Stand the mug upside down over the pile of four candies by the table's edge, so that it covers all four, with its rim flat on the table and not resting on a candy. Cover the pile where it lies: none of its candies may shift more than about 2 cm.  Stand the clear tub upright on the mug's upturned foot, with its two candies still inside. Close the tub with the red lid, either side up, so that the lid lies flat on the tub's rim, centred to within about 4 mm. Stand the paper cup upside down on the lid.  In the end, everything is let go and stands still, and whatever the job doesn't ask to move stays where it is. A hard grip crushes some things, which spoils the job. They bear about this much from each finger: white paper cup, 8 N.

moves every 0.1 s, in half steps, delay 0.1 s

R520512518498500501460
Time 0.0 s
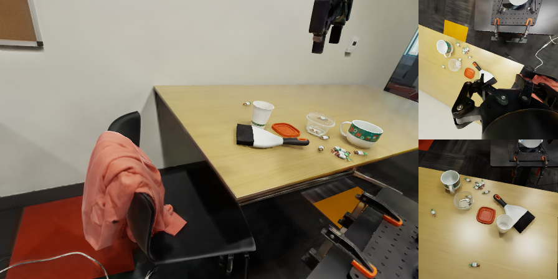C531 R571514382525597509432523430087e635423291

R540526535500500503460
R558538554498498504460
R551532547500498503460
R553534551500496503468
R554534552501496504478
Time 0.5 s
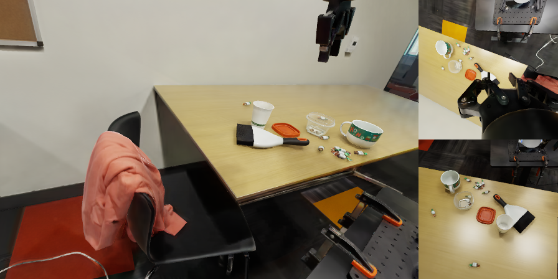C531 R578519388523597506431521431046e636423293

R560538558501494504487
R550530546
R551532547
R551534552501496502500
R560538560501494504500
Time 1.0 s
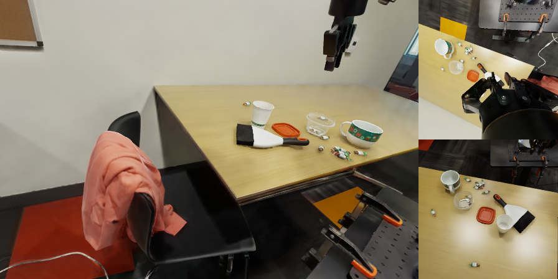C531 R588525397520598506431519430033e635423296

R549530549
R553532551
R554534552501496502500
R559538559500496503500
R548530547
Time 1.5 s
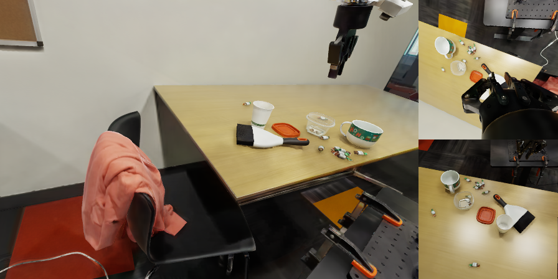C531 R598531405518598505431516430033e634423301

R550532550500496503500
R551532555501494504500
R558536564501494504500
R544526552
R547528555
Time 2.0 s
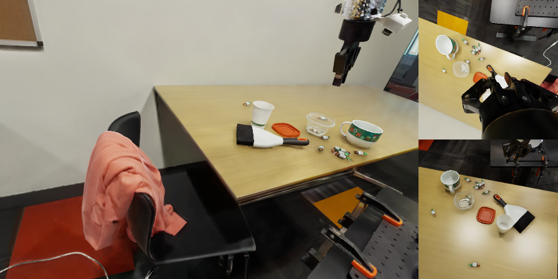C531 R608538413516599505431515429033e633423307

R546530561499498506500
R553534568499498506500
R542526556
R544530559498496504500
R545532564499496506500
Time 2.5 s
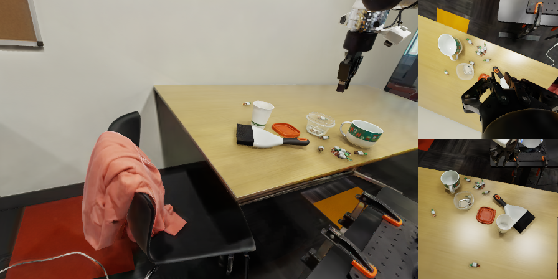C531 R617543421514599504431513429033e631425314

R554536569499496506500
R543528558
R547530560498498504500
R548532564499498506500
R556536573499496506500
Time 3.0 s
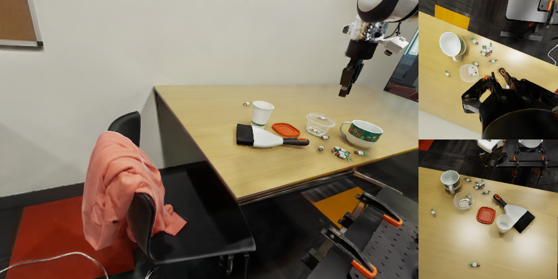C531 R626549429511599503431510428033e629427323

R546530561
R550532563501496504500
R549534566
R558538572499498506500
R547530560
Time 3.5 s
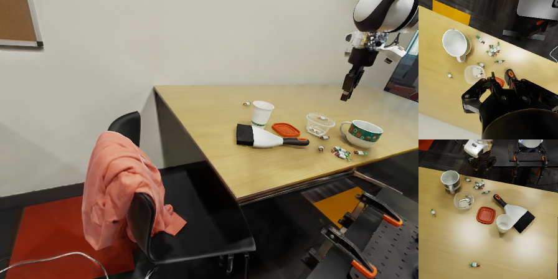C531 R636555438509600502431508428033e628432333

R550532563
R552534566501496504500
R556538573499496506500
R546530561
R548534561
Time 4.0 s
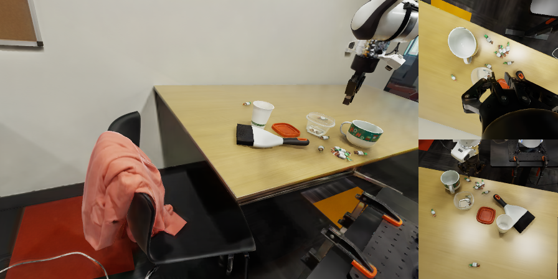C531 R646561447507600502431506428033e629437343

R548536564499496506500
R553540571497496507500
R542532556497496507500
R546534558497496507500
R546536561497496507500
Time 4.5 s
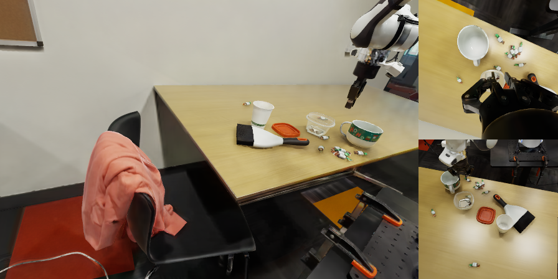C531 R655567455505600502432505427033e631444351

R548536564496496508500
R539530555497498507500
R536530551497498507500
R530526545497498507500
R524522541497496507500
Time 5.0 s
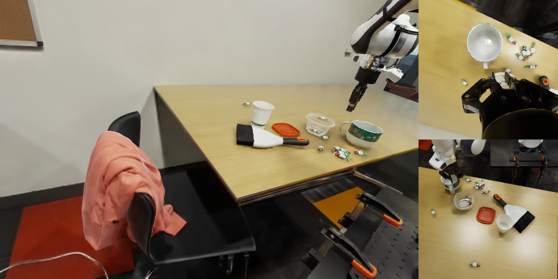C531 R664573464503600501432503427033e635453359

R522518538497496507500
R519516533496496505500
R514514530496498505500
R511512526499498506500
R510512525499498506500
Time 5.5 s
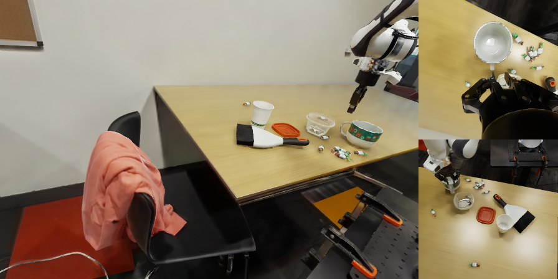C531 R668575468503600500432502427033e637458363

R511510522499498506500
R511510522499498506500
R506508518499496506500
R502506513499496506500
R498504511499498506500
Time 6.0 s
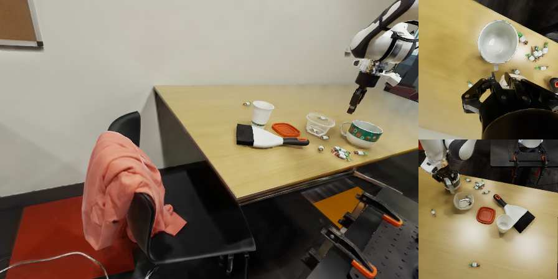C531 R670577470502600501432502427033e639461365

R496502508499498506500
R496500508498498504500
R497500507
R499500506
R501502504
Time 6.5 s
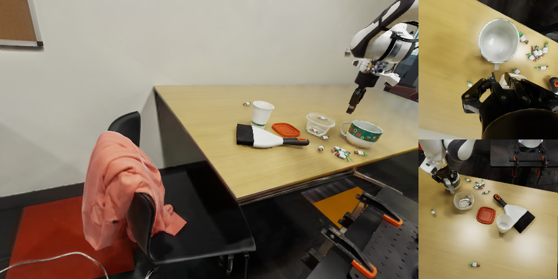C531 R670577471501600500433501426033e639462366

hold
hold
hold
hold
hold
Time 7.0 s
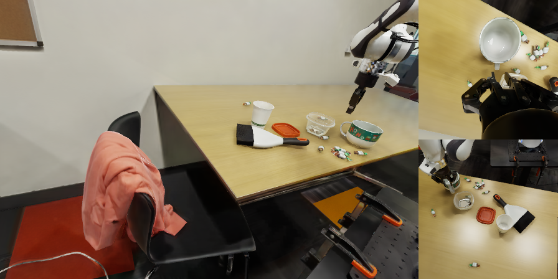C531 R670577472500600500433500426033e640464366

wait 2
R499528498
R497558500
R498564501
R501576504
R503576510
R505570514
R506550515
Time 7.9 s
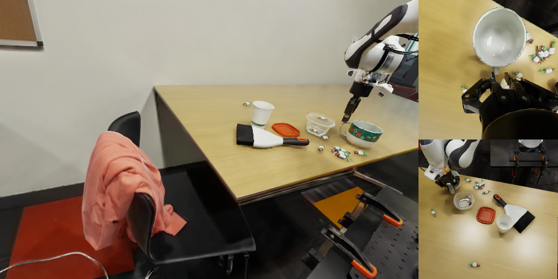C531 R669590470500600497433498426033e640469369

R506540515
R506534515
R505530514
R505530514
R504528512
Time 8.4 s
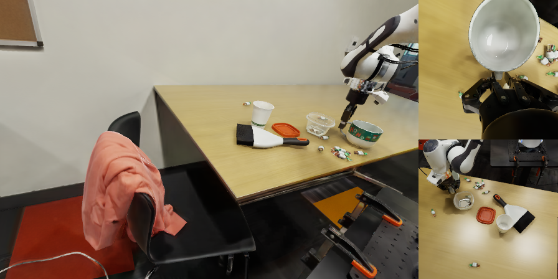C531 R669597470500600497433498426033e640473371

R504526512
R504524512
R504524512
R504520512
R504514512
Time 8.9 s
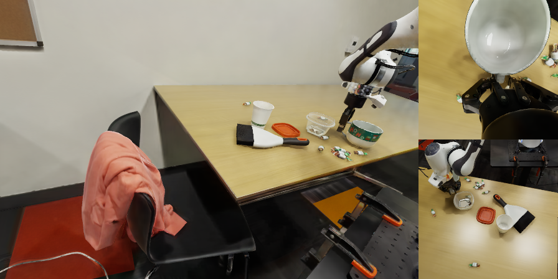C531 R669600470500600497433498426033e641475372

R504508512
R504504512506502501466
R504504512506502501466
R504504509504500499469
R503504505502500499479
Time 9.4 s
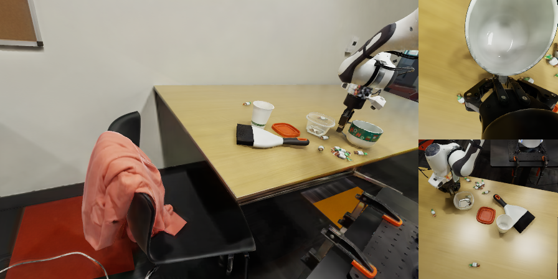C531 R669601471499600499432499426017e641476372

R502504503502500499483
R502504503502500499483
R501504502502500499483
R501504502
hold
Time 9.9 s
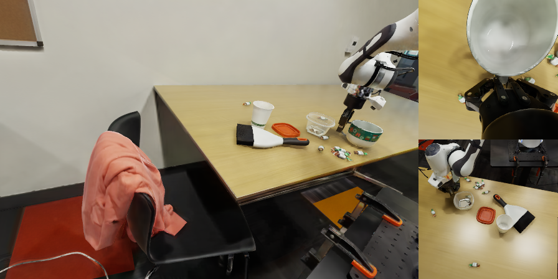C531 R670601472500600500432500426017e641476372

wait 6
R504470495
R507440490
R512402486
R517366478
R515338462500500503490
R508362453
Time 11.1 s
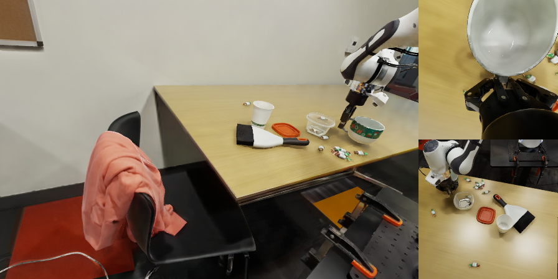C531 R672593475500600504432503427018e642472370

R503362434495500503490
R489370412499500508490
R480370392502500513490
R478394403502500513490
R466406397507500517490
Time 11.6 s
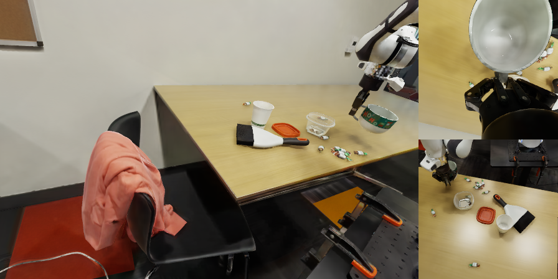C531 R673575468496600506432502427018e642458362

R455418395511500519490
R449424389515500521490
R440428384517500524490
R433428381520500525490
R427428380521500527490
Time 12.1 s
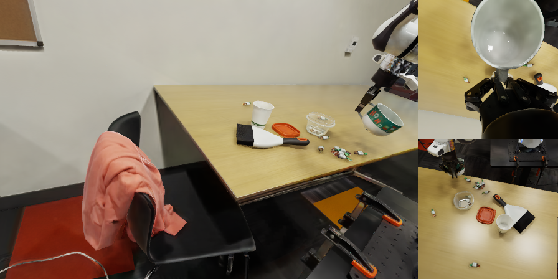C531 R666569455484597516431500428017e643444350

R442438401516500518490
R440440405517498517490
R432442408519498521490
R427444407523496523490
R422446403527496528490
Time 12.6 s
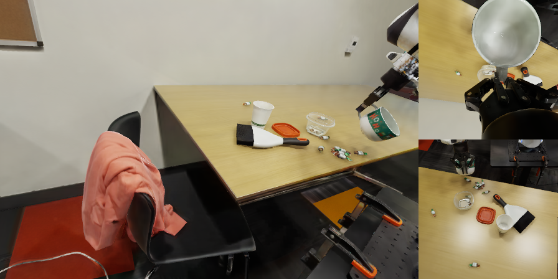C531 R656565443471592527431499428017e642435338

R419446403530494528490
R428448416526494526490
R427448422530492528490
R422448428533490533490
R423448437536486541490
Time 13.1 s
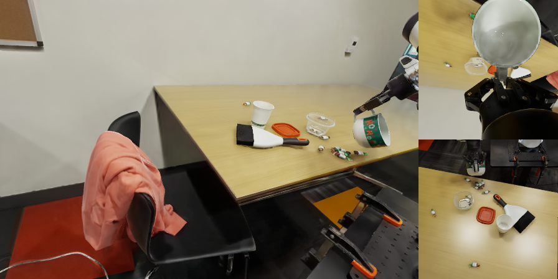C531 R646563432458582539432499427017e641430329

R432450445538484544490
R453450465540484545490
R472452481540484545490
R496456501540482545490
R512462516538480547490
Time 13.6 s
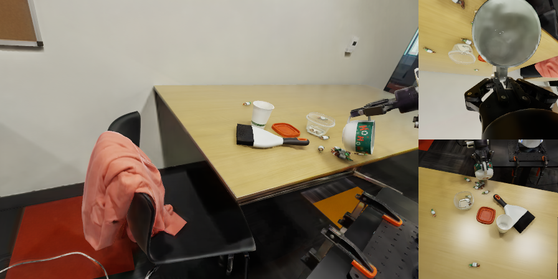C531 R637562423434557548440498420017e646431329

R522466528533484540490
R525470536526486533490
R519470533520488525490
R507464527517488520490
R502458520514486517490
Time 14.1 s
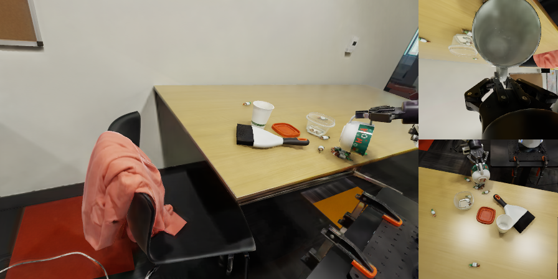C531 R644564427424539551444499417017e655438338

R500454514513486518490
R503452510512488516490
R506452508512488516490
R503454505510490515490
R498454501509490513490
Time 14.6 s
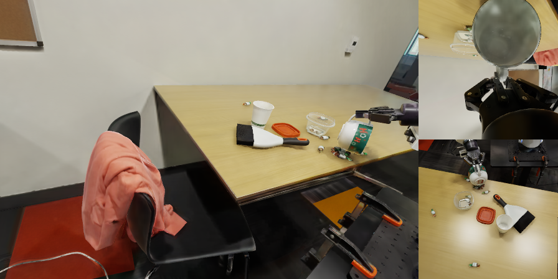C531 R646564430420533550447499415017e659442342

R492454499507492510490
R488452496509492509490
R487450495507492507490
R487448495507492507490
R489454495505492507490
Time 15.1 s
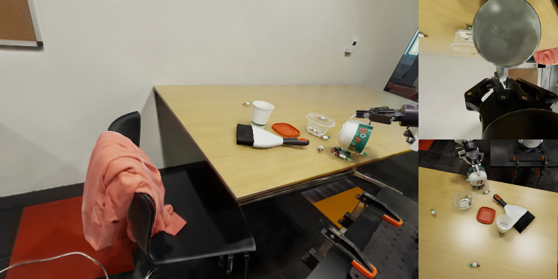C531 R646563431418530549448500414017e660443343

R491462494503496505490
R494474495
R497486495
R495496493
R495500493
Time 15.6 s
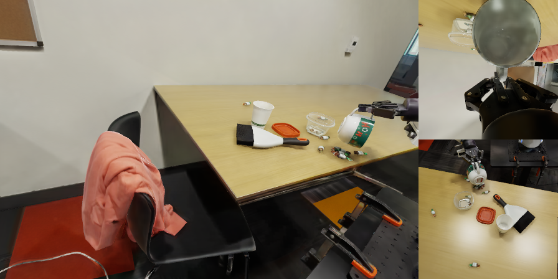C531 R645558431417527548450502413017e659442342

R495502493
R498502497
hold
hold
hold
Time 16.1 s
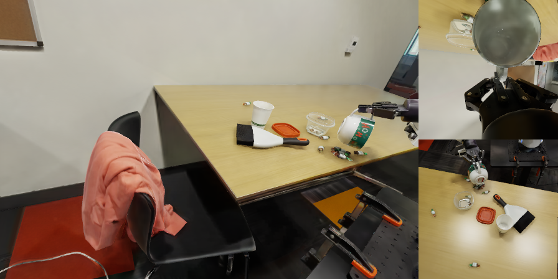C531 R645558430417527548450500413017e659442342

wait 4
R480504514507500510490
R460506526512500521490
R442508539519500531490
R433518547523500535490
R437524550525500536490
R451526549525500531490
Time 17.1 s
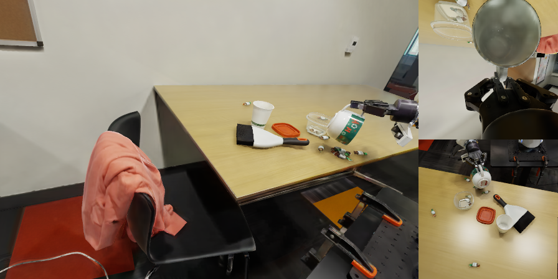C531 R635556433414511549450498413017e661446346

R465524547522502528490
R483518539519502521490
R490512534517504517490
R492508530516504516490
R491504529516504516490
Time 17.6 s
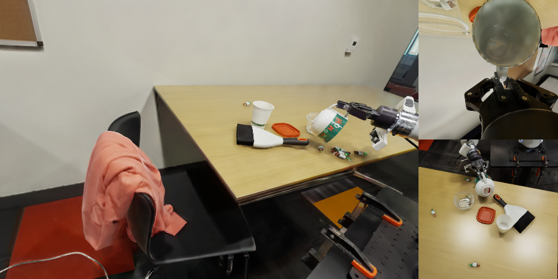C531 R629559438413497549451497413017e664455353

R487506526515504514490
R487508526515504514490
R486510525515504514490
R487510524515502514490
R493510522514504512490
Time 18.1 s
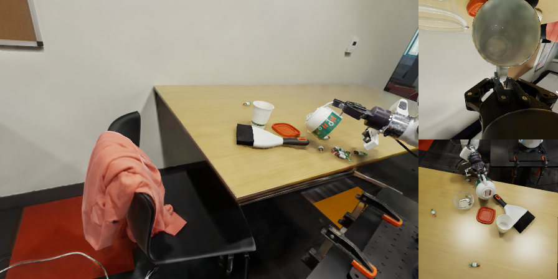C531 R625559440413490549451497413017e665458355

R498508518511504509490
R504508517512504506490
R505506514511504505490
R505504514511504505490
R504506512511504505490
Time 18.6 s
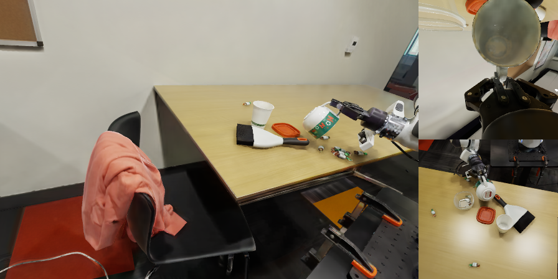C531 R625559441414488549451498413017e666461357

R503508508508504504490
R502510506
R500508503e507510503
R498504501e506504498
R496498501
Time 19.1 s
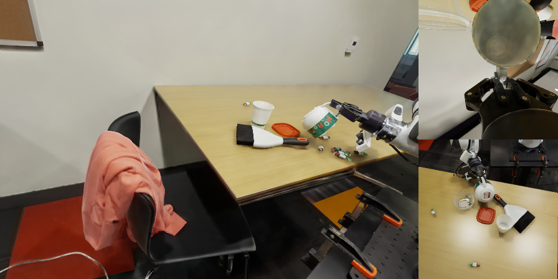C531 R626560442415484550449500414017e666464358

R497494500
R496496498
R498496497e503494493
R498496497e505494494
R500496497
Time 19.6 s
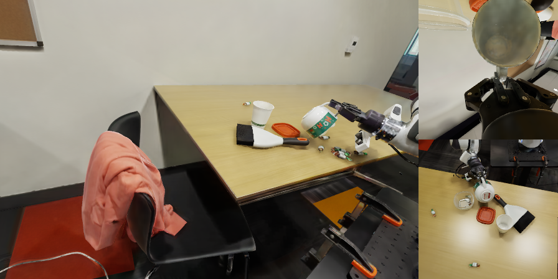C531 R625560442415484550450500414017e666464359

R500496497
R500496497
R500498497e507494493
R499500496e507496493
R499502496
R499502496
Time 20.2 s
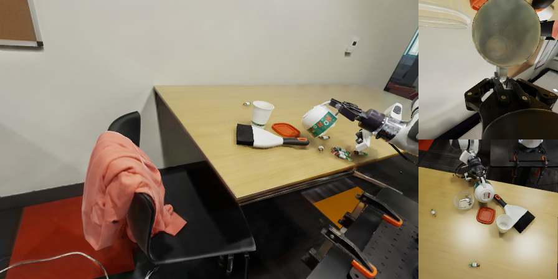C531 R625559443415484550450501414017e666464359

R499502496e508498494
Re508498494
hold
hold
hold
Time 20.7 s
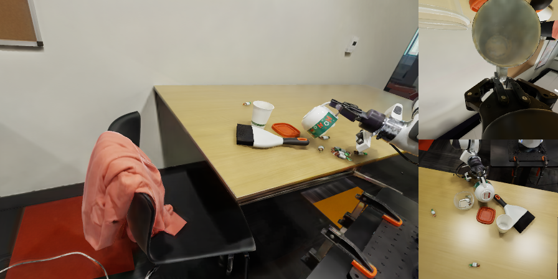C531 R625560442415484550449500414017e666463358

Re506502498
Re506502498
Re508502497
Re509502496
Re511502495
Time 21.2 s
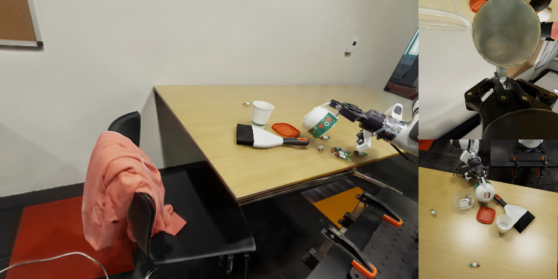C531 R625560442414485550450500414017e666463358

R501496502e514502495
R502496503e515502494
R502498503
R502498503
R504498502
R502498503e515502494
R504500502e515502494
hold
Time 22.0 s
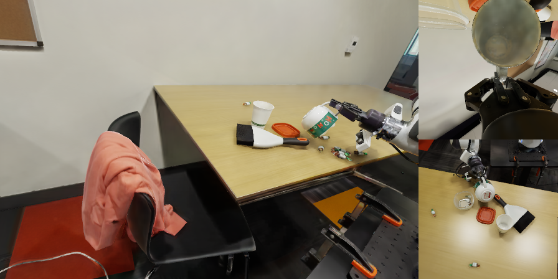C531 R625559442415484550450500414017e666463358

R500506500
R497508500
R494508499e506502498
R497508500e506502498
R493526500498498497490
R490542503
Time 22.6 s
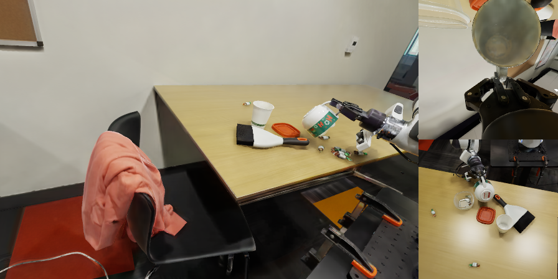C531 R625559442415484550449500414017e664463359

R490542503498498497490
R489542505e411534558
R490538510502498499490e413540554
R493528510
R495524511
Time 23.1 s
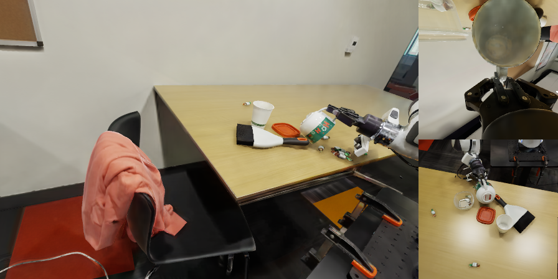C531 R623567441414488550450499414017e656466364

R504518509
R516512506e483526517
R523512501e484524516
R523514498
R520514498
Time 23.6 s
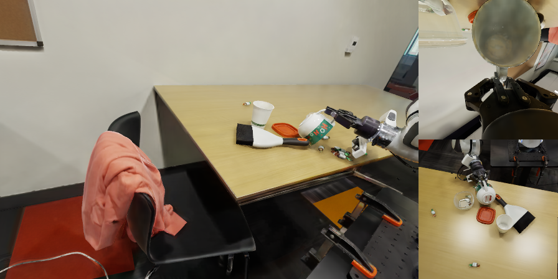C531 R624567441414487550450499413017e652469367

R520514498
R520516498
R516516498e488520514
R512516499e486520512
R508516501
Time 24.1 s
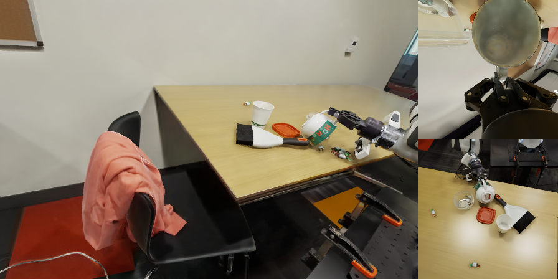C531 R627567440414486550450499414017e651470368

R505516504
R503516505
R503516505
R503516505
R502516503
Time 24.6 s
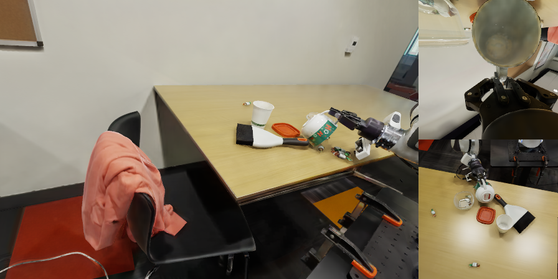C531 R627567440414485549450499413017e650471368

R501516502
R500516500
R500516500
R500516500
R500516500
R500490500
R498464501
R500444493496502491490
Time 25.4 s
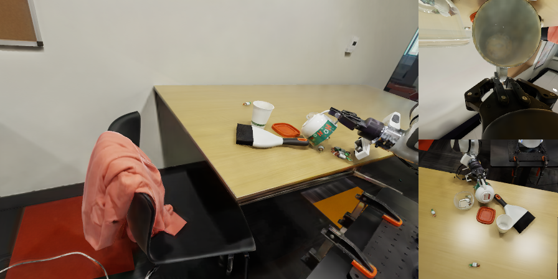C531 R627567441414485549451500413017e650471369

R501426484494502487490
R503416463489502481490
R502408440487502478490e461364420
R489418412482500471490e454348400
R476432394479500466490
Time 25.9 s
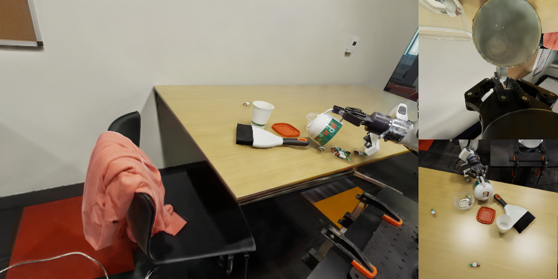C531 R630564438413501549451501413017e645461364

R469440412484502477490
R455452409485502479490
R446468406485500479490
R452472419487500482490
R452482426490500485490
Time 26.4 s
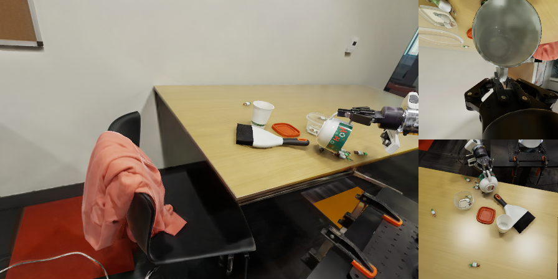C531 R625565425415524547451500413017e637446353

R457486435492500489490
R464490442496500491490
R471494452498498494490
R476492463500498497490
R480492472503498498490
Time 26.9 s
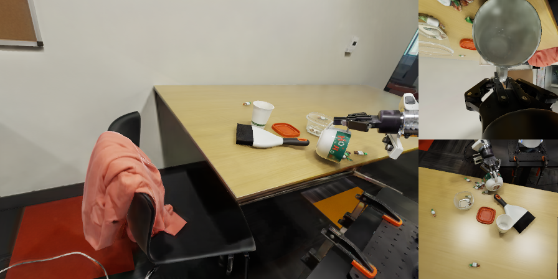C531 R621570418418534545451498413017e634442349

R484490477
R484492482
R484494484
R484498484504500499490
R484500484
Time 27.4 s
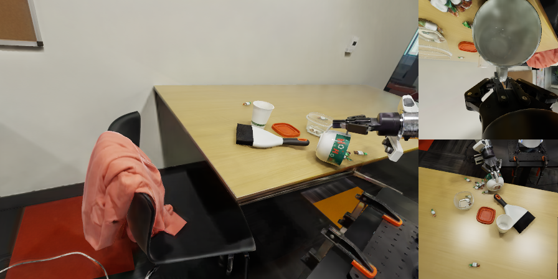C531 R620571418418535545451498413017e634442349

R486500483
R486500483e495494493
R484500482504498499514e495494493
R486500480504498499513
R489500481504498499513
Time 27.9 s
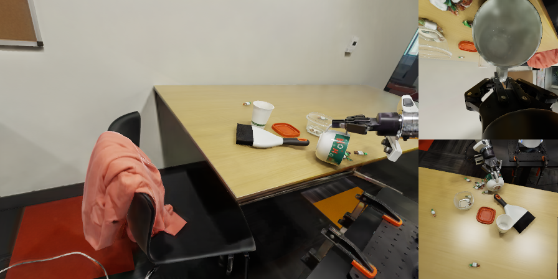C531 R619572417418535545451499413024e633442349

R492496486503500500506
R498492494
R502488499
R502486503
R502488503
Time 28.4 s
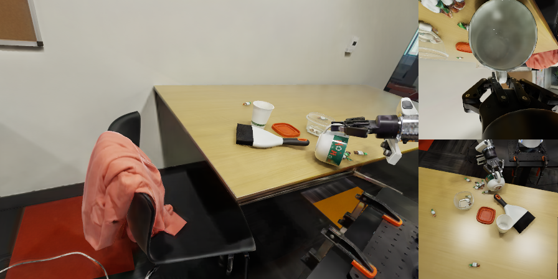C531 R618573415418535545451499413030e633442349

R500490503
R498492501
R498494501
R499498498494500485500
R500504497484500470500
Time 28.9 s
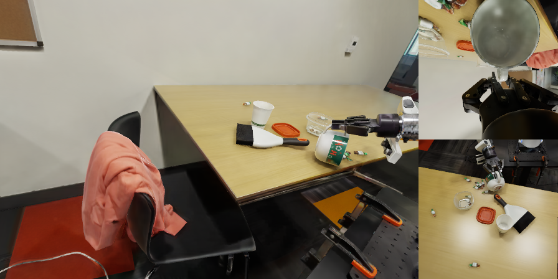C531 R619572416418535546451500413030e632441347

R501506494474500457500
R498498494469500453500
R498492494465504454500
R503490493465506454500
R507492493465508454500
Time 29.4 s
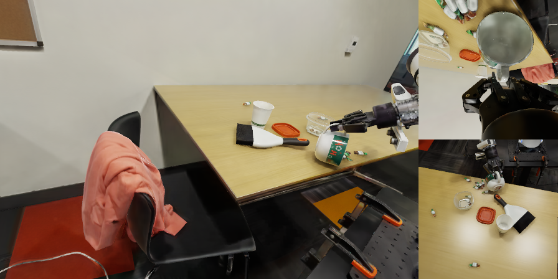C531 R618574416432564537454504411030e628434337

R511496492466508455500
R513498494466510453500
R512500496468510452500
R507500500476510466500
R504498502486510480500
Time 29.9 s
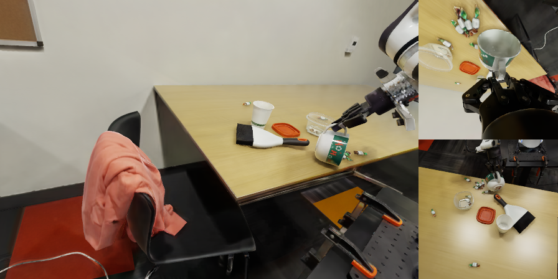C531 R619574414453585525456501410030e627429328

R508500504491512491500
R514500502494512495500
R514500502495510496500
R511498505496510498500
R508498504496508498500
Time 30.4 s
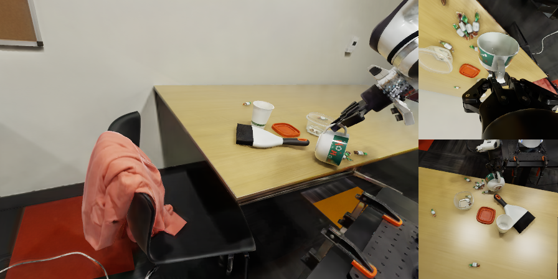C531 R620574414458588523454501411030e626429327

R505498504497508500500
R501498504
hold
hold
hold
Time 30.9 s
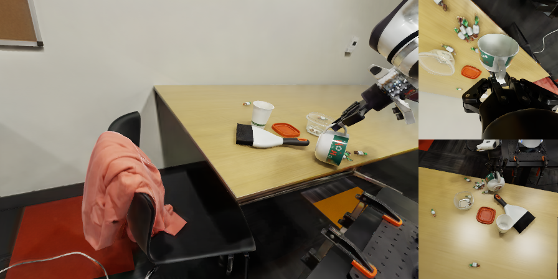C531 R620573414459588523451500413030e626429327

hold
hold
R500500500500498500469
R500500500500498500469
R500500500500498500472
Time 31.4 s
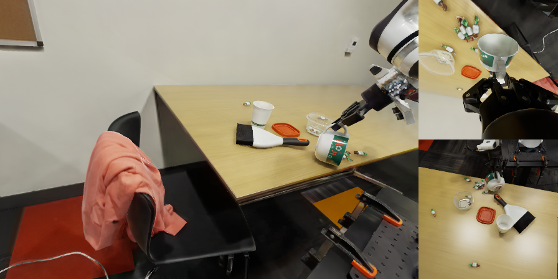C531 R620574414459588523451500413018e626429327

R500500500500500500482
R500500500500500500483
R501500502500500500483
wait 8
R501468502503500505490
R501436502504500509490
R505416504510502517490
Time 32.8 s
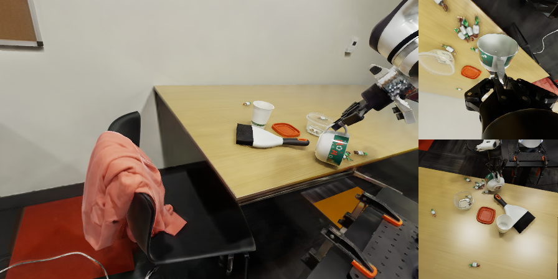C531 R621573415460589522452500412017e628428325

R503402505515502528490
R510410503521502539490
R517426500524500544490
R527444503530500550490
R531458510531500551490
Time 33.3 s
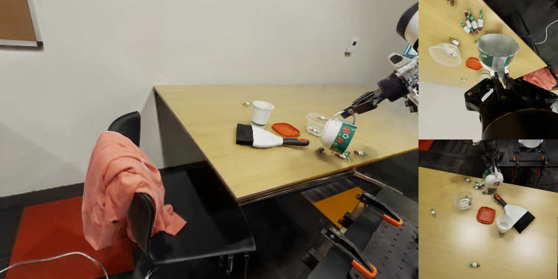C531 R626560416445578531450499413017e635426320

R538472519534502552490
R547482528535502549490
R562496542535502546490
R574508553536502543490
R557514550526500530490
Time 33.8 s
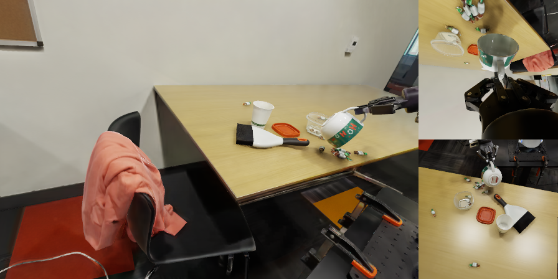C531 R635556416424548544448497414017e638431330

R555522549523500523490
R543522550521498519490
R536514551522498521490
R530508545520498518490
R529506541518500514490
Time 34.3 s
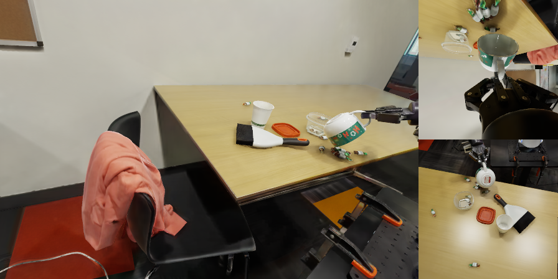C531 R644561421419534548448497414017e639441348

R524502537516500513490
R518496536515500511490
R515494536514500510490
R514494534514500510490
R513492532516500508490
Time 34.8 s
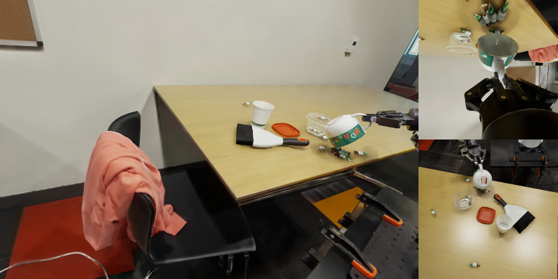C531 R648564423417530548449496414017e642448355

R515492531516500508490
R512492528516502508490
R507490524513502508490
R503488522512502506490
R499484520513500505490
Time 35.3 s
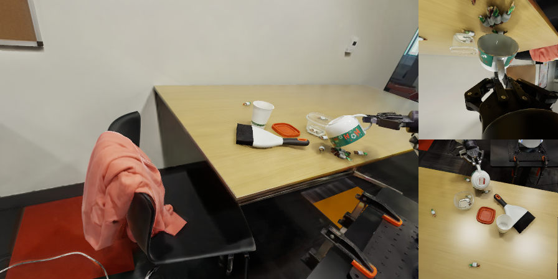C531 R650565425417527549449496414017e644452358

R498482521513500505490
R497480520513502505490
R499486516510502503490
R501492509506500501490
R501496504
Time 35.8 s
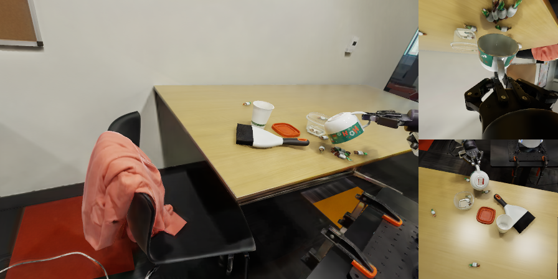C531 R650563427417523550448500414017e644453358

hold
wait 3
R499518498497500502490
R498534497493498505490
R499544496493498505490
R500550497492496506490
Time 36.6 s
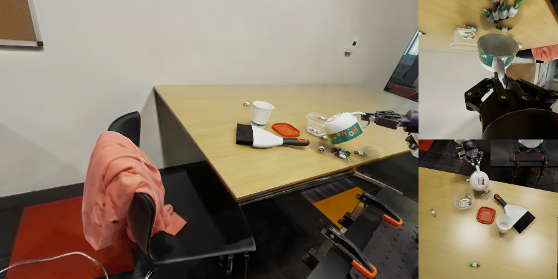C531 R650566427416522549449498414017e645455360

R503544498495496506490
R504536499496498505490
R506528501
R506520501500498503490
R514518492508498511490
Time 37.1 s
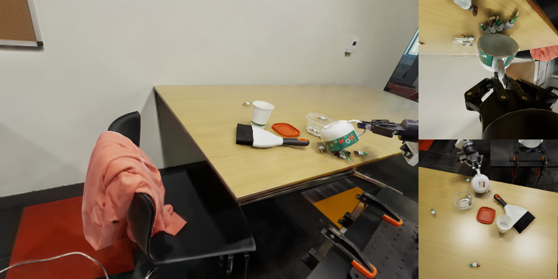C531 R650573427415521548450495414017e648462364

R522520487514498520490
R532528480513500518490
R537536476508500514490
R535540477497500500490
R528542480489498488490
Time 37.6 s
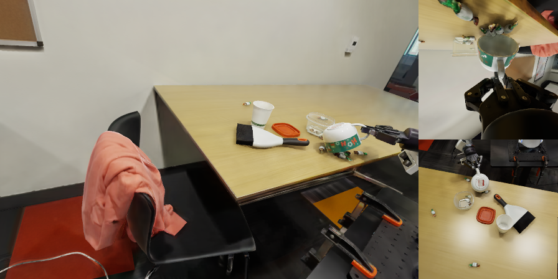C531 R655575423414508550450496414017e654469366

R515538487488496484490
R513544484483496476490
R513552481479496471490
R514556478476496466490
R511552477476496470490
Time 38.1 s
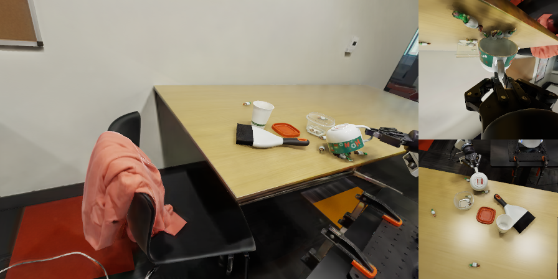C531 R658577423414514550450498414018e654469367

R507552475476498470490e455482502
R505554472474498470490e452480502
R506556471472500468490
R505556472471500466490
R502550472475500471490
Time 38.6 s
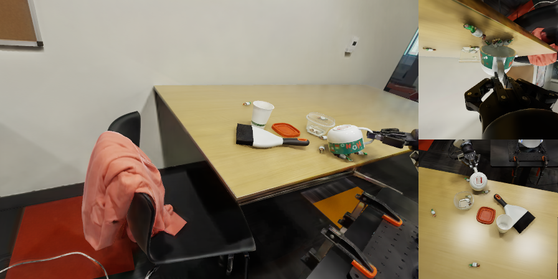C531 R661580423417527548450499414018e650467367

R499544474478500479490
R498538472481500484490
R499536474482500486490
R499532474484500487490
R497530475484500487490
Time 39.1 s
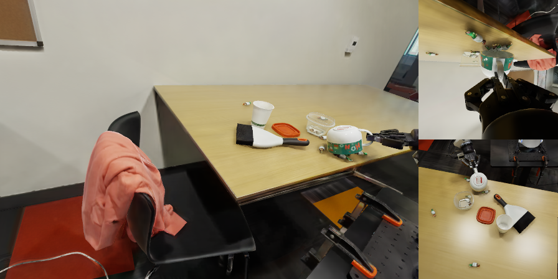C531 R661582422418533547449498414018e647466367

R498526480486498490490
R497518485490500493490
R501512492494500495490
R505504497
R506500501
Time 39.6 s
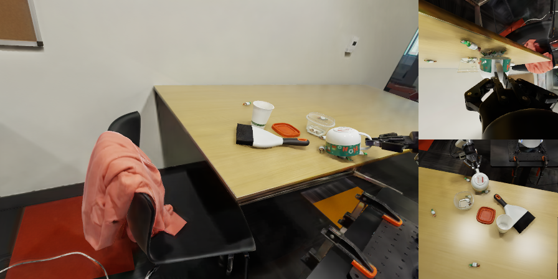C531 R660586419420540544450495414018e645465367

R504496502
R505496504
R505496504
R505496504
R505496504
R505496504
R505496504
R504496502
R502496503
R502496503
R501496504
R501496504
R498496504
R498496504
R498496504
R498496504
R503506500505500507490
R507518495509500509490
R511528492512500514490
R514538488515498514490
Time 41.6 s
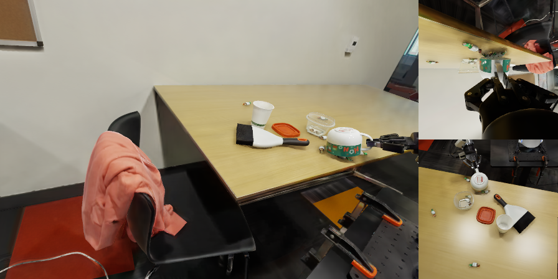C531 R662586419419538546449495414017e645469368

R515544487518498514490
R512546489516498513490e428680571
R504550488513492505490
R494554487510486500490
R493546490509488499490
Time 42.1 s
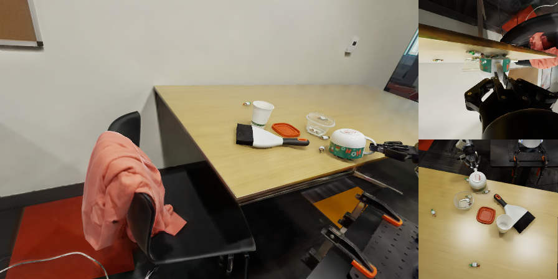C531 R664590418417525551447496415017e643485375

R502542489508490497490e468598518
R505542487508492497490e473594514
R507544485508494497490
R505542487507494495490
R504538488504494495490
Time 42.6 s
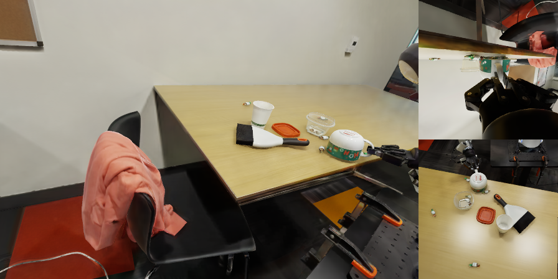C531 R665593417416519551448498415017e640497377

R502534489503494493490
R500530490501494492490
R500528490501494492490
R500526490501494492490
R500524490500496493490
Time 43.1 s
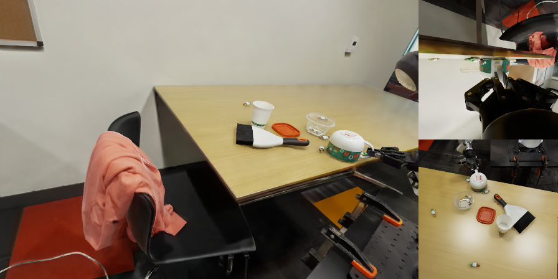C531 R665594417415519550449499414018e640501377

R500520493500496493490
R497512495
R496504498
R497504500
hold
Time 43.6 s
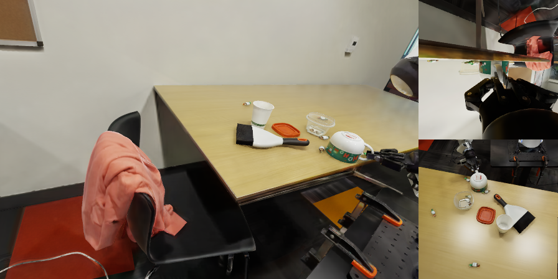C531 R665596416415521548451501413017e638504377

hold
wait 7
R499502498500502500517
R499502498500502500517
R499502498500502500517
R500496500501500502510
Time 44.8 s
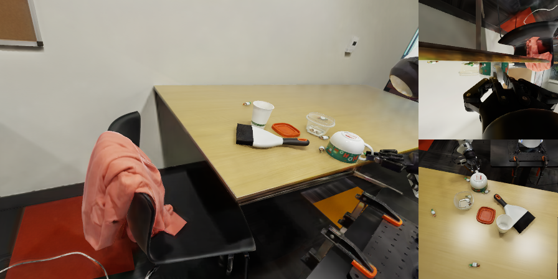C531 R664599415415522548450500413033e638504377

R504484502
R506480505
R507480507
R505480507
R502482506
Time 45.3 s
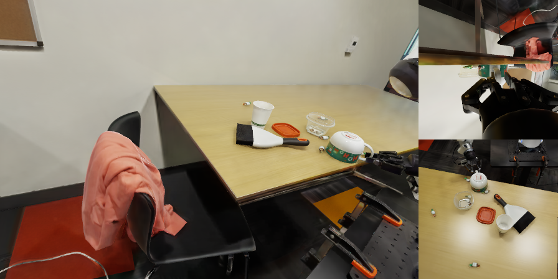C531 R665599415415523548450500413034e638504377

R501486504
R498490501
R499496498
R518478487498502501500
R537460476494506499500
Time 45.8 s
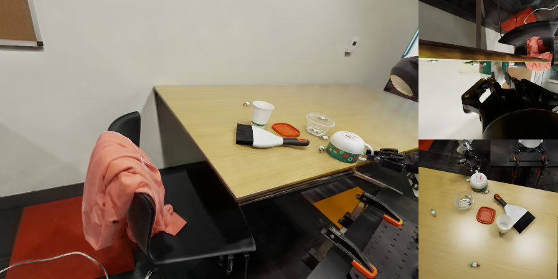C531 R665596416415521548451501413034e638502377

R545436473488514496500
R545416473482520496500e464450498
R527410486472530495500e433432496
R508412497462536498500
R484428519456540497500
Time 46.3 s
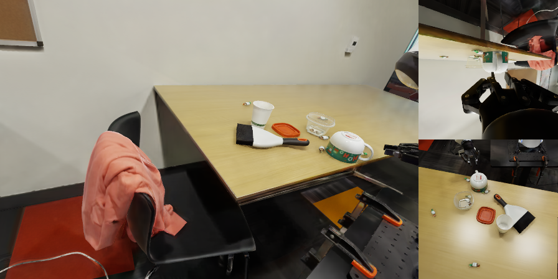C531 R675583411421529555443498418034e634495377

R473444534453544496500
R462462554453548496500
R459474563455552495500
R455486571456552497500
R455490571458554496500
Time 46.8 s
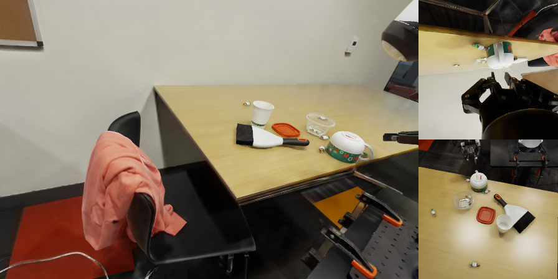C531 R669577419437548561426485435034e613482371

R456492573459554497500
R459490573460554496500
R460488575462554498500e395456420
R463488575463554497500e407466424
R464486577463554497500
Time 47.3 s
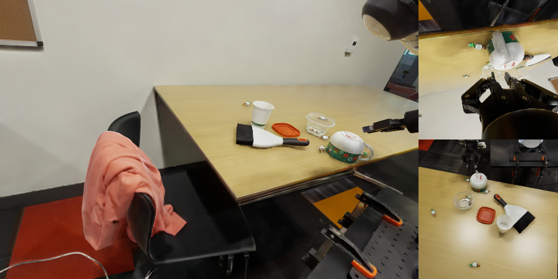C531 R660578431457568560410478461034e591475359

R465484581466552497500
R464484587465552495500
R464486587464550494500
R466488588463550492500
R466488588464550491500
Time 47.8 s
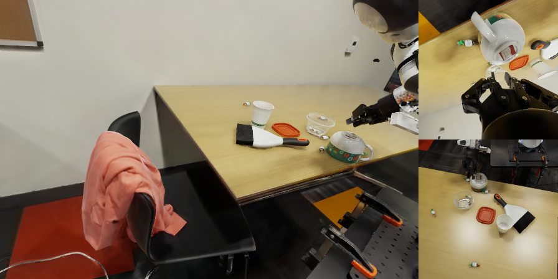C531 R652578443475582551403476491034e579474349

R468492589463550489500e473538492
R468496589464552487500e480546502
R464498591465552485500
R462500591465552485500
R460506592467552484500
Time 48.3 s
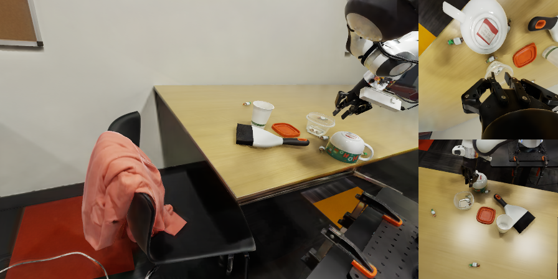C531 R644576455491594533403484520034e577478349

R463508593467552484500
R463510593465552485500
R460512589465552488500
R462512585466548487500
R464512577469544488500
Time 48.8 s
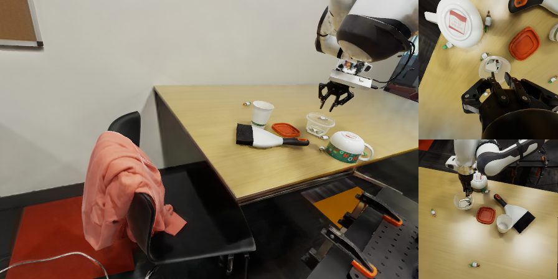C531 R638576468504599512411498545034e581486356

R466514566474540487500e570552564
R472518547482530488500e552540546
R469520539484526492500
R463520531485524493500
R461520528487524495500
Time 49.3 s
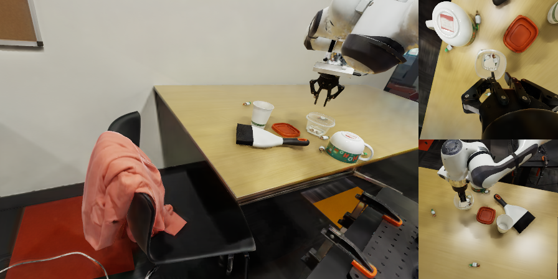C531 R636575477509600500418508556034e590491364

R462522527487524495500
R463524524488522494500
R463526521488522494500
R462528519488520494500
R463528514488518494500
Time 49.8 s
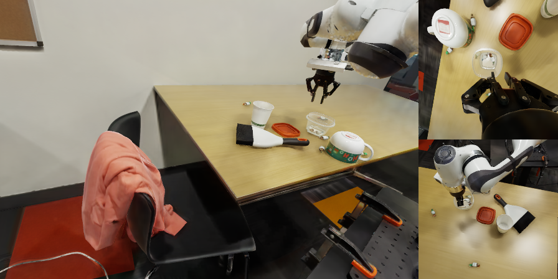C531 R634574481511599493422512561034e598494369

R467530509491516494500
R468530503492514496500
R470530499495512496500
R468530496495512496500
R467530494495512496500
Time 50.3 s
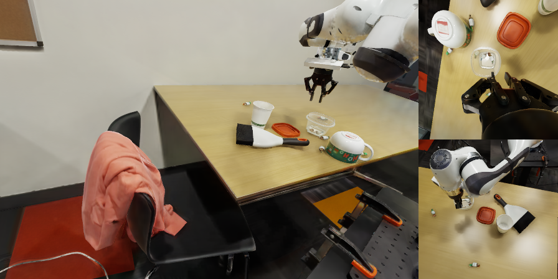C531 R633574482511599491423514562034e602496371

R472526495497512495500
R483518497498510497500
R494508499499508498500
R502500499500506500500
R504494502
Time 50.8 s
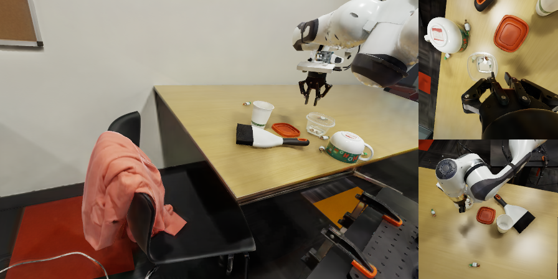C531 R629578482513599488426517565034e602498372

R503494500
R500494500
R496494498
R494494499
R494494499
R496496498
R496496498
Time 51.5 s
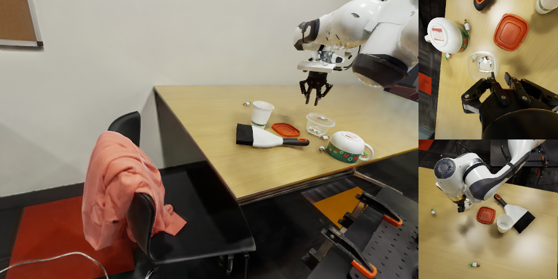C531 R630578482512599489427517566034e603498372

hold
hold
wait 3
R503502498
R503502498
hold
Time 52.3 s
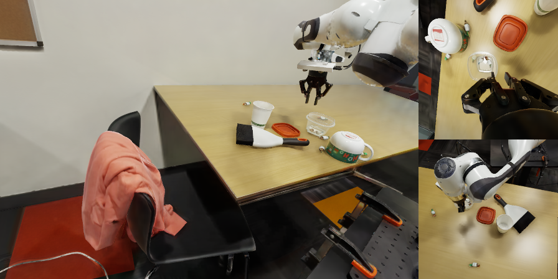C531 R630578482512599488427517566034e603498372

hold
hold
hold
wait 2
Re510472500
Re523446501
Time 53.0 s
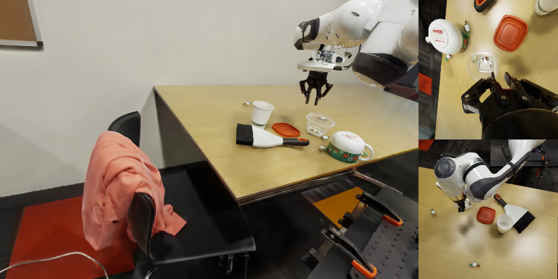C531 R630578481513598488427518566034e604496372

R496498505e541426503
R493492507503502505500e558416506
R496486508503502505500e572418505
R499488506e579426505
R500494503e586440503
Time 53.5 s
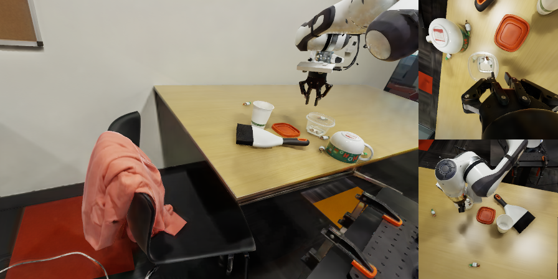C531 R630577482512598488426517565034e613486373

Re588456504
R498508501e591472504
R501508504
R506502508
R511496509
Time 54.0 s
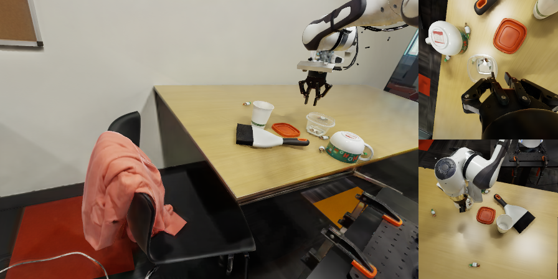C531 R628579481510599488426516565034e625479373

R510490507
R507490507
R508490504
R508492504
R508496501
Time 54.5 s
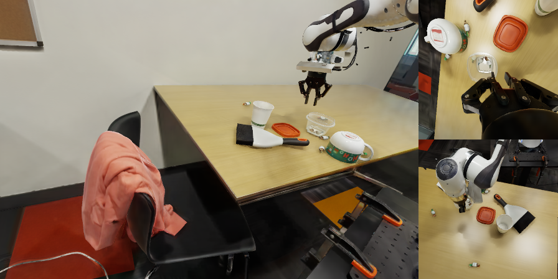C531 R629578482513599489426517565034e627479373

R504498499
hold
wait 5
R502524496
R505546494
R505546494
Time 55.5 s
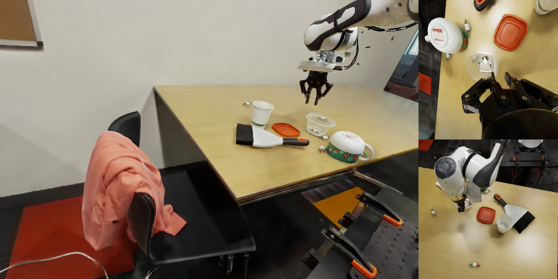C531 R630578481512599489426517566034e628479373

R505556497
R507556500
R508554501503498500500
R508542504
R509536506
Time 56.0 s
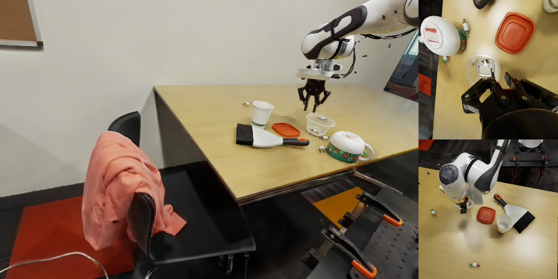C531 R630587479513598487426518565034e628481374

R507532507
R507530507
R507532507
R507532507
R507532507
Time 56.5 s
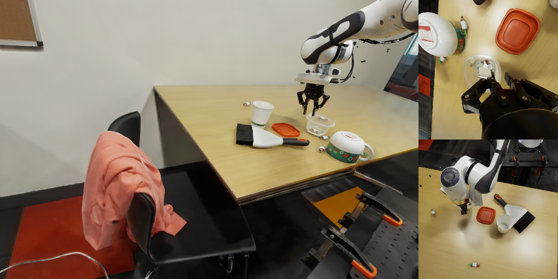C531 R631591479512598487426518565034e628483375

R507530507
R507524507
R506518508
R506514508504496499466
R506512508504496499466
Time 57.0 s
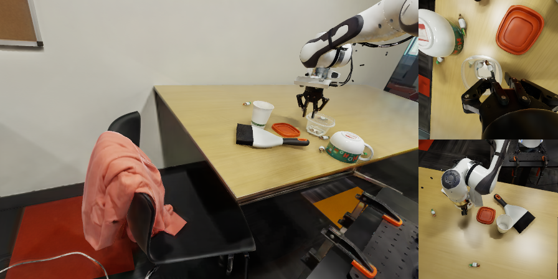C531 R631593479513598487426518565032e628484375

R505512507503496500468
R503510505503498500478
R503510505503498500486
R503508505503498500487
R504508502501498502487
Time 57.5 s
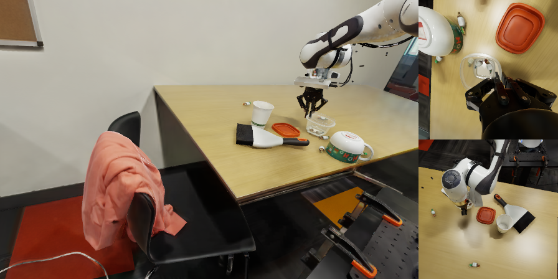C531 R631593479513598488426517565013e628484375

R503508500
R503508500
R502508499
R502508499
R502508499
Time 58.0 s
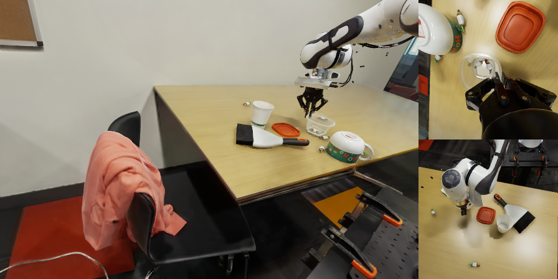C531 R631593480513599489425517564013e628483375

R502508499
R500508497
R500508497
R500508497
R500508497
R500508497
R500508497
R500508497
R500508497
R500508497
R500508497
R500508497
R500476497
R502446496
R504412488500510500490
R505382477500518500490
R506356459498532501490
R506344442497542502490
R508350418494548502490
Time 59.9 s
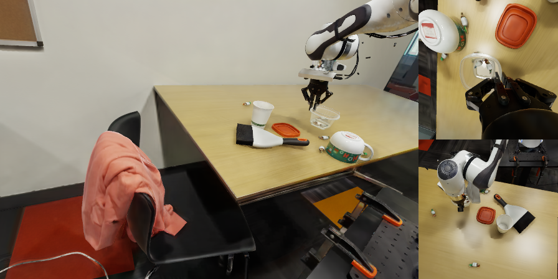C531 R634580480512599491431515571005e629474371

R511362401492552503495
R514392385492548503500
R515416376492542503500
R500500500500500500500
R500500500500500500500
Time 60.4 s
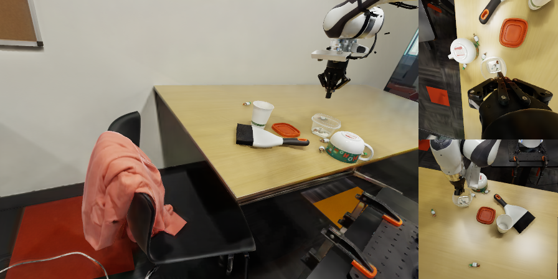C531 R639563468510599488448516584000e630459364

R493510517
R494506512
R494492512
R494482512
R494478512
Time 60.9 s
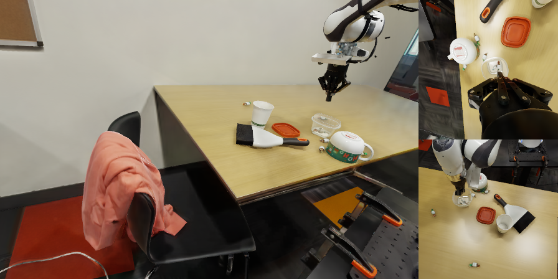C531 R639567469510599489447515584000e630459364

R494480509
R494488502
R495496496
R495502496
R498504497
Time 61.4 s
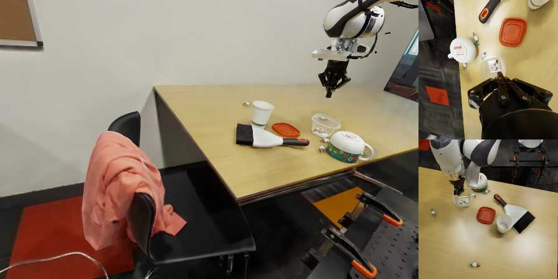C531 R639564471510599489447515584000e630459364

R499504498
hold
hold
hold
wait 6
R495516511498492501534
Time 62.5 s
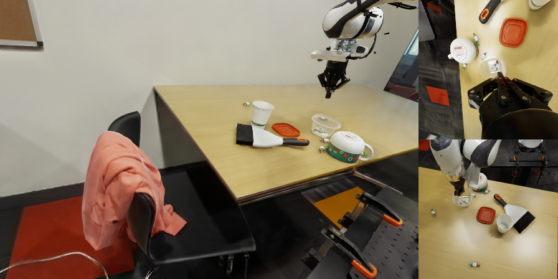C531 R639565471510599488447515583000e630460365

R492532523498482501534
R487546534497474502532
R486552539497474502522
R488550538498476501513
R493536532500482500500
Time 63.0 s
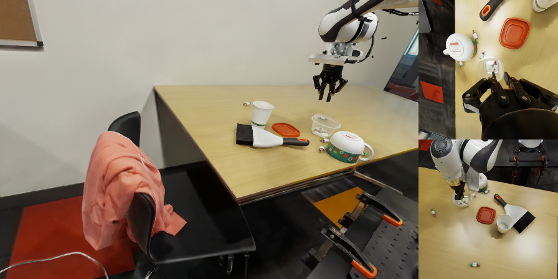C531 R637571474510599488438516577034e630465367

R495526528500484500500
R497520524500486500500
R497516524499486498500
R498518521499486498500
R501518522499488498500
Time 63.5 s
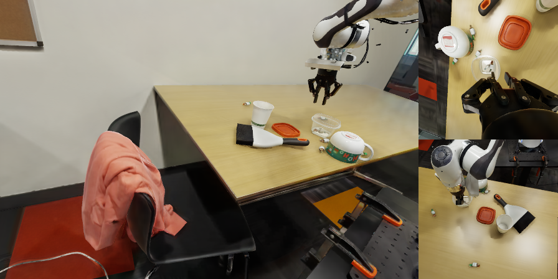C531 R635574477510599488432516572034e629471370

R501520522499488498500
R502520520499488498500
R504514517500490497500
R506510513500494497500
R506506508
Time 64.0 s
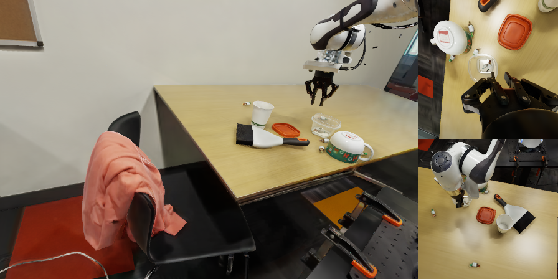C531 R634577479511599488429516569034e629475372

R506502508
R505502507
R506502505
R505504504
R504504502
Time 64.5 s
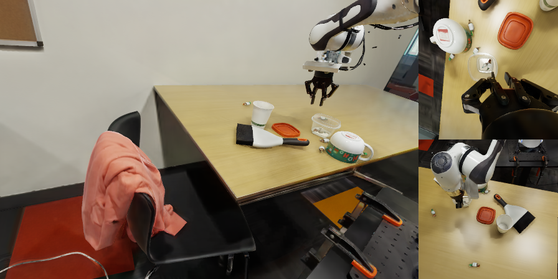C531 R635577480512599488429517568034e629476372

hold
hold
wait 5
R502522496
R505546494
R509564491
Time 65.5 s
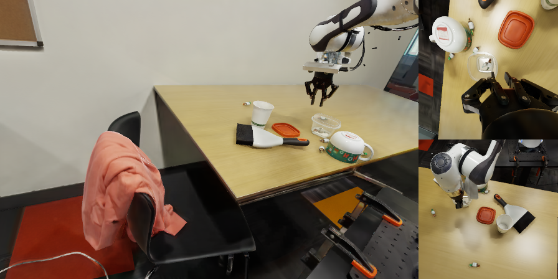C531 R635579479512598487428517568034e630477373

R510568493
R509562496
R508542497
R506530498
R506524498
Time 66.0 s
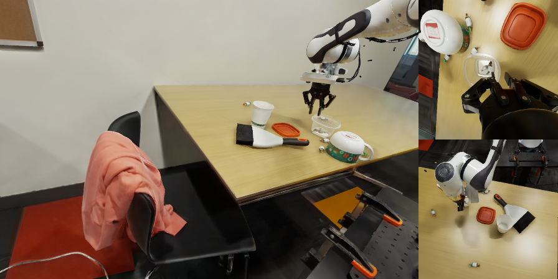C531 R637589478512598486428518567034e630481374

R505522497
R505524497
R505524497
R505524497
R505524497
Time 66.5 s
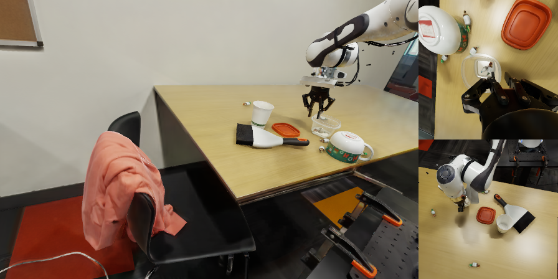C531 R637592478512598486428518567034e630482375

R505518497
R504512499
R504508499
R503504500
R503504500
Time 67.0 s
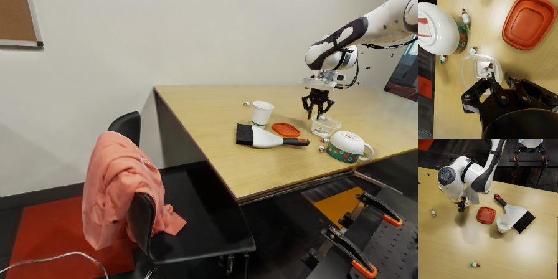C531 R637594477512598486428518567034e630483375

R503504500
R503504498
R502502496
R501498494
R501494494
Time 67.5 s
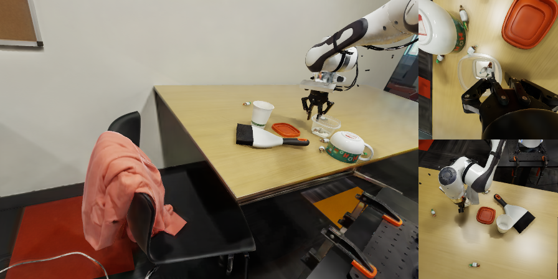C531 R637596478512599488428517568034e631483375

R502490496
R500490497
R500492497
hold
hold
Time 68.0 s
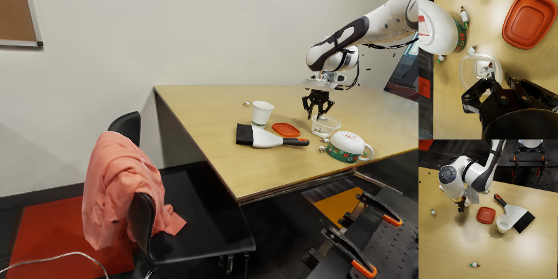C531 R638594478512599488428516568034e631482374

hold
hold
hold
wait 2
R500502503500500500466
R500502503500500500466
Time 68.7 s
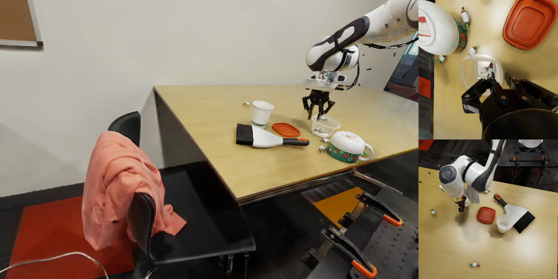C531 R638595477512599488428517568032e631481374

R500502503500500500468
R500502503500500500478
R500502503500500500486
R500502503500500500487
R500502503500500500487
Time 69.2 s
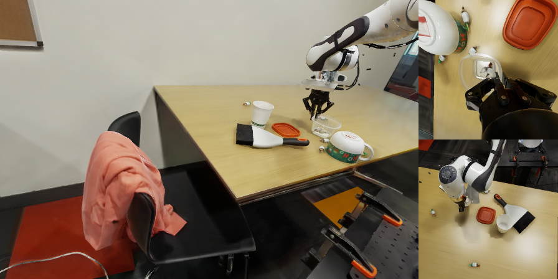C531 R638595477512599488428517567013e630482374

hold
hold
hold
hold
hold
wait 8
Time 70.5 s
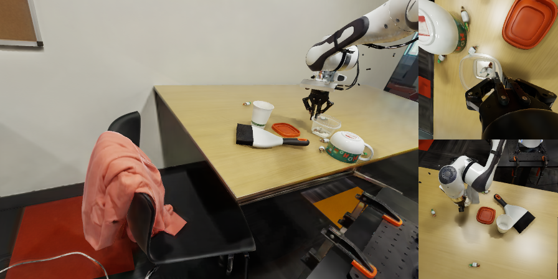C531 R638595478512599488428517567013e630482374

hold
R500474497
R500444497
R502410489500508500490
R502382479498516501490
R503360463500528503490
R502352447500536503490
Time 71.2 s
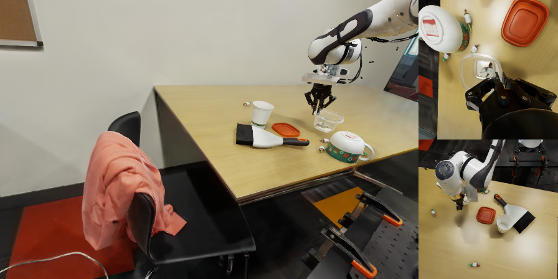C531 R639584479512599489431517571013e631476372

R504362423500542503490
R507374402498546504490
R507402385498542504490
R507424372498538504490
R503448383498530504490
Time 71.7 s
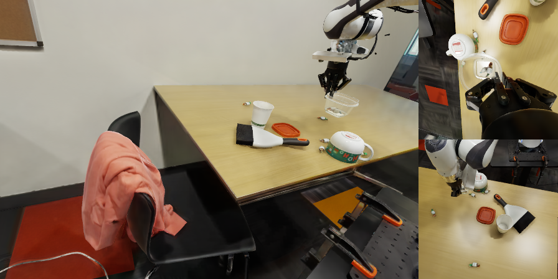C531 R641564472509599487448516584013e631462366

R503470380500524503490
R503486380502522503490
R502494393502518503490
R500500397502516503490
R500502407505512504490
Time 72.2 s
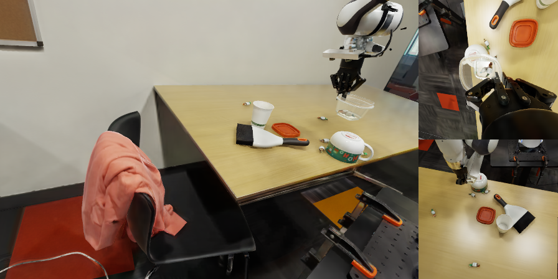C531 R645562455508598483459518589013e632448356

R496502415505512504490
R494500426505510504490
R492500437505508504490
R491502450505508504490
R492502457505506504490
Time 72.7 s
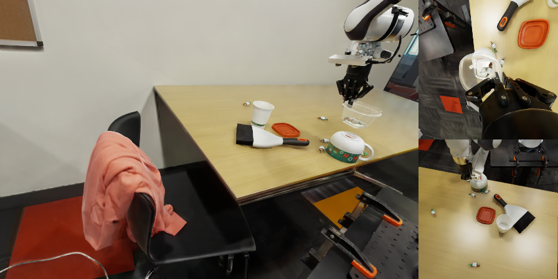C531 R646565446507598483461518590013e633444351

R489504461505506504490
R490504465505506504490
R490502465504506502490
R491500467504506502490
R489496471504506502490
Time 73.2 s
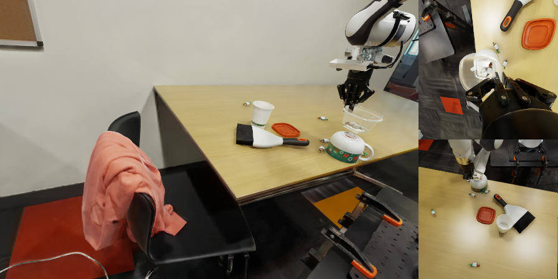C531 R647568443507598483462518590013e633443350

R490492475507506503490
R489488478507506503490
R489486478507504503490
R489484478504504502490
R489484478504504502490
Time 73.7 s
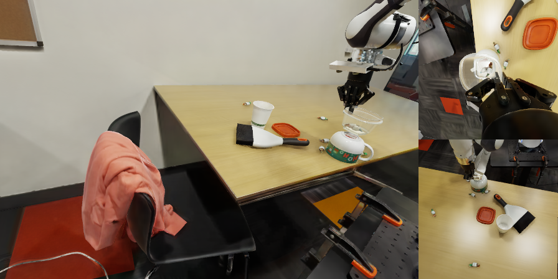C531 R647568442507598484462517591013e633442349

R489486478
R491492480
R493500483
R497506490
R499508498
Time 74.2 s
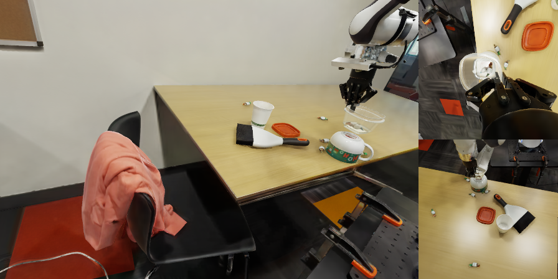C531 R645566439506599485463516592013e633440346

R501506504
R502504506
R500502507
R500502507
R500502507
R500502507
R500502507
R500502507
R500502507
R501504504
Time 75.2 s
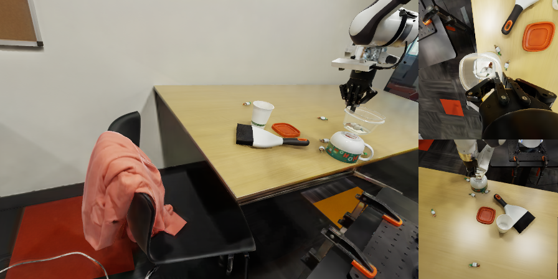C531 R645566439506599485463516592013e633439346

hold
hold
hold
hold
hold
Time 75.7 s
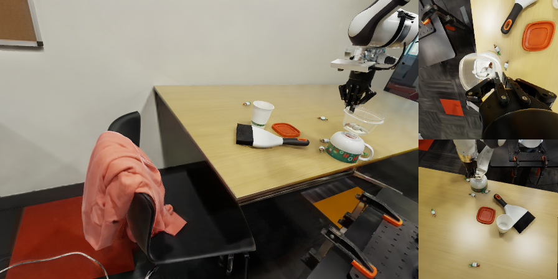C531 R645567440506599485463516592013e633440347

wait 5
R500504497
R499510498501500502490
R499514498
R499520498
R500524500502500503490
R500524500
R501520502
R501514502
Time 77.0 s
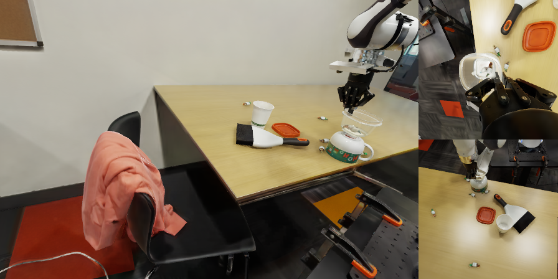C531 R645570439504599485464516592013e633441348

R501508502
R501506502
R501506502504498502521
R503506500503498500521
R503506498501498502520
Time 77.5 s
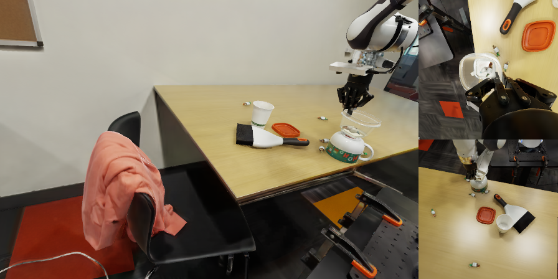C531 R645570440504599486464515592021e633441348

R502504496501498502512
hold
hold
hold
R497496500
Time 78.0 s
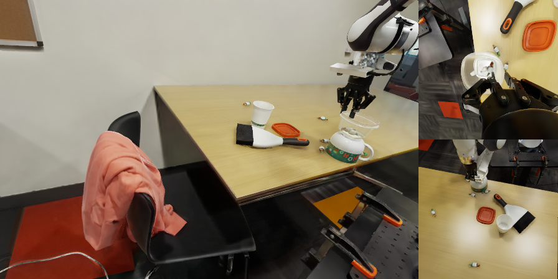C531 R645571440504599486463514592034e633441348

R499496498
hold
hold
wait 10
R497472510
R494446516
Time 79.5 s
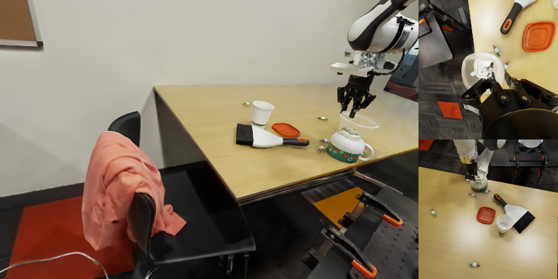C531 R645571439503599487463514592034e633441347

R492428530497502500494
R488420543493504497494
R486438566488508496495
R484460585484514494500
R487486575487514495500
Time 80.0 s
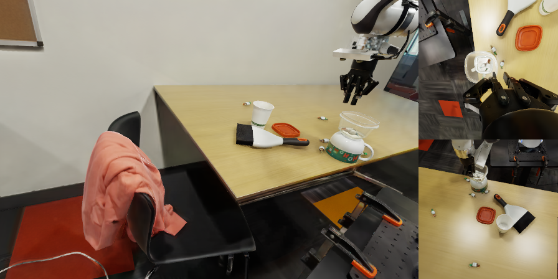C531 R644556445503599485465515592027e633441348

R489512589484516492500
R491526597481520491500
R491528595481518491500
R490542593481520491500
R491554585480522489500
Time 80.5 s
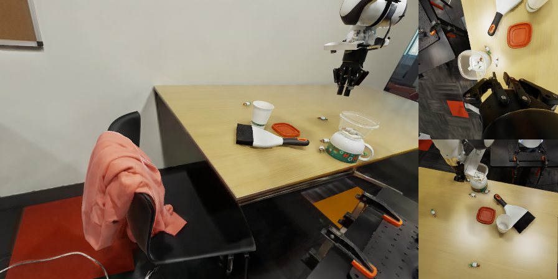C531 R642556458503597477472523593027e632453359

R497578558481522491500
R503598535483520490500
R506586518487516492500
R506586501489514491500
R505582489490514493500
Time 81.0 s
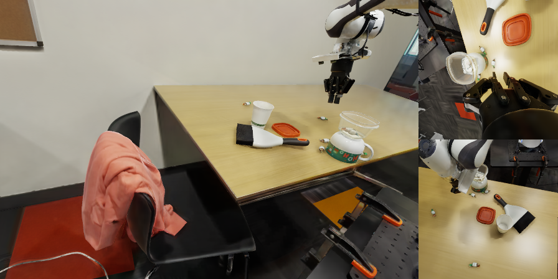C531 R642568463503595469480531593027e632468369

R503564490493512493500
R504568488495510493500
R506574484498508494500
R505562487498508494500
R504562482498508494500
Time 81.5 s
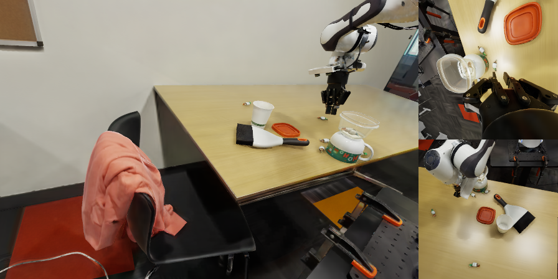C531 R643581459503593465483535592027e632472371

R503560480501508494500
R503558480501506494500
R501544484501506494500
R502538486499506496500
R502532489499506496500
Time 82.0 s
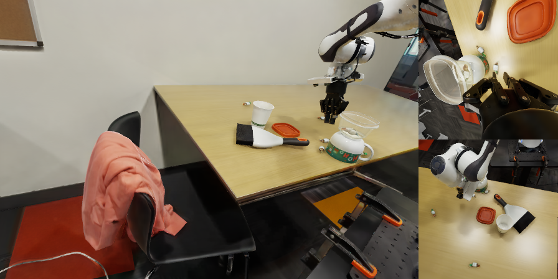C531 R643588456503593465484536592027e632473371

R500532490499506496500
R500532490501504494500
R501532492501504494500
R501532492501504494500
R500530490499504496500
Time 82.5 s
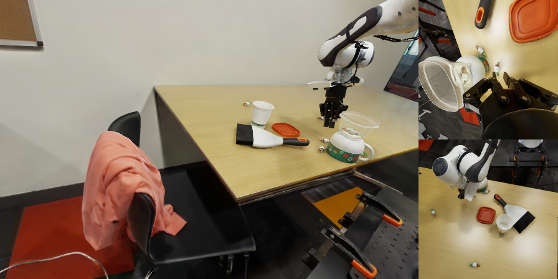C531 R643592454503594465484535592027e632473371

R500526493499504496500
R499520496499504496500
R499518498499504496500
R500516500501504494500
R500516500501504494500
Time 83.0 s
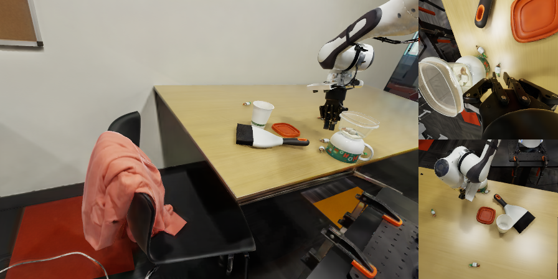C531 R644593453503593464484536592027e632473371

R500514500499504496500
R499512498499504496500
R498510501
R500506503
R502504503
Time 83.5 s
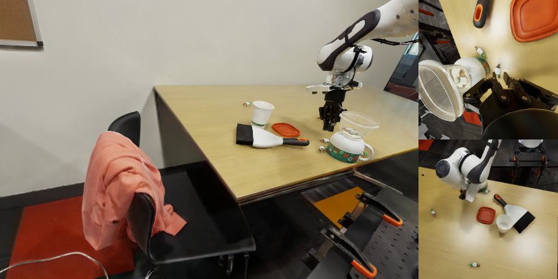C531 R643595453504593464486536592027e632474372

R502500503
R503498505
R502498503
R502498503
R501498504
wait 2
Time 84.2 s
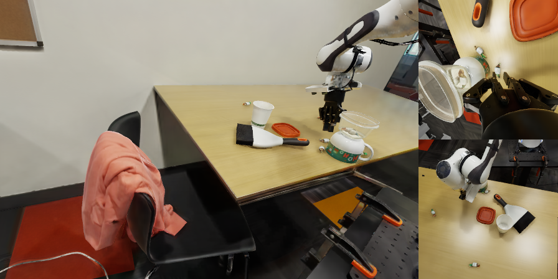C531 R643595453504593465487536593027e631474372

hold
hold
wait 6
R501514492
R504528485
R504534482
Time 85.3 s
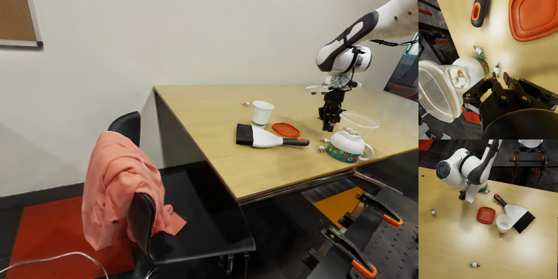C531 R644596453505593464487536592027e631475372

R504538482
R502534486
R501528487
R501524487
R500518490
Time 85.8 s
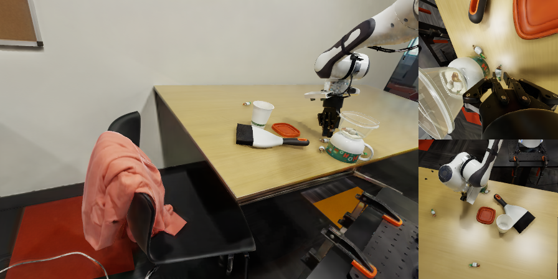C531 R644602451505593463487537592027e631477373

R500516490
R500518490
R499518488
R499514491
R499510491
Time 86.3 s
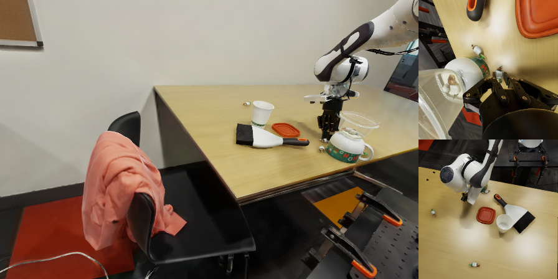C531 R645604450505593463487537592027e631478373

R498506494503500500472
R498504494503500500472
R498504494503500500475
R498504494503500500481
R498502494503500500481
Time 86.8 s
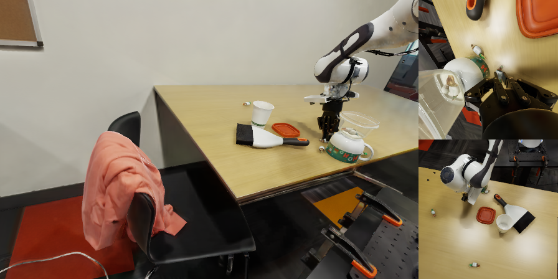C531 R645605450505593463487537592019e631478373

R498502494503500500481
R497502495
R497502495
R497502495
R498502497
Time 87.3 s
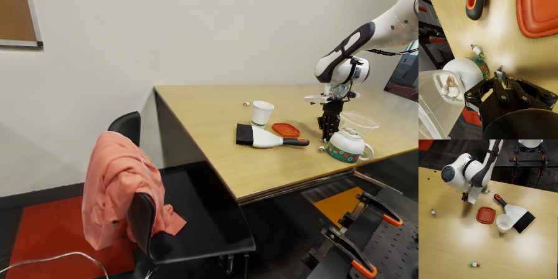C531 R645605450505593465487536593019e631476373

R498502497
R498502497
R498502497
R498502497
R498502497
R498502497
R498502497
R498502497
R498502497
R498502497
R498502497
R498502497
R498502497
R501496504
R502492513
R505492521
R507492527
R509492533
R509492537
R511496539
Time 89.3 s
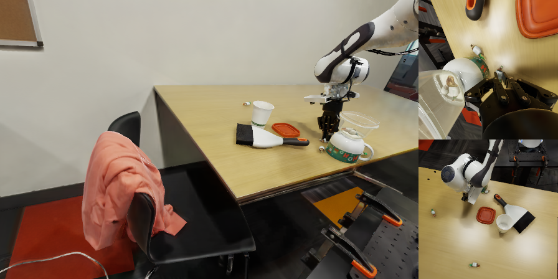C531 R644605450505593464487536592019e631477373

R512500541
R512502538
R511502534
R511502529
R510502527501500502514
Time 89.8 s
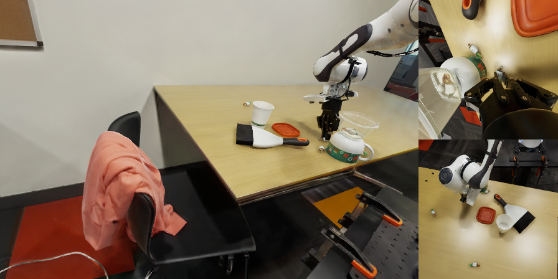C531 R645605452505593464487537592019e632480374

R509502526501500502511
R509502526501500502511
R507500524
R506502525
R503502522
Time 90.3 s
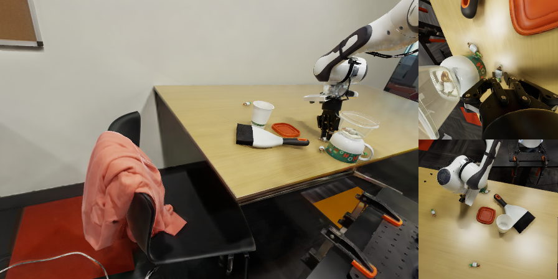C531 R646605454504593463488537592030e633482375

R502502516
R499502508
R496500505
R498500504
R497500502
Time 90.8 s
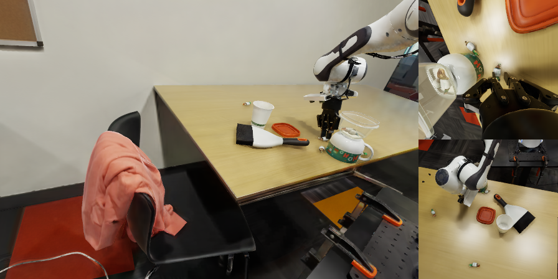C531 R646605455504593464487537592030e633484375

R497502502
R497500502
R497500502
R497500502
R497500502
R497500502
R497500502
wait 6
R494476512
R491454521
R469440532507494503500
R447430535510492503500
R422432536513488505500
R410436532517486503500
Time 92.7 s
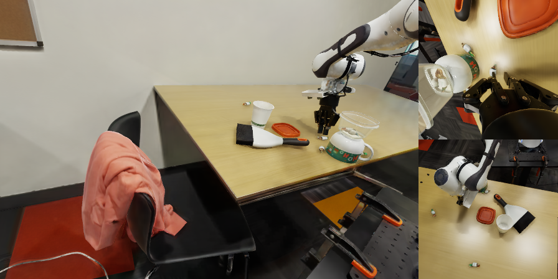C531 R641601462504595468484532593030e632484375

R417444525517486503500
R418452519517486503500
R419458513518486504500
R415460511518486504500
R437460501514488502500
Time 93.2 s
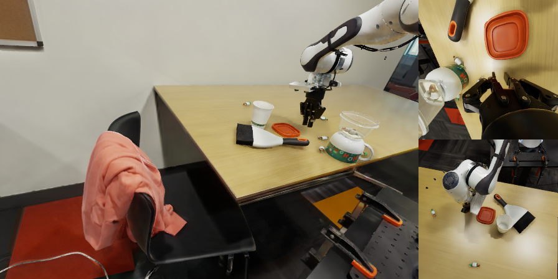C531 R626599469503598478475522594030e627483374

R434460500514488502500
R429458504517486503500
R423458506517486503500
R437458498514488502500
R445460495513490501500
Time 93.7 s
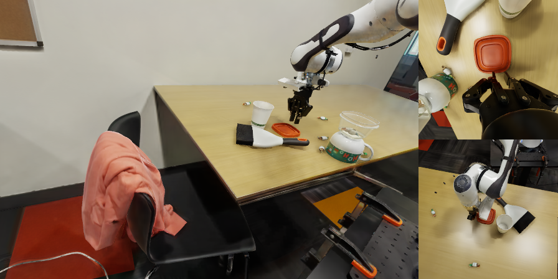C531 R612599474501599489468511594030e622481374

R454460494510490500500
R461460493510490500500
R465460493510490500500
R471460491509492499500
R476462487506494498500
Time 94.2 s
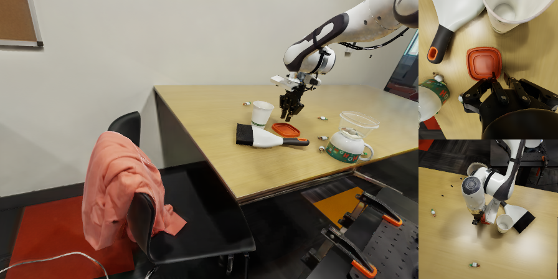C531 R603599477499600496463504593030e619481373

R480460485506494498500
R481460487506494498500
R481462487506494498500
R480462485505494497500
R486462483503494498500
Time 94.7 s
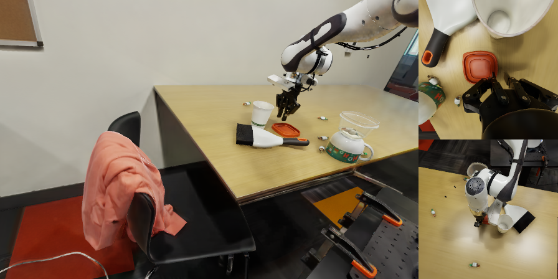C531 R599599478498600499461501592030e618481373

R492462481502496496500
R497462482
R500462483
R500462483
R500462483
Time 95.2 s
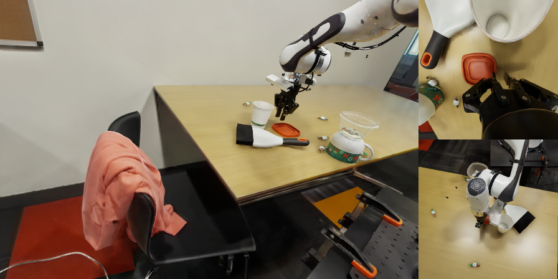C531 R598598479498600499460500592030e618480372

R501464480
R504472478
R507486478
R508500480
R508510487
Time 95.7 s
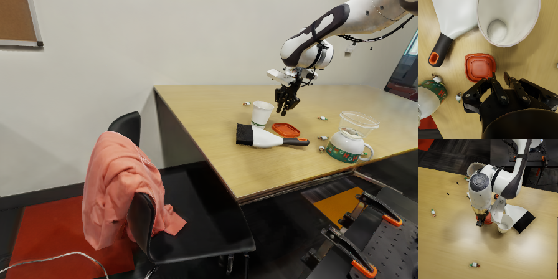C531 R597593477499600500459500591030e617475371

R505512494
R501510502
R498504504
R496500508
R497500507
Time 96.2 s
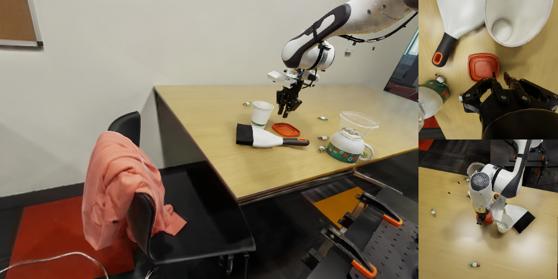C531 R598594475500600499459501591030e617474370

R497500507
R499500508
R500500507
R500500507
R499502506
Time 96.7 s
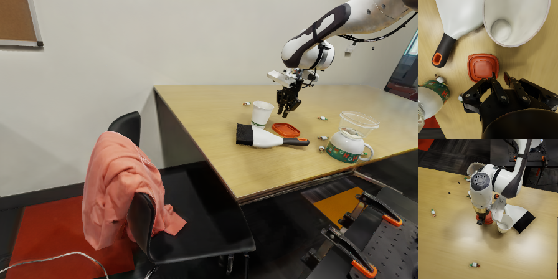C531 R598594476500600500460500592030e617474370

R500504503
R500504503
R498506501
R500504500
hold
hold
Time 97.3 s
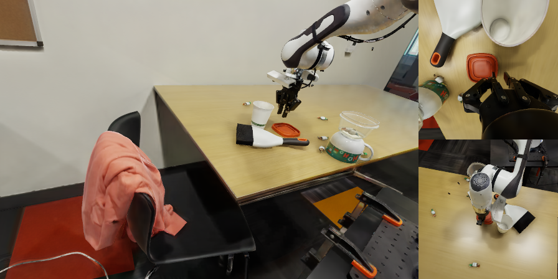C531 R598594476500600500460500592030e617475371

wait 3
R500518497
R500532497
R499542498
R498536501
R498532504
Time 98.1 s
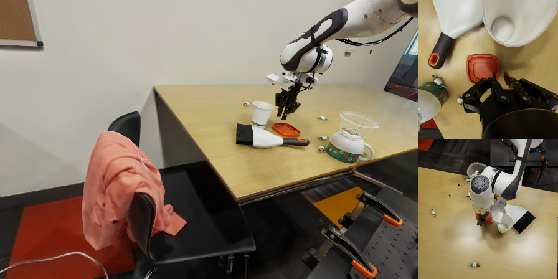C531 R598599475500600498460502591030e617477371

R497526507
R497522510
R497522510
R497522510
R497522510
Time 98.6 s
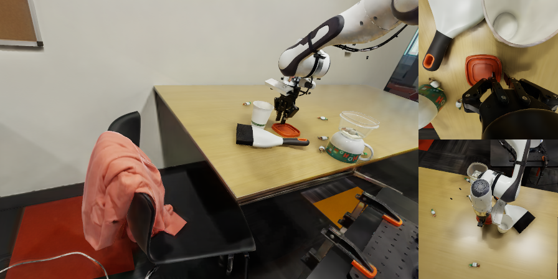C531 R598603475501600498460502591030e617480372

R497522510
R495516511
R495510511
R495506511
R497502510
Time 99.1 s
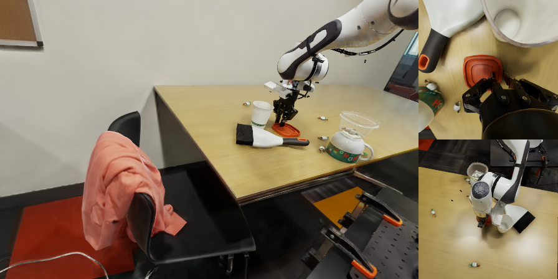C531 R598605475501600498460502591030e617482373

R497502510
R497502507
R498504504
hold
hold
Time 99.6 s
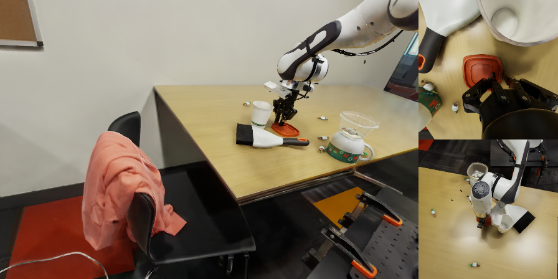C531 R598605476500600500460501591030e617482373

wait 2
R499500498
hold
R499498498501500502470
R499498498501500502470
R499500496498500501472
R499500496498500501475
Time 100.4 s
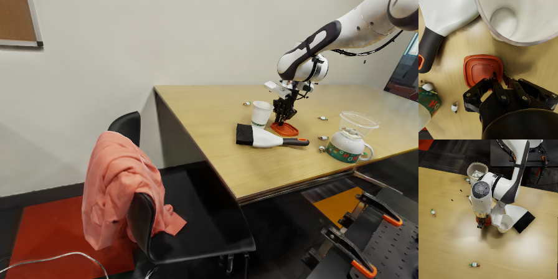C531 R598605476500600500460500591024e617482373

R499500496498500501475
R499500496498500501476
R499500496
R499500496
R499500496
R499500496
R499500496
R499500496
R499500496
R499500496
R499500496
R499500496
R499500496
R499500496
R499500496
R499500496
R499500496
R499500496
R499500496
R499500496500500500514
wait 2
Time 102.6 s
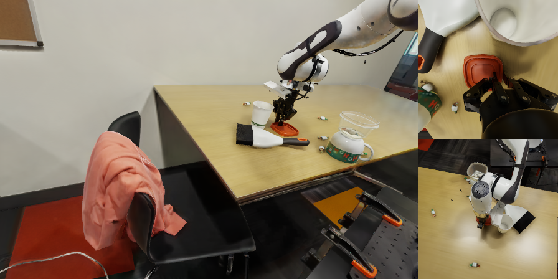C531 R598605476499600500460500592030e617482373

R503498498500498500496
R506498501500498500490
R506496501502498499491
R503500505
R503498505
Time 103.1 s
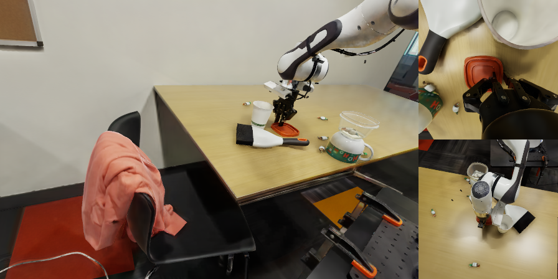C531 R598605475499600499460501591028e617482373

R505498507
R505498507
R505498507
R503498505
R503498505
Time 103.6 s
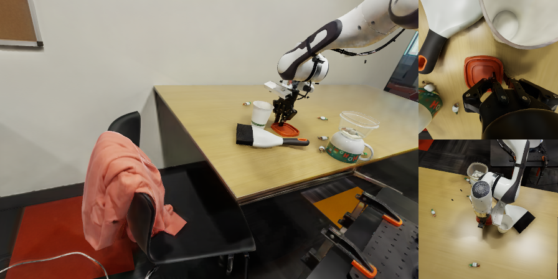C531 R598605475499600499459500591028e617481373

R503452505
R503408505
R502410503
R499428496
R498458487
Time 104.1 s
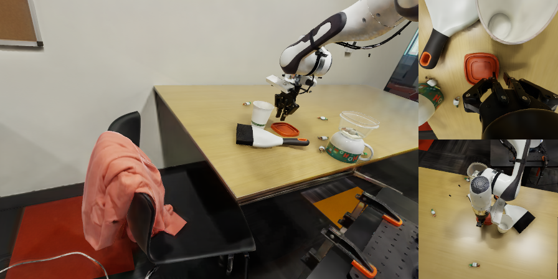C531 R598596478499600502459497591028e617477372

R498482484494500499500
R498494487494500499500
R497494490
R497490495
R496490498
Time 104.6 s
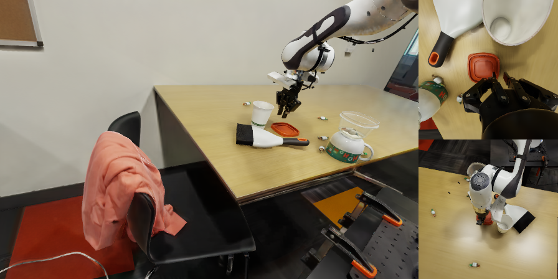C531 R598595476499600501459499591028e618475371

R496490501
R497494502
R498498504
hold
R500502503
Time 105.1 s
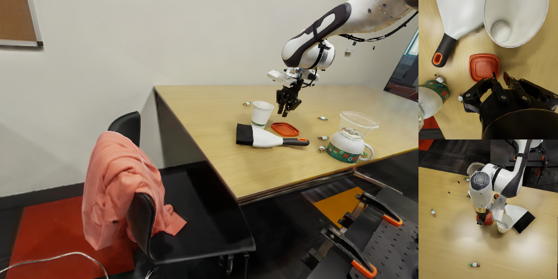C531 R598593476499600500459500591028e617475371

R500502503
R500502503
R501502504
R501502504
R501502504
R500502503
R500502503
R499522506
R499538508
R497548510500502500500
R498542511
R496538512
R498532514
R498528514
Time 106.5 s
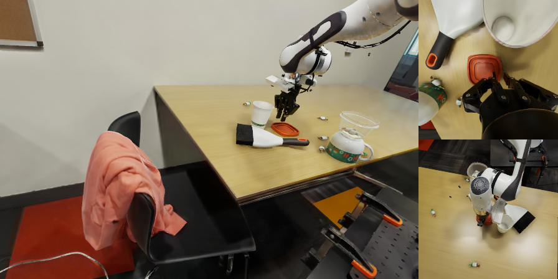C531 R598600475500600498459502591028e617478372

R498526514
R498526514
R498526514
R498526514
R498522514
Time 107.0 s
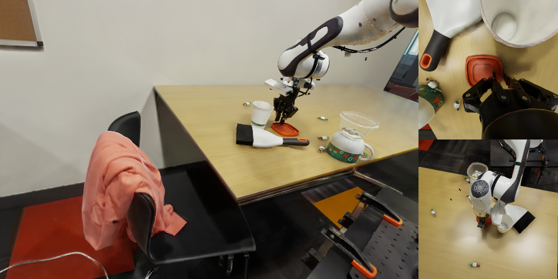C531 R598603475500600498459502591028e617481373

R498516514
R498512514506504501500
R498508514506504501500
R496508512506504501500
R497508510
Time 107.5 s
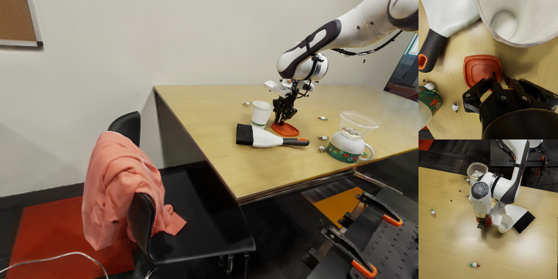C531 R598605476500600499459501591028e617483373

R499506506
R500504503
hold
hold
hold
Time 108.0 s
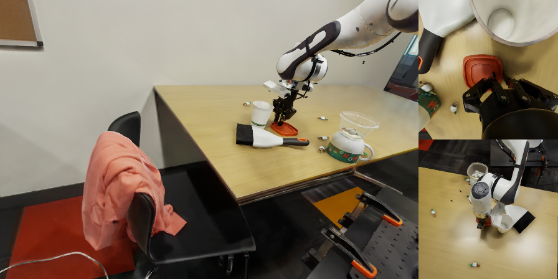C531 R597605477500600500460500592028e617483373

R500500500
hold
R500500500500500500472
R500500500500500500472
R500500500500500500474
R499500498500500500475
R499500498500500500475
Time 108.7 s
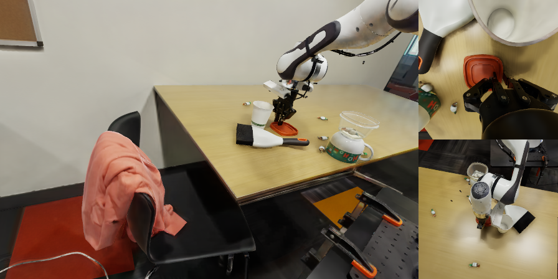C531 R597605477500600500460500592024e617483373

R499500498500500500476
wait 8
R499500498500500500514
hold
hold
R500500497497500500496
R503498498497500500489
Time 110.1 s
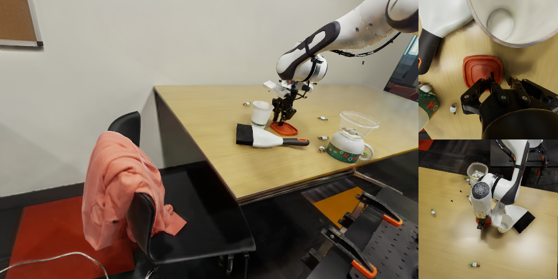C531 R597605477499600500460499592037e617483373

R503498498497500500491
R502500496
R502500496
R502500496
R502500496
R503500498
hold
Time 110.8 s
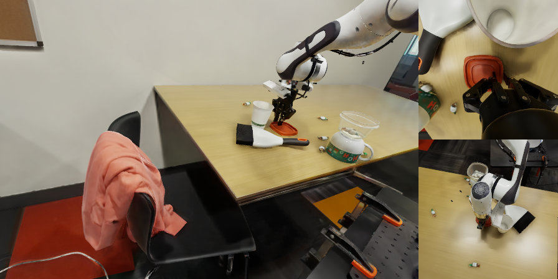C531 R597605477500600500460500592028e617483373

hold
R501454502
R502408503
R501410502
R502422499
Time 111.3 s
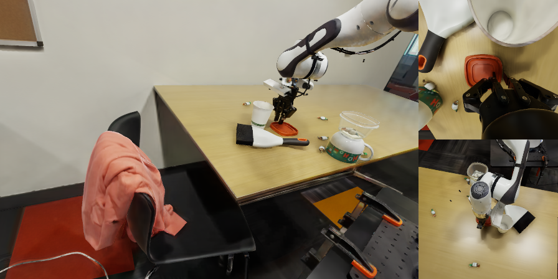C531 R597602478500600499460501592028e617482373

R501450494
R502474489
R504488488
R504490488
R502486489
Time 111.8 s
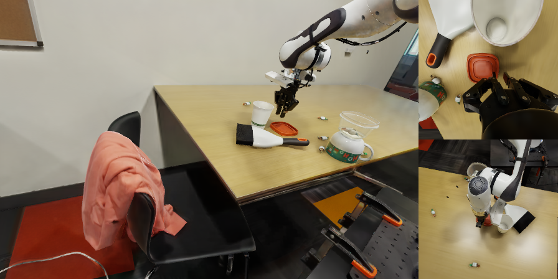C531 R597596478500600499460501592028e617478372

R501486494
R500486497
R500492500
hold
R498504504
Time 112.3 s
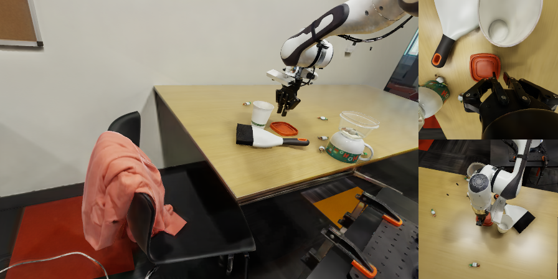C531 R598593477500600499461501592028e617476371

R498506504
R498506504
R498504504
R498502504
R498502504
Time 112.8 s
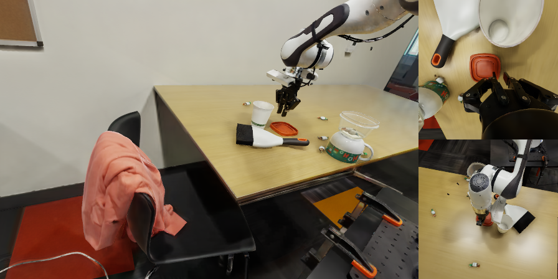C531 R597593477500600499460501592028e617476371

R501502504
R501502504
R501502504
R499522508
R497536510
R496546512
R496540515
R494536516
R494528516
R494524516
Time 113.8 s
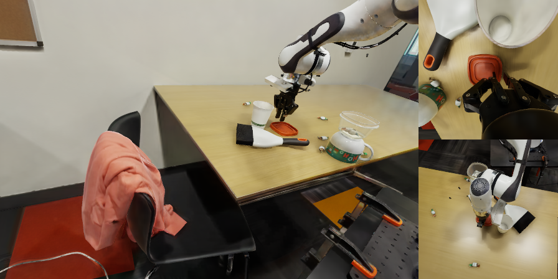C531 R597600477500600499460501592028e617480372

R496524515
R496524515
R495524513
R495524513
R496518512
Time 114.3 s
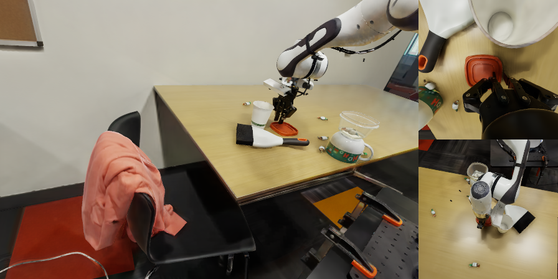C531 R597604477500600499460501592028e617483373

R496512512
R496508512
R496504512
R498504511
R497504510
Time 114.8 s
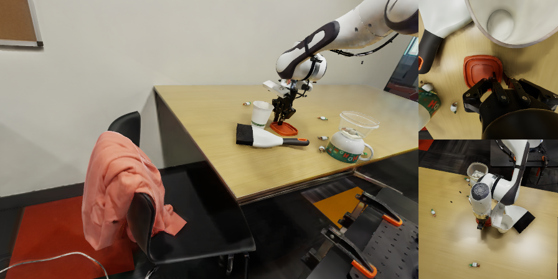C531 R597605478500600499460501592028e616484373

R497504507
R498504504
hold
hold
hold
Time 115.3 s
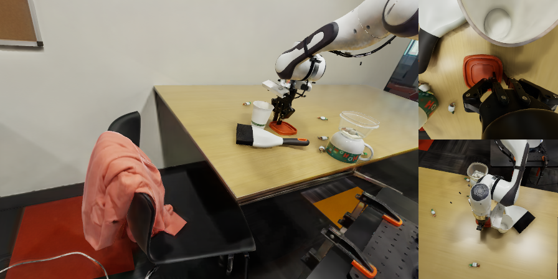C531 R597605479500600500460500592028e616486374

R501502494
R501502494
R501502494
R501502494
R501502494
R500502497
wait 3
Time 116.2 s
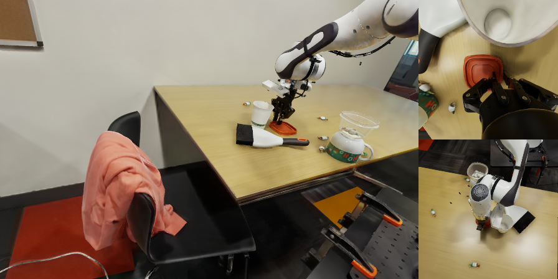C531 R597605479500600499460500592028e616486374

hold
R500500497
R500498497
R500498497500502500472
R500498497500502500472
R500498500501502502474
R500500500501502502475
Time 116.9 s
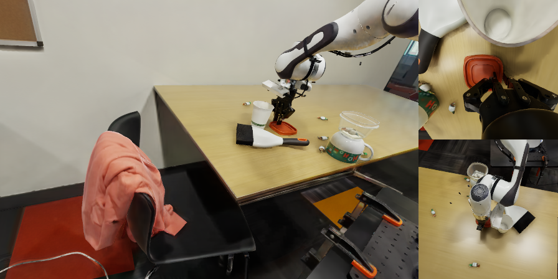C531 R597605479500600499460501592025e616486374

R500500500501502502475
R500500500500502500475
hold
hold
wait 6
R499500498500500500514
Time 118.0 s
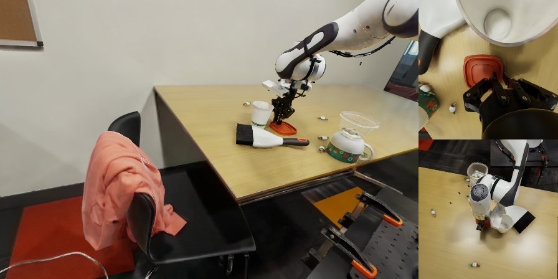C531 R597605479500600499461501592024e616486374

hold
hold
R499500498500500500496
R500498500501498502489
R500498500501498502490
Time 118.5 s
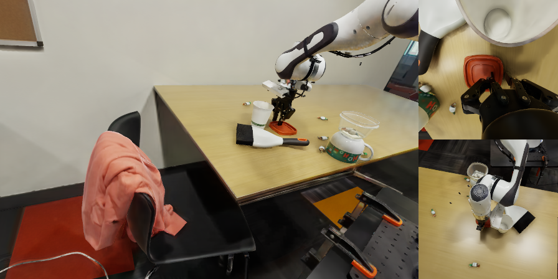C531 R597605479500600499461501592027e616486374

hold
hold
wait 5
R499452498
R500406500
R500410500
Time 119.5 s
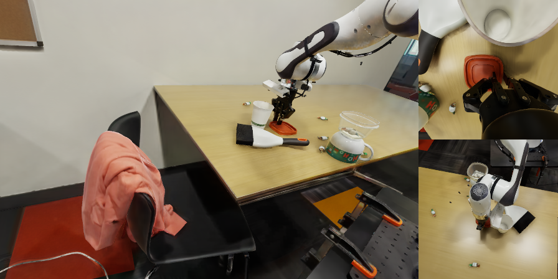C531 R597603479499600500461500592027e617484373

R500422497
R502450489
R504472488
R504482488
R504484492
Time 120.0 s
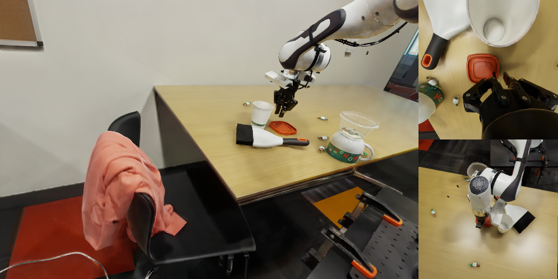C531 R596596479498600501461498592027e617479372

R502482496
R502482499
R503486500
R501494502
hold
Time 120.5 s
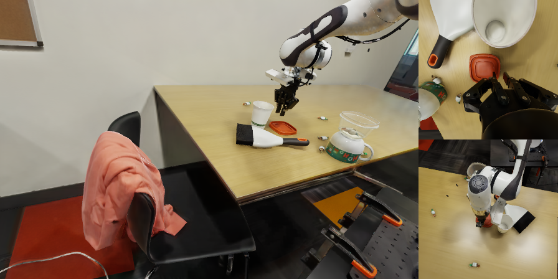C531 R596593479499600499461500592027e617478372

R501506502
R501506502
R501506502
R501504502
R501504504
R500504503
R500502503
R498504504
R495520511502502499500
R494534516
R494534519
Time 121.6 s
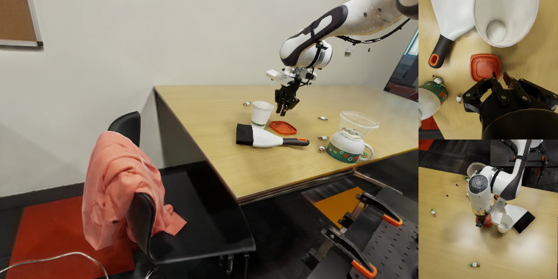C531 R597595478499600499461501592027e617478372

R493538525
R491536529504504499500
R491528529504504499500
R492526527504504499500
R493522525504506499500
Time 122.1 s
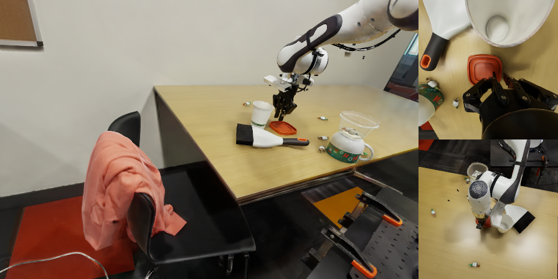C531 R596601479499600498460502592027e617483373

R493516522504506499500
R495516521504506499500
R494516519504504499500
R494518519504504499500
R494518519504504499500
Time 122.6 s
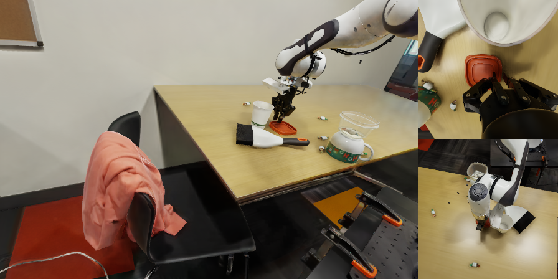C531 R596604479499600498461502592027e617486374

R494514519504504499500
R494510519504506499500
R494506519504506499500
R496502518504506499500
R496502518504506499500
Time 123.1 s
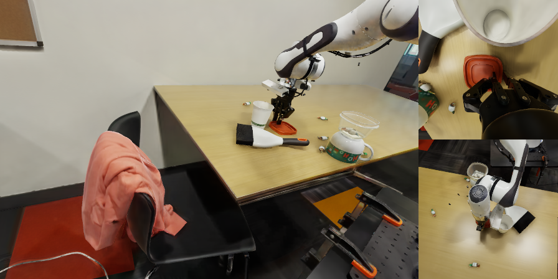C531 R596605479499600498460502592027e616488374

R496502518504506499500
R496502515
R497504510
R499504506
hold
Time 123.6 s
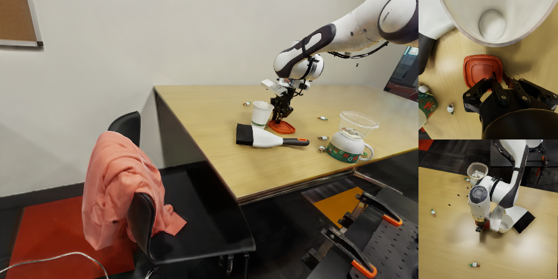C531 R596605481500600499463500593027e616489374

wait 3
R500494500
R501488502
R499486506
R497484510
R495490511
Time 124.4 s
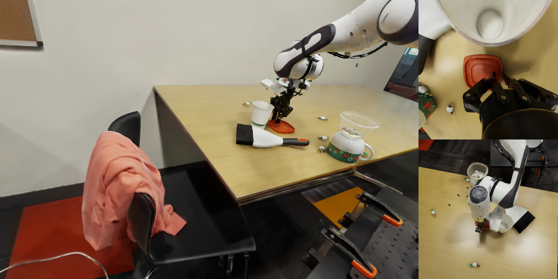C531 R595604483499600501463499593027e616490375

R496496508
R497502502
R499506498
R501504494
R501504492
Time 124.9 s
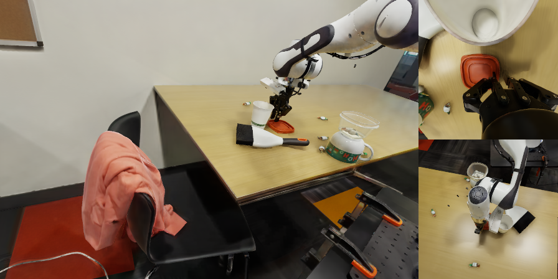C531 R595604485499600502463498593027e616491375

R502504489
R502504489
R502504489
R502504489
R501504492
R503504493
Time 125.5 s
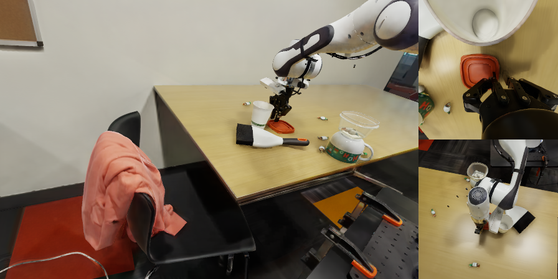C531 R595604484499600500463499593027e616492375

R501504494
R502504496
R500502497
R500502497
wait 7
R502504499
R502504499
R502504499
R502504499
R502504499500498500472
R502504499500498500472
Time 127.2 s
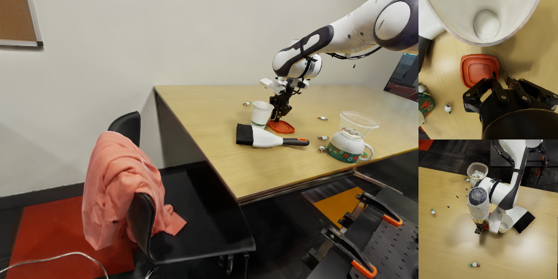C531 R595605484500600500463500593025e616492375

R500504500500500500475
R498504504503500500485
R499502506503500500491
R499502506503500500491
R499502506503500500491
R499502506
R499502506
R499502506
R499502506
R499502506
R499502506
R499502506
R499502506
R499502506
R499502506
R499502506
R499502506
R499502506
R499502506
R499502506
R499502506
R499502506
R499474506
R499446506
R504414502
R508382497
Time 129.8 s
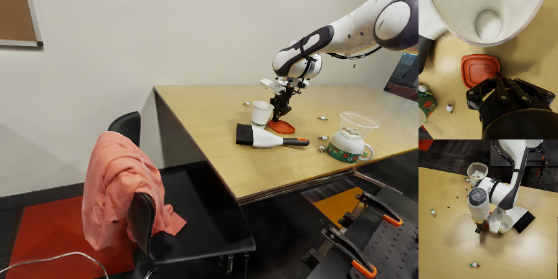C531 R595604483500600499463501593008e616490374

R516354488
R525338477501502502491
R536330465
R532368465
R534368459501502502491
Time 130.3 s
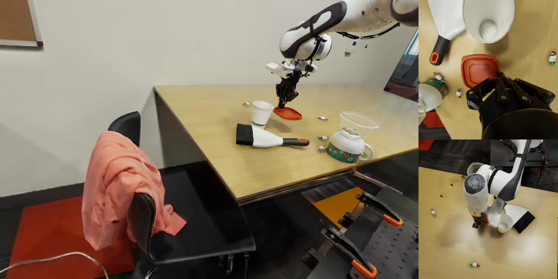C531 R598583483500600499465501594008e617477371

R538368453
R543356447501502502491
R552354439
R562360432502502503491
R568384423
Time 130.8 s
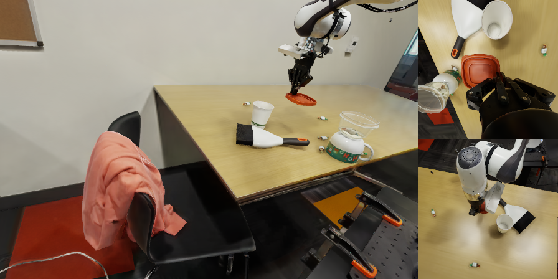C531 R606563477501600499468501595008e621461364

R571408418
R558434427
R560452428504496502491
R562464429505496504491
R561470434507496503491
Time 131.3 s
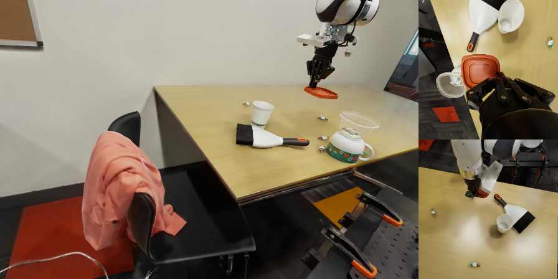C531 R618555465501600496471504595008e625448355

R566472434508494504491
R570470433510494503491
R565470437510494503491
R566472434511494505491
R564476435511494505491
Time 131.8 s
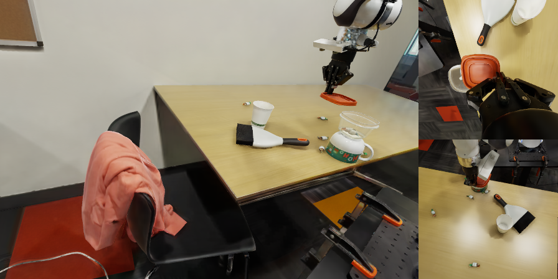C531 R629556456501600495471505596008e629442349

R552476446511494505491
R546480450511494505491
R539484458512494504491
R533484464512494504491
R528482470511494502491
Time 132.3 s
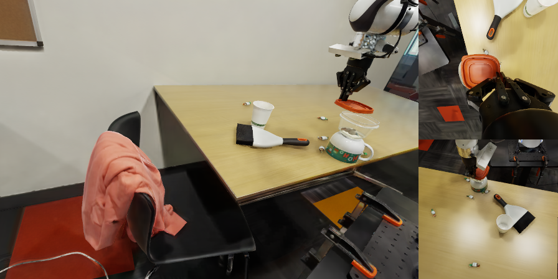C531 R640558445501600495471505596008e632437343

R521482478510494503491
R518482484510494503491
R515484490511494502491
R514484492512494504491
R514484492512494504491
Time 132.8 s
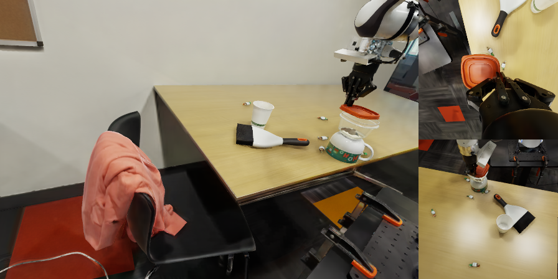C531 R643561442501600495471505596008e633436341

R514482492512494504491
R513482494511494505491
R509476496510494503491
R506472501511494505491
R502470503512496504491
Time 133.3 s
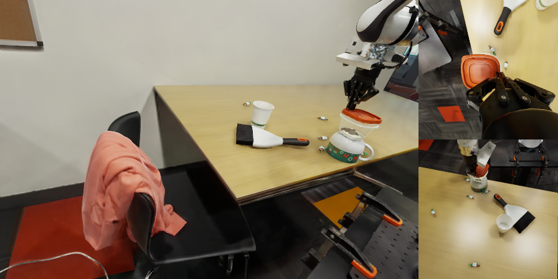C531 R645563440501600495471505596008e634436341

R502468506512496504491
R501468504512496504491
R501468504511496505491
R500472500508496504491
R499480498505498504491
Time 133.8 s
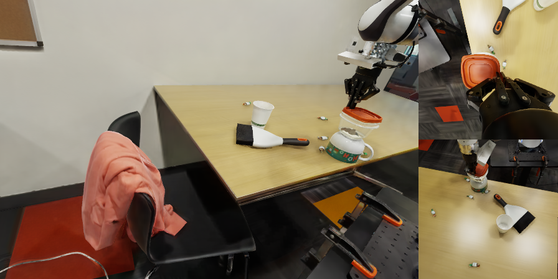C531 R646561441500600498470502595008e634435340

R499490498
hold
R498506501
R500508503
R501506504
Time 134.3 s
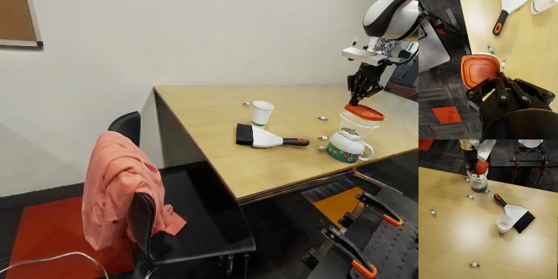C531 R645559440499600500469500595008e634434337

R500504507
R500504507
R500504507
R500504507
R500504507
R500502507
R500500507
R499498506
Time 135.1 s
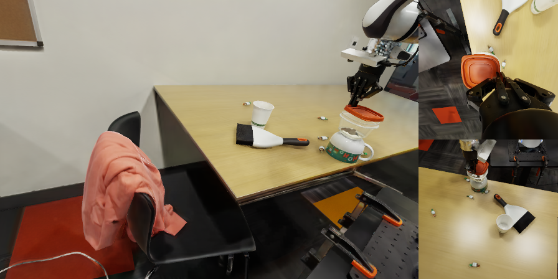C531 R646560440499600500469500595008e634434338

hold
hold
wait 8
R498506497
R498512497499498498491
R498516497
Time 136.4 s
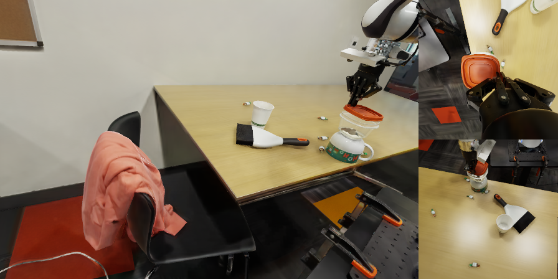C531 R645560441499600500469500595008e634434338

R499520498498498497491
R502522499
R503522500
R505516504
R505510507
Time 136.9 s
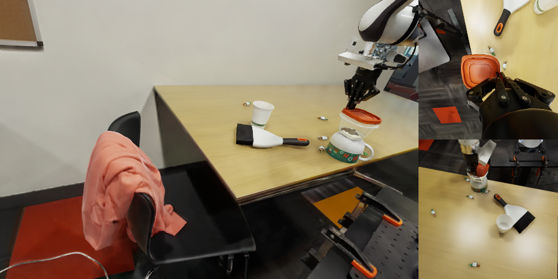C531 R645563439499600497468502595008e634435340

R506504508
R504502509504500495491
R504502509504500495491
R505502507
R505502504
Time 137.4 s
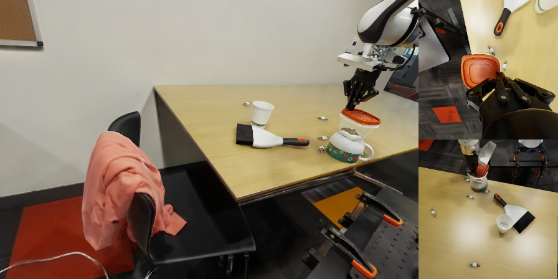C531 R645564440500600498468502595008e633436340

R506502501
R504500499
hold
hold
hold
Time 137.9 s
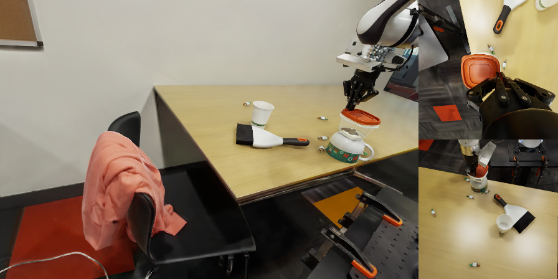C531 R645564441502600499468502595008e633436340

hold
R500500497500500500514
R500500497500500500506
R499500498500500500506
hold
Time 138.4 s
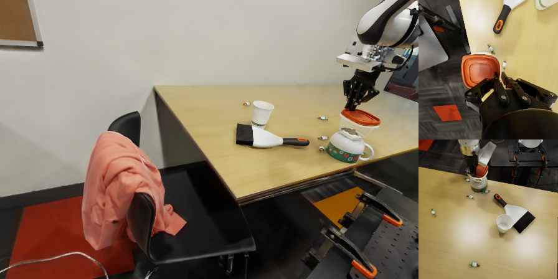C531 R645564441502600499469502595014e633436340

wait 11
R490474503501500504500
R479448508499500508500
R452436519497500517500
R428430526493502525500
R424442527491500526500
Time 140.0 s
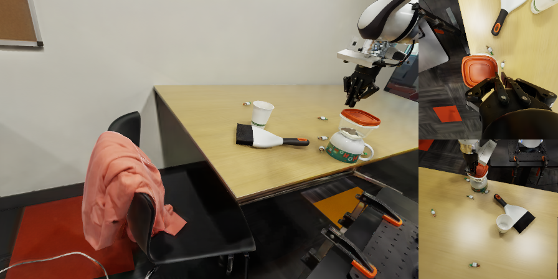C531 R643559442499600499470501595014e633435339

R417458532490498531500
R412472535490498534500
R416484537490498534500
R414500544489498540540
R411514548487498544540
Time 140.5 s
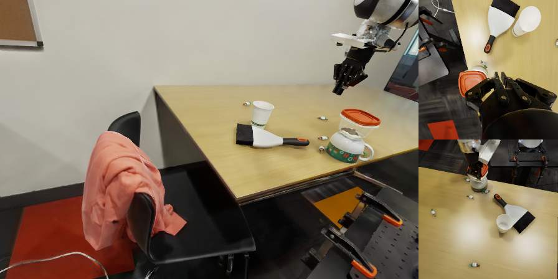C531 R626552446481598495473500596016e633437342

R426518545489496540540
R429532545488496543540
R428544546489496547540
R437538542491496543540
R438548541491498543534
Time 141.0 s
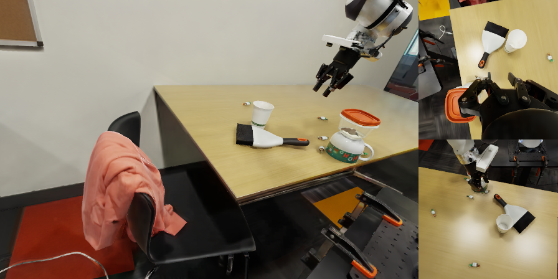C531 R614558451460591489475501597062e634444351

R437552542492498547525
R442544539494498543516
R438548541494498546507
R435552543493498549500
R441542542494498546500
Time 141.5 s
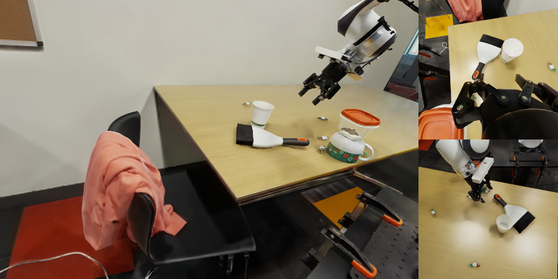C531 R604569455441580485476501597087e638456361

R441548544495500548500
R438550547494500551500
R444540545496500547500
R443544548495502548500
R446540548496502547500
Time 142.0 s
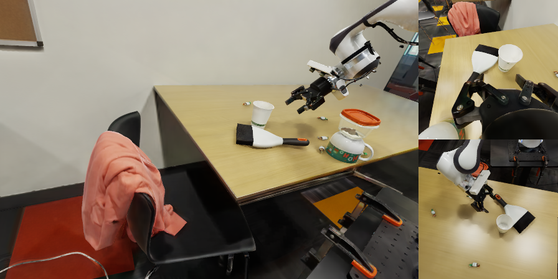C531 R594581458425564481478503597087e642472370

R449536549496502547500
R464522543499502537500
R470516541502502533500
R475508537503502532500
R474502536502502530500
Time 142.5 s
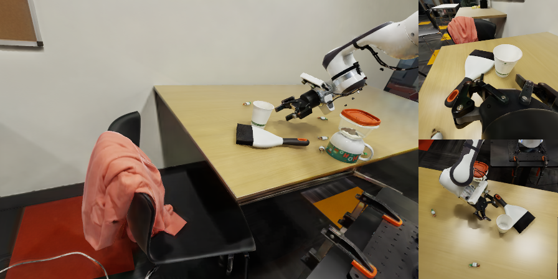C531 R587589461416550479478504598087e644488375

R479500532504502529500
R482500530504502527500
R486498529503502525500
R488494528502502523500
R488494528502504523500
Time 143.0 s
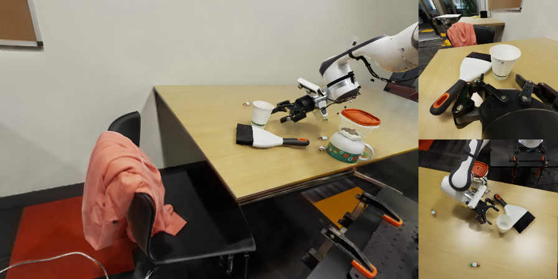C531 R583593463412542479478503598087e644498377

R490494527502504523500
R493490525501504519500
R498486521502504516500
R502482520502504513500
R501478519502504513500
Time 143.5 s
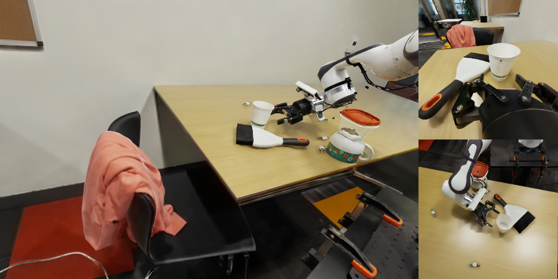C531 R582595464410539479478502598087e644504377

R503476518502504513500
R502476516502504513500
R504482512503502510500
R503492508500502507500
R501498504
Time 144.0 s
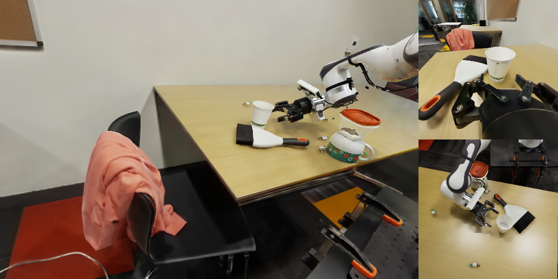C531 R582592466408534481480501598087e645505377

hold
R496502501
hold
hold
hold
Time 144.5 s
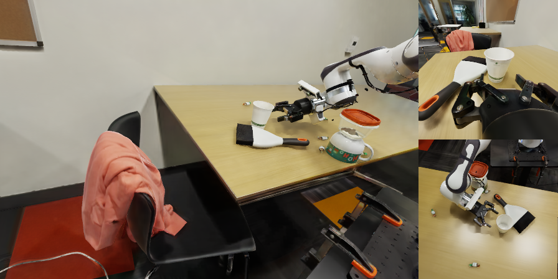C531 R582592467407533481480501598087e645507377

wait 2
R477510492
R457518488
R460518489
R453524489
R456526490
R460524492
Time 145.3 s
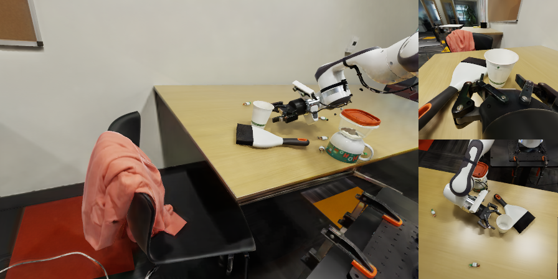C531 R574594465408533479478501598087e642507377

R471520494
R477518495
R480516497
R480514497
R480514497
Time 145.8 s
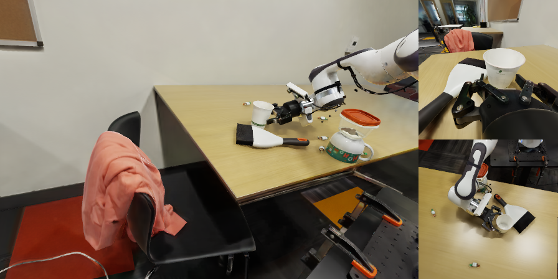C531 R569596463408533479478502598087e640508377

R479516495
R479516495
R479516495
R485514496
R492512499
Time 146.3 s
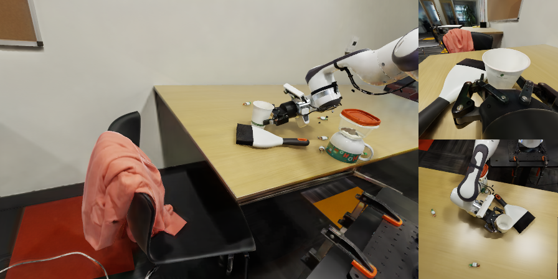C531 R566597463408533479479502598087e639508377

R496510501
R498508501
R498508501
R498508501
R499506498
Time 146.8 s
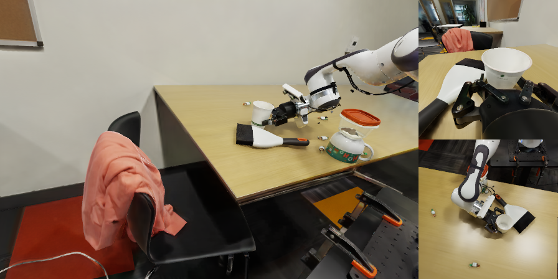C531 R565598463408533480479502598087e638508377

R500502497
hold
R503494498
R504492499
R503494498
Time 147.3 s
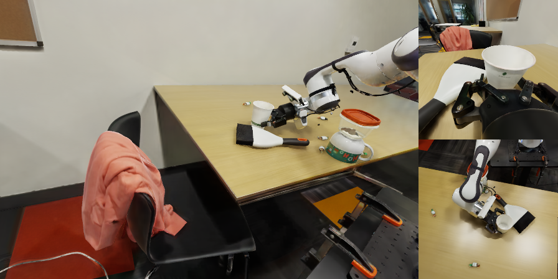C531 R565599463408533481480501598087e638508377

R502494499
hold
hold
hold
hold
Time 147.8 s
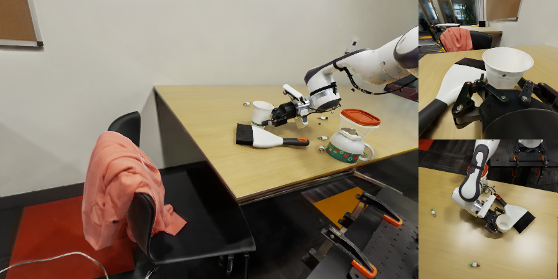C531 R565598463408533481480501598087e639506377

hold
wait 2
R500502500502500499485
R500502500502500499485
R500502500500498500487
hold
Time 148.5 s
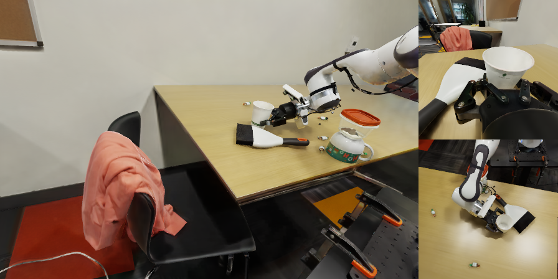C531 R565598463408534481480501598072e639506377

hold
hold
hold
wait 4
R501488502
R501476502
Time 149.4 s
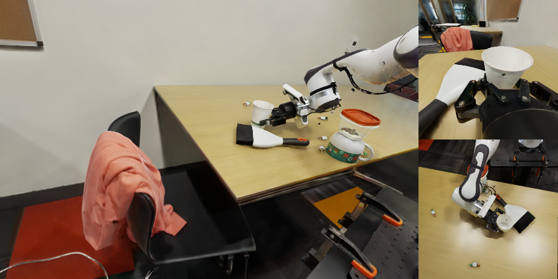C531 R565597463408533481479500598072e639506377

R503466500
R502454499
R502460496
R501472492
R501484487
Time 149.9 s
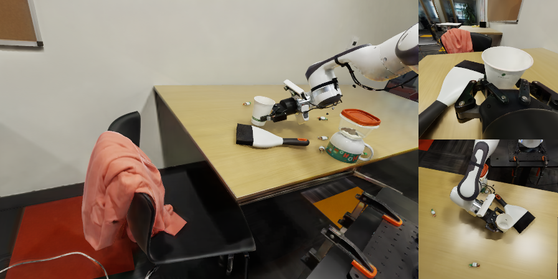C531 R565592464408533481479498598072e639504377

R501492484
R502494486494502499500
R502492486
R503492490
R503494493
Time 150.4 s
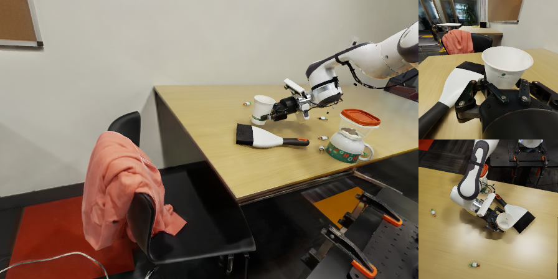C531 R565592463408533480478500598072e639502377

R500498497
hold
R497504502
R496504505
R496502505
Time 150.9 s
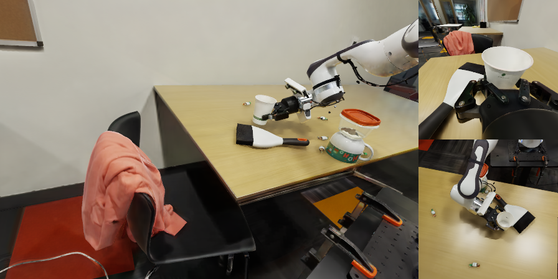C531 R565591462408534480479501598072e640500377

R499500506
R499500506
R501500504
R501500504
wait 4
R504480502507502500500
R508458504513504498500
R520434501525508497500
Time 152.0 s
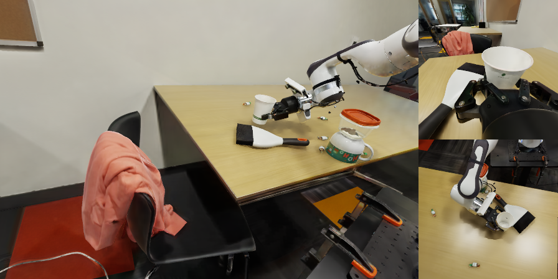C531 R565590464407534483481499598072e641497377

R530416491534508493500
R544406479543510492500
R550404467548510488500
R556408455550510487500
R559414446551508486500
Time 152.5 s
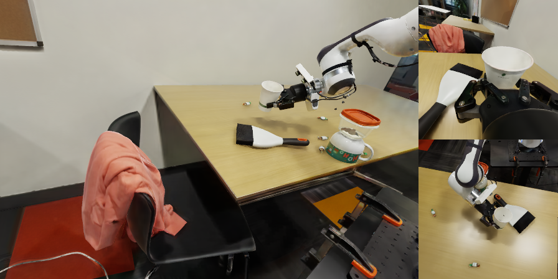C531 R571574469407538500490474596072e645478372

R560420440553506485500
R561424437554506483500
R563428436554504483500
R564432435553502482500
R564436435553502482500
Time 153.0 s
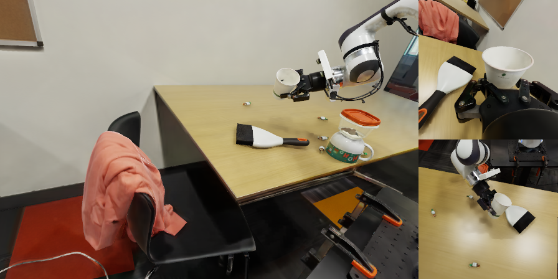C531 R582559464410540519493444583072e649457360

R563438436555500481500
R563442436556500482500
R563446436556498482500
R563450436556498482500
R561452437556496482500
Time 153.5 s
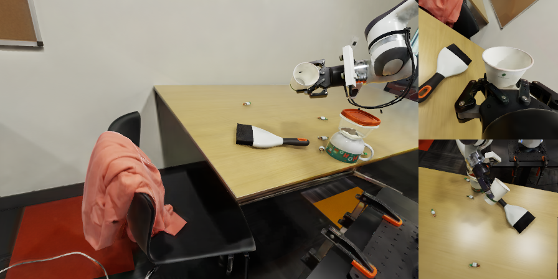C531 R594550457414538534488421560072e651444348

R557454438556494482500
R555452439557494484500
R553454440557492484500
R552456441558492486500
R553458443558492486500
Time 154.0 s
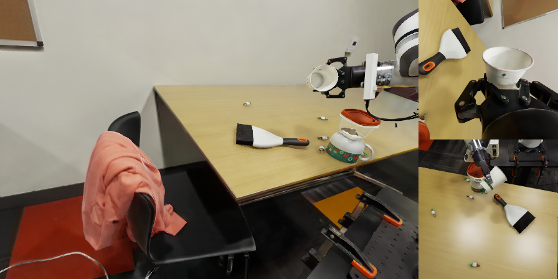C531 R606544449417533545479407530072e651437338

R551462444558492486500
R551464447558492486500
R550466450558492486500
R548468454560492487500
R546470455561494486500
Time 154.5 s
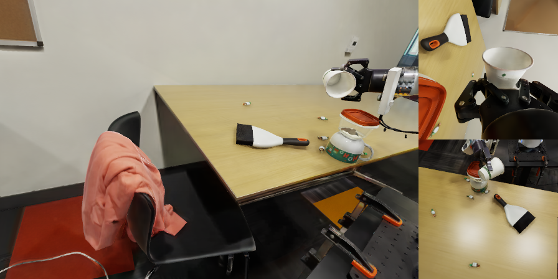C531 R616540441417523551471404496072e653434332

R546472458561494486500
R544474459561494486500
R542476463560494487500
R542480466560494487500
R538486468560492487500
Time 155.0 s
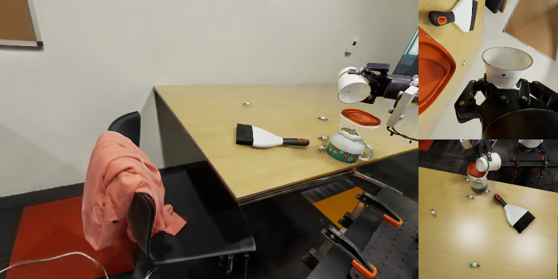C531 R625537436417512555465412467072e656434331

R538490468561492489500
R538494471561490489500
R538498473562492490500
R538498481562492490500
R538500485562492490500
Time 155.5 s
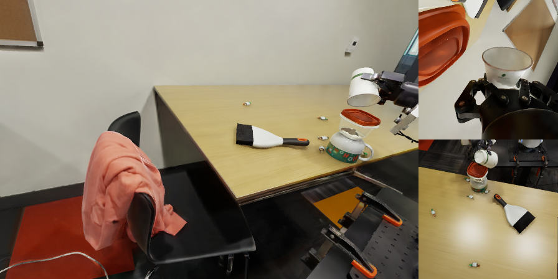C531 R632536430417499556460432439072e663437331

R537500491563492492500
R537502493563492492500
R537502496564492494500
R535504497563492495500
R526504499547492496500
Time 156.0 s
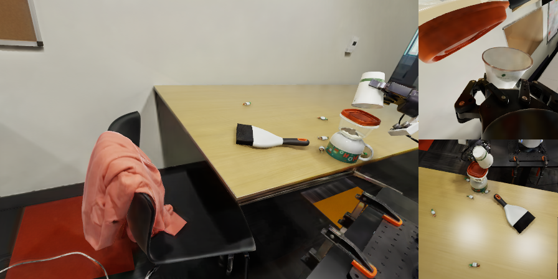C531 R639536428415483551458462418072e674446336

R524506500545494498500
R523504501544494496500
R522500499544494496500
R523502501545494498500
R521502502545494498500
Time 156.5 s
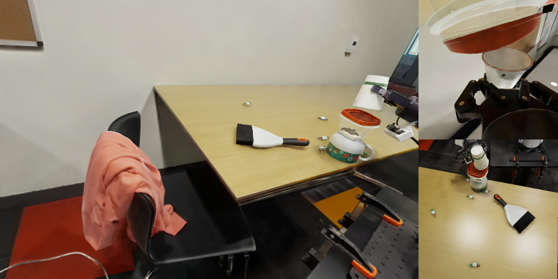C531 R642537429415474545458482411072e681454339

R521506502546494499500
R517504500534494500500
R510504497524496500500
R507500495517496500500
R504496492513496498500
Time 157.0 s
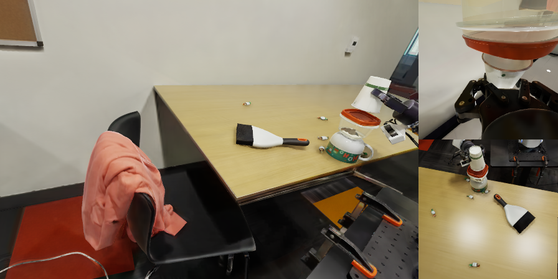C531 R645539431415467541458495409072e685461342

R503494490512494499500
R503492490510494497500
R503496493509496499500
hold
hold
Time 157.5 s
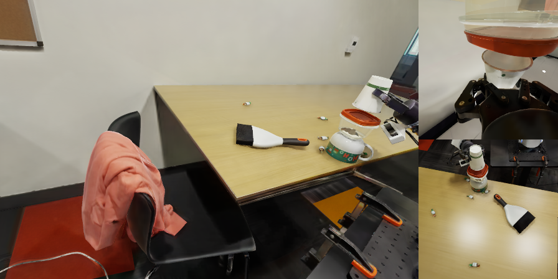C531 R645538430414467538460500408072e685462342

hold
hold
hold
hold
hold
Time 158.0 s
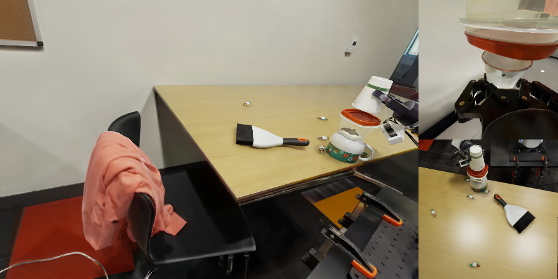C531 R645539430414466537461500408072e686463342

hold
R498508501
R498516501
R497522502
R498522504
R498524504
R498526504
R498528504e514520500
R496528505e516522498
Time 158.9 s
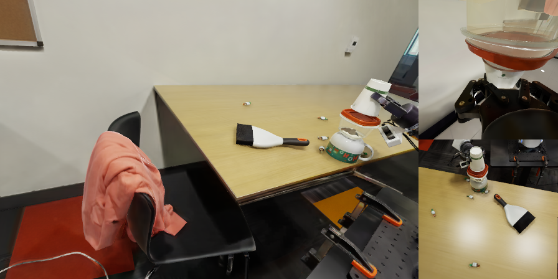C531 R645541429414465537461500408072e687465343

R497526507
R500520507
R500516507
R499514508
R497512507
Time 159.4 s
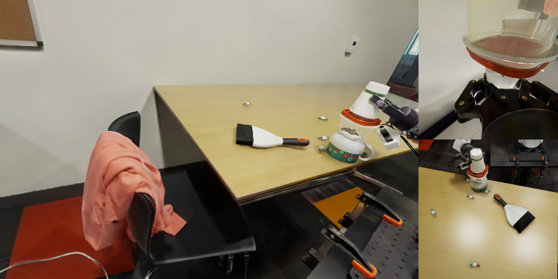C531 R645543429414464537461500408072e689467343

R496512508
R496510505
R498508504
R498504501
hold
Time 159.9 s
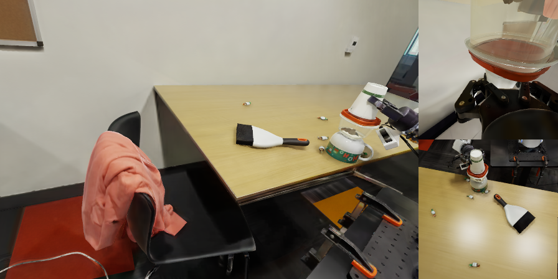C531 R645544430414466537460500408072e689468343

hold
hold
hold
R500500500500500500515
R500500500500500500515
R500500500500500500513
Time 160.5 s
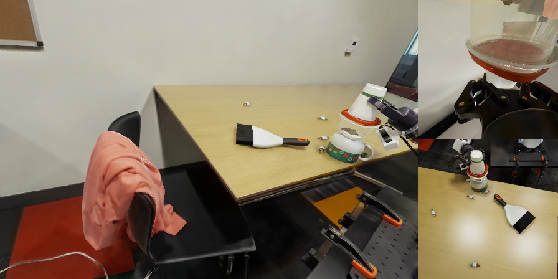C531 R644545430414466537460500408084e689468343

hold
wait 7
R528496488
R554492476
R556492475
R568486469
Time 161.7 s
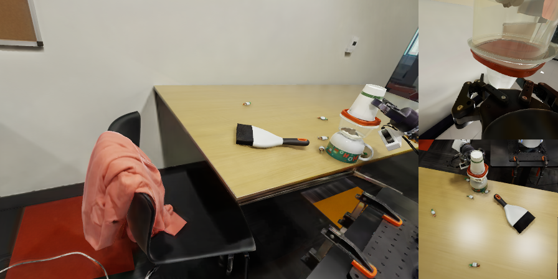C531 R647545429413467538460501408088e690468342

R567482467
R561482469498496504500e524504468
R545484478496496505500e520504473
R539482482496496505500
R533482484497496507500
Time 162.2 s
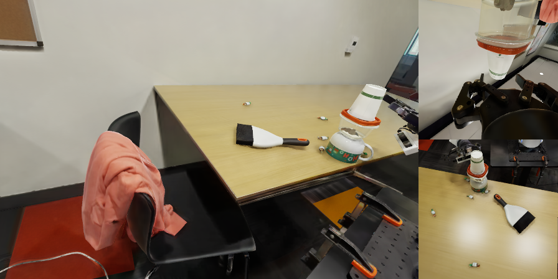C531 R659544424413468539459502409088e693468337

R528484485497496507500
R525484487497496507500
R525486487496496508500
R525486487496494508500e518510480
R525486487497494507500e519512479
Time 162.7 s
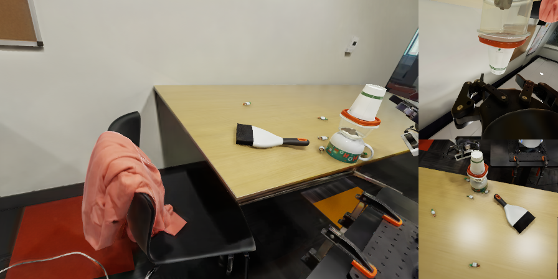C531 R663543422413468538459502409088e695468335

R525486487497496507500
R523488491497498507500
R515490494497498507500
R508490497497496507500
R503488498497496507500
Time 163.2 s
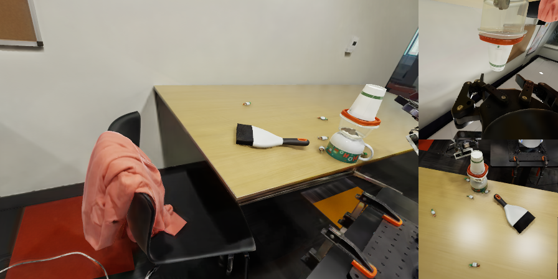C531 R666543421414468539459502409088e697469332

R502488499497496507500
R503488498496496505500
R505490497496496505500
R505492497
R503496498
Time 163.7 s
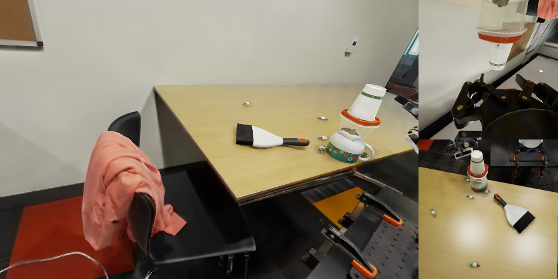C531 R666542421413467537460500408088e697469332

hold
hold
hold
hold
hold
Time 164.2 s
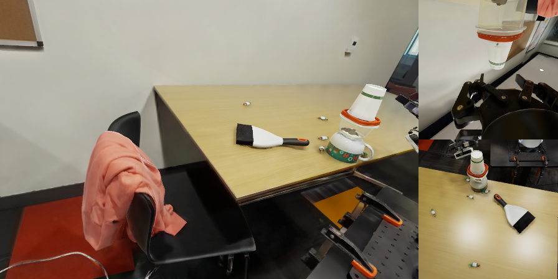C531 R666542421414466537461499408088e697469332

hold
hold
hold
hold
hold
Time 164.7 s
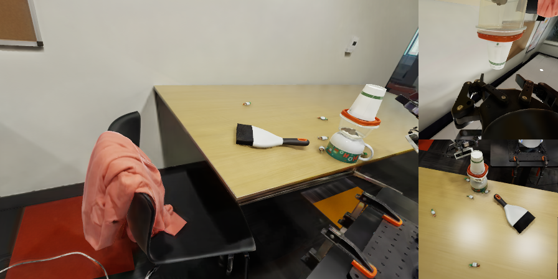C531 R666542421414466537461499408088e697469332

hold
hold
hold
hold
hold
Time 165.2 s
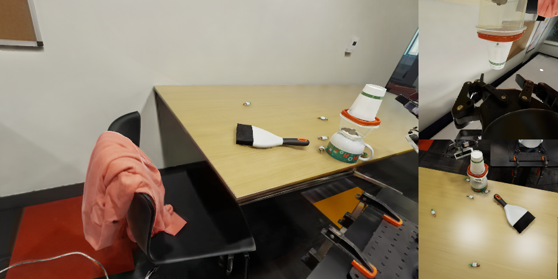C531 R666542421414466537461499408088e697469332

done
